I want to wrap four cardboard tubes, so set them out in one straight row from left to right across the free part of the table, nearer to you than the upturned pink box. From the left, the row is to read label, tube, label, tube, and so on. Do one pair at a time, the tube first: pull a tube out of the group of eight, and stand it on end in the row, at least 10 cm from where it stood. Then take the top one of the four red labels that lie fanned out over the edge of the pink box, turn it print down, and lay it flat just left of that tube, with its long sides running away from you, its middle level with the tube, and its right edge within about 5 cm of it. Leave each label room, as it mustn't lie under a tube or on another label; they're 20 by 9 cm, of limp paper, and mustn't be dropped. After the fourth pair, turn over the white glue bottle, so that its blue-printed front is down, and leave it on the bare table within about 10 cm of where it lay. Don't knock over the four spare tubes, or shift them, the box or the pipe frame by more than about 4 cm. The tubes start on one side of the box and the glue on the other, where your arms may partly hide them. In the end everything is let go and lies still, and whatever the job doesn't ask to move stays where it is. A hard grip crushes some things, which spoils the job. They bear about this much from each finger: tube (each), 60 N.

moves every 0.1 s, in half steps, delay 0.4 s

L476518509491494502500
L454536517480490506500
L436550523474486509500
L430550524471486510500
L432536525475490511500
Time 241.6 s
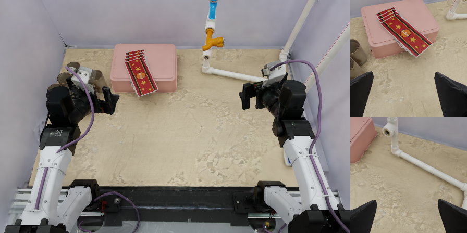C562 R571677375473535590595492531091 L445674368536528589593491465091

L436520523479492512500
L433514527483492513500
L433520529479492512500
L433526527479490512500
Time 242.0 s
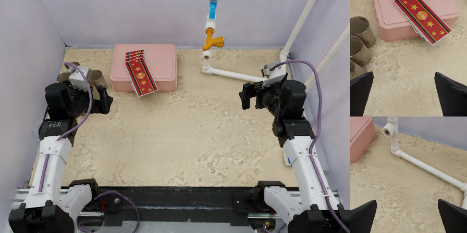C562 R571677375473535590595492531091 L434688371526547585597488477091

L427528528477488514495
L426526530478488516495
L426522530479488514500
L442508523487490514500
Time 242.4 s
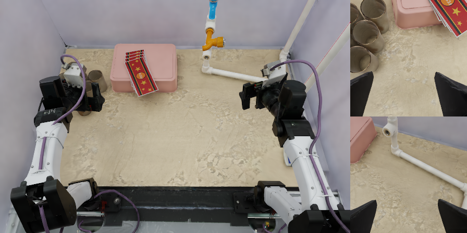C562 R571677375473535590595492531091 L424695375519559579598490484091

L451504518489492512500
L456498515492494511500
L457496520492494509500
L457498518492494509500
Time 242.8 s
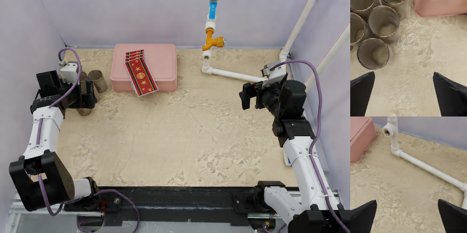C562 R571677375473535590595492531091 L416701378512569571599493491086

L466496515494494507500
L470490514496496507500
L472488515499496506500
L470486516499496506500
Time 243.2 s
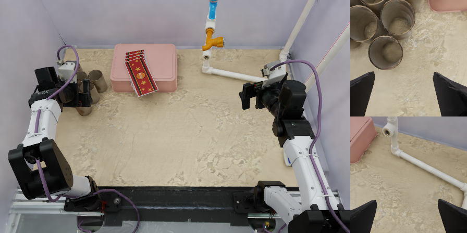C562 R571677375473535590595492531091 L410705379506575566600496495086

L472488515499496506500
L474488515499496506500
L479484512
L483480511
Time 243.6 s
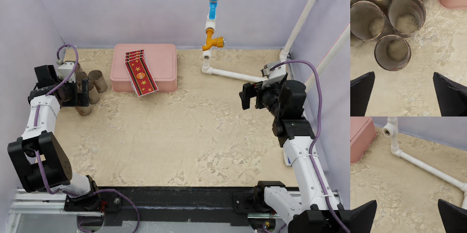C562 R571677375473535590595492531091 L408707380504578563600497497086

L485478511
L487476512
L487476512
L489480512
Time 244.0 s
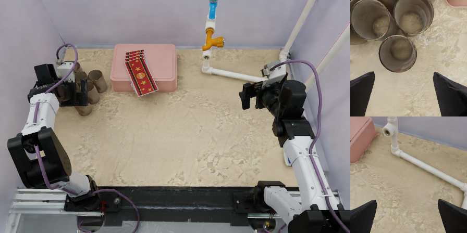C562 R571677375473535590595492531091 L406709380502579561600498498086

L494490507
hold
hold
hold
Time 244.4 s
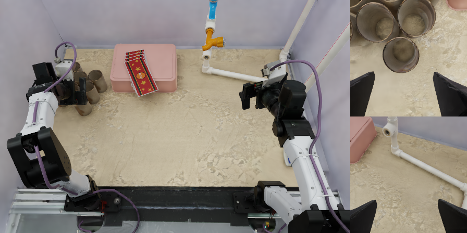C562 R571677375473535590595492531091 L404706382501578562600500499086

hold
hold
L499522516
L497546534
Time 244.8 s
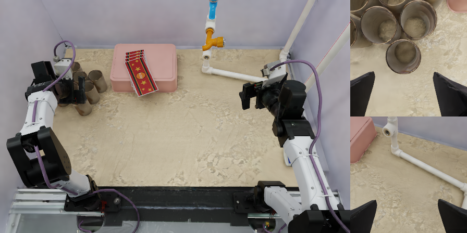C562 R571677375473535590595492531091 L404706382501578562600500499086

L496564540
L500568541
L501562535508500500500
L506562530508500500500
L510548520506502499492
L512532513504502499492
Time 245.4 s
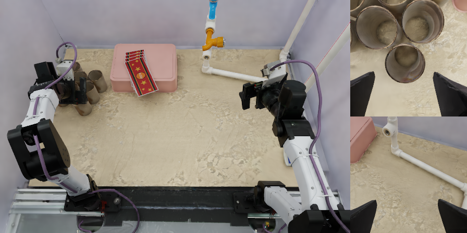C562 R571677375473535590595492531091 L403714385501580560600499499086

L513516507504500499484
L512510502504500499484
L512512500502500498484
L513514497500500498484
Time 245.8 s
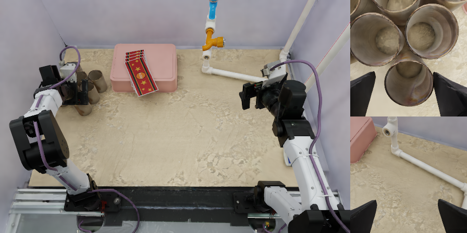C562 R571677375473535590595492531091 L402720388501579561600500499079

L513512497500500498484
L509508498500500498484
L507508495498500498492
L508508493498500498492
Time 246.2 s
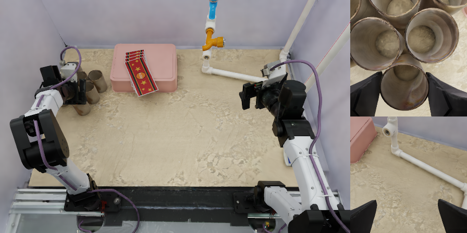C562 R571677375473535590595492531091 L402721389501578562600501498060

L513466476502498498492
L519426459506498501490
L530430435517496506490
L532438425531494510490
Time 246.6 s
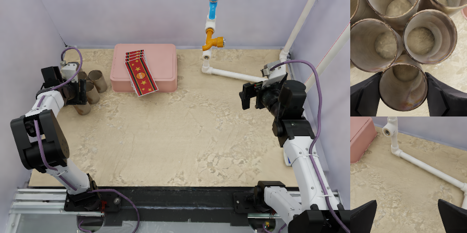C562 R571677375473535590595492531091 L402721390500577563600501499060

L524462434532492513490
L520466445531494510490
L514456460529496510490
L518452451527498510490
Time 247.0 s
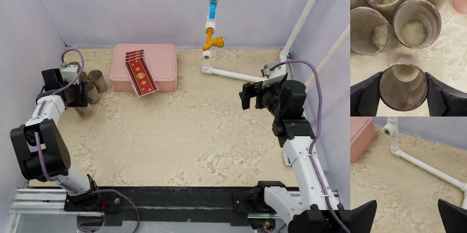C562 R571677375473535590595492531091 L408716380499574567600502499060

L513452466523498509490
L514454460507502504490
L517462448490506498490
L523472429477510493490
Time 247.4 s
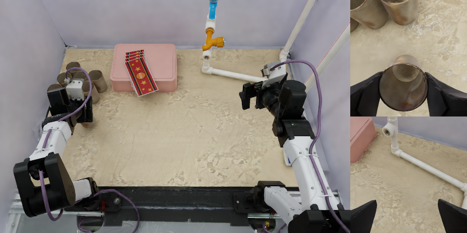C562 R571677375473535590595492531091 L413716370497569572600504500060

L531482419475514493490
L534484425479518494490
L533494431480518496490
L529498441484516497490
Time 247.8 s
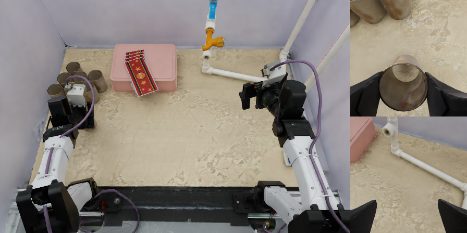C562 R571677375473535590595492531091 L416713362497567574600505499060

L521498457488514498490
L516506471492512498490
L510514480494510499490
L507520485496508501490
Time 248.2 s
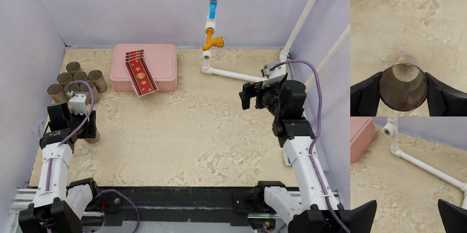C562 R571677375473535590595492531091 L421713350503575566600501494060

L506516491498508502490
L505508497502508502490
L502502502505508503490
L499500506507506504490
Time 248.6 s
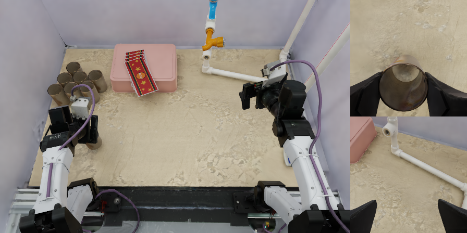C562 R571677375473535590595492531091 L423715347505578563600499493060

L498498508507508504490
L498492512507506504490
L498490510507506504490
L498490510505506503490
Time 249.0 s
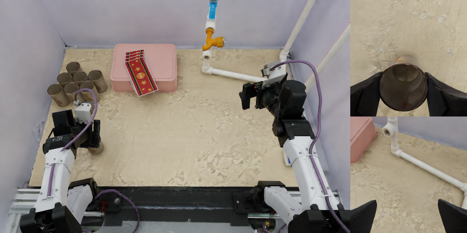C562 R571677375473535590595492531091 L424720344507580560600498492060

L498490508504506503490
L498490508504506503490
L498490508504506503490
L499490506504506501490
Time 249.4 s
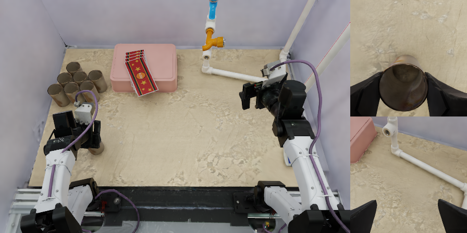C562 R571677375473535590595492531091 L424720345506579561600498491060

L499490506504504501490
L499490506
L499490506
L499490506
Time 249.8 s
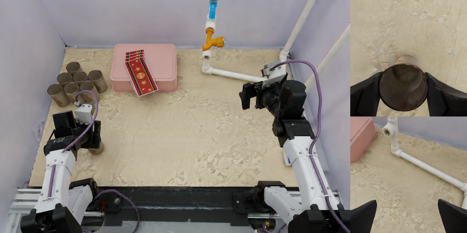C562 R571677375473535590595492531091 L424720345507579561600499490060

L497492505
L497492505
L497492505
L497492505
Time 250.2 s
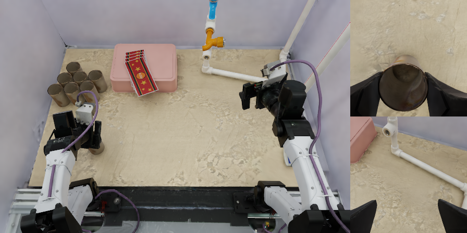C562 R571677375473535590595492531091 L424720345508579561599499488060

L496496507
L496500507
L497502505502500500528
L497500504500500500529
L498500500500500500524
hold
L499472485
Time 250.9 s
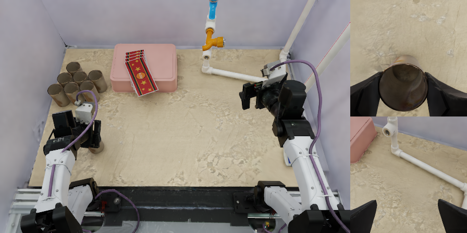C562 R571677375473535590595492531091 L424720345508578562599499488061

L497442475
L503418466498502508500
L513416456493506513500
L535452460485510525500
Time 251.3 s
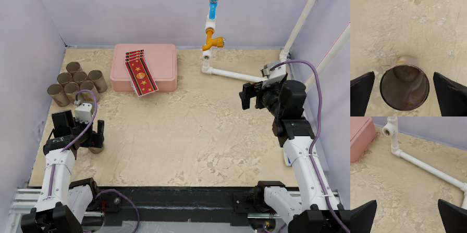C562 R571677375473535590595492531091 L423719346508578563599499488087

L545486469478510536500
L552508486478506548500
L543512501481496553500
L535508518488488557500
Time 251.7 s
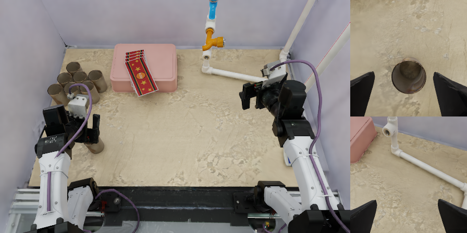C562 R571677375473535590595492531091 L425702346506573569599506485087

L531504529494486558500
L512500523500482547500
L513498527503484544495
L520492531508488542495
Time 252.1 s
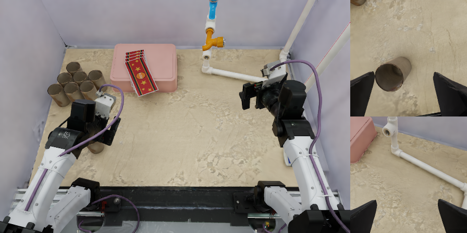C562 R571677375473535590595492531091 L438702346503578563592522468087

L528492532506492542500
L540498535503496544500
L537498536505494544500
L539496541505496544500
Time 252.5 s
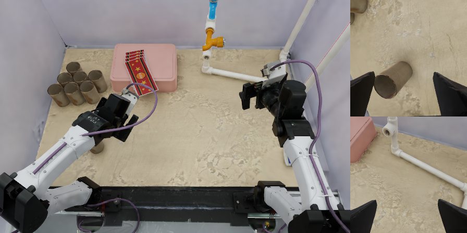C562 R571677375473535590595492531091 L446704352488579560585539466085

L540498543505498546500
L536498542504500550500
L531496539504500548500
L530496541504502552500
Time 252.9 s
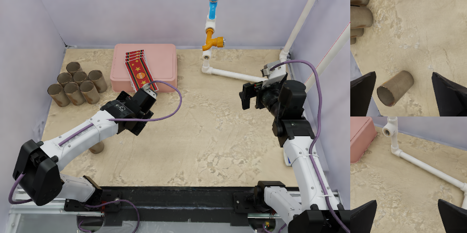C562 R571677375473535590595492531091 L458704360476576561575554462083

L528496545503504554500
L518492541504504552500
L515494544503508556495
L513494548501510562495
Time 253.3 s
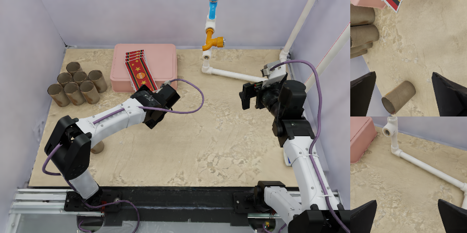C562 R571677375473535590595492531091 L468706368468572562566564460083

L506488540501510555500
L502494547500512559500
L497494546500512561500
L495486544500510557500
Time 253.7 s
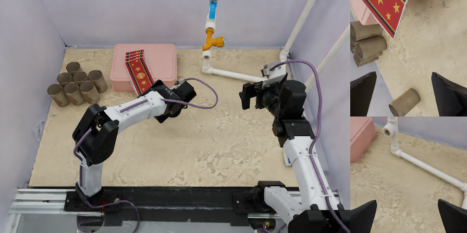C562 R571677375473535590595492531091 L476709377459566563554573459080

L483490541500508549500
L470488535500506541500
L462484533501502533500
L466484536504500527500
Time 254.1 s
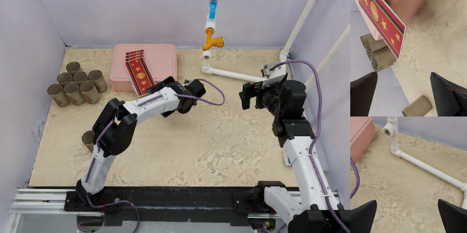C562 R571677375473535590595492531091 L481711386452558566538581456078

L473488531505500524500
L479492522506500522500
L482492517506500522500
L480492516506500520500
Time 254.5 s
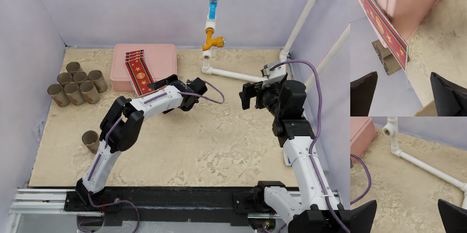C562 R571677375473535590595492531091 L480712393448554566527584453078

L480492516504500519500
L478492516504498519500
L478492510504498519500
L481492504504496519500
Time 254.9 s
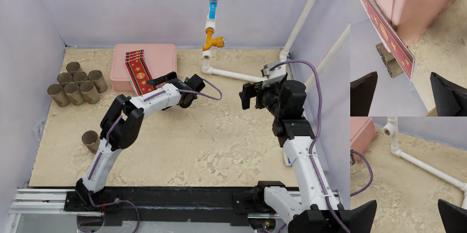C562 R571677375473535590595492531091 L479713396447552567524585453078

L484490499505496517500
L484488497505496517500
L483488494503496517500
L483488494503496517500
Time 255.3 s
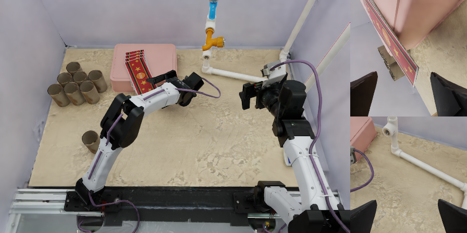C562 R571677375473535590595492531091 L478714399448552568523585453078

L483488494503496515500
L485490493501498513500
L489492494500498510500
L493496494499500506500
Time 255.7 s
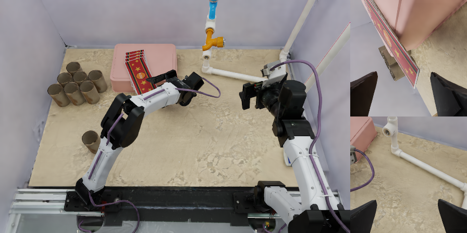C562 R571677375473535590595492531091 L478713399446550568522586454078

L495500495
L498502498
L500504498
L500504498
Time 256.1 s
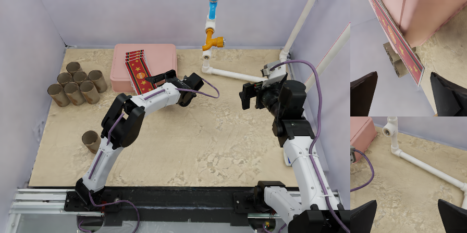C562 R571677375473535590595492531091 L476712399443546568517588455078

L500504498
L500504498
L500504498
L500504498
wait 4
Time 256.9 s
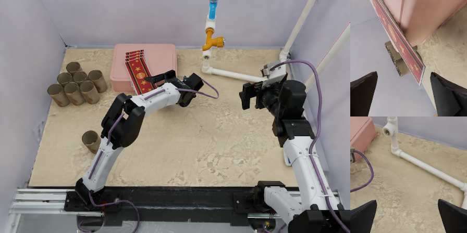C562 R571677375473535590595492531091 L476712399443546568516588455078

L502500500500500498492
L502500500500500498492
L502500500500500498484
L502498500500500498484
L502500500500500498484
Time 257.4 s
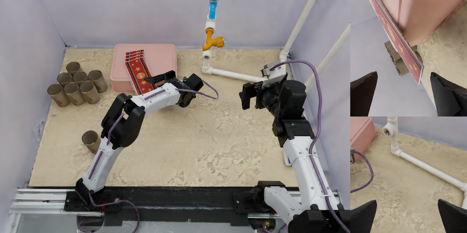C562 R571677375473535590595492531091 L476712399443546568516588454077

L502500500500500498484
L502500500500500498484
L502498500500500498484
L502498500500500498484
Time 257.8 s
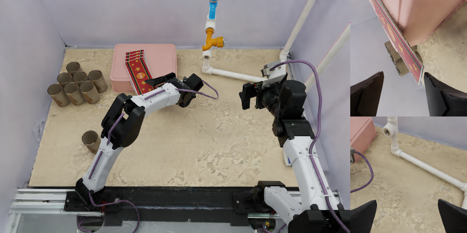C562 R571677375473535590595492531091 L476712399443546568516588454055

L502498500502500498484
L502498500502500500484
L500498500502500500484
L500498500500500500486
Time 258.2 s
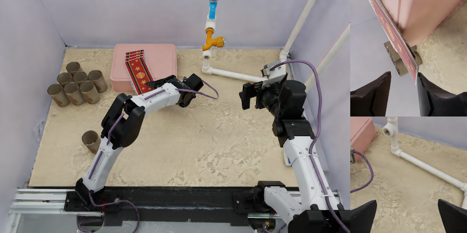C562 R571677375473535590595492531091 L476712399443546568516587454033

L498498500500500500489
L500498500500500500492
L500498500500500500495
hold
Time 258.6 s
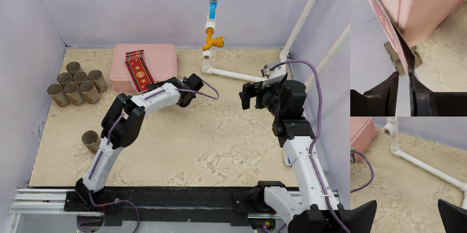C562 R571677375473535590595492531091 L476712399443546568517587454010

hold
hold
hold
hold
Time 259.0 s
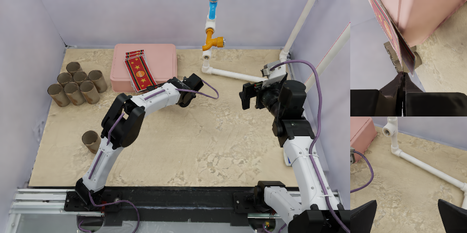C562 R571677375473535590595492531091 L476712399443546568517587454001

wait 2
L496452491487498495500
L493408482474496488500
L469380463462492486500
L438378442454486484500
L406426421448486495500
L395454415447488499500
L399468416455490501500
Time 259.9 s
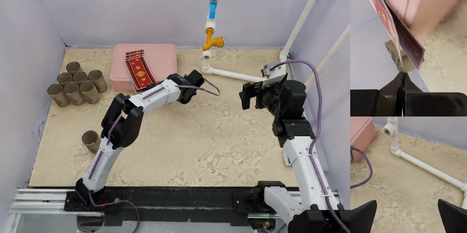C562 R571677375473535590595492531091 L478705399445551566519585450001

L428482432465492499500
L433486437469496500500
L433490441469498500500
L422492435465498499500
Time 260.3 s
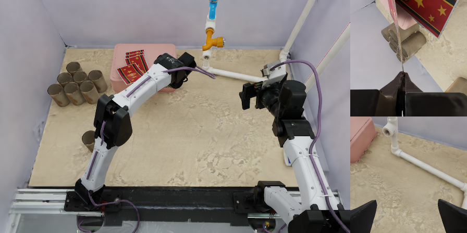C562 R571677375473535590595492531091 L467692392444565552527573437001

L435486450474498499500
L435484450476500497500
L434490445474504497500
L423496437470506498500
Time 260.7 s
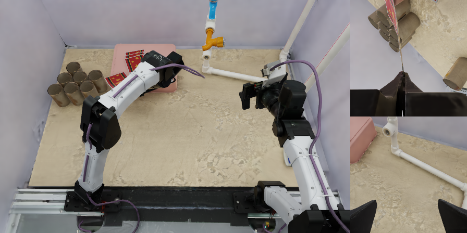C562 R571677375473535590595492531091 L457690383444571541530564430001

L438494452478504497500
L440492455480506496500
L440498455481510494500
L427504446478512496500
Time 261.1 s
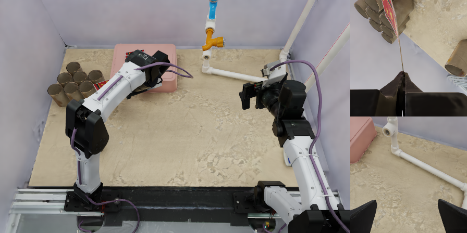C562 R571677375473535590595492531091 L447687376444576533532557424001

L441500459483510494500
L443498462487512493500
L445506462488516491500
L432514453484518490500
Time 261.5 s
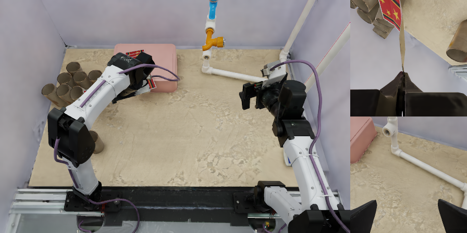C562 R571677375473535590595492531091 L437685369446580528532550419001

L448510465488516491500
L454506468492520490500
L456514464490524490500
L444520454488526487500
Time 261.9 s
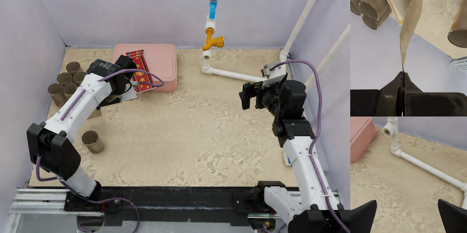C562 R571677375473535590595492531091 L426684361449582525530545416001

L454514464490522490500
L465510462490526490500
L472516457486530489500
L463522441482530488500
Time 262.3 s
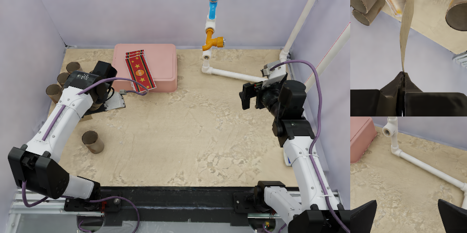C562 R571677375473535590595492531091 L417684353454585526527541413001

L471516453484526490500
L482512449484528490500
L490518441477532491500
L485526423471530490500
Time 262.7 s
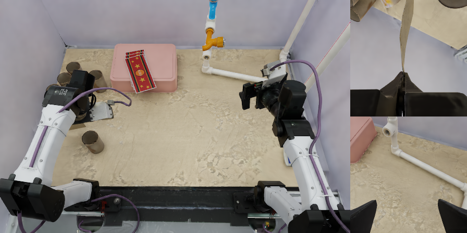C562 R571677375473535590595492531091 L407684343461588527522537410000

L490522430473528490500
L500520441475528491500
L508522451473528490500
L510522453475524491500
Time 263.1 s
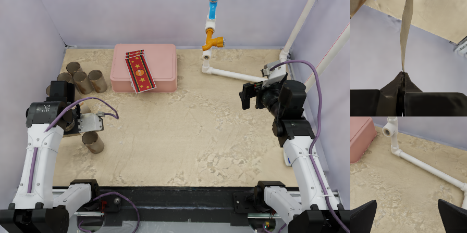C562 R571677375473535590595492531091 L403684336465589528516536408000

L509522459477520491500
L509522465479518492500
L510520471481516492500
L509520475482514490500
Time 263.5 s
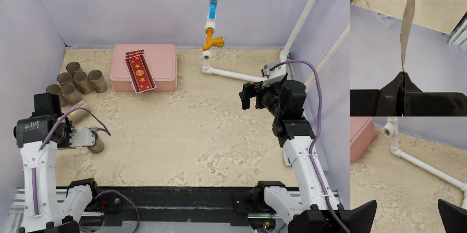C562 R571677375473535590595492531091 L401683326468591526508530405000

L509520477484512490500
L508520479484510490500
L508518479486510491500
L510518484486510491500
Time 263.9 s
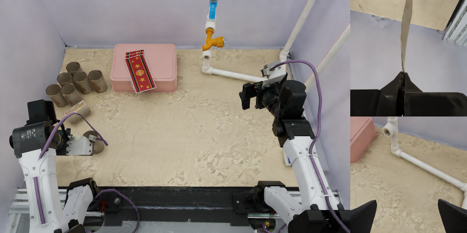C562 R571677375473535590595492531091 L401683320469592524503526404000

L508518489488508491500
L511518496489508492500
L511516498489506492500
L511516498491504492500
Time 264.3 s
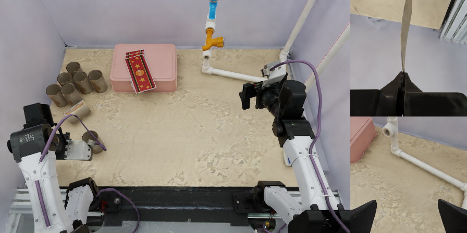C562 R571677375473535590595492531091 L400683317470593522501523403000

L509516498491504492500
L508516500491504492500
L506512501493504492500
L504508501495502495500
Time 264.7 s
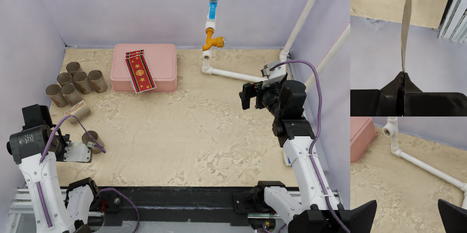C562 R571677375473535590595492531091 L400683317470593522500522403000

hold
hold
hold
hold
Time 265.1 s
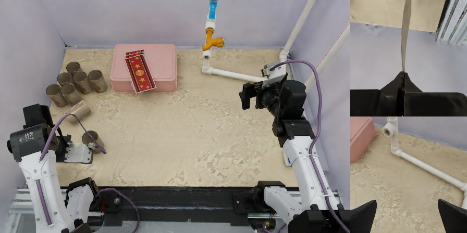C562 R571677375473535590595492531091 L402685317474595519498519402000

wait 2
L499508526494498501500
L499518555485498501500
L498524569481498502500
L493526584481494504500
L488518589486490509500
L488510585492490511500
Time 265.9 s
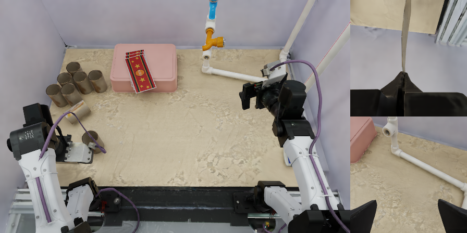C562 R571677375473535590595492531091 L403687318477596516496515401000

L489508592496492511500
L489510594500492510500
L490512586500492510500
L492522586498494508500
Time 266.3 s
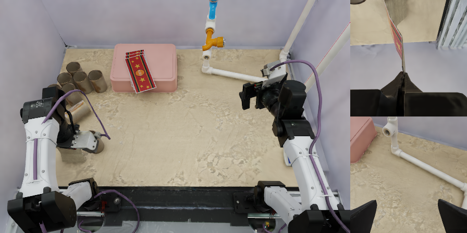C562 R571677375473535590595492531091 L403694328479598498495497400000

L494528587498494508500
L493528580498496508500
L494536578496496509500
L494542576494496509500
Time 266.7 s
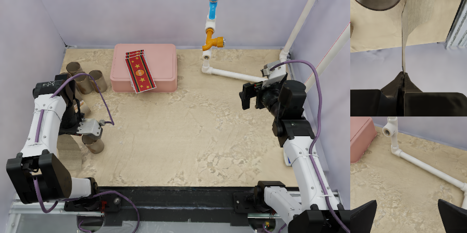C562 R571677375473535590595492531091 L403700340477597489496487401000

L495538573496496509500
L496546571494496509500
L496550567492498509500
L496540560494498509500
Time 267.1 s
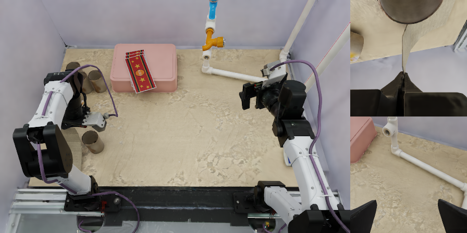C562 R571677375473535590595492531091 L403708348477596481497480402000

L497540554494498509500
L497532544496498507500
L498526540498500508500
L497518534500500508500
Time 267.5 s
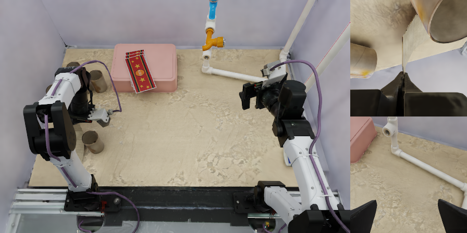C562 R571677375473535590595492531091 L402719357477593471497469405000

L498514530500500508500
L498510528500500508500
L496508528500500508500
L497508526501500506500
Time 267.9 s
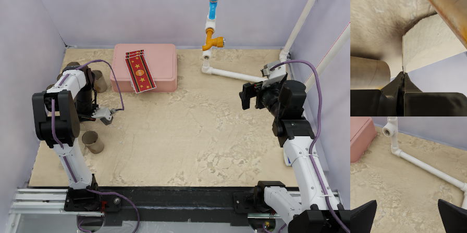C562 R571677375473535590595492531091 L402725360477591466498465406000

L497506524501500506500
L499506524503500507500
L499508524503500507500
L499502522503500507500
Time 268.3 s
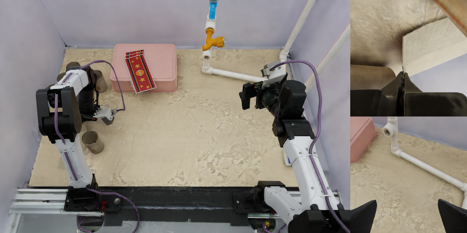C562 R571677375473535590595492531091 L402729362477590463497461408000

L499500522503500507500
L500500520
L502500519
L503498517
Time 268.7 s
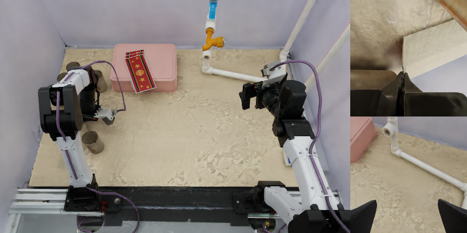C562 R571677375473535590595492531091 L402731363476589462498460408000

L503498517
L503498515
L502498511
L501498506
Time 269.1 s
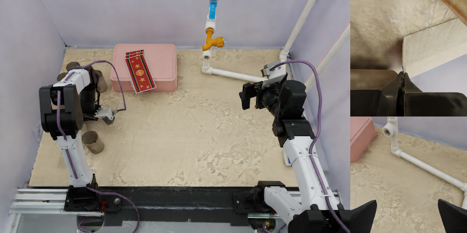C562 R571677375473535590595492531091 L402731363475589462499460408000

hold
hold
hold
hold
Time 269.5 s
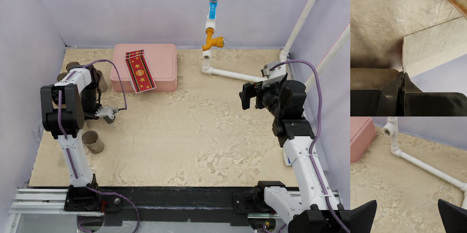C562 R571677375473535590595492531091 L402731365474589462498461408000

L500498500502500500527
L500496500502500500527
L500496500500500500523
L499496496
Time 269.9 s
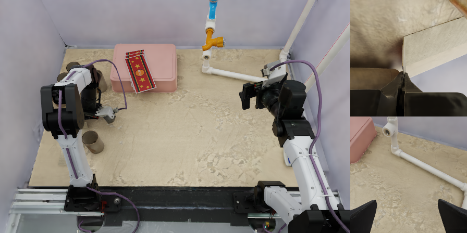C562 R571677375473535590595492531091 L402731365474589463499461408000

L499456506512500500500
L499418516527500499500
L501386523532492492500
L505362526533484487500
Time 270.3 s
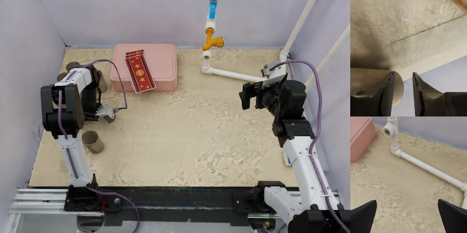C562 R571677375473535590595492531091 L402731366474589464499462407027

L511376525529474477500
L512410509519466469500
L516438499514462462500
L520450500514462460500
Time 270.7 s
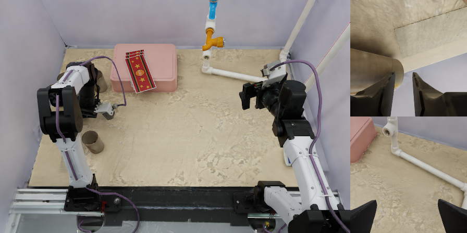C562 R571677375473535590595492531091 L402723370474593473499472404027

L527462510515462458500
L532472515515462456500
L534482521516462454500
L535490526518464453500
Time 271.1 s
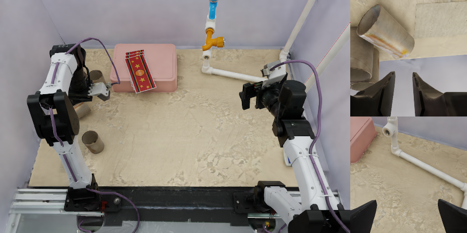C562 R571677375473535590595492531091 L402707377489599488512489401027

L536498532518464453500
L539500539522464453500
L538506551524462454500
L536510561528460455500
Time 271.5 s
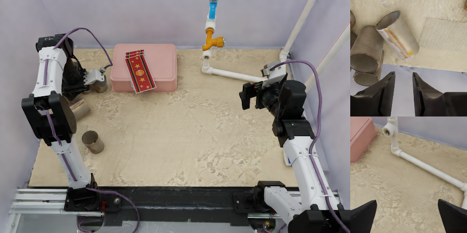C562 R571677375473535590595492531091 L405702381507600498527496404027

L534514560527462457505
L531518556525464460505
L527516546521470466500
L524506544523474470500
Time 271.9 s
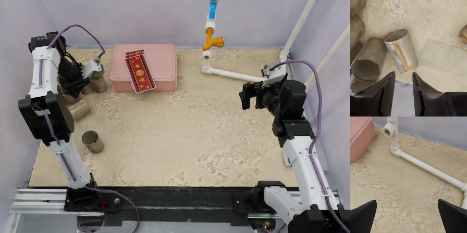C562 R571677375473535590595492531091 L409702385523597509542498409027

L519500539522478474500
L515494534521480478500
L514488531521482480500
L512484529523484480500
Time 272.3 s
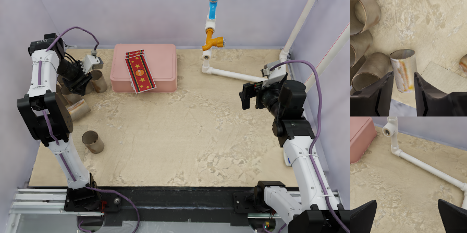C562 R571677375473535590595492531091 L413706390534592519555497417031

L513482527522486482500
L508476520519490486500
L507472518519494490500
L505472513516496491500
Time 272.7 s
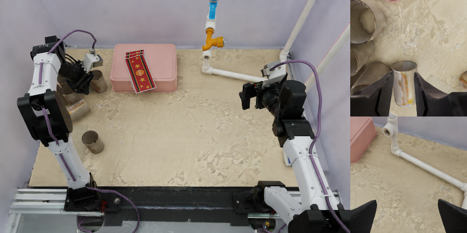C562 R571677375473535590595492531091 L414709393538589525562496421031

L504474509514498491500
L505474505514498493500
L505476503512498492500
L503476505511498494500
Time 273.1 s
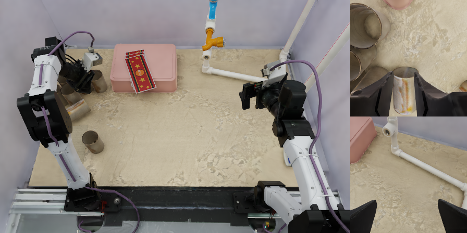C562 R571677375473535590595492531091 L415710395539587529565496424031

L501482506509500496500
L501494504
L502506500
L500508498
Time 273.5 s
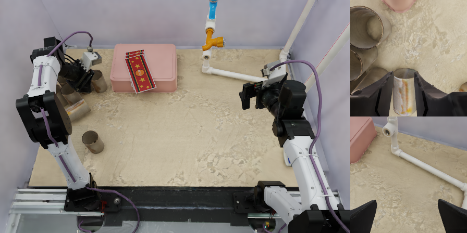C562 R571677375473535590595492531091 L415707396541585533566498425031

L500508498
L500506500
L500506500
L500506500
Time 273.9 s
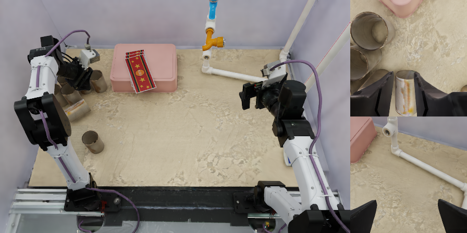C562 R571677375473535590595492531091 L416706396542583536566499425031

L500506500
L500506500
L500504500
L468506495498490500500
L438506491498482500500
L426506491498476500500
L413506488498472500500
L414506490498470500500
L424508492498474500500
L449518498498482502500
L474528505498488502500
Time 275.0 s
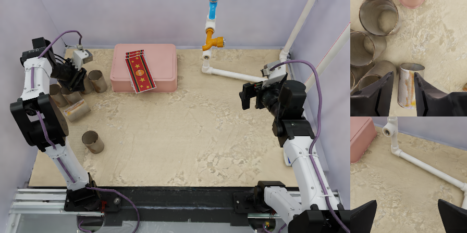C562 R571677375473535590595492531091 L406706395539583539573499431031

L496548511496494501500
L500566512496496501500
L503576515
L505580517
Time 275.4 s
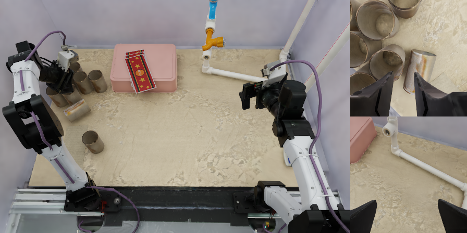C562 R571677375473535590595492531091 L398706393535583543579499438031

L503556517497498504492
L497534516499496504492
L493516513499496504484
L494512509499496504485
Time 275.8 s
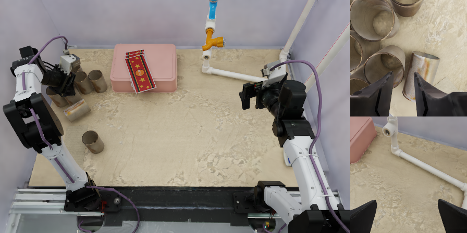C562 R571677375473535590595492531091 L398713393535583543579498439031

L495512505497496504486
L497514504497498504490
L498514502498498502493
L500512500
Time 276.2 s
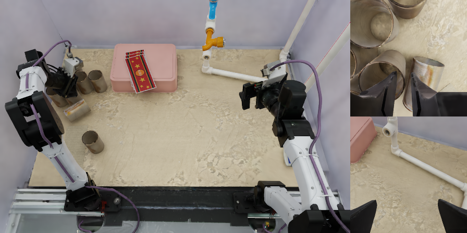C562 R571677375473535590595492531091 L398718395535583543579498439013

L500512500
L500512500
L505464495502500502497
L511418488504500503497
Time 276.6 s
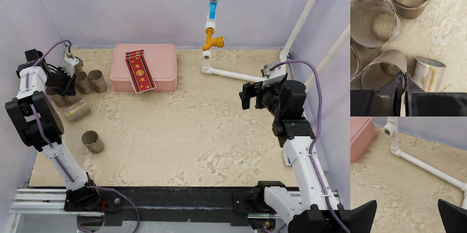C562 R571677375473535590595492531091 L398718395534583544580499440005

L510380480518500510497
L508342473534502513497
L503350478536500514497
L518342465534504513497
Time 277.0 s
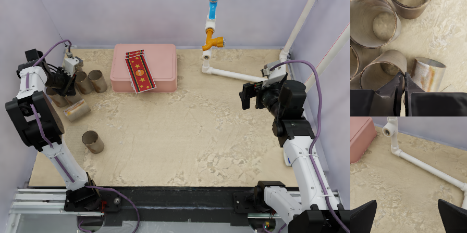C562 R571677375473535590595492531091 L398718396533584543580499441004

L532352456529506510497
L557366434509508506497
L578368412494510501497
L566396426490510500497
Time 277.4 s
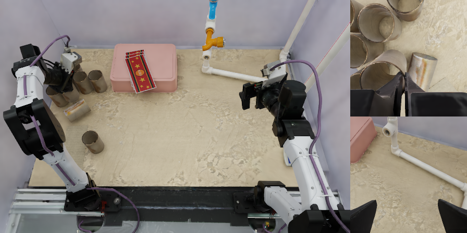C562 R571677375473535590595492531091 L400704393529581551580508441004

L563408431484508497497
L558424426477504495497
L566422418471504494497
L555436434477504493497
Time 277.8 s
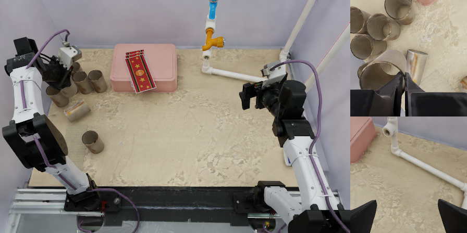C562 R571677375473535590595492531091 L406689387528580553577514438004

L560458429473502492497
L561472421469500492497
L572470417467500491497
L561464433477502493497
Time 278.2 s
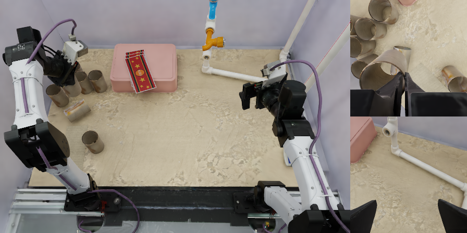C562 R571677375473535590595492531091 L416677380531584544574508433004

L561474433483500492497
L561486433487498493497
L572494427489498494497
L561486435495498495497
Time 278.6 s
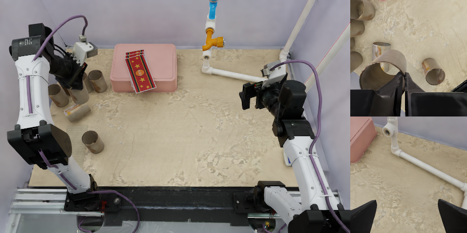C562 R571677375473535590595492531091 L424677374534588532573497432004

L558484445
L557490453507494497497
L566506448507494497497
L555498460507496495497
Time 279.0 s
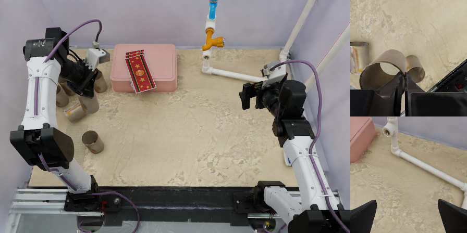C562 R571677375473535590595492531091 L436680365537591520571487430004

L552500466511494494497
L551504472515492495497
L561518464515492497497
L551504472515494495497
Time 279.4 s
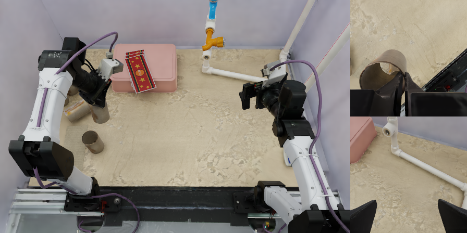C562 R571677375473535590595492531091 L444683358537591518570486430004

L547504479519492496497
L548510485522490494497
L558526477521492496497
L548512484518494493497
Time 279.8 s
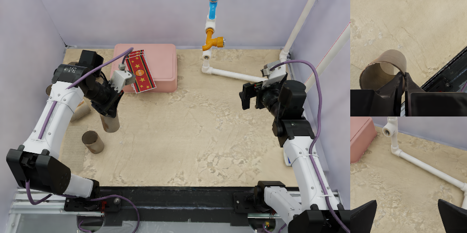C562 R571677375473535590595492531091 L453689352537591518570486430004

L547510491522490492497
L548512496524488493497
L556526485524490493497
L549510490522492492497
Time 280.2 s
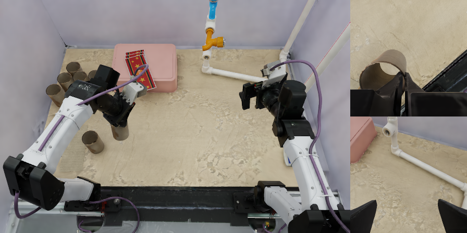C562 R571677375473535590595492531091 L463697345536591521569490429004

L545512501522488490497
L543512507524488491497
L542518503522490490497
L543512501520492490497
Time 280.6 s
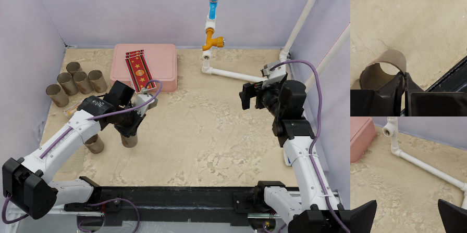C562 R571677375473535590595492531091 L470705340535590526569494428004

L530492512521490488497
L521490519519490490497
L513492517517492489497
L509496514512494490497
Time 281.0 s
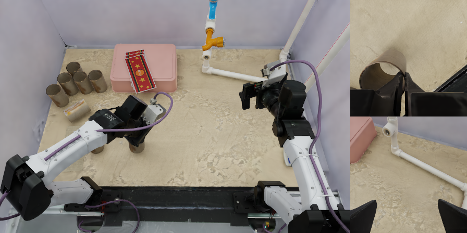C562 R571677375473535590595492531091 L475711338534589530570497429004

L508496512510496492497
L510490512510496490497
L510492512510498492497
L508496510510498492497
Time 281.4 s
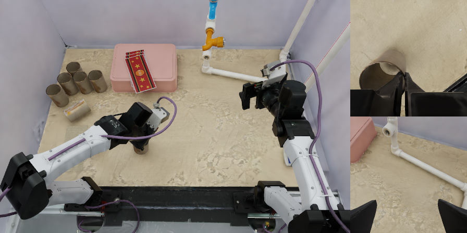C562 R571677375473535590595492531091 L478715338534588534572499431004

L508496510509498494497
L508492510509498494497
L508492512508498493497
L508492512508498493497
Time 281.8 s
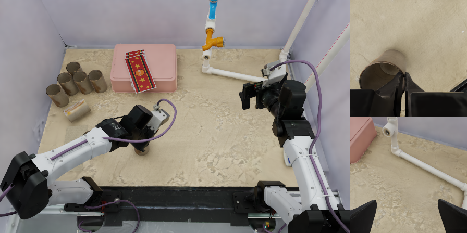C562 R571677375473535590595492531091 L478717338534587536573499431004

L508492512508498493497
L508492512508498493497
L508492512508498493497
L508492512506498493497
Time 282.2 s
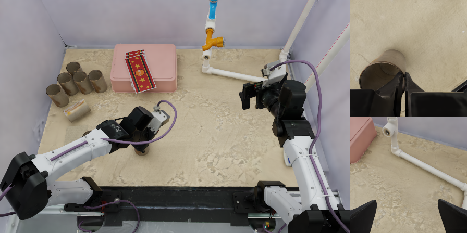C562 R571677375473535590595492531091 L478717338534586537573500432004

L506492511506498493497
L506492511506498493497
L506492511506500493497
L506492509506500493497
L506492509505500495497
L505492507505500497497
L501492504
L500492502
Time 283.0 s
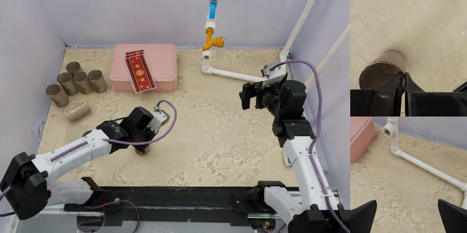C562 R571677375473535590595492531091 L479718338535586538573500432004

L498492502
L498492500
L498492500
L498494500
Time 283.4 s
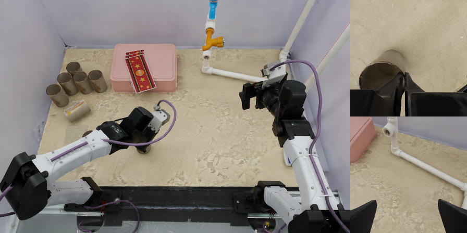C562 R571677375473535590595492531091 L480717339537584539573500432004

L498492500
L498494500
L498494500
L498494500
L500494502
L500496502
L502496502
L503494505
L503494505
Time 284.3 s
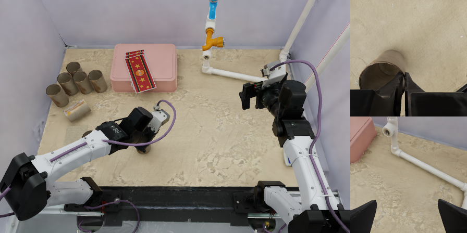C562 R571677375473535590595492531091 L479717339536585539573500432004

L501500504
L499508504
L499508504500500498532
L500506502500500498532
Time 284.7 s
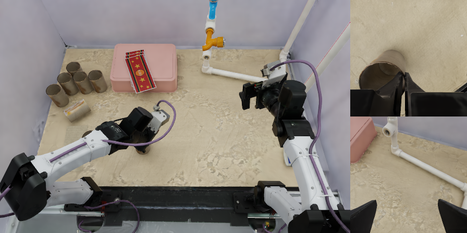C562 R571677375473535590595492531091 L479717339536585539573500432004

L500506500500500498527
L502506500
L495474495
L490444488502502500500
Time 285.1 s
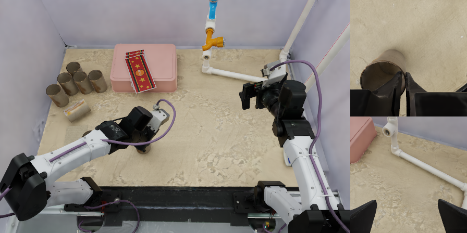C562 R571677375473535590595492531091 L479717339536585539574500432020

L488424500512504511506
L487420512522508521506
L484450527528510534510
L482478539529510545507
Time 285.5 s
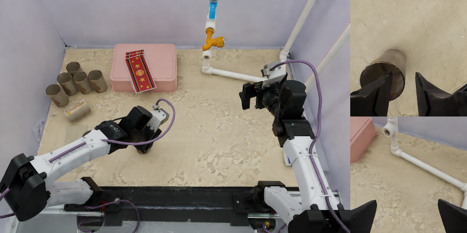C562 R571677375473535590595492531091 L479715339536584540574500432035

L481498559533508548509
L486506575537508549505
L491508590541508547507
L503502603546510542500
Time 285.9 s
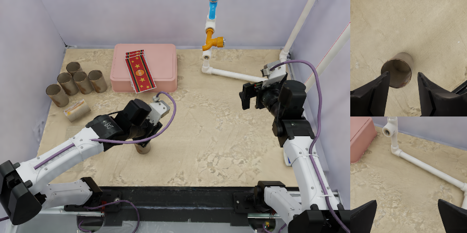C562 R571677375473535590595492531091 L479701343535580549572511431043

L509496584537508528500
L513496586537508526500
L511496592537506526500
L512500582534504523500
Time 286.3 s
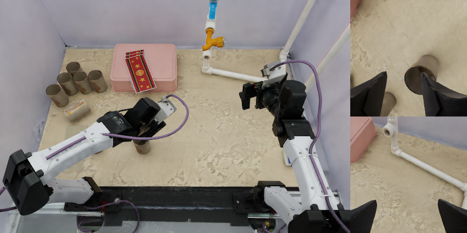C562 R571677375473535590595492531091 L476703353517578561561540432053

L508508589534504525507
L505506595537506528507
L503506582532504523506
L499514585530506531506
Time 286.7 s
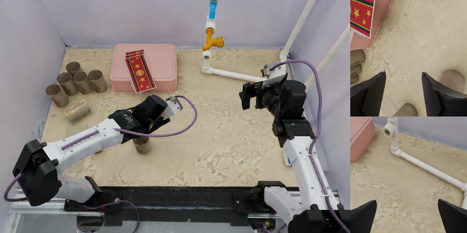C562 R571677375473535590595492531091 L478704364510570571552557436054

L494520587530506535506
L493518572526506530500
L486526575523506535508
L483524572521508537507
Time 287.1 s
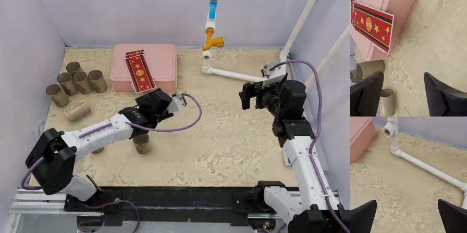C562 R571677375473535590595492531091 L479704374506562578543569442061

L483526560518506532505
L480530555513504527500
L482520547511502517500
L485516544508502510500
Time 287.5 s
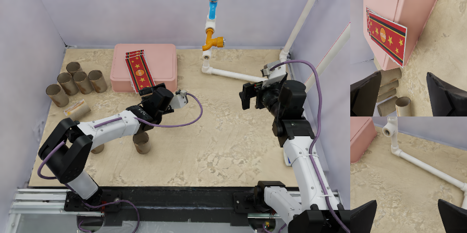C562 R571677375473535590595492531091 L478706387500553585528581449072

L486516540507500508500
L493516533505502505500
L502512531
L504510527
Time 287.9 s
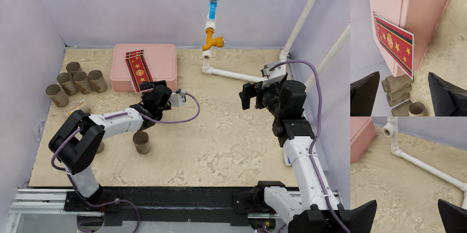C562 R571677375473535590595492531091 L475709393496550587518586451072

L504510527
L505510526
L505512526502504498500
L506512520
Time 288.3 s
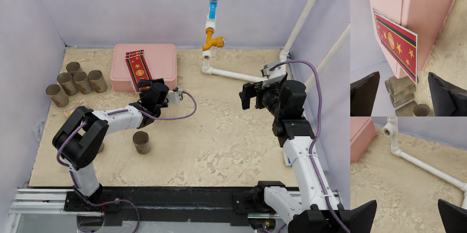C562 R571677375473535590595492531091 L472711397494549587515587452072

L507512514
L508510510
L509510508
L509510508
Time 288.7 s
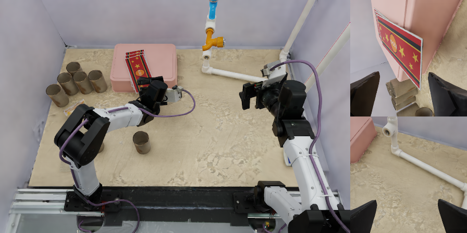C562 R571677375473535590595492531091 L471711400494549587514587453072

L509510508
L507510506
L503506505
hold
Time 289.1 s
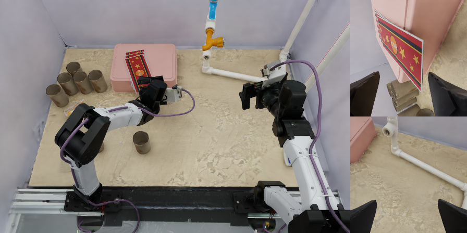C562 R571677375473535590595492531091 L472712401494548587514587453072

hold
hold
hold
L498502498
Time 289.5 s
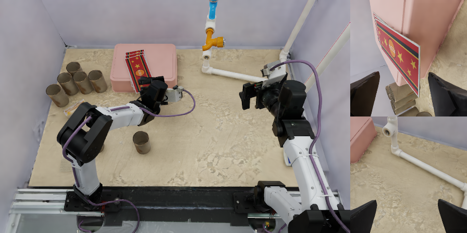C562 R571677375473535590595492531091 L472713402496548588515587453072

L498502498
hold
L498502498
L498502498
L498502498
L503502496500496502500
L505500495500494502500
L505500497500494502500
L503500496500494502500
L503500496
L503500495
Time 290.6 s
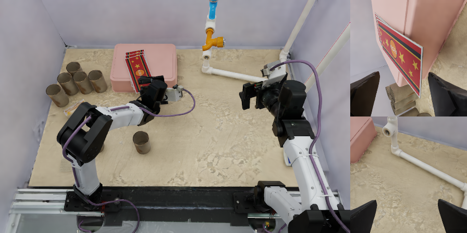C562 R571677375473535590595492531091 L472713402495547588515587454072

L503500495
L503500495
L503500496
hold
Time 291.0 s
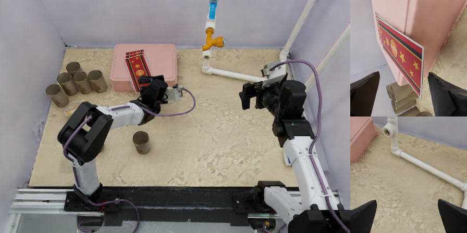C562 R571677375473535590595492531091 L472712402494547588515588454072

hold
hold
hold
hold
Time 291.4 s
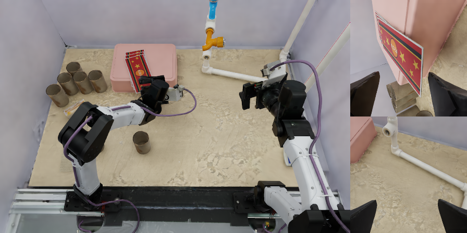C562 R571677375473535590595492531091 L473712402493547588515588454072

hold
L502500500500500500492
L502500500500500500492
L502500500500500500484
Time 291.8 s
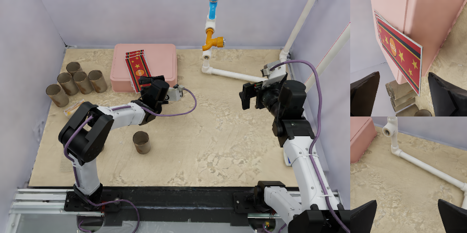C562 R571677375473535590595492531091 L472713402492548588515587454072

L500500500500500500484
L500500498500500500484
L500500500500500500484
L500500500500500500484
L500500500500500500484
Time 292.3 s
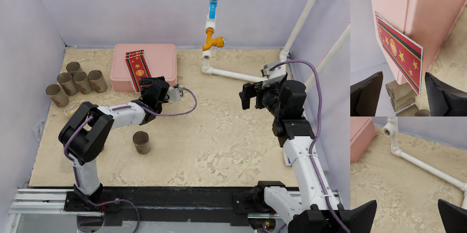C562 R571677375473535590595492531091 L472712402492547588515587454058

L500500500500500500484
L500500500500500500484
L500500500500500500484
L500500500500500500487
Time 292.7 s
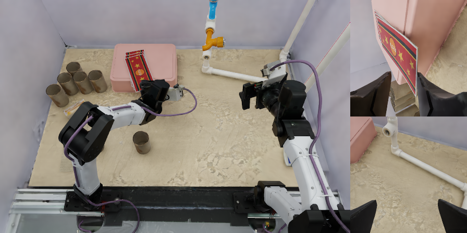C562 R571677375473535590595492531091 L473712402492547588515587454035

L500500500500500500489
L500500500500500500492
L500500500500500500495
hold
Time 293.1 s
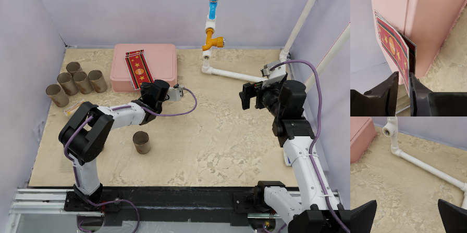C562 R571677375473535590595492531091 L473712402492547588515587454014

hold
hold
hold
hold
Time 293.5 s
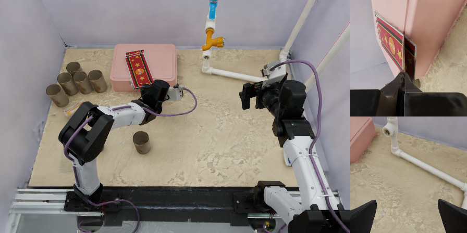C562 R571677375473535590595492531091 L473712402492547588515587454000

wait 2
L502458490487500495500
L506414481475500491500
L498386453463500490500
L486372419455502489500
L470412390454504495500
L461462375451506500500
L456504370450506506500
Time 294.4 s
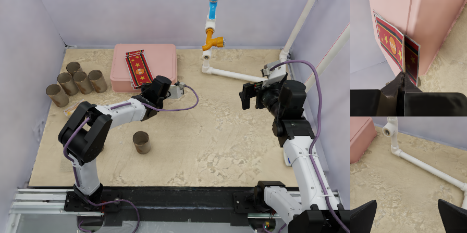C562 R571677375473535590595492531091 L474705402492554584518584448000

L467518403460506508500
L468508408466504505500
L468494408469504502500
L466482397470506498500
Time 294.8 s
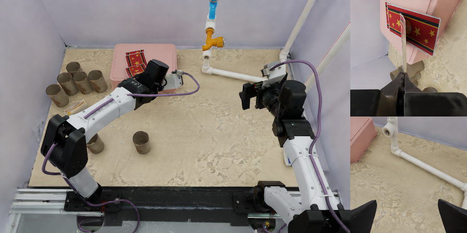C562 R571677375473535590595492531091 L471690390495566575520574436000

L472480417478504497500
L470480416478506496500
L469488412474506497500
L466490399470508496500
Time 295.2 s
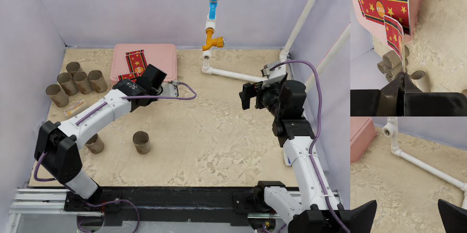C562 R571677375473535590595492531091 L466692378493577563517564425000

L472492417476506497500
L471494412475508495500
L468498408473508494500
L463500394469510493500
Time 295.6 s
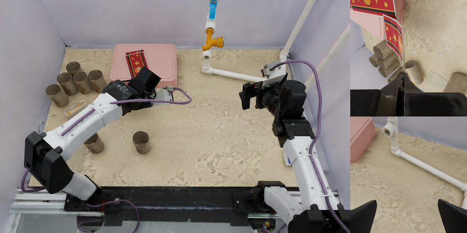C562 R571677375473535590595492531091 L463688369494581558517558420000

L469502412475508495500
L468508408473512492500
L467518401469514490500
L464522388466516489500
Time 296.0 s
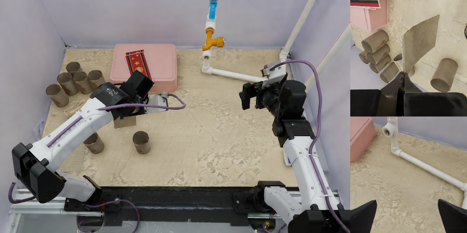C562 R571677375473535590595492531091 L459686359497586551516550415000

L470520408471516492500
L472520406471518492500
L475524403469522492500
L477528393467524491500
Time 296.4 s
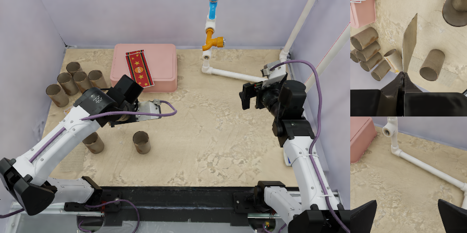C562 R571677375473535590595492531091 L455683347505590543515542411000

L478522408471520492500
L485522415475520495500
L491526425474520497500
L495528427474520499500
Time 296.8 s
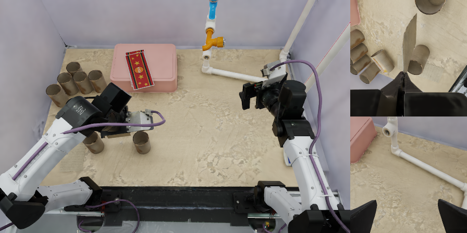C562 R571677375473535590595492531091 L453682337512592537513536407000

L496524432476520497500
L496522440480518498500
L497522446482516498500
L496522450482516500500
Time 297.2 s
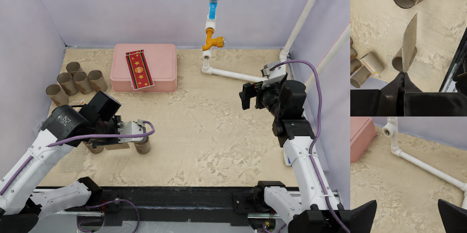C562 R571677375473535590595492531091 L450682327519594530509528405000

L497524454482514500500
L497524456482512500500
L497522456482512498500
L496522460484512499500
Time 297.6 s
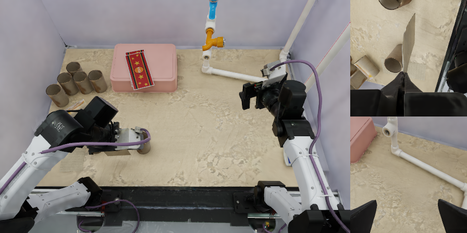C562 R571677375473535590595492531091 L450682322522594526505525403000

L497522467485510501500
L496522471487508501500
L497522475487508503500
L497522477487506503500
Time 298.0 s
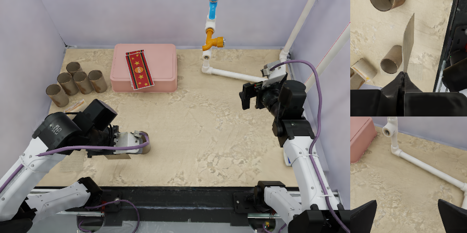C562 R571677375473535590595492531091 L450682320524594523503523403000

L497522477487506501500
L496518481489506502500
L499510485492506500500
L499502494
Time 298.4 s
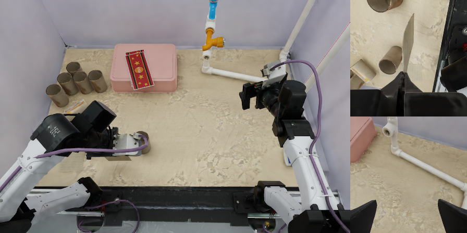C562 R571677375473535590595492531091 L450682319524595522502522402000

hold
hold
hold
hold
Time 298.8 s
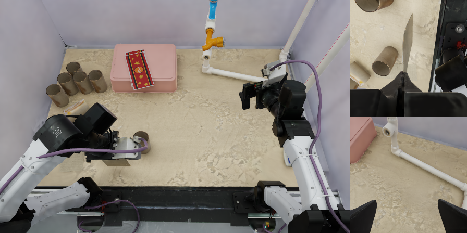C562 R571677375473535590595492531091 L450684316524596516499517401000

hold
hold
hold
hold
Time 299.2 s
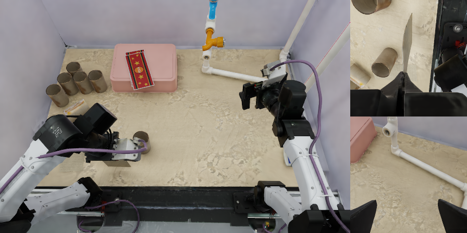C562 R571677375473535590595492531091 L450684316525596515498516401000

hold
L498510528494498501500
L494520556488498500500
L496524571484500499500
L504530580480508498500
L513528586483514494500
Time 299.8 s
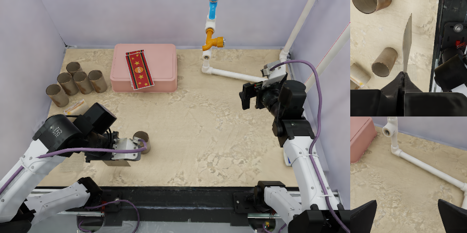C562 R571677375473535590595492531091 L450684316525596515498516401000

L513520584488514491500
L516520589492512488500
L516522589494510489500
L515522583494508491500
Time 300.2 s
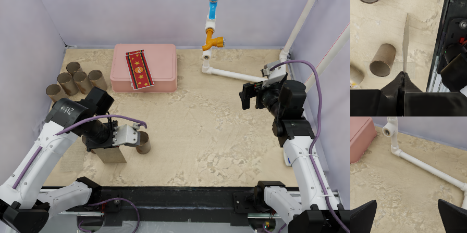C562 R571677375473535590595492531091 L446691326519598501504501400000

L513532582493508492500
L514538581493506492500
L513538574493506492500
L514546572491504492500
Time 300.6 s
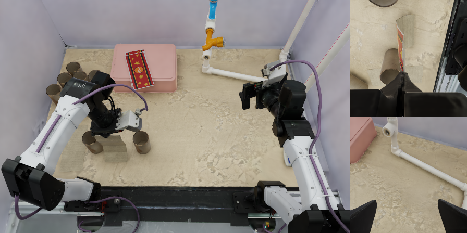C562 R571677375473535590595492531091 L446696338521597492502491400000

L512550572489504494500
L511548566489502494500
L511556564487502493500
L512560560487502493500
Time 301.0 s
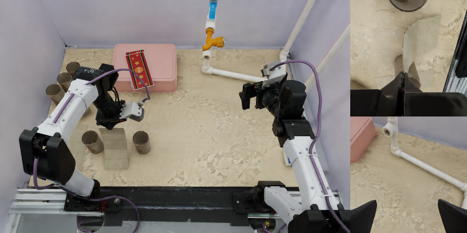C562 R571677375473535590595492531091 L447704348522596484501483401000

L512550551489502494500
L511548545489502494500
L509540537491502494500
L510534533493502494500
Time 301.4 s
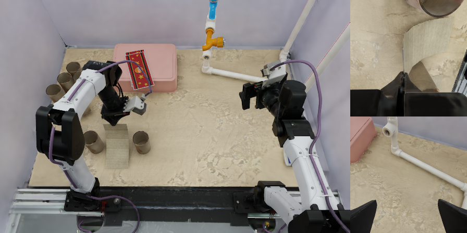C562 R571677375473535590595492531091 L447713355522594476501475403000

L509526524495502495500
L508522520495500495500
L508518518
L508516518497500495500
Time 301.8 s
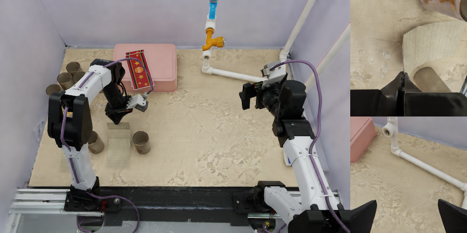C562 R571677375473535590595492531091 L447723361523592468500467406000

L509516516
L509514516496500497500
L507514514
L507514514497500495500
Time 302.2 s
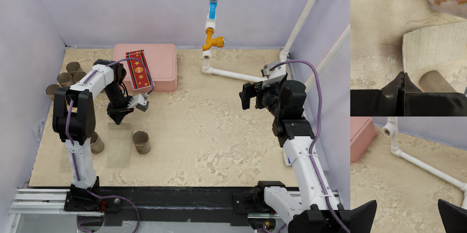C562 R571677375473535590595492531091 L447727363523591465500464407000

L508508512
L508502510
L508498510
L509496508
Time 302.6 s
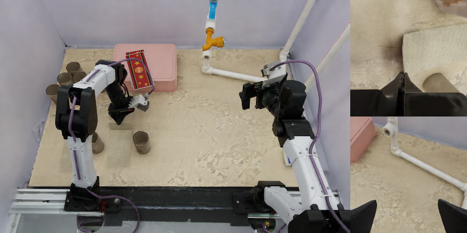C562 R571677375473535590595492531091 L448729364523590464500463407000

L509496508
L507496508
L507496506
L504498499
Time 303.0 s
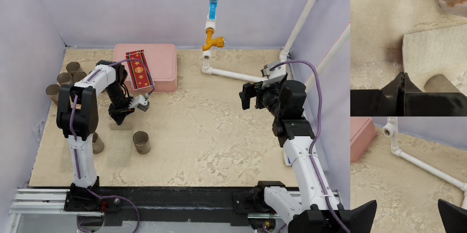C562 R571677375473535590595492531091 L447730364523590463500462408000

L501500496
L499500494
L499500494
L499498494
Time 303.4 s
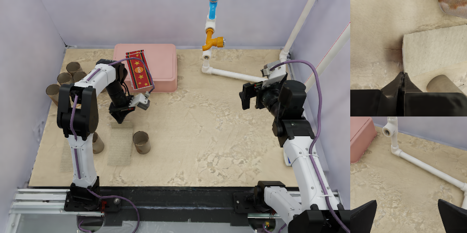C562 R571677375473535590595492531091 L448730366524590464499463407000

L499498494
L499498496
L499498496
hold
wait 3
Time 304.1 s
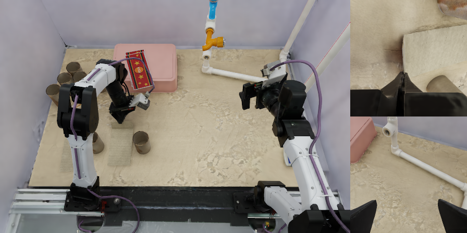C562 R571677375473535590595492531091 L449730365525590463499462407000

hold
L500500500500500502527
L500498500500500502527
L500498500500500502523
hold
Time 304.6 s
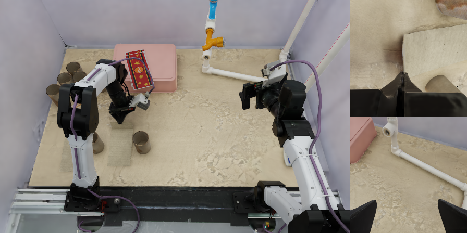C562 R571677375473535590595492531091 L448730365525589463499462408000

L500462510514500501500
L500424520526500501500
L487392524531492507506
L474362527536486514506
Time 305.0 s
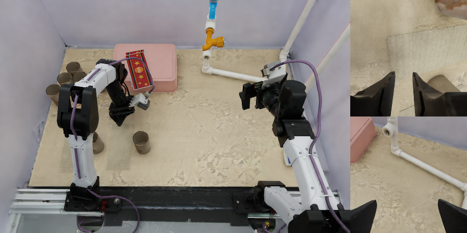C562 R571677375473535590595492531091 L448730365525589463499462408027

L454374527534474523513
L435402519528466530509
L415436515523460535514
L403454517525456538508
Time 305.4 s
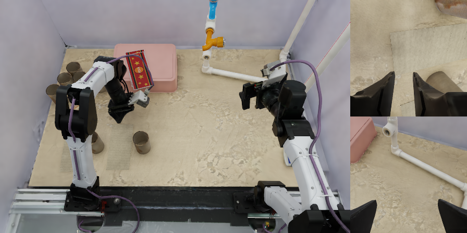C562 R571677375473535590595492531091 L448723368525592469500468405030

L397462525529458537512
L392466531533458536507
L415474527531468529506
L413490527529468528508
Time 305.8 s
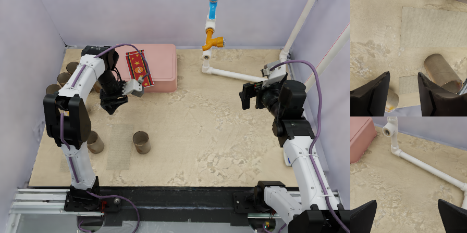C562 R571677375473535590595492531091 L440710371516597484517481403047

L413502527527470528508
L419504526525472526505
L412510529529470527510
L414514529531470527510
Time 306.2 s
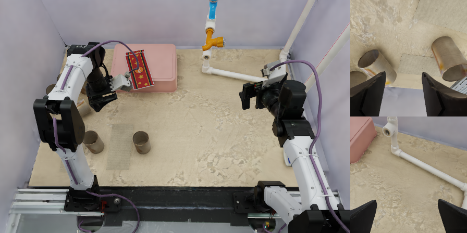C562 R571677375473535590595492531091 L427706373505600495534494406056

L419516528531470527508
L426516530530472525514
L439514530528476522513
L450512526527480520510
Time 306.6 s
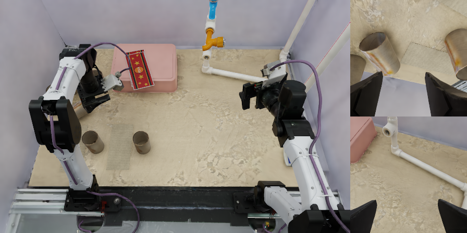C562 R571677375473535590595492531091 L417710374497600499544501410066

L456510524525482517500
L461506520523484515500
L465502519521486515500
L468498518521486515500
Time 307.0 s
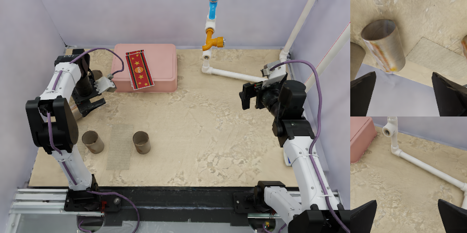C562 R571677375473535590595492531091 L409715375489599503553508416083

L470498516520488512500
L470500516518486512500
L470498514518488512500
L475494513516490511500
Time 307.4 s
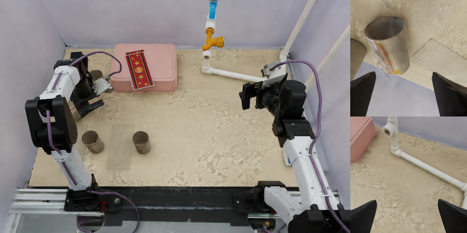C562 R571677375473535590595492531091 L406718376485599506556513419083

L480494510514492511500
L481492510514492509500
L483492511514492509500
L484492509512492509500
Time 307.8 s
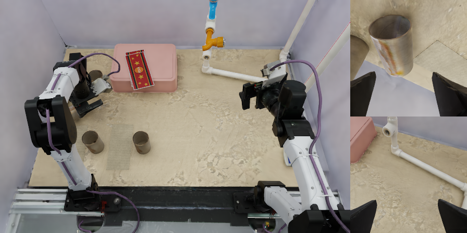C562 R571677375473535590595492531091 L404719377483598508558516421083

L484490509512492509500
L486488507512494509500
L488486508511496506500
L492488507507498504500
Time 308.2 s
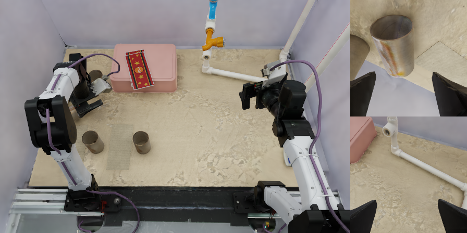C562 R571677375473535590595492531091 L403720377482598509559518421083

L496492507
hold
hold
hold
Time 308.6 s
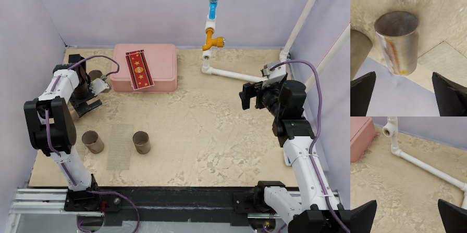C562 R571677375473535590595492531091 L401719378478597513560524424083

L499522506
L496542511498498498500
L492560517
L489578514
L492590509494498499500
L492590509495500497500
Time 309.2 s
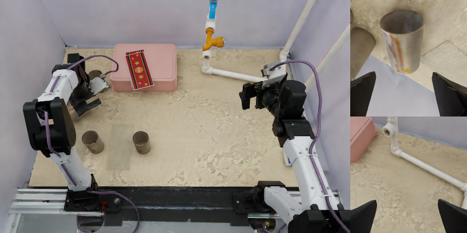C562 R571677375473535590595492531091 L401718378478596514560525424083

L496570507
L496550507
L500534502496502497492
L502528498496502497492
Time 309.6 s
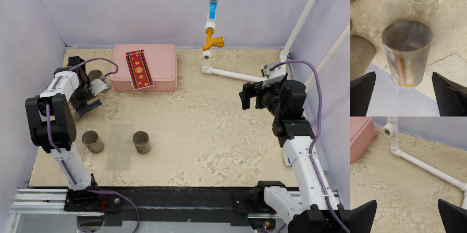C562 R571677375473535590595492531091 L399726381478596514562525425083

L503528495494502499484
L504528493492502498484
L504528491492502498484
L504526489492502498484
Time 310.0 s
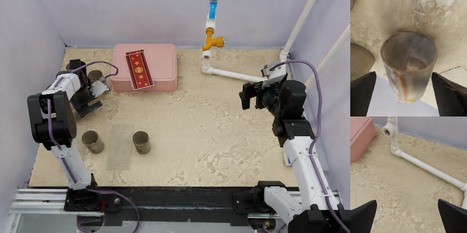C562 R571677375473535590595492531091 L398730382477596516562527426080

L504518493494502499484
L504512493496502497484
L504512493496502497492
L504512493496502499492
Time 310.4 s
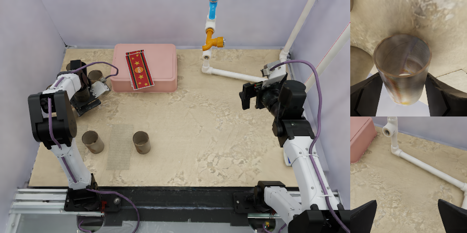C562 R571677375473535590595492531091 L398732382477596515562526426060

R496506501504494493500 L511482488496502497492
R491510504507488485500 L518454483
R487514505510482480500 L525426477499502496490
R487514505510484482500 L525424479
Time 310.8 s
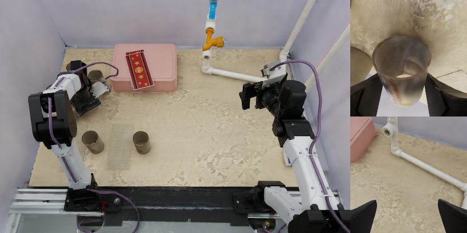C562 R571677375473535590595492531091 L398732382477596515562526426059

R483516505510480480500 L544406487512502492490
R480514506513478478500 L563396503525502489490
R478518508514476474500 L580390510531502486490
R480516506511480478500 L568410508527500487490
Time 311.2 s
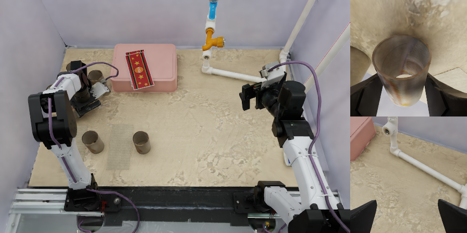C562 R571679375472534590593485534091 L399731379478597511562522425059

R478514508511478478500 L571422501528500483490
R478514508513478476500 L575434495526498481490
R478518508514474474500 L587432494531500478490
R481518504511478478500 L572430507530500482490
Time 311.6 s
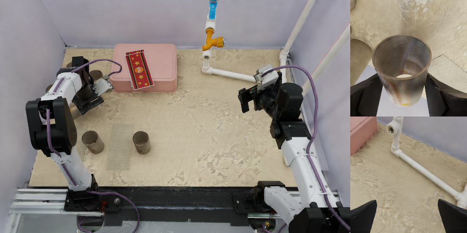C562 R569681376468533589588475541091 L407719381483596522561528426059

R480516506511478478494 L579428512537500481490
R478516506513476476494 L581430515539498480490
R474520507514474474500 L592432511542498476490
R474524505514472472500 L602426511545500472490
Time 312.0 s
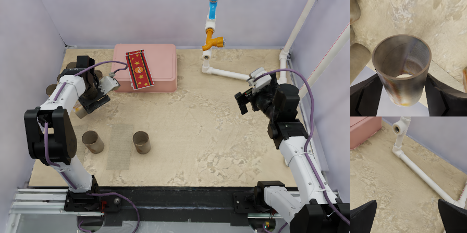C562 R567682377464533587581465547091 L417715378490595528562529427059

R472522506516472471500 L605422516549502471490
R474518505516472471500 L601426515549500471490
R472518506516472471500 L603432515549500471490
R474520505516470471500 L605434516549500469490
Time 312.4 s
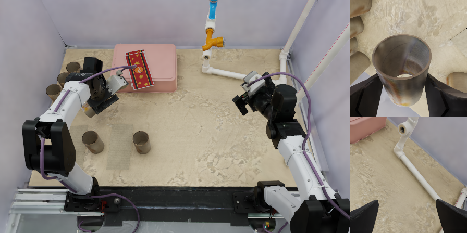C562 R566684378460532586574456551086 L427711377495592538563532429059

R474522505516472471500 L601434517549500469490
R475524503516470471500 L599432515549500469490
R473522504516470471500 L599430516552498468490
R473520504516470471500 L595432516551498470490
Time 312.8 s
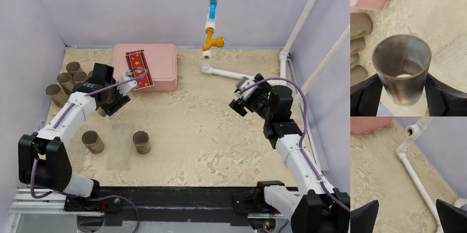C562 R563686379454533583560442556086 L443707376507584553564537433059

R471522502514470470494 L597434516554498468490
R471524500514470470494 L597432514554498466490
R471524500514472472500 L595430516554496466490
R473524501514472472500 L597428514554496464490
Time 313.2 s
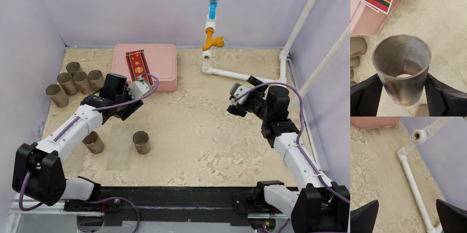C562 R561689380450534580547433558086 L456706374517576562565539435059

R471526500514470470500 L597426514555496460490
R473526501514470472500 L596428512555496460490
R471526500514470472500 L596430510552496458490
R471524500514470472500 L598430508550494455490
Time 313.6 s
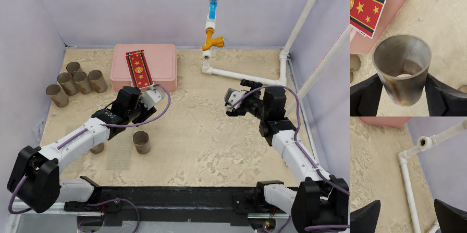C562 R559691381446536576531424557080 L469707371525565572565543438059

R472522498514470472500 L601436505548494455490
R476516497510476480500 L574436507539494459490
R478516497510476480500 L571436503538492457490
R476516497510476480500 L572434497534492452490
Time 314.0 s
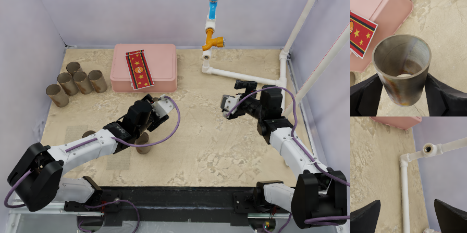C562 R557694382442539571512417555080 L485707369535547581568547443059

R472520498511474476500 L587442485535492450490
R474516499508478481500 L575448483527496457490
R478510497505482487500 L569448482524492452490
R484504497501488494500 L564446477522490445490
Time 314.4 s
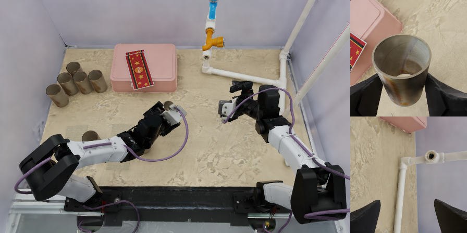C562 R555696383440541569498414550080 L495708367540533586572547449059

R487500495500490498500 L574454466519488441490
R487500495498492500500 L562458468515492450490
R489500496498492500500 L552460464507490446490
R491500496498494500500 L547458463500486441490
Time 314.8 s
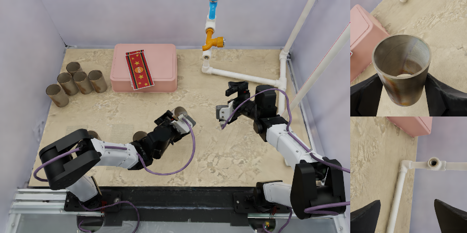C562 R553698383439544566488413547080 L505711362544524587574544450059

R492500498 L548466455497486438490
R495500497 L547486449491488443490
L540488457489488447490
L529486467488486449490
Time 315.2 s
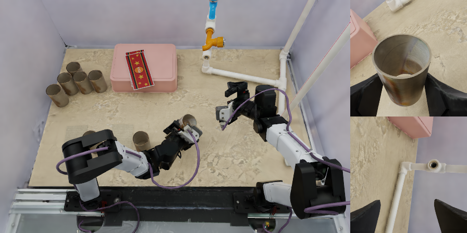C562 R553698383438544565486413547080 L514714356546516588580536452059

L525480477489488453490
L523482486494490460490
L520482494497492467490
L516482499500494471490
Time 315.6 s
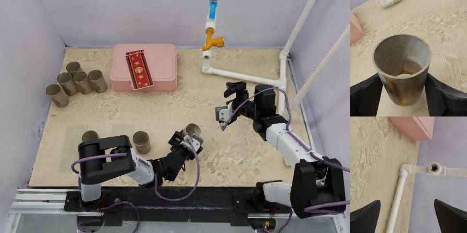C562 R552698382437545563486413547080 L519719347545514588586521453059

L518480500501496476490
L519478498503496476490
L519478498503496478490
L519480498503496478490
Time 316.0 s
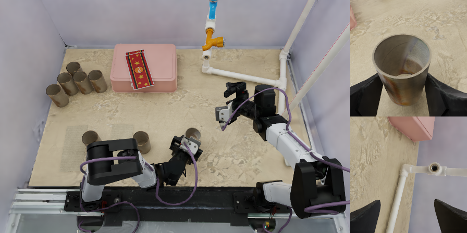C562 R552699382437545563486413547080 L519723345543514589589511455059

L519476498503498478490
L519474498502498480490
L517474497501498484490
L517474497501500486490
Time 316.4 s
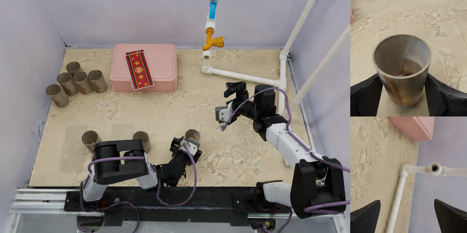C562 R552699382437545563486413547080 L520725345543513589589509456059

L517474497501500486490
L517474497501500486490
L517474497501500486490
L515474499501498486490
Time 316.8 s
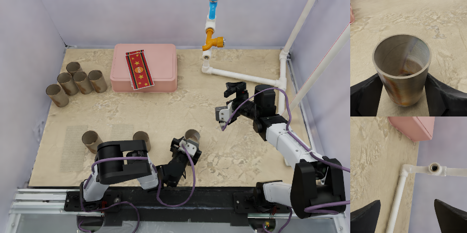C562 R552699382437545563486413547080 L520725345543512590590507456059

L512476502502498488490
L509478504502498490490
L507482504501498494490
L504490503
L502492502
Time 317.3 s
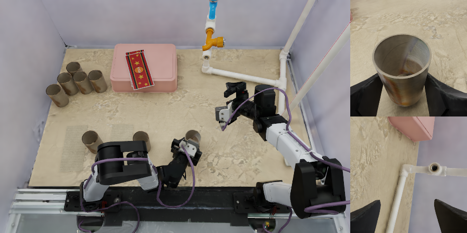C562 R552699382437545563486413547080 L521725344543511590590505456059

L500496500
hold
hold
hold
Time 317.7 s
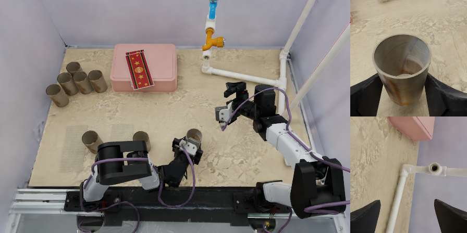C562 R552699382437545563486413547080 L522723344543509590590502457059

hold
L498504500
L498506500
L498504500
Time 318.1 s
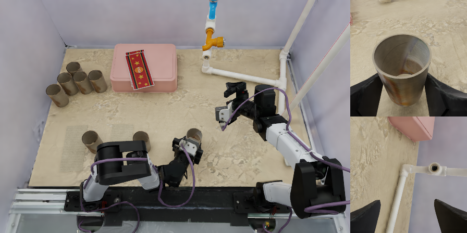C562 R552699382437545563486413547080 L522722344543508590590501457059

hold
hold
hold
hold
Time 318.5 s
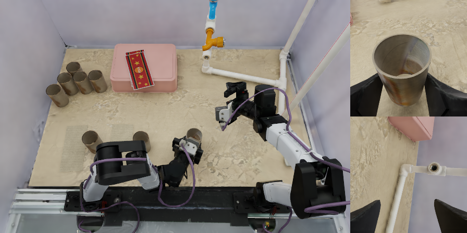C562 R552698382437545564486413547080 L522722344542509590590502457059

L497514495
L494526491
L494524491500500500530
L493522492500500500530
L491522494500500502525
L491522496
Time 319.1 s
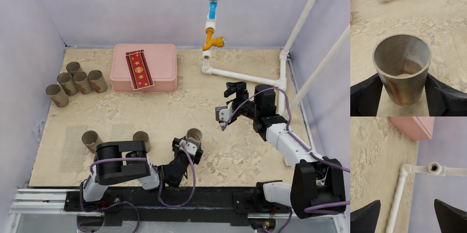C562 R552698382437545564486413547080 L522722344542509590590502457059

L485496485
L479470473
L479470475
L473452474
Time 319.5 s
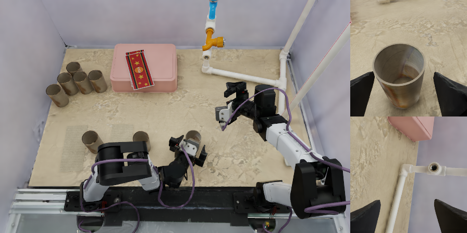C562 R552698382437544564486413547080 L522722343543508590590500457088

L468456475498498508500
L466484477497496516500
L446494495491488512500
L425512519485476513500
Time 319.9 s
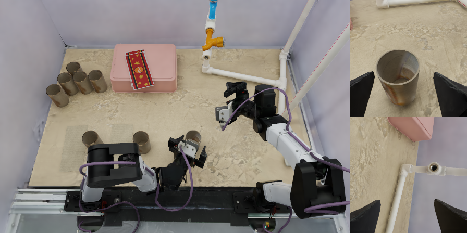C562 R552698382437544564486413547080 L522713340544505590590496456088

L421526526485474515500
L412526539481468512500
L407536546479466514500
L411544543479468514500
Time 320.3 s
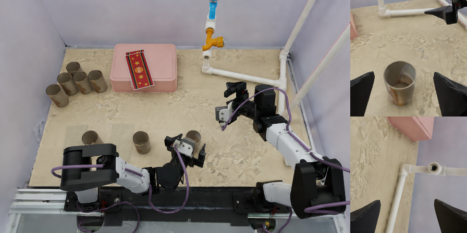C562 R552698382437544564486413547080 L520704338543505590590494458088

L409538544477466512500
L411536545478466510500
L418530542478468510500
L419520546478466506500
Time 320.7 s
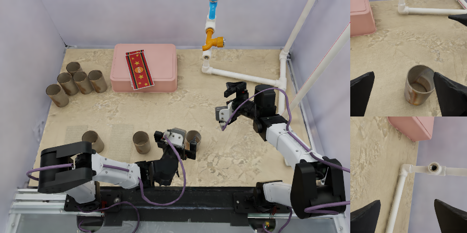C562 R552698382437544564486413547080 L508702344528513595596490473088

L419516546478466506500
L423518545478468506500
R471504504 L423520545476470505500
R442508506 L428522542476474505500
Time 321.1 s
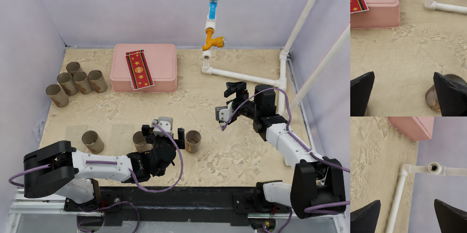C562 R552698382437544564486413547080 L497703350515521597599489488088

R414512509 L427520544475474503500
R438516514 L447520530481482504500
R447514520498508500500 L448516532479482502500
R446506525502510500500 L446516536479482502500
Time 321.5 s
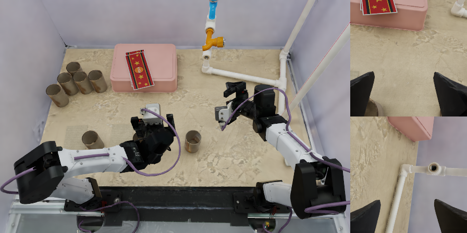C562 R550698382437544563485413546080 L486702358498528596599487506088

R425502527502508500500 L433512549477476501500
R439502520502506500500 L447512540481480502500
R442504523502508500500 L451520539479482502500
R442504523502510500500 L451528541475484503500
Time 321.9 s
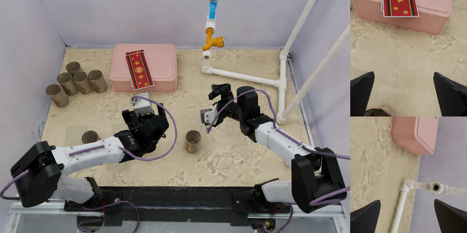C562 R538701382435546561484413547080 L477702364487536593597487519088

R425506525502508500500 L436530554473480503500
R437506518502506500500 L448530542477484503500
R441506520502508502500 L451530539477484503500
R440506522502510500500 L453532541475484503500
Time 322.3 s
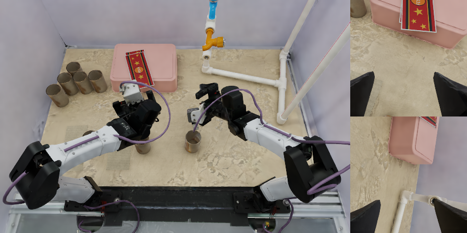C562 R526702384436546562484413547080 L467700372477542588593485532088

R419506524502508500500 L442528553473478501500
R437506520 L446528542477482501500
R441510520502506500500 L449532538478482499500
R441510527502508500500 L447534538476482499500
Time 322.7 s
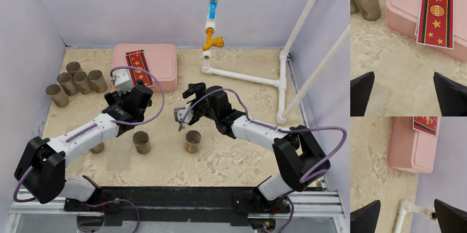C562 R515703385436546562484413547080 L459700379468548582589487543088

R422512531502506500500 L438532552474476497500
R434512521 L446532542478480499500
R438514522 L448536536478480499500
R439514526502506500500 L448538536476480499500
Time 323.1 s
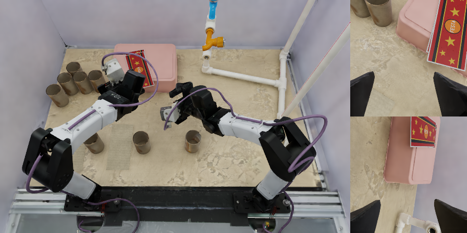C562 R504704386436546561483413547080 L451699386461553575584488552088

R422514533502506500500 L435534550474476497500
R438518522 L443534539478478497500
R442522523 L440540532476478497500
R443524527498506498500 L444540531474478497500
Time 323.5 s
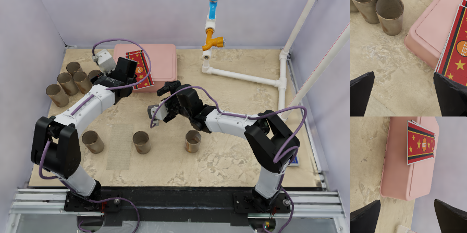C562 R492705389436545562484413546080 L443699395454559566577490563088

R431524535498506498500 L440536543475476495500
R444530523497504495500 L444540531476478497500
R464538525493504492500 L447546518476482497500
R481538531493504492500 L459544510476484497500
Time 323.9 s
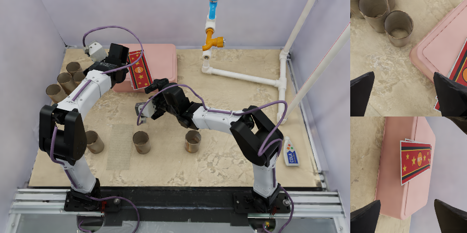C562 R481705393435543563485412545080 L434699403448564557569492572088

R486532540495504493500 L464540515478486497500
R490534537497504493500 L464538515480486498500
R496536530495504493500 L466544505480488500500
R499536526495504493500 L471542500480490500500
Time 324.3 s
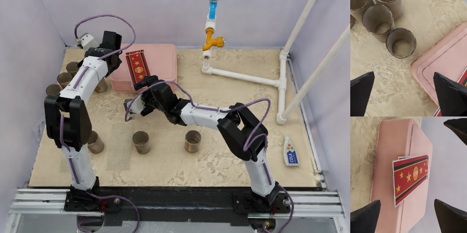C562 R472706396435542563486412545080 L427700409444567549561493579088

R501530527497502493500 L476540499482492498500
R502528529497502493500 L477538501482492498500
R504528527497502493500 L475540503484492499500
R503530527497502493500 L475540503484492499500
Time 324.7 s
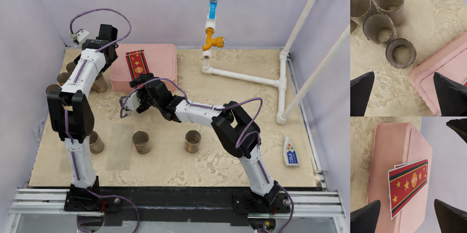C562 R468708399435542563486412545080 L423700413442569543556495583088

R504530521497502493500 L480542498484494499500
R505528515497502493500 L485542495484494499500
R508528512497502493500 L489540494485496501500
R508524510497500493500 L491538494487498501500
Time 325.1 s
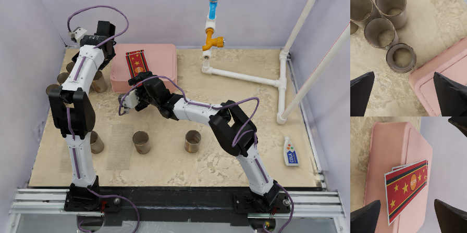C562 R467708402435542563486412545080 L421699415442570541554496584088

R508524512497500495500 L491540494487498501500
R508522512497500495500 L491540494487498501500
R508522510497500495500 L491536494487498501500
R507516506 L493526494492498500500
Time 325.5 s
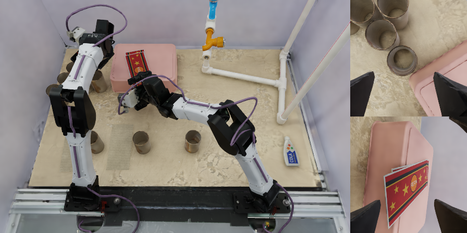C562 R466709403435543563486412545080 L420700416441571538552497585088

R502506500 L495508497
L498492500
R496496499 L500490502
R496496499 L502490502
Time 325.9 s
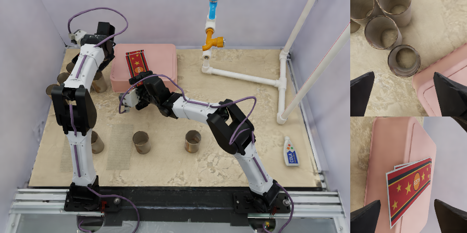C562 R468712405437545563485413547080 L419706415441573534552503585088

R496496499 L502490502
L502490500
L502490500
L502492502
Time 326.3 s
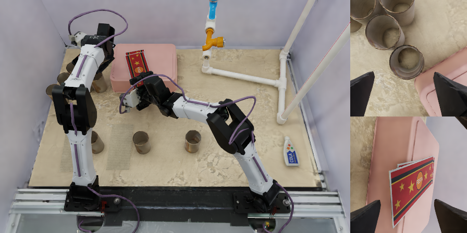C562 R468712405437545563484413547080 L418706415441573533551503586088

L502492502
L502492500
R500500500500502500492 L500492500
R500500500500502500492 L502492500
R500500500500502500484 L500492500
R502500500500502500484 L500492500
R504502501500502500484 L500492500
R502502500500500500484 L500496500
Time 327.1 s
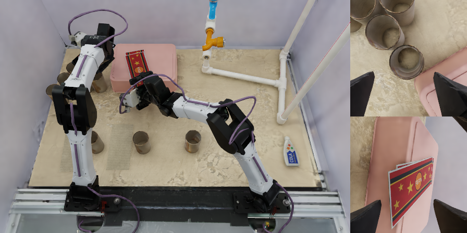C562 R468712405437545563484413547073 L419706415441573533551503586088

R502502500500500500484
R502502500500500500484 L500504502
R500502498500500500484 L500506500
R500502498500500500484 L500506500
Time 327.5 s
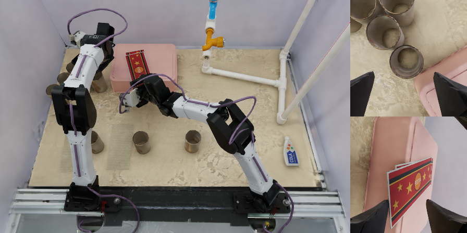C562 R468712405437545563484413546052 L419704415441573534551502586088

R500502498500500500484 L500506500
R502502500500500500484 L500506500
R502502500500500500486 L500506500
R500502500500500500489 L500506500
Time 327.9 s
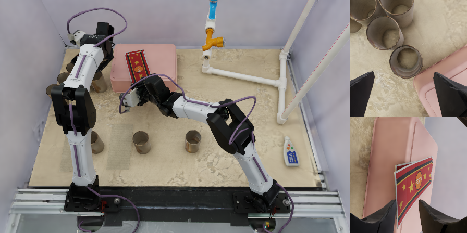C562 R468712405437545563484413546028 L419704415441573534551501586088

R500502498500500500491 L500506500
R500502498500500500494 L500506500
L500506500
L500506500
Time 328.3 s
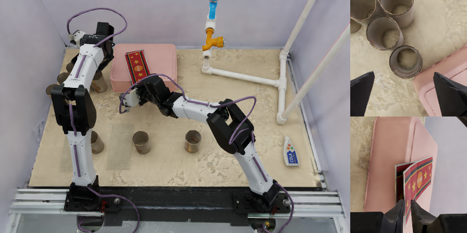C562 R468712405437545563484413546007 L419704415441573535551501586088

L500506500
L500506500
L500506500
L500506500
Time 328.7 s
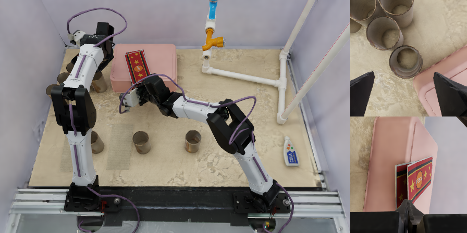C562 R468712405437545563484413546000 L419704415441573535551501586088

L500506500
L500506500
L500504500
L500504500
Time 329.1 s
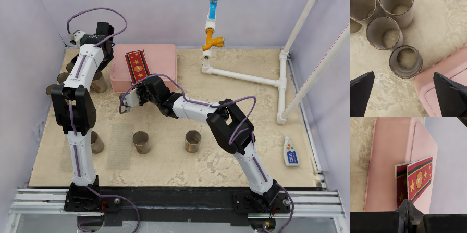C562 R468712405437545563484413546000 L419704415441573535551501586088

L500504500
L500504500
L500504500
L500504500
L500504500
L500504500
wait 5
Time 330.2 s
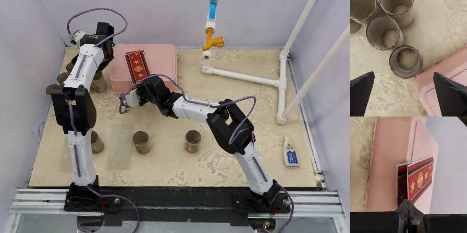C562 R468712405437545563484413547000 L419704415441573534551501586088

R502454492487500495500
R504408482473500490500
R516378452460506486500
R530360423454512484500
R550398396455518482500
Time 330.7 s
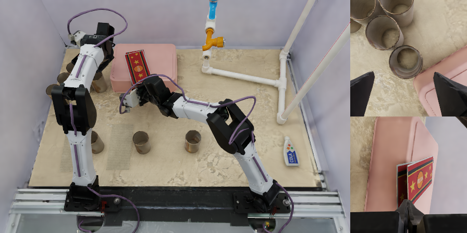C562 R468712404437545563484413547000 L419705415441573534551502586088

R556438379455518480500
R559470375459520479500
R550488408469518483500
R550478416472520486500
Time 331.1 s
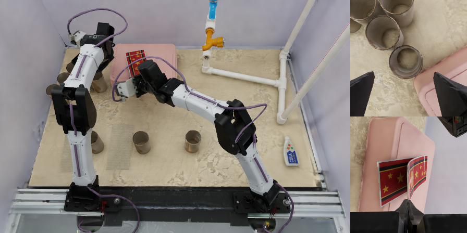C562 R469695401442558558482422560000 L419705415441573534551502586088

R552462419475520491500
R554448407475522493500
R543438421482518496500
R541436419482516498500
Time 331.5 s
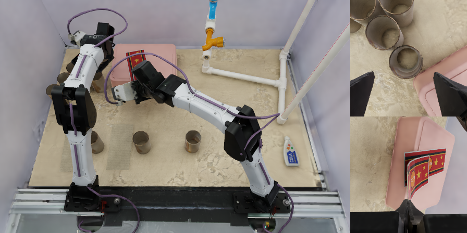C562 R474695387451571550479434572000 L419705415441573534551502586088

R544442415482518500500
R553452405476518497500
R545458420480516498500
R547464414478514499500
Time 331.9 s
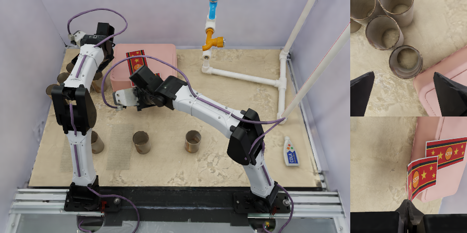C562 R479694376459579545481444581000 L419705415441573534551502586088

R549472410475514503500
R554474399471514504500
R545476411475510503500
R540478408474508509500
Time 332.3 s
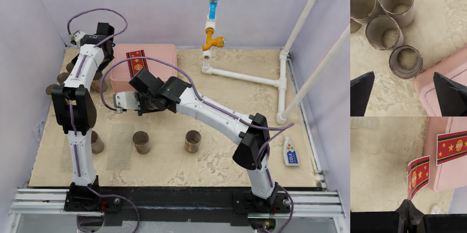C562 R483689366462583541486451586000 L419705415441573534551502586088

R536486403471508510500
R543496391467508512500
R531486408473506511500
R524482405473506511500
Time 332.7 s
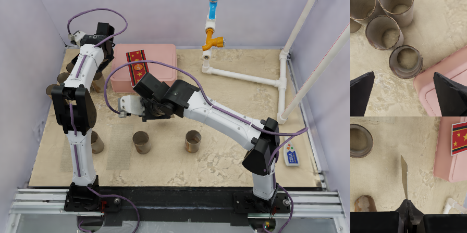C562 R488686354462586535493460591000 L419705415441573534551502586088

R518484404472506508500
R522494392468504506500
R524496405471504502500
R522492415474504499500
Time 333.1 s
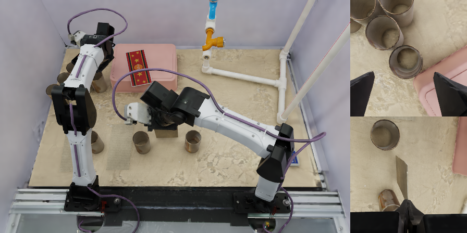C562 R493686344460587527497469595000 L419705415441573534551502586088

R517488426476504497500
R517492430478502496500
R515490436480502496500
R515486446482502496500
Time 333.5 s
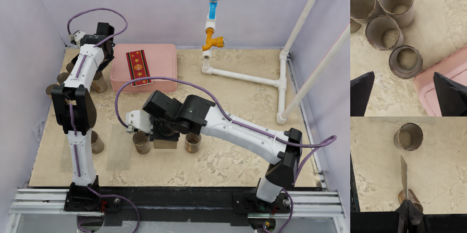C562 R494685331457588518500480598000 L419705415441573534551502586088

R516484452486502497500
R515482458488502498500
R512480460488500500500
R512480462488500500500
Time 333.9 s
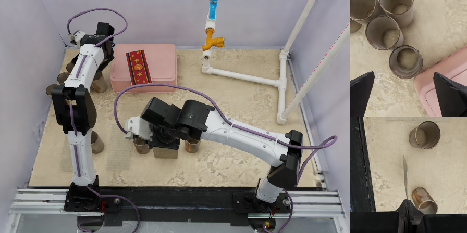C562 R494686325458590512501487599000 L419705415441573534551502586088

R512478462490500500500
R511478468492500500500
R510476471494500501500
R510476480
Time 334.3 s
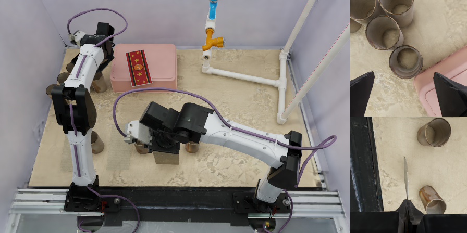C562 R494687320460591509501491600000 L419705415441573534551502586088

R512476482
R511476484
R510476484
R509478486
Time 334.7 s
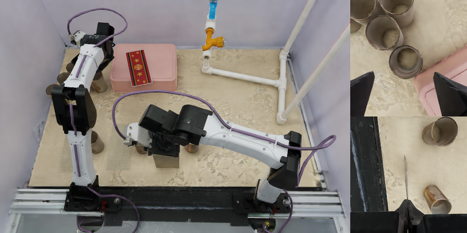C562 R494687318461592507502493600000 L419705415441573534551502586088

R506482489
R506492493
hold
R500504500
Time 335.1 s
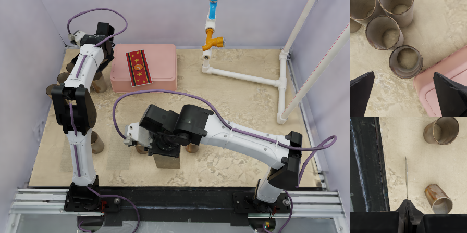C562 R495686317460592506502494600000 L419705415441573534551502586088

R498506502
R498504502
R498504502
R498504502
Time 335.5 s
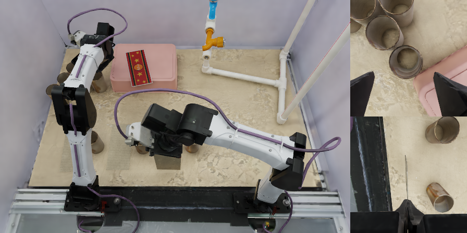C562 R496683316460591505502495600000 L419705415441573534551502586088

R498504502
R498504502
R498504502
R498504502
R498514530496498499500
R496526556494498499500
R495532573492498498500
R494538589494498499500
R488536587493494503500
R486528577495492505500
R485532581493492505500
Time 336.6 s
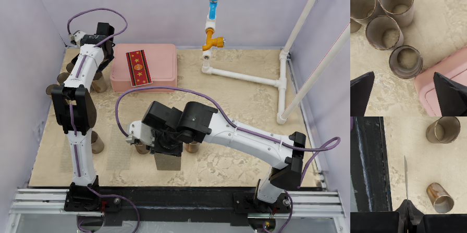C562 R497686321461592503503498600000 L419705415441573534551502586088

R488542579489490504500
R489542573489490504500
R493550574487492503500
R494554570485492505500
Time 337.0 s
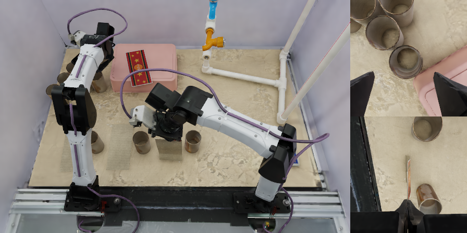C562 R497690331461592501505501600000 L419705415441573534551502586088

R491550562485490505500
R494560560481492504500
R496566556479492504500
R498562549479492504500
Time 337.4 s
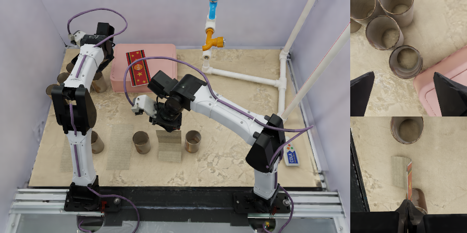C562 R496697343461592495505508600000 L419705415441573534551502586088

R503570546477492503500
R506572540475492503500
R504562529477492503500
R505560524477494503500
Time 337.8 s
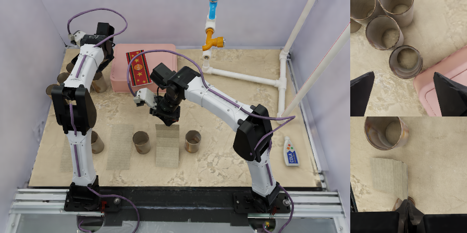C562 R495707354460591487505517598000 L419705415441573534551502586088

R507552516479494502500
R506544511481494502500
R507536506483494503500
R510532502483496503500
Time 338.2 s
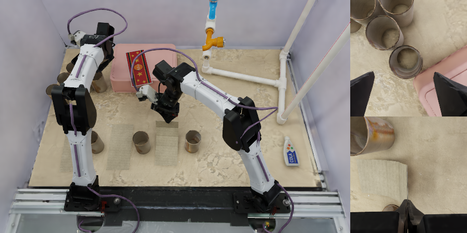C562 R494718361459589479504525597000 L419705415441573534551502586088

R510528500485496501500
R510526500485496501500
R510526500485496501500
R511526498485496501500
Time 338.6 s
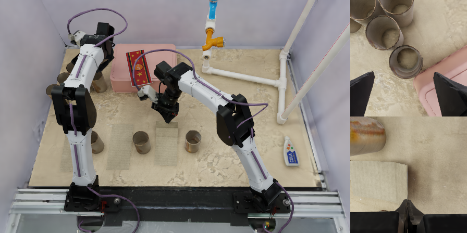C562 R494723364459587474503530595000 L419705415441573534551502586088

R513526499485498501500
R513524499486498499500
R511518496488498500500
R511514496490498500500
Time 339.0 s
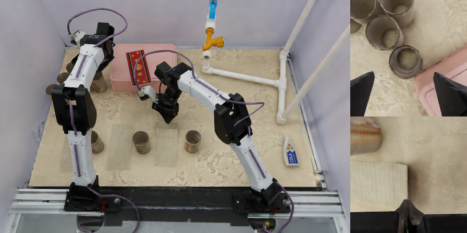C562 R494726365459586471502532595000 L419705415441573534551502586088

R512510492490498500500
R512508492492498500500
R512508492492496500500
R512508492492498500500
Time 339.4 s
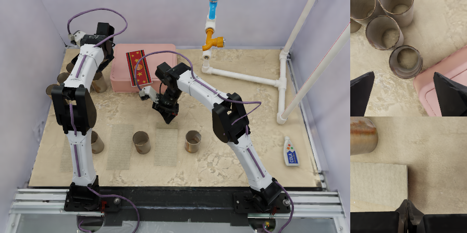C562 R494728366459586470503535594000 L419705415441573534551502586088

R512508492492498500500
R509508494492498498500
R506508493494498499500
R503506495
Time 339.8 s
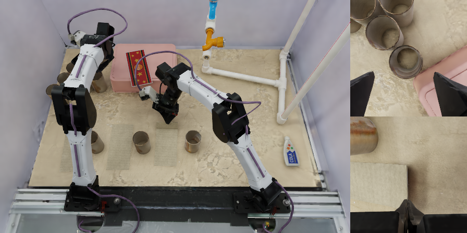C562 R494728365458585469502535594000 L419705415441573534551502586088

hold
R498496500
R498496502
R498496502
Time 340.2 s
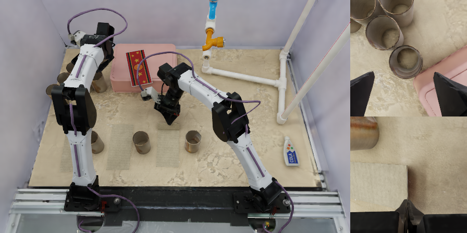C562 R495730365459584465501539592000 L419705415441573534551502586088

R498496502
R498496502
hold
R500496502
hold
R500496502
R500496502502500500527 L492528507
R498494502502500500527 L487556512
R500494502502500500523 L482574517
R500494502 L476588516
R500496502 L476588517
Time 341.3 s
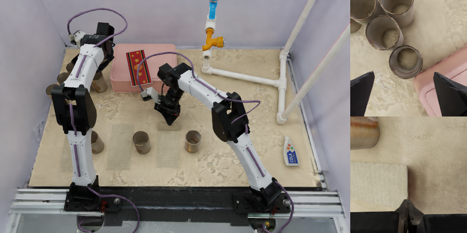C562 R495730365459584465501539592002 L419705415441573534551502586088

R500496502 L477588520
R500496502 L485570515498502500492
R500496502 L492552511498502500492
R500496502 L497534505498502500484
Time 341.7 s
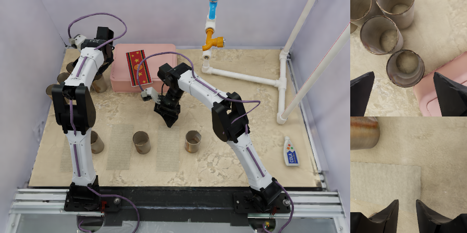C562 R495730365459584465501539592027 L416711416440573534551501586088

R500496502 L498528502498502500484
R500496502 L498528498498502500484
L498528498496502499484
L499526496496502499484
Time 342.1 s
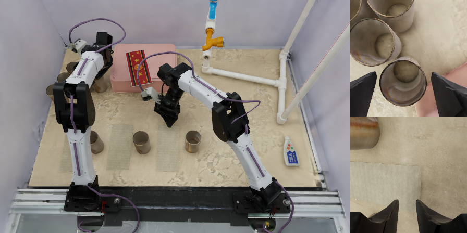C562 R495730365459584465501539592027 L414718418440572534550501586078

L498514500498502500484
L498512500498500500484
L498512498498500498492
L498512498498498498492
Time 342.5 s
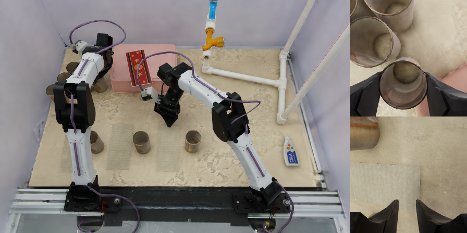C562 R495729365459584465501539592027 L414720418440573534551501586060

R502458511515500499500 L505472485498502498492
R502420519529500500500 L510434471496508499490
R512394521535500501500 L516442444494518499490
R521378519534498503500 L521450419492528498490
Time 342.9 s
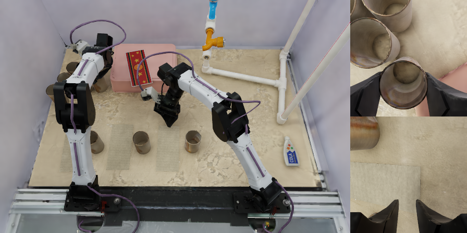C562 R495729365459584465501539592027 L414720418440572535552501585060

R528384512530498502500 L525458401492534500490
R541410509529496500508 L545456420498538502490
R553432509529494498508 L565454444505542503490
R562442509533492499506 L581452456510542502490
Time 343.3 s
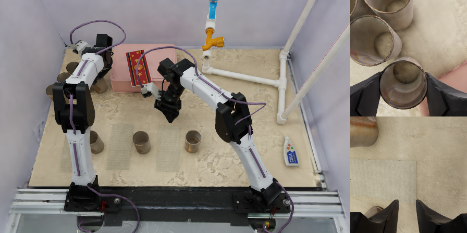C562 R497718368458588477501526597027 L415720412443574534556504583060

R565444513535492499506 L598450463512544502490
R563444523538492502506 L600446470512542502490
R555444530540492502500 L597442475514538503490
R537466528530492502500 L572442486514528501490
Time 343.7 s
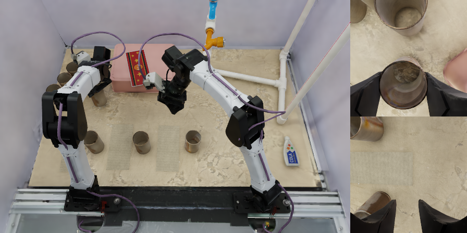C562 R502703368457589488499513599035 L420719398448576539568509573060

R537468526531492500505 L570442486514526501490
R541468527531492500505 L575440485516526501490
R552462525533492501500 L586442477516530503490
R542464525528494502500 L575444483514524501490
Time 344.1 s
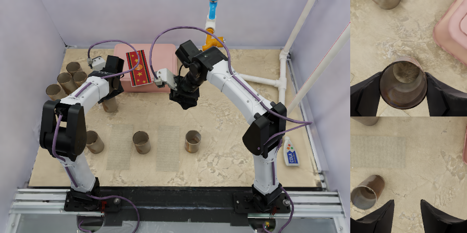C562 R512691369455589502496496600040 L434718392457576549581509558060

R541456527532494503505 L574440487516524501490
R543458527532492503505 L572440488516522503490
R552460527535492501500 L581438482516524503490
R541468527529494500500 L569440484516520503490
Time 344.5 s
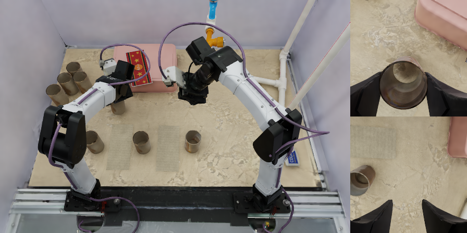C562 R519684370454588513494483598045 L446716388464575556589509546060

R543462527531494500506 L569438484516520503490
R543460529533492501506 L564436485516520503490
R553456531535492501500 L575434483517522506490
R543466527528494502500 L564436487518518504490
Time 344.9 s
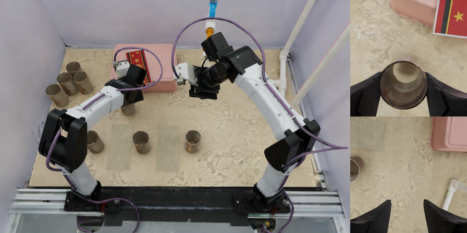C562 R527676372452584524493469595049 L458714385472574561594508534060

R541458527530492502506 L568430488518520504490
R537458526530490502506 L569424492518518502490
R545454530532488503500 L581418492520522502490
R535466528526490503500 L570420496520518500490
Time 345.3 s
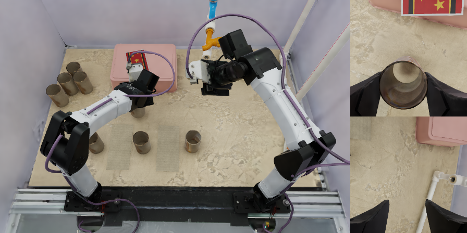C562 R535668374451580535492456589055 L468713382478573565597509523060

R531460527528488504505 L573424495518520500490
R531458527530486504505 L571430492516518501490
R541450531534486505500 L585426493518522502490
R533458529530488504500 L575434495516518501490
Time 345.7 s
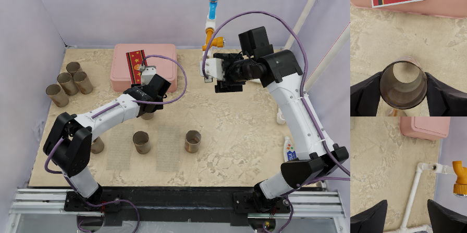C562 R543660375450575544491445583060 L477710379484571569599509514060

R529452527530486504506 L576444489514520503490
R527450526532486505506 L573448491511520504490
R538442532536486505500 L586442489514522503490
R530446531532488505500 L573442491514518503490
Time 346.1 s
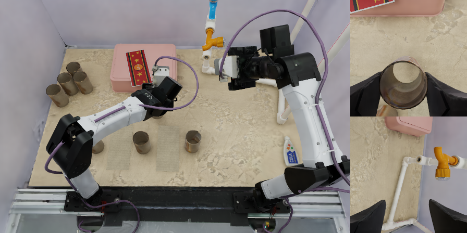C562 R551653377448568552491435575065 L488705377492568573600508503060

R529436528534486505505 L575444485512520502490
R529428528536484505505 L575446485512522502490
R541420531540484506500 L587444483512524500490
R533436529534486505500 L573448484510520500490
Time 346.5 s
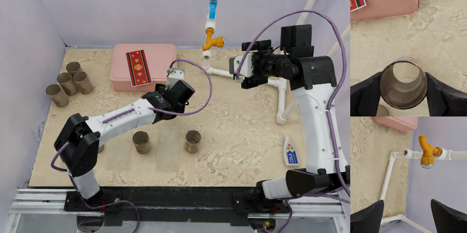C562 R560645379446560560490425566070 L501704374501567575599510489060

R509460524524486503500 L579450482508522500490
R487482522516486501500 L582450480508524500490
R483492521510488502500 L595448475509530498490
R490494520508492502500 L579454476507526497490
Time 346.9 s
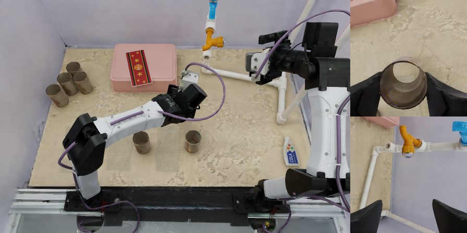C562 R568635380444549567491416554075 L512702371508565575597512479060

R490496520506494501500 L582458470505528497490
R492498521506494501500 L588456471503528495490
R492500519506494501500 L603454468503532495490
R494504517 L586456471503528495490
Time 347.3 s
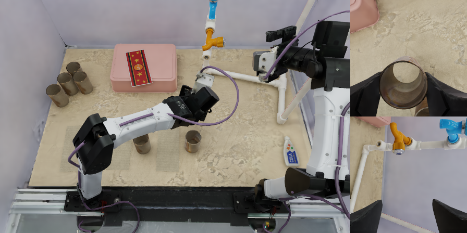C562 R568634381442546567489414550075 L522701368516565575594514468060

R497510514 L583462462501530496490
R498516510 L582468460498532498490
R501516506 L596466459499536496490
R500512500 L580466461499530496490
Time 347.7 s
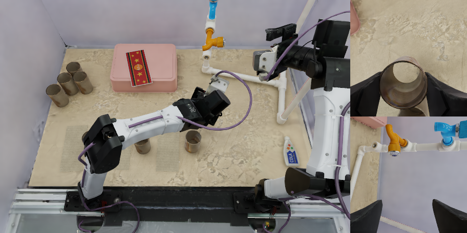C562 R567632382441544568489412547075 L532701366524565572590514458060

R500504498 L579474455498532498490
L578478451496534497490
L588476451495536495490
L594486442491540494490
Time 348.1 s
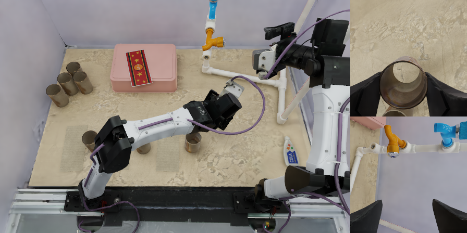C562 R567633383440543567488412546075 L544702362533566567583513446060

L593494438489542496490
L582494437489540496490
L574500438489540496490
L566500440489538496490
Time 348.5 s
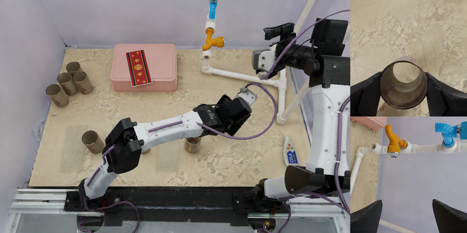C562 R567633383440544567488412547075 L554704357542569560575512435060

L560498445489534494490
L553490452491528494490
L541488460493522492490
L531482468498516491490
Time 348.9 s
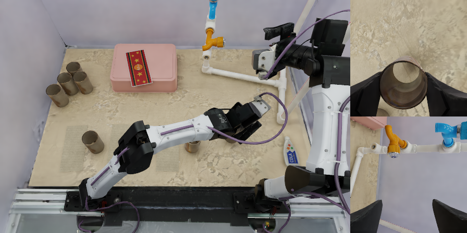C562 R567633383440544567488412547075 L565712350551573545561506421060

L526480475500512492490
L525480479502510490490
L523486480502508492490
L523492480502508492490
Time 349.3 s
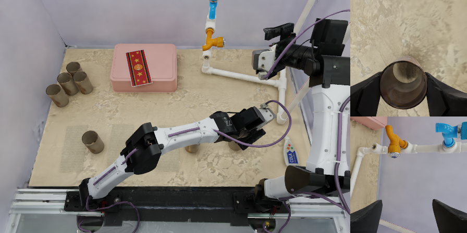C562 R567633383440544566488413547075 L569717346554576537554503416060

L523492480502508492490
L523494480502508492490
L523490480502508492490
L523484480502506492490
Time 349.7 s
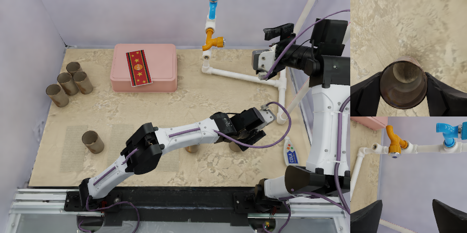C562 R567633383440544566488413547075 L570718346555576536553502415060

L518484481501506494490
L516484481501506494490
L516484481501506494490
L516484481501506494490
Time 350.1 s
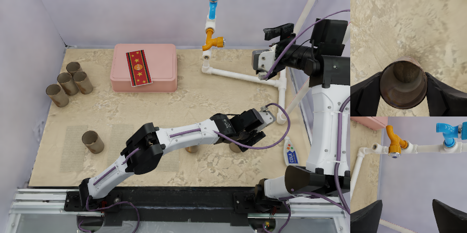C562 R567633383440544566488413547075 L570719346556575535552502414060

L514484480501506496490
L511484486
L507486495
L503486505
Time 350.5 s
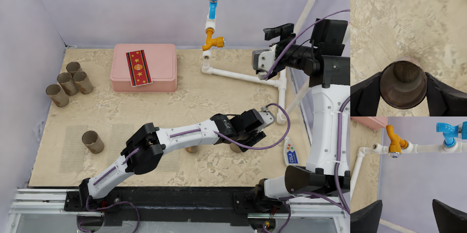C562 R567634383440544566488413548075 L571719345557575535551502414060

L502486509
L502486509
L503486507
L503486507
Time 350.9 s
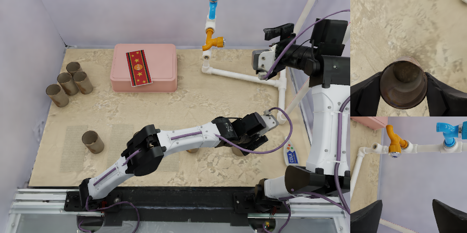C562 R567634383440544566488413548075 L572719342558575533549501413060

L503486505
L504488503
L502492502
L500494502
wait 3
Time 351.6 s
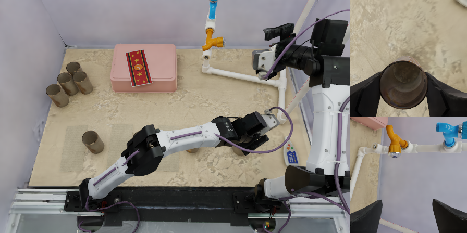C562 R567633383440544567488413547075 L573718342559574533549501413060

hold
hold
hold
hold
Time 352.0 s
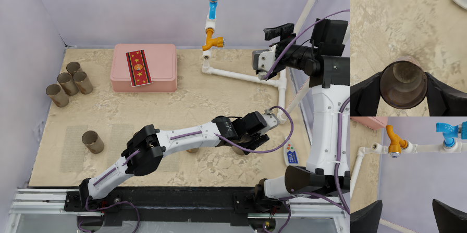C562 R567633383440544567488413547075 L573718342559574533549501413060

L494510499
L492518498
L492516498500500500528
L494516499500500500528
L496506499500500500524
hold
L489472494
L478444489
L478444487
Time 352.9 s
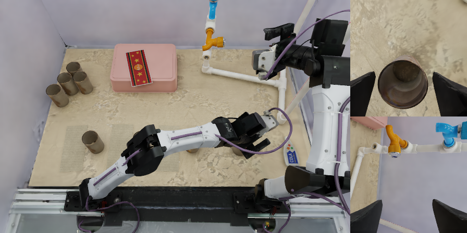C562 R567633383440544567488413547075 L573720342558575533548501413085

L467422483
L461412480
L461432480
L444440482497496504500
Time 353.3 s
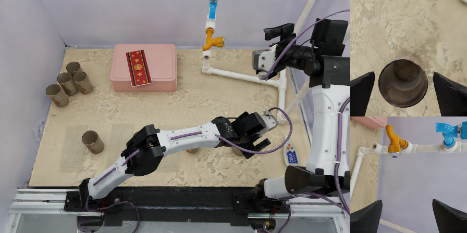C562 R567633383440544567488413547075 L572718342558574533548501413086

L430446485497494505500
L417450485496492507500
L411446486497490505500
L408444491497488504500
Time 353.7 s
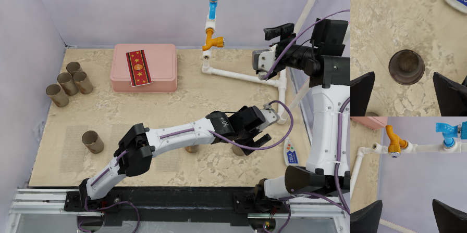C562 R567633383440544567488413547075 L569705341560572534549500413086

L403452496497486505500
L402456500494486507500
L400460502494484507500
L400466498494486507500
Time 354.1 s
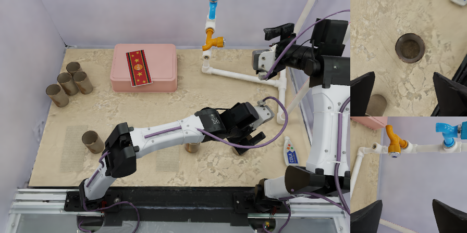C562 R567633383440544567488413547075 L560697338560573534549501413086

L397470495494486509500
L397468495494486509500
L399470495494486509500
L396474497494486509500
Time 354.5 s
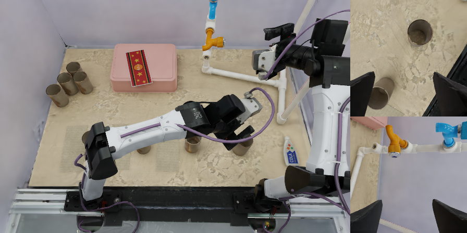C562 R567633383440544567488413547075 L546686339559572536553500415086

L395478494494486511500
L395480494494486511500
L397480493492488511500
L397482493492488511500
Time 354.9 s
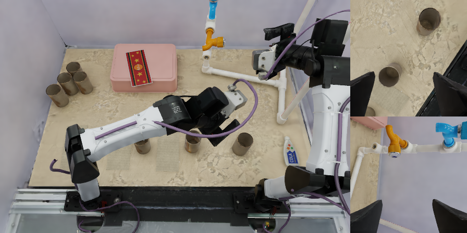C562 R567633383440544567488413547075 L534677339557572539556500417086

L397484493491490512500
R477518501 L400486489491490512500
R452536504 L400484489491492512500
R433556507 L402480488491494512500
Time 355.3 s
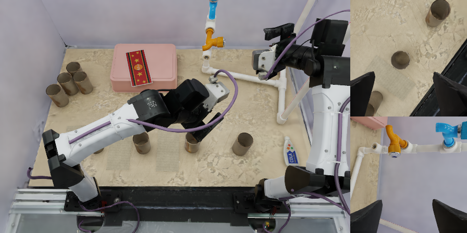C562 R567633383440544567488413547075 L522670339556572541560500420086

R455544511 L429488489492496511500
R463540521502508498500 L431480488494498509500
R462538527504510499500 L431474488494498507500
R446556524504510499500 L418466489494496507500
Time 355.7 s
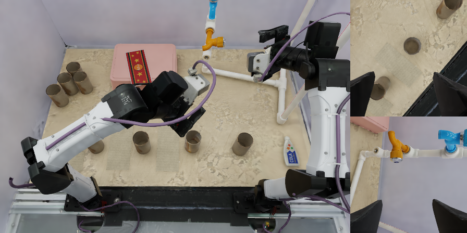C562 R561636382438545565487413548075 L508664339552574544565500424086

R457542518502508500500 L435470490495498505500
R463538519506510501500 L431470488495498505500
R461532522508510502500 L430472485494500507500
R445552521506508501500 L419470487492498509500
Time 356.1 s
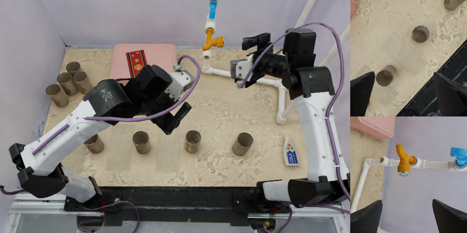C562 R552643382438546564486414549075 L498660339548576544567501426086

R456542517504506501500 L437478487494498507500
R459540522506508501500 L461490484493502505500
R458540524506510501500 L483508482492504507500
R440556522504508499500 L494512489492504507500
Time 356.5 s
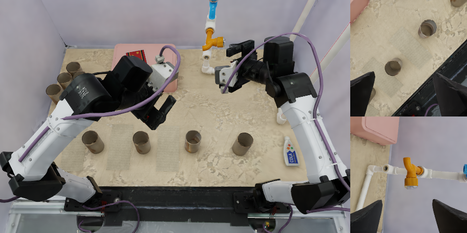C562 R542652383438546563486414549075 L486653340546576546570501429086

R453550519502506498500 L497510493495502505500
R456554526502508498500 L499508496495502503500
R455558528502510500500 L500506498
R439566526502508500500 L502506498
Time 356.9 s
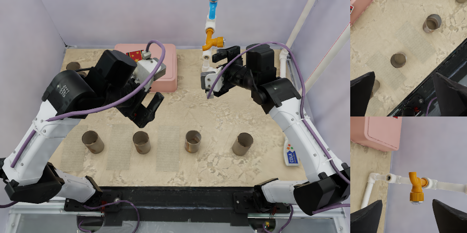C562 R533657383438545564486413548075 L481650338545576546570501429086

R451558520500506500500 L502504500
R452556523502508500500 L502504502
R452554523504510501500 L502504502
R437562520504508501500
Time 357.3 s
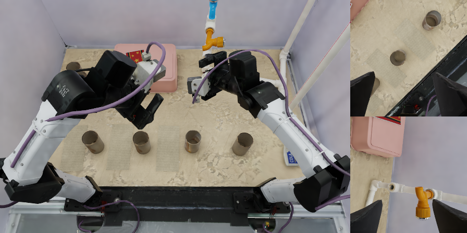C562 R524663384438545564486413548075 L481651337545577544570501428086

R451556518502506498500
R455558521502508498500
R454554523504508501500
R440562522504508501500
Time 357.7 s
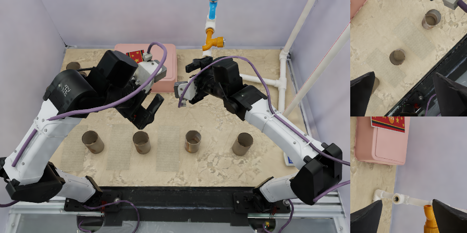C562 R517669385438545564486413548075 L481651338545578544569500428086

R454558517
R455562519500506500500
R454556523502508500500
R439560526504506501500
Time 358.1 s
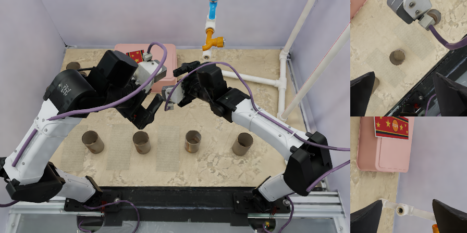C562 R506676386438545565486413547075 L481651338545578544570500428086

R450552522504506501500
R450540526505506503500
R448522534509506506500
R435524539511506508500
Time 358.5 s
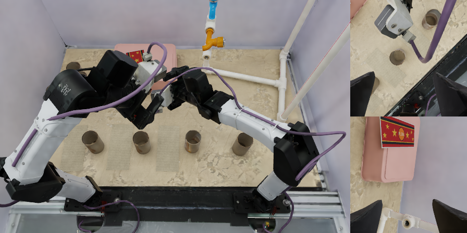C562 R498686387439547564485414549075 L481651338545578544570500428086

R424540539509506506500
R427552538505506503500
R428550540505506503500
R429542545507506506500
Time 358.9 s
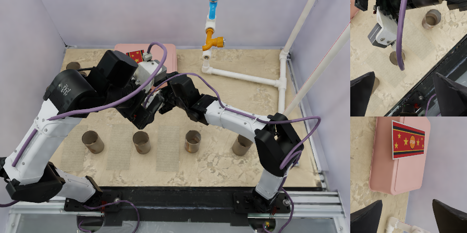C562 R492693389440548564484415550075 L481651338545578544570500428086

R431540547507506506500
R438538544507506506500
R454530535505504503500
R469522539505504503500
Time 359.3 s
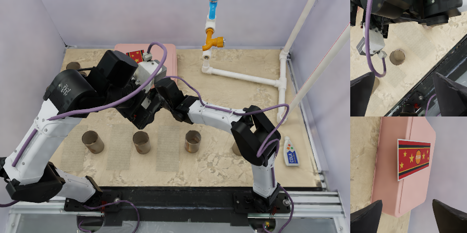C562 R478703394440549564483415550075 L481651338545578544570500428086

R479514543505504503500
R484510546505504503500
R491516543504504501500
R496522538
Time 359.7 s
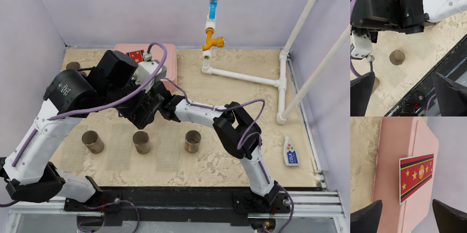C562 R470709398440548564484414549075 L481651338545578544570500428086

R499522535
R501522533
R504524531
R504526529
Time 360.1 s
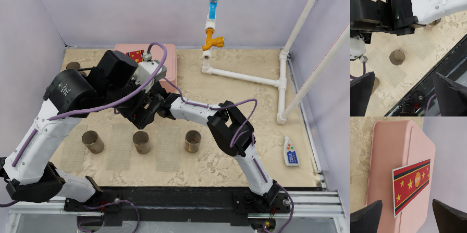C562 R465709402439545565486413547075 L481651338545578544570500428086

R504526527
R507526524
R508524520
R509520516
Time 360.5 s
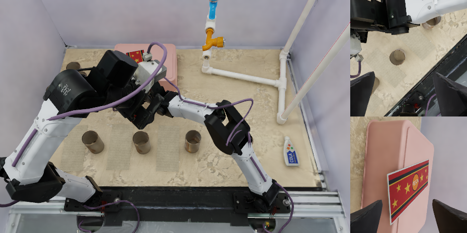C562 R464709405439544566487413547075 L481651338545578544570500428086

R509518514
R510518512
R509518514
R508516512
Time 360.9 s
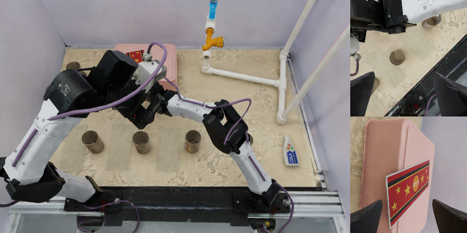C562 R464710407440545566487413547075 L481651338545578544570500428086

R504512509
R501504504
R498496500
R496492499
R498492500
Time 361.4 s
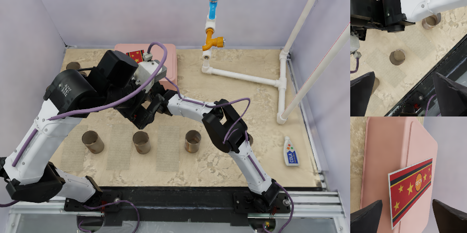C562 R465713409441546566486413548075 L481651338545578544570500428086

R498492500
R498494498
R498494498
R498494498
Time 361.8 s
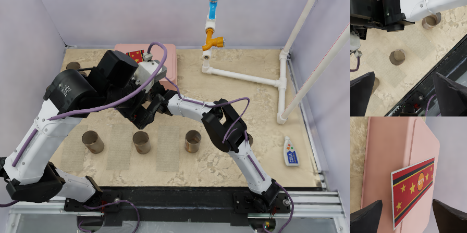C562 R465714409441546566485413548075 L481651338545578544570500428086

R500494500
R500494500
R500494500502500502492
R500496500502500502492
R500496500502500502484
R500498500500500502484
R500500498500500500484
R502502498498500500484
R500500498498500500484
R502502498498502500484
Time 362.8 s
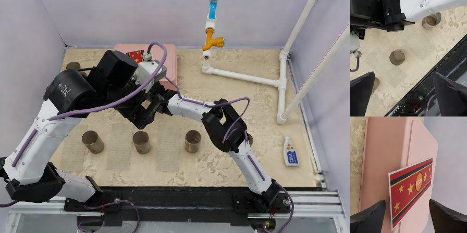C562 R465713409440545566486413547057 L481651338545578544570500428086

R500502498500502500484
R502502498500502500484
R504502501498502500484
R504502501498502500486
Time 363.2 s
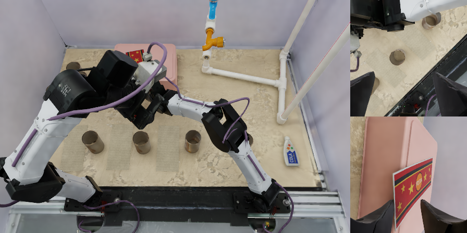C562 R465713409440545566486413547038 L481651338545578544570500428086

R502502498498500500488
R500502498498500500491
R500502498498500500494
hold
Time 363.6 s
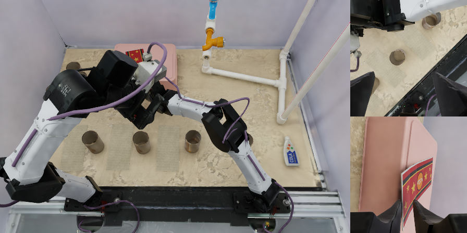C562 R465713409440545566486413547013 L481651338545578544570500428086

hold
hold
hold
hold
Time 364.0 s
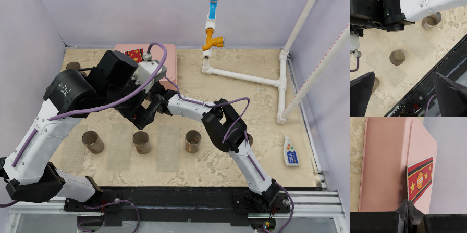C562 R465713409440545566486413547000 L481651338545578544570500428086

hold
hold
hold
R504452493488500498500
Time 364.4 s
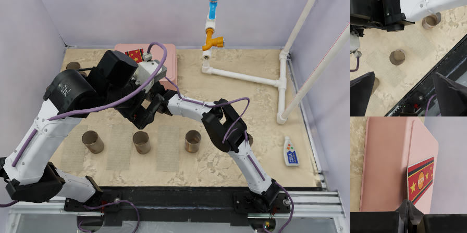C562 R465713409441546566486413548000 L481651338545578544570500428086

R505408487475500493500
R527378469464504488500
R548356455458508485500
R576398438459512481500
R592446431458514475500
R603490429459516471500
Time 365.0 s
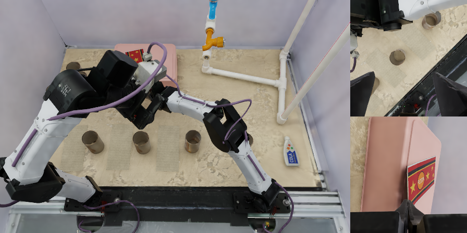C562 R465709408442551564484416553000 L481651338545578544570500428086

R578512449468512475500
R577500455472514478500
R580482457475516481500
R589462453477518481500
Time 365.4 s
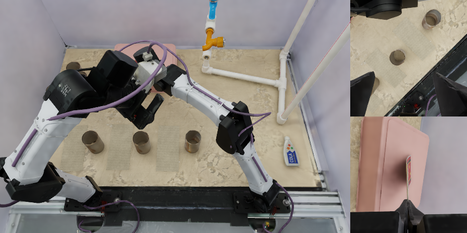C562 R472688402447562558484426565000 L481651338545578544570500428086

R573460464484514487500
R578462461482514486500
R583466456480514486500
R592470450475516483500
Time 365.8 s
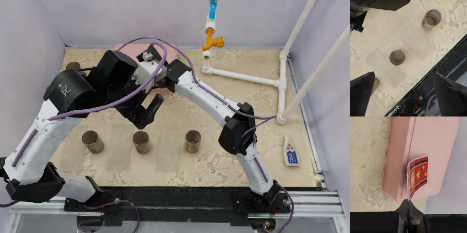C562 R483691394459578548480441578000 L481651338545578544570500428086

R576476461480512486500
R576474457480512486500
R580480451477512485500
R590482441473512484500
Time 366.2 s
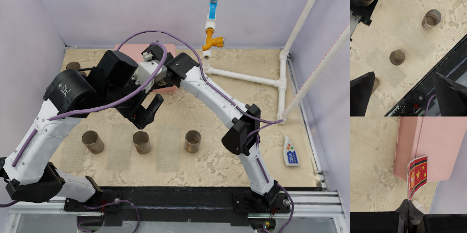C562 R491687389466583544481449584000 L481651338545578544570500428086

R573482454478510489500
R576484450479508492500
R577488446479508494500
R584496438475506495500
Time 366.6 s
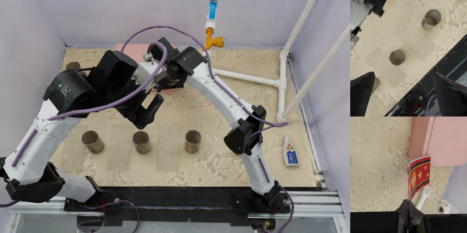C562 R503684383476590536484460590000 L481651338545578544570500428086

R567498451480506496500
R565504452483502503500
R564510450486500507500
R573516444485500511500
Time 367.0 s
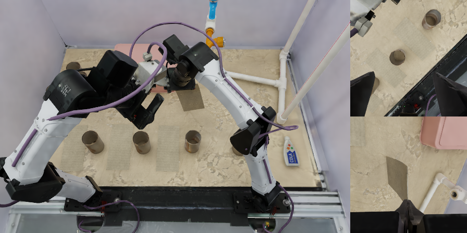C562 R512682378480593530487467593000 L481651338545578544570500428086

R550502465493498513500
R541498472502494521500
R539508469503490525500
R554524458502488529500
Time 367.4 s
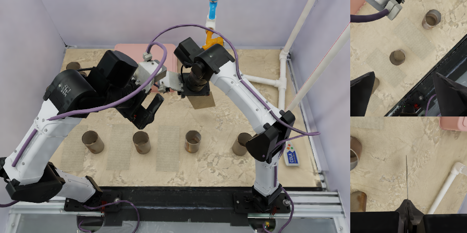C562 R527683368482596520491478597000 L481651338545578544570500428086

R536510475505488526500
R521502468505488526500
R507506457503486523500
R514524433496486522500
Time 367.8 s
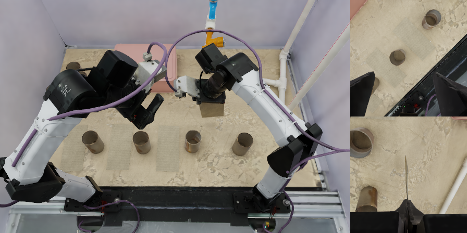C562 R535683362474595520495478597000 L481651338545578544570500428086

R511516447495488515500
R503506446493492513500
R493508437488494508500
R497522416481496504500
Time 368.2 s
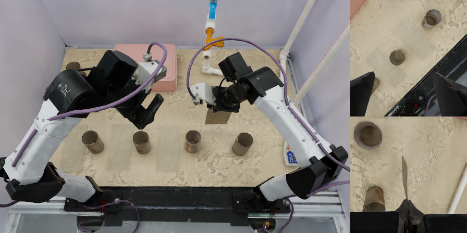C562 R542683355464590522498475597000 L481651338545578544570500428086

R499520426481496502500
R497516418480498500500
R496518413476500497500
R496524403472502496500
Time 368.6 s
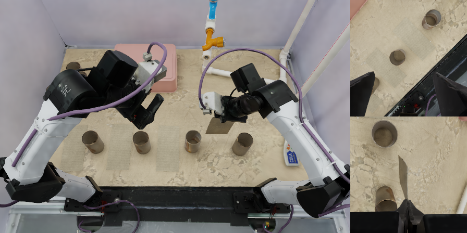C562 R545682346458588522499475597000 L481651338545578544570500428086

R500522420475504495500
R506520432477506493500
R506520442479506492500
R506524444480504490500
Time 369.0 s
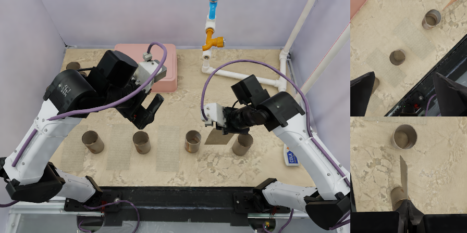C562 R544682333455588516498481598000 L481651338545578544570500428086

R506522450482504490500
R507520458484504490500
R507518467486504491500
R506518473488502491500
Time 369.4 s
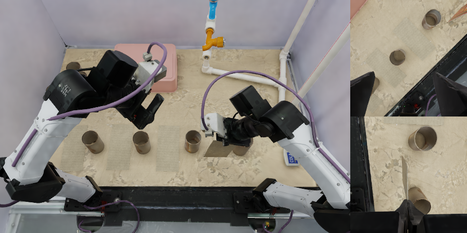C562 R544682325455588512500486599000 L481651338545578544570500428086

R505518475488502491500
R505518475489500492500
R505518475490500490500
R506518479490500490500
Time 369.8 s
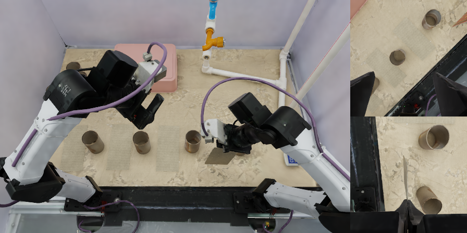C562 R544682319455589509501491600000 L481651338545578544570500428086

R505518487492500490500
R506518493492500490500
R505518495494498491500
R505518495493498492500
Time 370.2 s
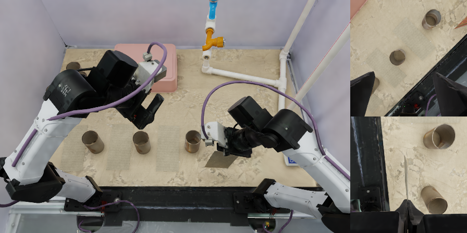C562 R544682316455589508502492600000 L481651338545578544570500428086

R503518495493498492500
R503516495493498492500
R500510498495498495500
R500506500
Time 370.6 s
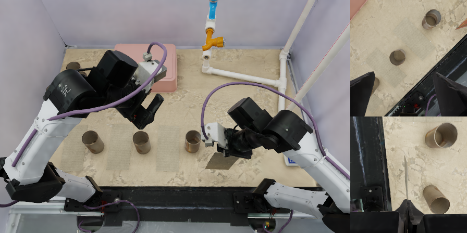C562 R544682316456589507503493600000 L481651338545578544570500428086

hold
hold
hold
hold
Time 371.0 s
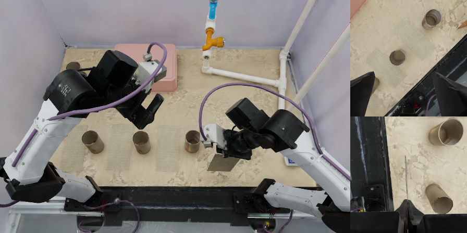C562 R545684315459591505502496600000 L481651338545578544570500428086

hold
R500510529
R501520555496498499500
R498526569494498501500
R492528580493496503500
R484528585494490507500
R483518580500490510500
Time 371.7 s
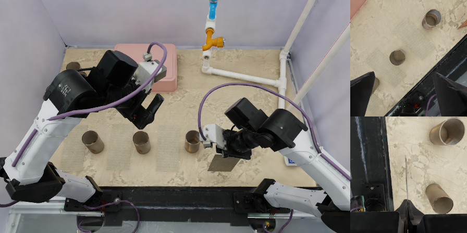C562 R545685316459591504502496600000 L481651338545578544570500428086

R483520582500490512500
R480520586500490512500
R481516584499492514500
R480524586497494514500
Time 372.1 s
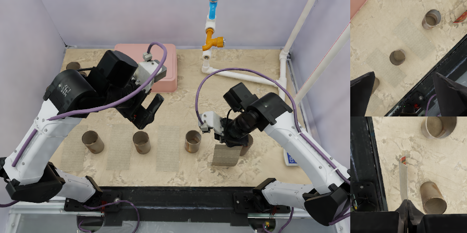C562 R547693329464593497505506600000 L481651338545578544570500428086

R481532582495494513500
R483530574496494511500
R483538572492494511500
R485544570490496510500
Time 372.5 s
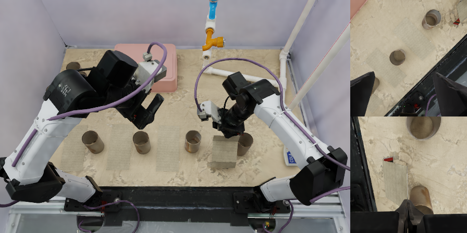C562 R547698338463593492504511599000 L481651338545578544570500428086

R485540564489496512500
R487548563487498512500
R488550559487498512500
R487540552492498511500
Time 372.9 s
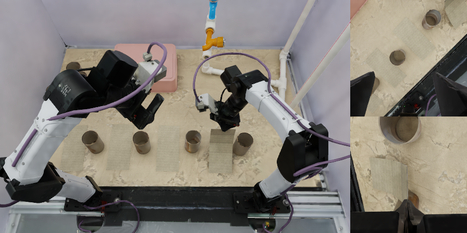C562 R546707349463591483503519598000 L481651338545578544570500428086

R486540546492498511500
R488534538492498511500
R487528534494498511500
R490520529496500509500
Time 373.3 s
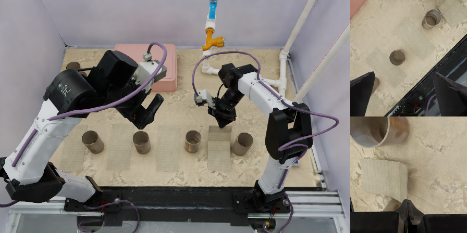C562 R546716356462589475503528596000 L481651338545578544570500428086

R489514522496500507500
R489508522498500508500
R489508522498500508500
R492510517496500507500
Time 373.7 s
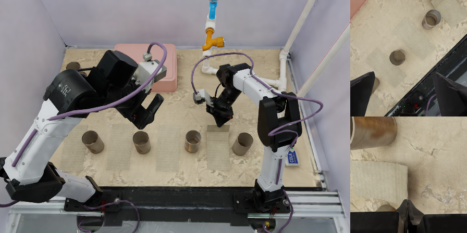C562 R546725360461587469502535594000 L481651338545578544570500428086

R492508517496502507500
R492506517496502507500
R492506517496502507500
R491502514498500508500
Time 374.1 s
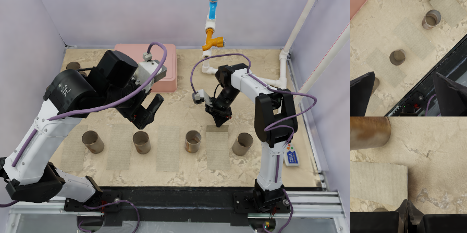C562 R545727361461586467502536593000 L481651338545578544570500428086

R491496512500500508500
R492492511500500508500
R492492509501500506500
R492492509501502506500
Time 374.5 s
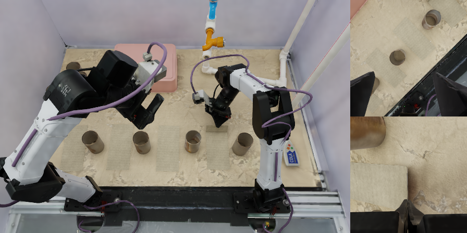C562 R545730363461585465502538592000 L481651338545578544570500428086

R492492509501502506500
R494494509
R497496505
hold
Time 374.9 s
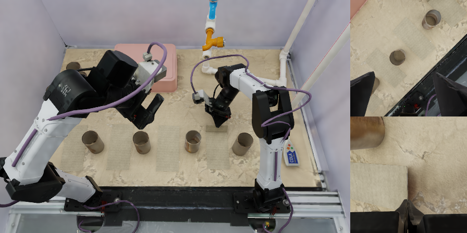C562 R545730363461585465501539592000 L481651338545578544570500428086

R499498496
R499498496
R501498496
R501498496
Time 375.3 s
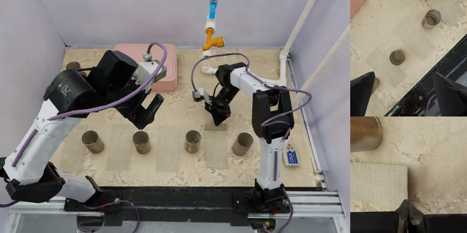C562 R544730364458584466501538593000 L481651338545578544570500428086

R501498496
hold
hold
hold
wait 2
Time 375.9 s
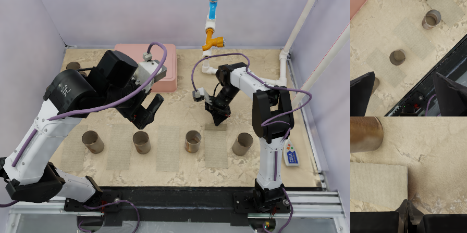C562 R544729364458584466501538592000 L481651338545578544570500428086

hold
R500500500500500500527
R500498500500500500527
R500498500500500500523
hold
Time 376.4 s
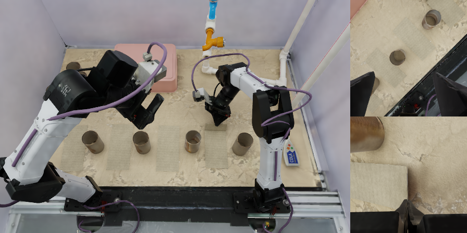C562 R544729364458584466501538592000 L481651338545578544570500428086

R500460510515500499500
R500422520529500500500
R510384519531510498505
R523354515529522496505
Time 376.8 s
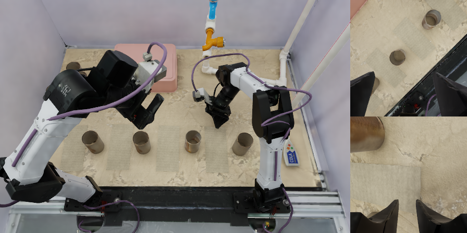C562 R544729364458584465501539592027 L481651338545578544570500428086

R540364504522538492510
R553394491514548491507
R570430480506556489511
R575450473506560491507
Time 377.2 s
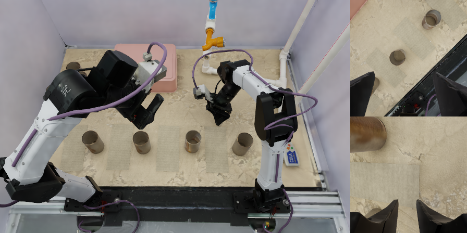C562 R544718366456586475502529596032 L481651338545578544570500428086

R579468465506560491510
R580476468510560492506
R583484474514560493508
R586494477516560491505
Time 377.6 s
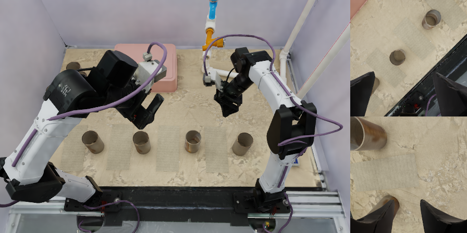C562 R550704366454588490520522596042 L481651338545578544570500428086

R591506476516558493507
R591514476518556492500
R570512488516542493500
R568516490516540493505
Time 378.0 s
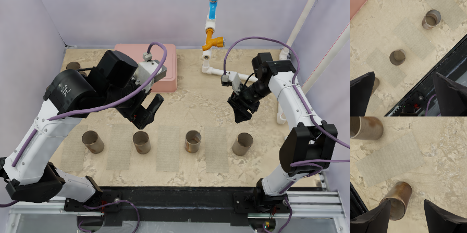C562 R562700358454589503545520587052 L481651338545578544570500428086

R570520488516542493505
R566526487514538493500
R573526483516540493505
R575528485518540492500
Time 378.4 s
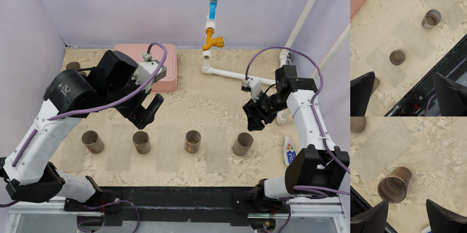C562 R575700352459589519567515573058 L481651338545578544570500428086

R566530487516536493500
R571532484516538493505
R570534486516538491505
R564534487514534493500
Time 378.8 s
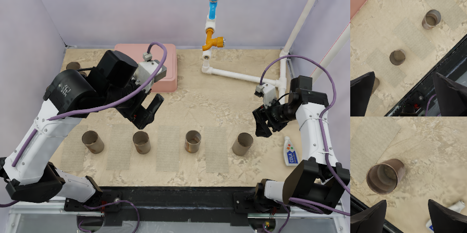C562 R584704346464589529579512560065 L481651338545578544570500428086

R569536484516536493505
R570538486518536492505
R566538487516532491500
R568540486517532489506
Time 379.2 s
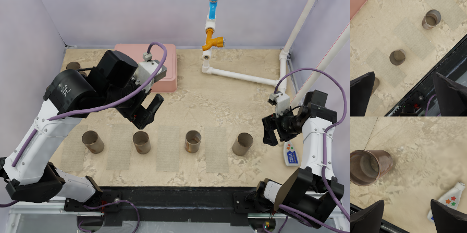C562 R594709340472588538590510543070 L481651338545578544570500428086

R568538490519528490506
R566540487517528489500
R552528496515518489500
R544520503515514489505
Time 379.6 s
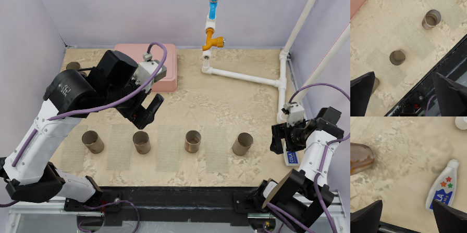C562 R602714336480587544596509527075 L481651338545578544570500428086

R540518504515512489505
R537522500512512490500
R537522498510512490500
R532518503510510490500
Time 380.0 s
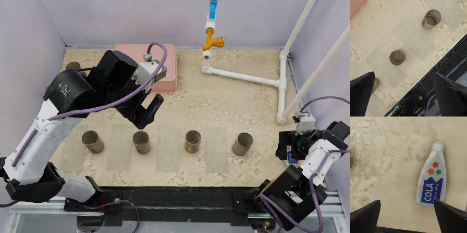C562 R609720332488586549599507512081 L481651338545578544570500428086

R530516502510508490500
R528516502508508491500
R526516501508508491500
R526516501508508493500
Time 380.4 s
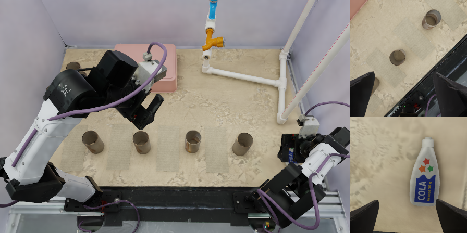C562 R612722331492585552600506506085 L481651338545578544570500428086

R522516503508506493500
R518514504505504495500
R513510505506500493500
R511510506505500495500
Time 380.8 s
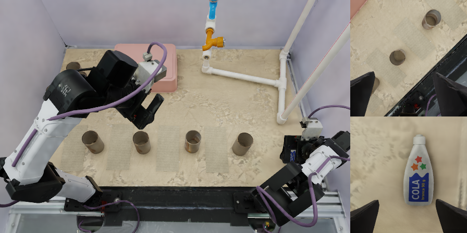C562 R615724330496584554600504501085 L481651338545578544570500428086

R509510506505500495500
R509510504503500495500
R509508504503500495500
R509502504
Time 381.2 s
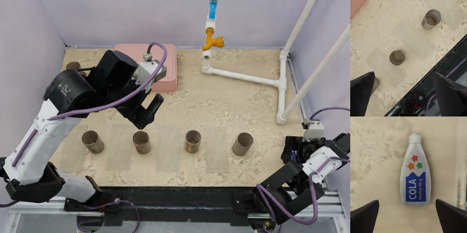C562 R616724329497584555600504500085 L481651338545578544570500428086

R507500504
R504500503
hold
hold
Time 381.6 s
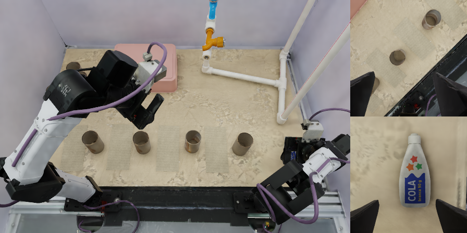C562 R617726330498583556600502500085 L481651338545578544570500428086

hold
R496500497
R496500497
R496502497
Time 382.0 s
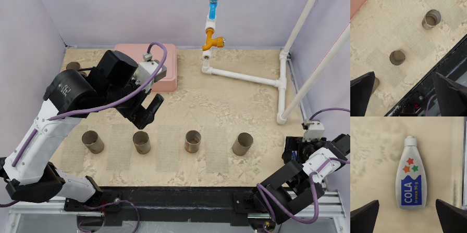C562 R618725330499582557600501500085 L481651338545578544570500428086

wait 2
R505526507
R513550517
R513568525
R517564534
R520540533506500491500
R525520528506502489500
R520514514504504493500
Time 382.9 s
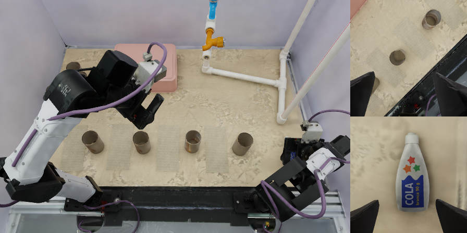C562 R617731330497583555600504500085 L481651338545578544570500428086

R500500500500500500500
R500500500
R497500495
R496500497
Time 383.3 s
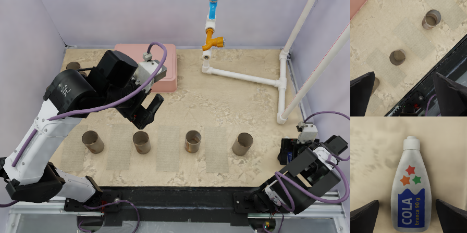C562 R618737333496583556600503502084 L481651338545578544570500428086

R498498500498502502500
R501494504496504501500
R502494502498504502492
R502494500498506502492
R502494500498506502484
R502494500498504502484
R502494502498504500484
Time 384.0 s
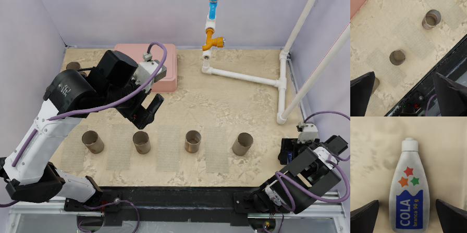C562 R619737334497582557600502502083 L481651338545578544570500428086

R504494503498504500484
R504494503498504500484
R504494503498504500484
R504494501498502500484
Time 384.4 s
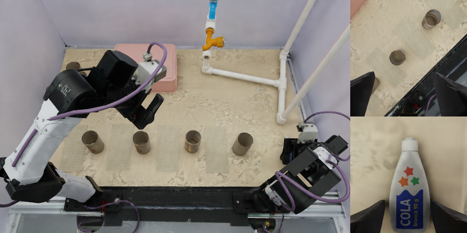C562 R619737334497582557600503502062 L481651338545578544570500428086

R506496501498500498492
R506496501500500498492
R496476507501496496492
R487456514501490496490
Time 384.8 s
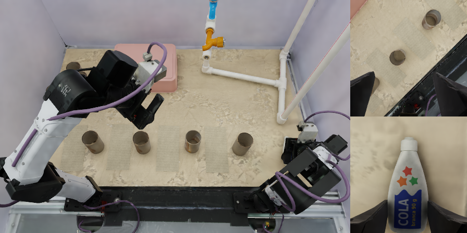C562 R618737334497583556600504500055 L481651338545578544570500428086

R462456525503480496490
R446466534504472499490
R450488522502478502490
R451506518499480504490
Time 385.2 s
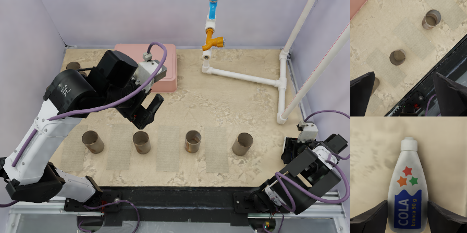C562 R617735334496584554600504501055 L481651338545578544570500428086

R459510518502484502490
R463510523502484500490
R472520517504488499490
R485528511504494499490
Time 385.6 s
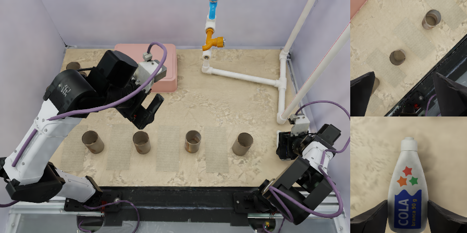C562 R610731338490584554599503514055 L481651338545578544570500428086

R492534507
R497528505
R499520506504498499532
R501512504504498499532
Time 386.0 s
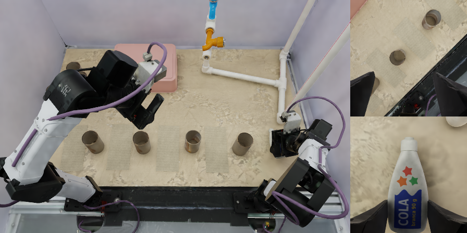C562 R605732340485584553598503522055 L481651338545578544570500428086

R501510504502498498526
R498512502
R498506502514500503500
R498502500527500506500
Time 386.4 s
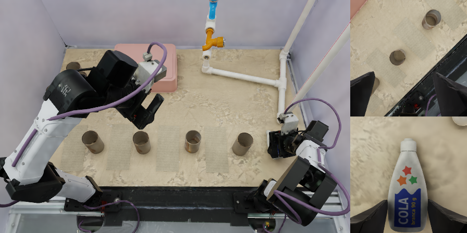C562 R604734341485583553597503522071 L481651338545578544570500428086

R496496499539500510500
R501484506549498510500
R499478516556492507500
R494480517556490507500
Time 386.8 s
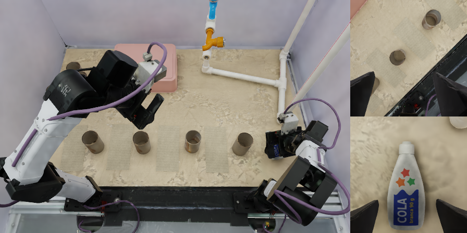C562 R604735340485582555598503522086 L481651338545578544570500428086

R490484518558488508500
R492482519558488506500
R494482519560488504500
R494486517560488504500
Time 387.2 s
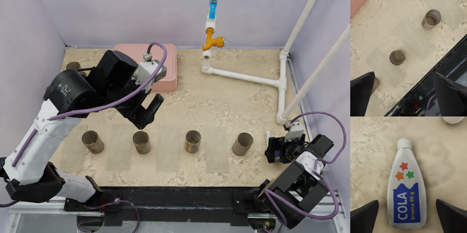C562 R605735339484571569598505517086 L481651338545578544570500428086

R491486514547488502500
R489486512531490498500
R488488508517492497500
R491488504511494496500
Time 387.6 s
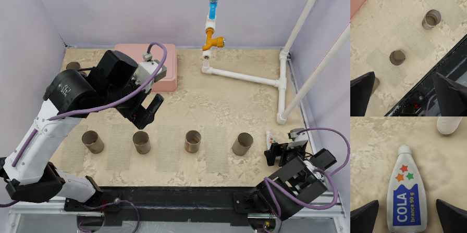C562 R605735340482552583598506518086 L481651338545578544570500428086

R491488504511494498500
R489490502508494500500
R491492502508494500500
R494496501
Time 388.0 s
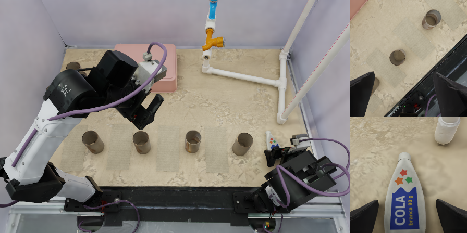C562 R606735341480541589598504520086 L481651338545578544570500428086

hold
hold
hold
hold
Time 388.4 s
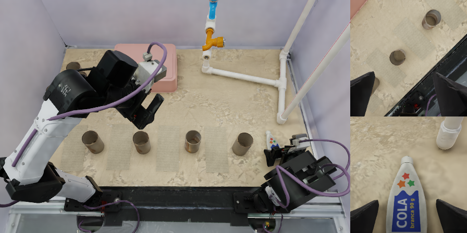C562 R604733342478537590597503523086 L481651338545578544570500428086

hold
R502510498498504502500
R505516497496508501500
R505520497496508501500
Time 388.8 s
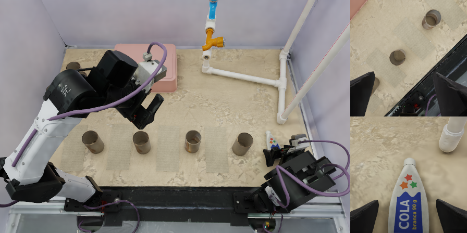C562 R604733342477536590597502524086 L481651338545578544570500428086

R507518497496508501500
R510512500496506499500
R513508499496506499500
R511506498496506501492
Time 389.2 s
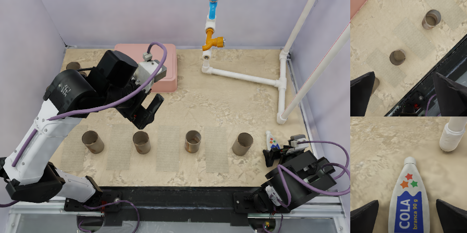C562 R603734341478536591597502523086 L481651338545578544570500428086

R509508498495506503492
R507508497495506503484
R507506497496506501484
R505506497495506503484
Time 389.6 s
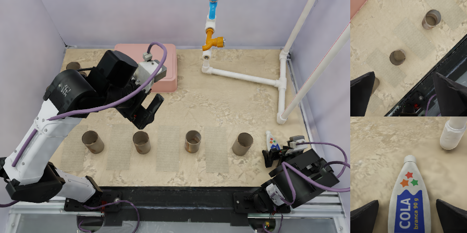C562 R603735342478536591597501523085 L481651338545578544570500428086

R503506496495504503484
R499506496495502503484
R497506495497502504484
R496506497497502504484
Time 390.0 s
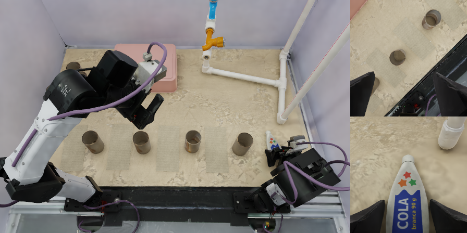C562 R604735342479536591598501522065 L481651338545578544570500428086

R496504497497500504492
R496504497497500504492
R496460499490500498492
R498412502483500492490
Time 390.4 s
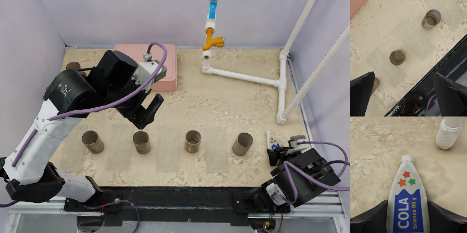C562 R605735342480536591598501521055 L481651338545578544570500428086

R497388505468498485490
R496384509461496482490
R484418501449496489490
R480450488440500494490
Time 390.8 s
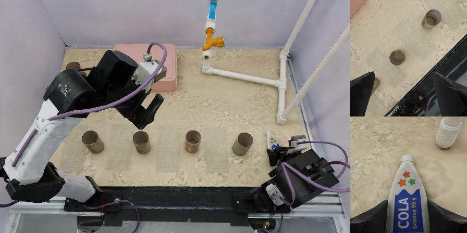C562 R605734341481539590598502520055 L481651338545578544570500428086

R491456484442502486490
R503450486445500478490
R511452486448498473490
R513454486451498471490
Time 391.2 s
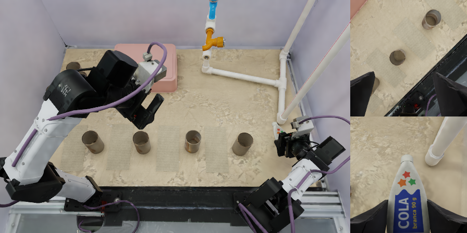C562 R605716344485555582597492523055 L481651338545578544570500428086

R515460485451496469490
R515464485453496470490
R519468486453494470490
R519472486455494470490
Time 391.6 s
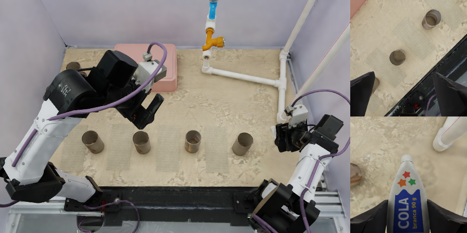C562 R604711341488578561596493528055 L481651338545578544570500428086

R522478484455494470490
R520482484457492471490
R520486482457492471490
R522488482457492471490
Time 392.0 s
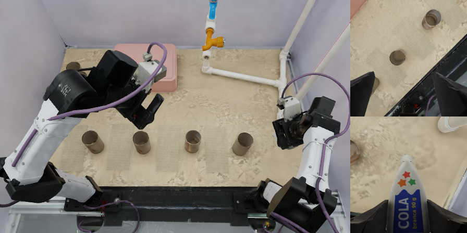C562 R604708338495593537593491534055 L481651338545578544570500428086

R524492483457492471490
R524492483457490473490
R526494485457490473490
R526492485457490473490
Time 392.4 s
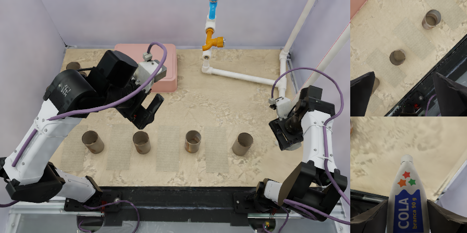C562 R605709334505599511591491541055 L481651338545578544570500428086

R528492485457490473490
R530492484455490472490
R534492485455490472490
R536492485453488472490
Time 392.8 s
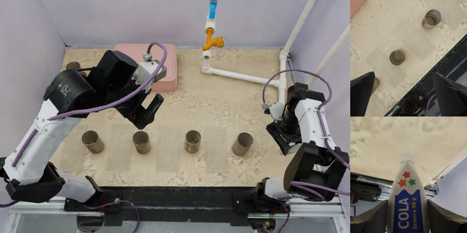C562 R608711330516597483587494548055 L481651338545578544570500428086

R535492487455488472490
R535490489458488475490
R532486494466490477490
R529484496472490480490
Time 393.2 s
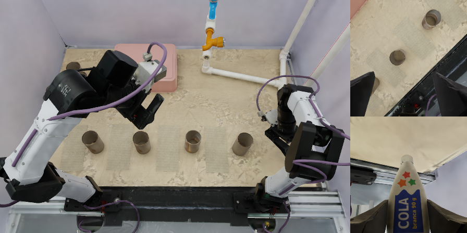C562 R612714326526588461585498552055 L481651338545578544570500428086

R527482499475490483490
R525482499477490485490
R525482499477490485490
R523482499476492487490
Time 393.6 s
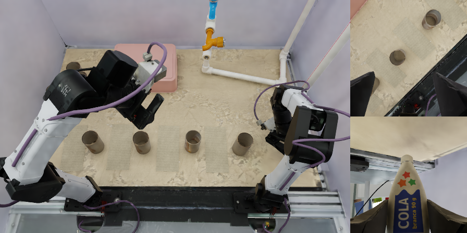C562 R615716324534577446584501554055 L481651338545578544570500428086

R518480500482492490490
R514480503487494493490
R509478506493494494490
R509476506495494495490
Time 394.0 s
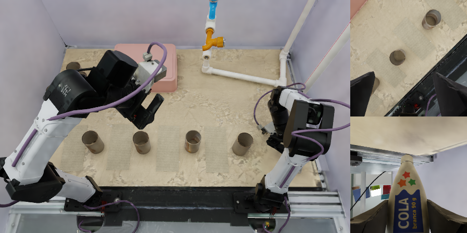C562 R618717323540568439583502556055 L481651338545578544570500428086

R507478506495494497490
R507478506495494497490
R505480503495494497490
R504486501496496499490
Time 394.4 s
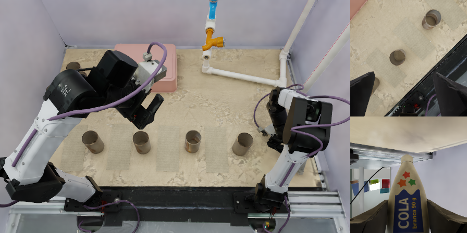C562 R618717322541566437582502557055 L481651338545578544570500428086

R502492498
hold
hold
hold
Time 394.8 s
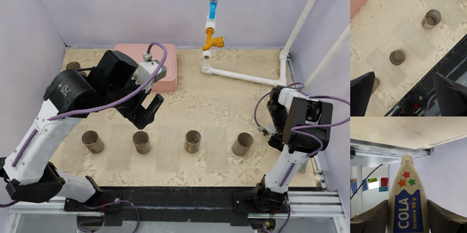C562 R619714323543564437582502558055 L481651338545578544570500428086

hold
R489514516507500506504
R479526530514500509500
R468538544520500514500
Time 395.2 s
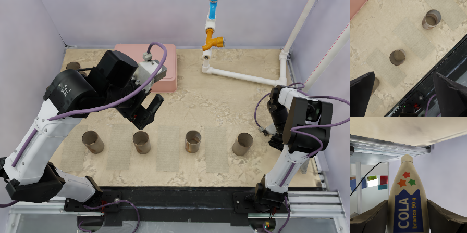C562 R619714323544563436581502558055 L481651338545578544570500428086

R458552553523500519500
R454560556526502522500
R452566555528502524500
R453566558533504527500
R453568560535504530500
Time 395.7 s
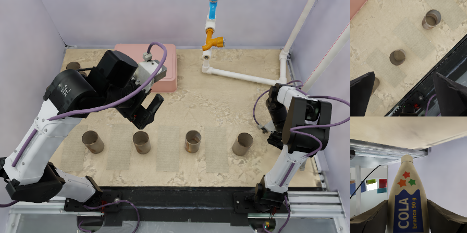C562 R618715326543567440581501559055 L481651338545578544570500428086

R452568562537504530500
R449574567543504531500
R449574567543504531500
R445582570550506537500
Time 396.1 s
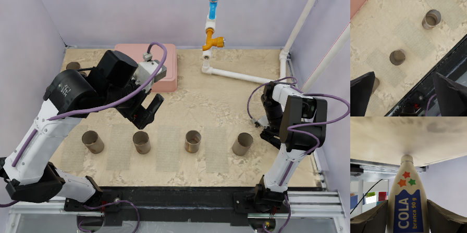C562 R613720332538575446580501559055 L481651338545578544570500428086

R443588576553508540500
R441594578557510542500
R446590571551510537500
R452586564546508534500
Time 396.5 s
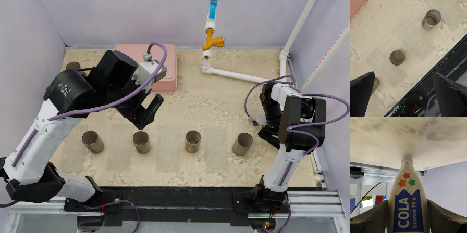C562 R611721334537578449579503562055 L481651338545578544570500428086

R460568555539504529500
R466554548535504528500
R468548544534502525500
R468542544535502526500
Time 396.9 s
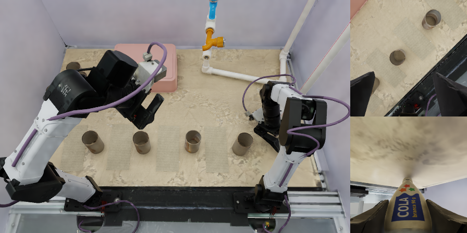C562 R607727339528588461580502560055 L481651338545578544570500428086

R468540544535504526500
R471534541532504523500
R473528539528504520500
R476526538525502517500
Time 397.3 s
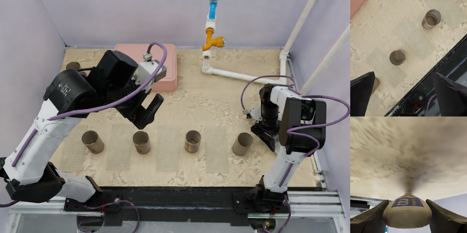C562 R605733342522592468580502560055 L481651338545578544570500428086

R479522534523502515500
R479520532521502515500
R481520531521502515500
R481518531520502512500
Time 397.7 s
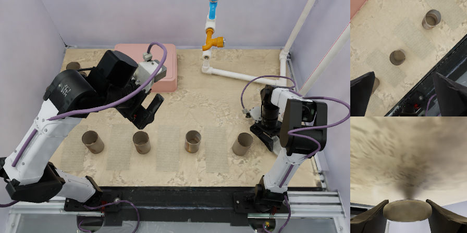C562 R604734343518594472580502560055 L481651338545578544570500428086

R484516527518502512500
R489512524515502507500
R494508519509502504500
R497504514
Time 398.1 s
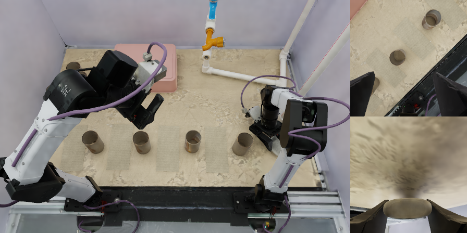C562 R603735344515596475580503560055 L481651338545578544570500428086

R501502506
R504498501
R506498499
R505498497
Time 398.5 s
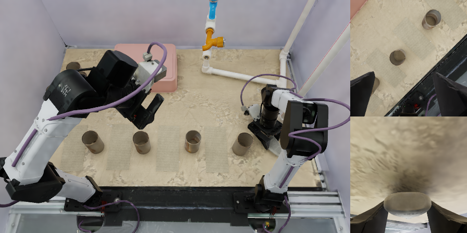C562 R601737347511597480581503559055 L481651338545578544570500428086

R505498497
R505498497
R505498497
R502498498
R502498498
R502498498
R505498497
R505496497498500500520
R503496496498500500520
R501496496498500500517
R501498496
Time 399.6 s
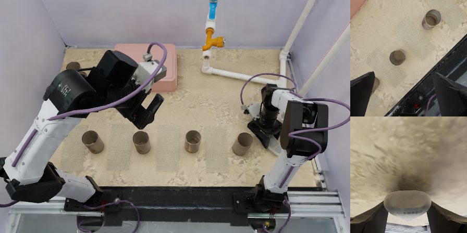C562 R601737348511598482581502559055 L481651338545578544570500428086

R501466494
R501434494
R501398494
R500372490
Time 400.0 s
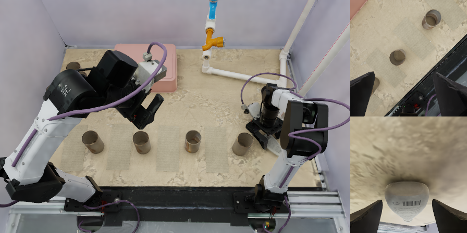C562 R601737348511598482581502559074 L481651338545578544570500428086

R500398482
R500436471492500500500
R500476463487500501500
R499490467487500501500
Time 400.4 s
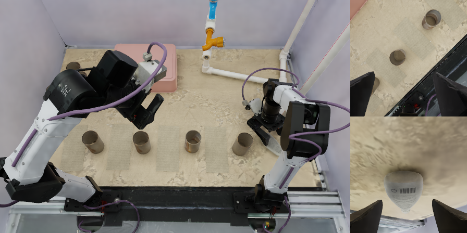C562 R601730350511598484581501559074 L481651338545578544570500428086

R501492478492500500500
R502494482494500501500
R501494486
R502496490
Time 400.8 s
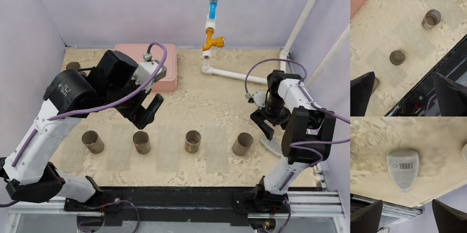C562 R601720350511598484581501559074 L481651338545578544570500428086

R501498494
hold
hold
hold
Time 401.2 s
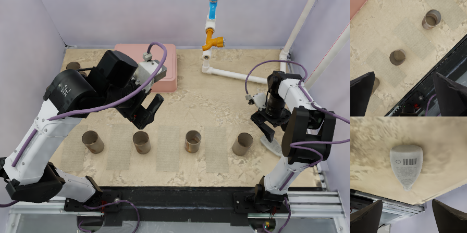C562 R601719348511598481581503559074 L481651338545578544570500428086

hold
hold
hold
hold
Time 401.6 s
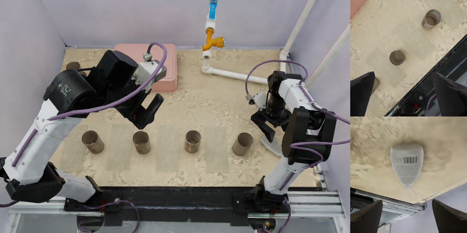C562 R601719348511598481581502559074 L481651338545578544570500428086

hold
hold
hold
hold
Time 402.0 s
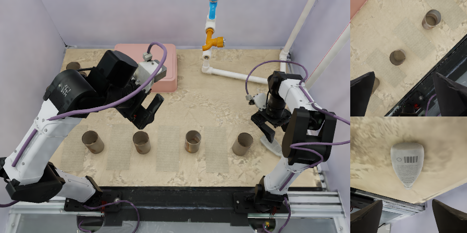C562 R601719348511598481581503559074 L481651338545578544570500428086

hold
hold
hold
hold
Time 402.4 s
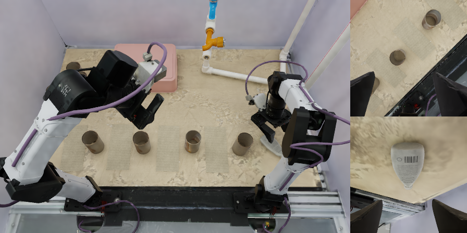C562 R601719347511598481581503559074 L481651338545578544570500428086

hold
hold
hold
hold
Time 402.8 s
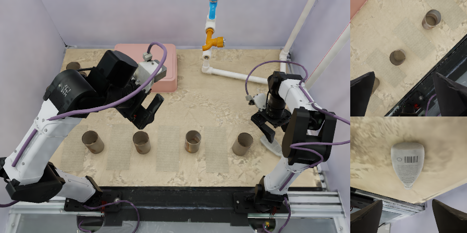C562 R601719347511598481581503559074 L481651338545578544570500428086

hold
hold
hold
hold
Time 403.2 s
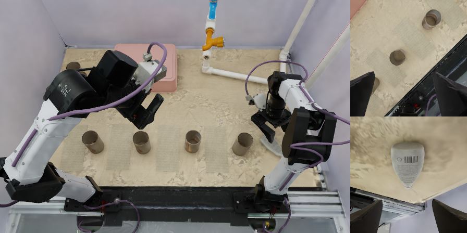C562 R601719347511598481581503559074 L481651338545578544570500428086

done
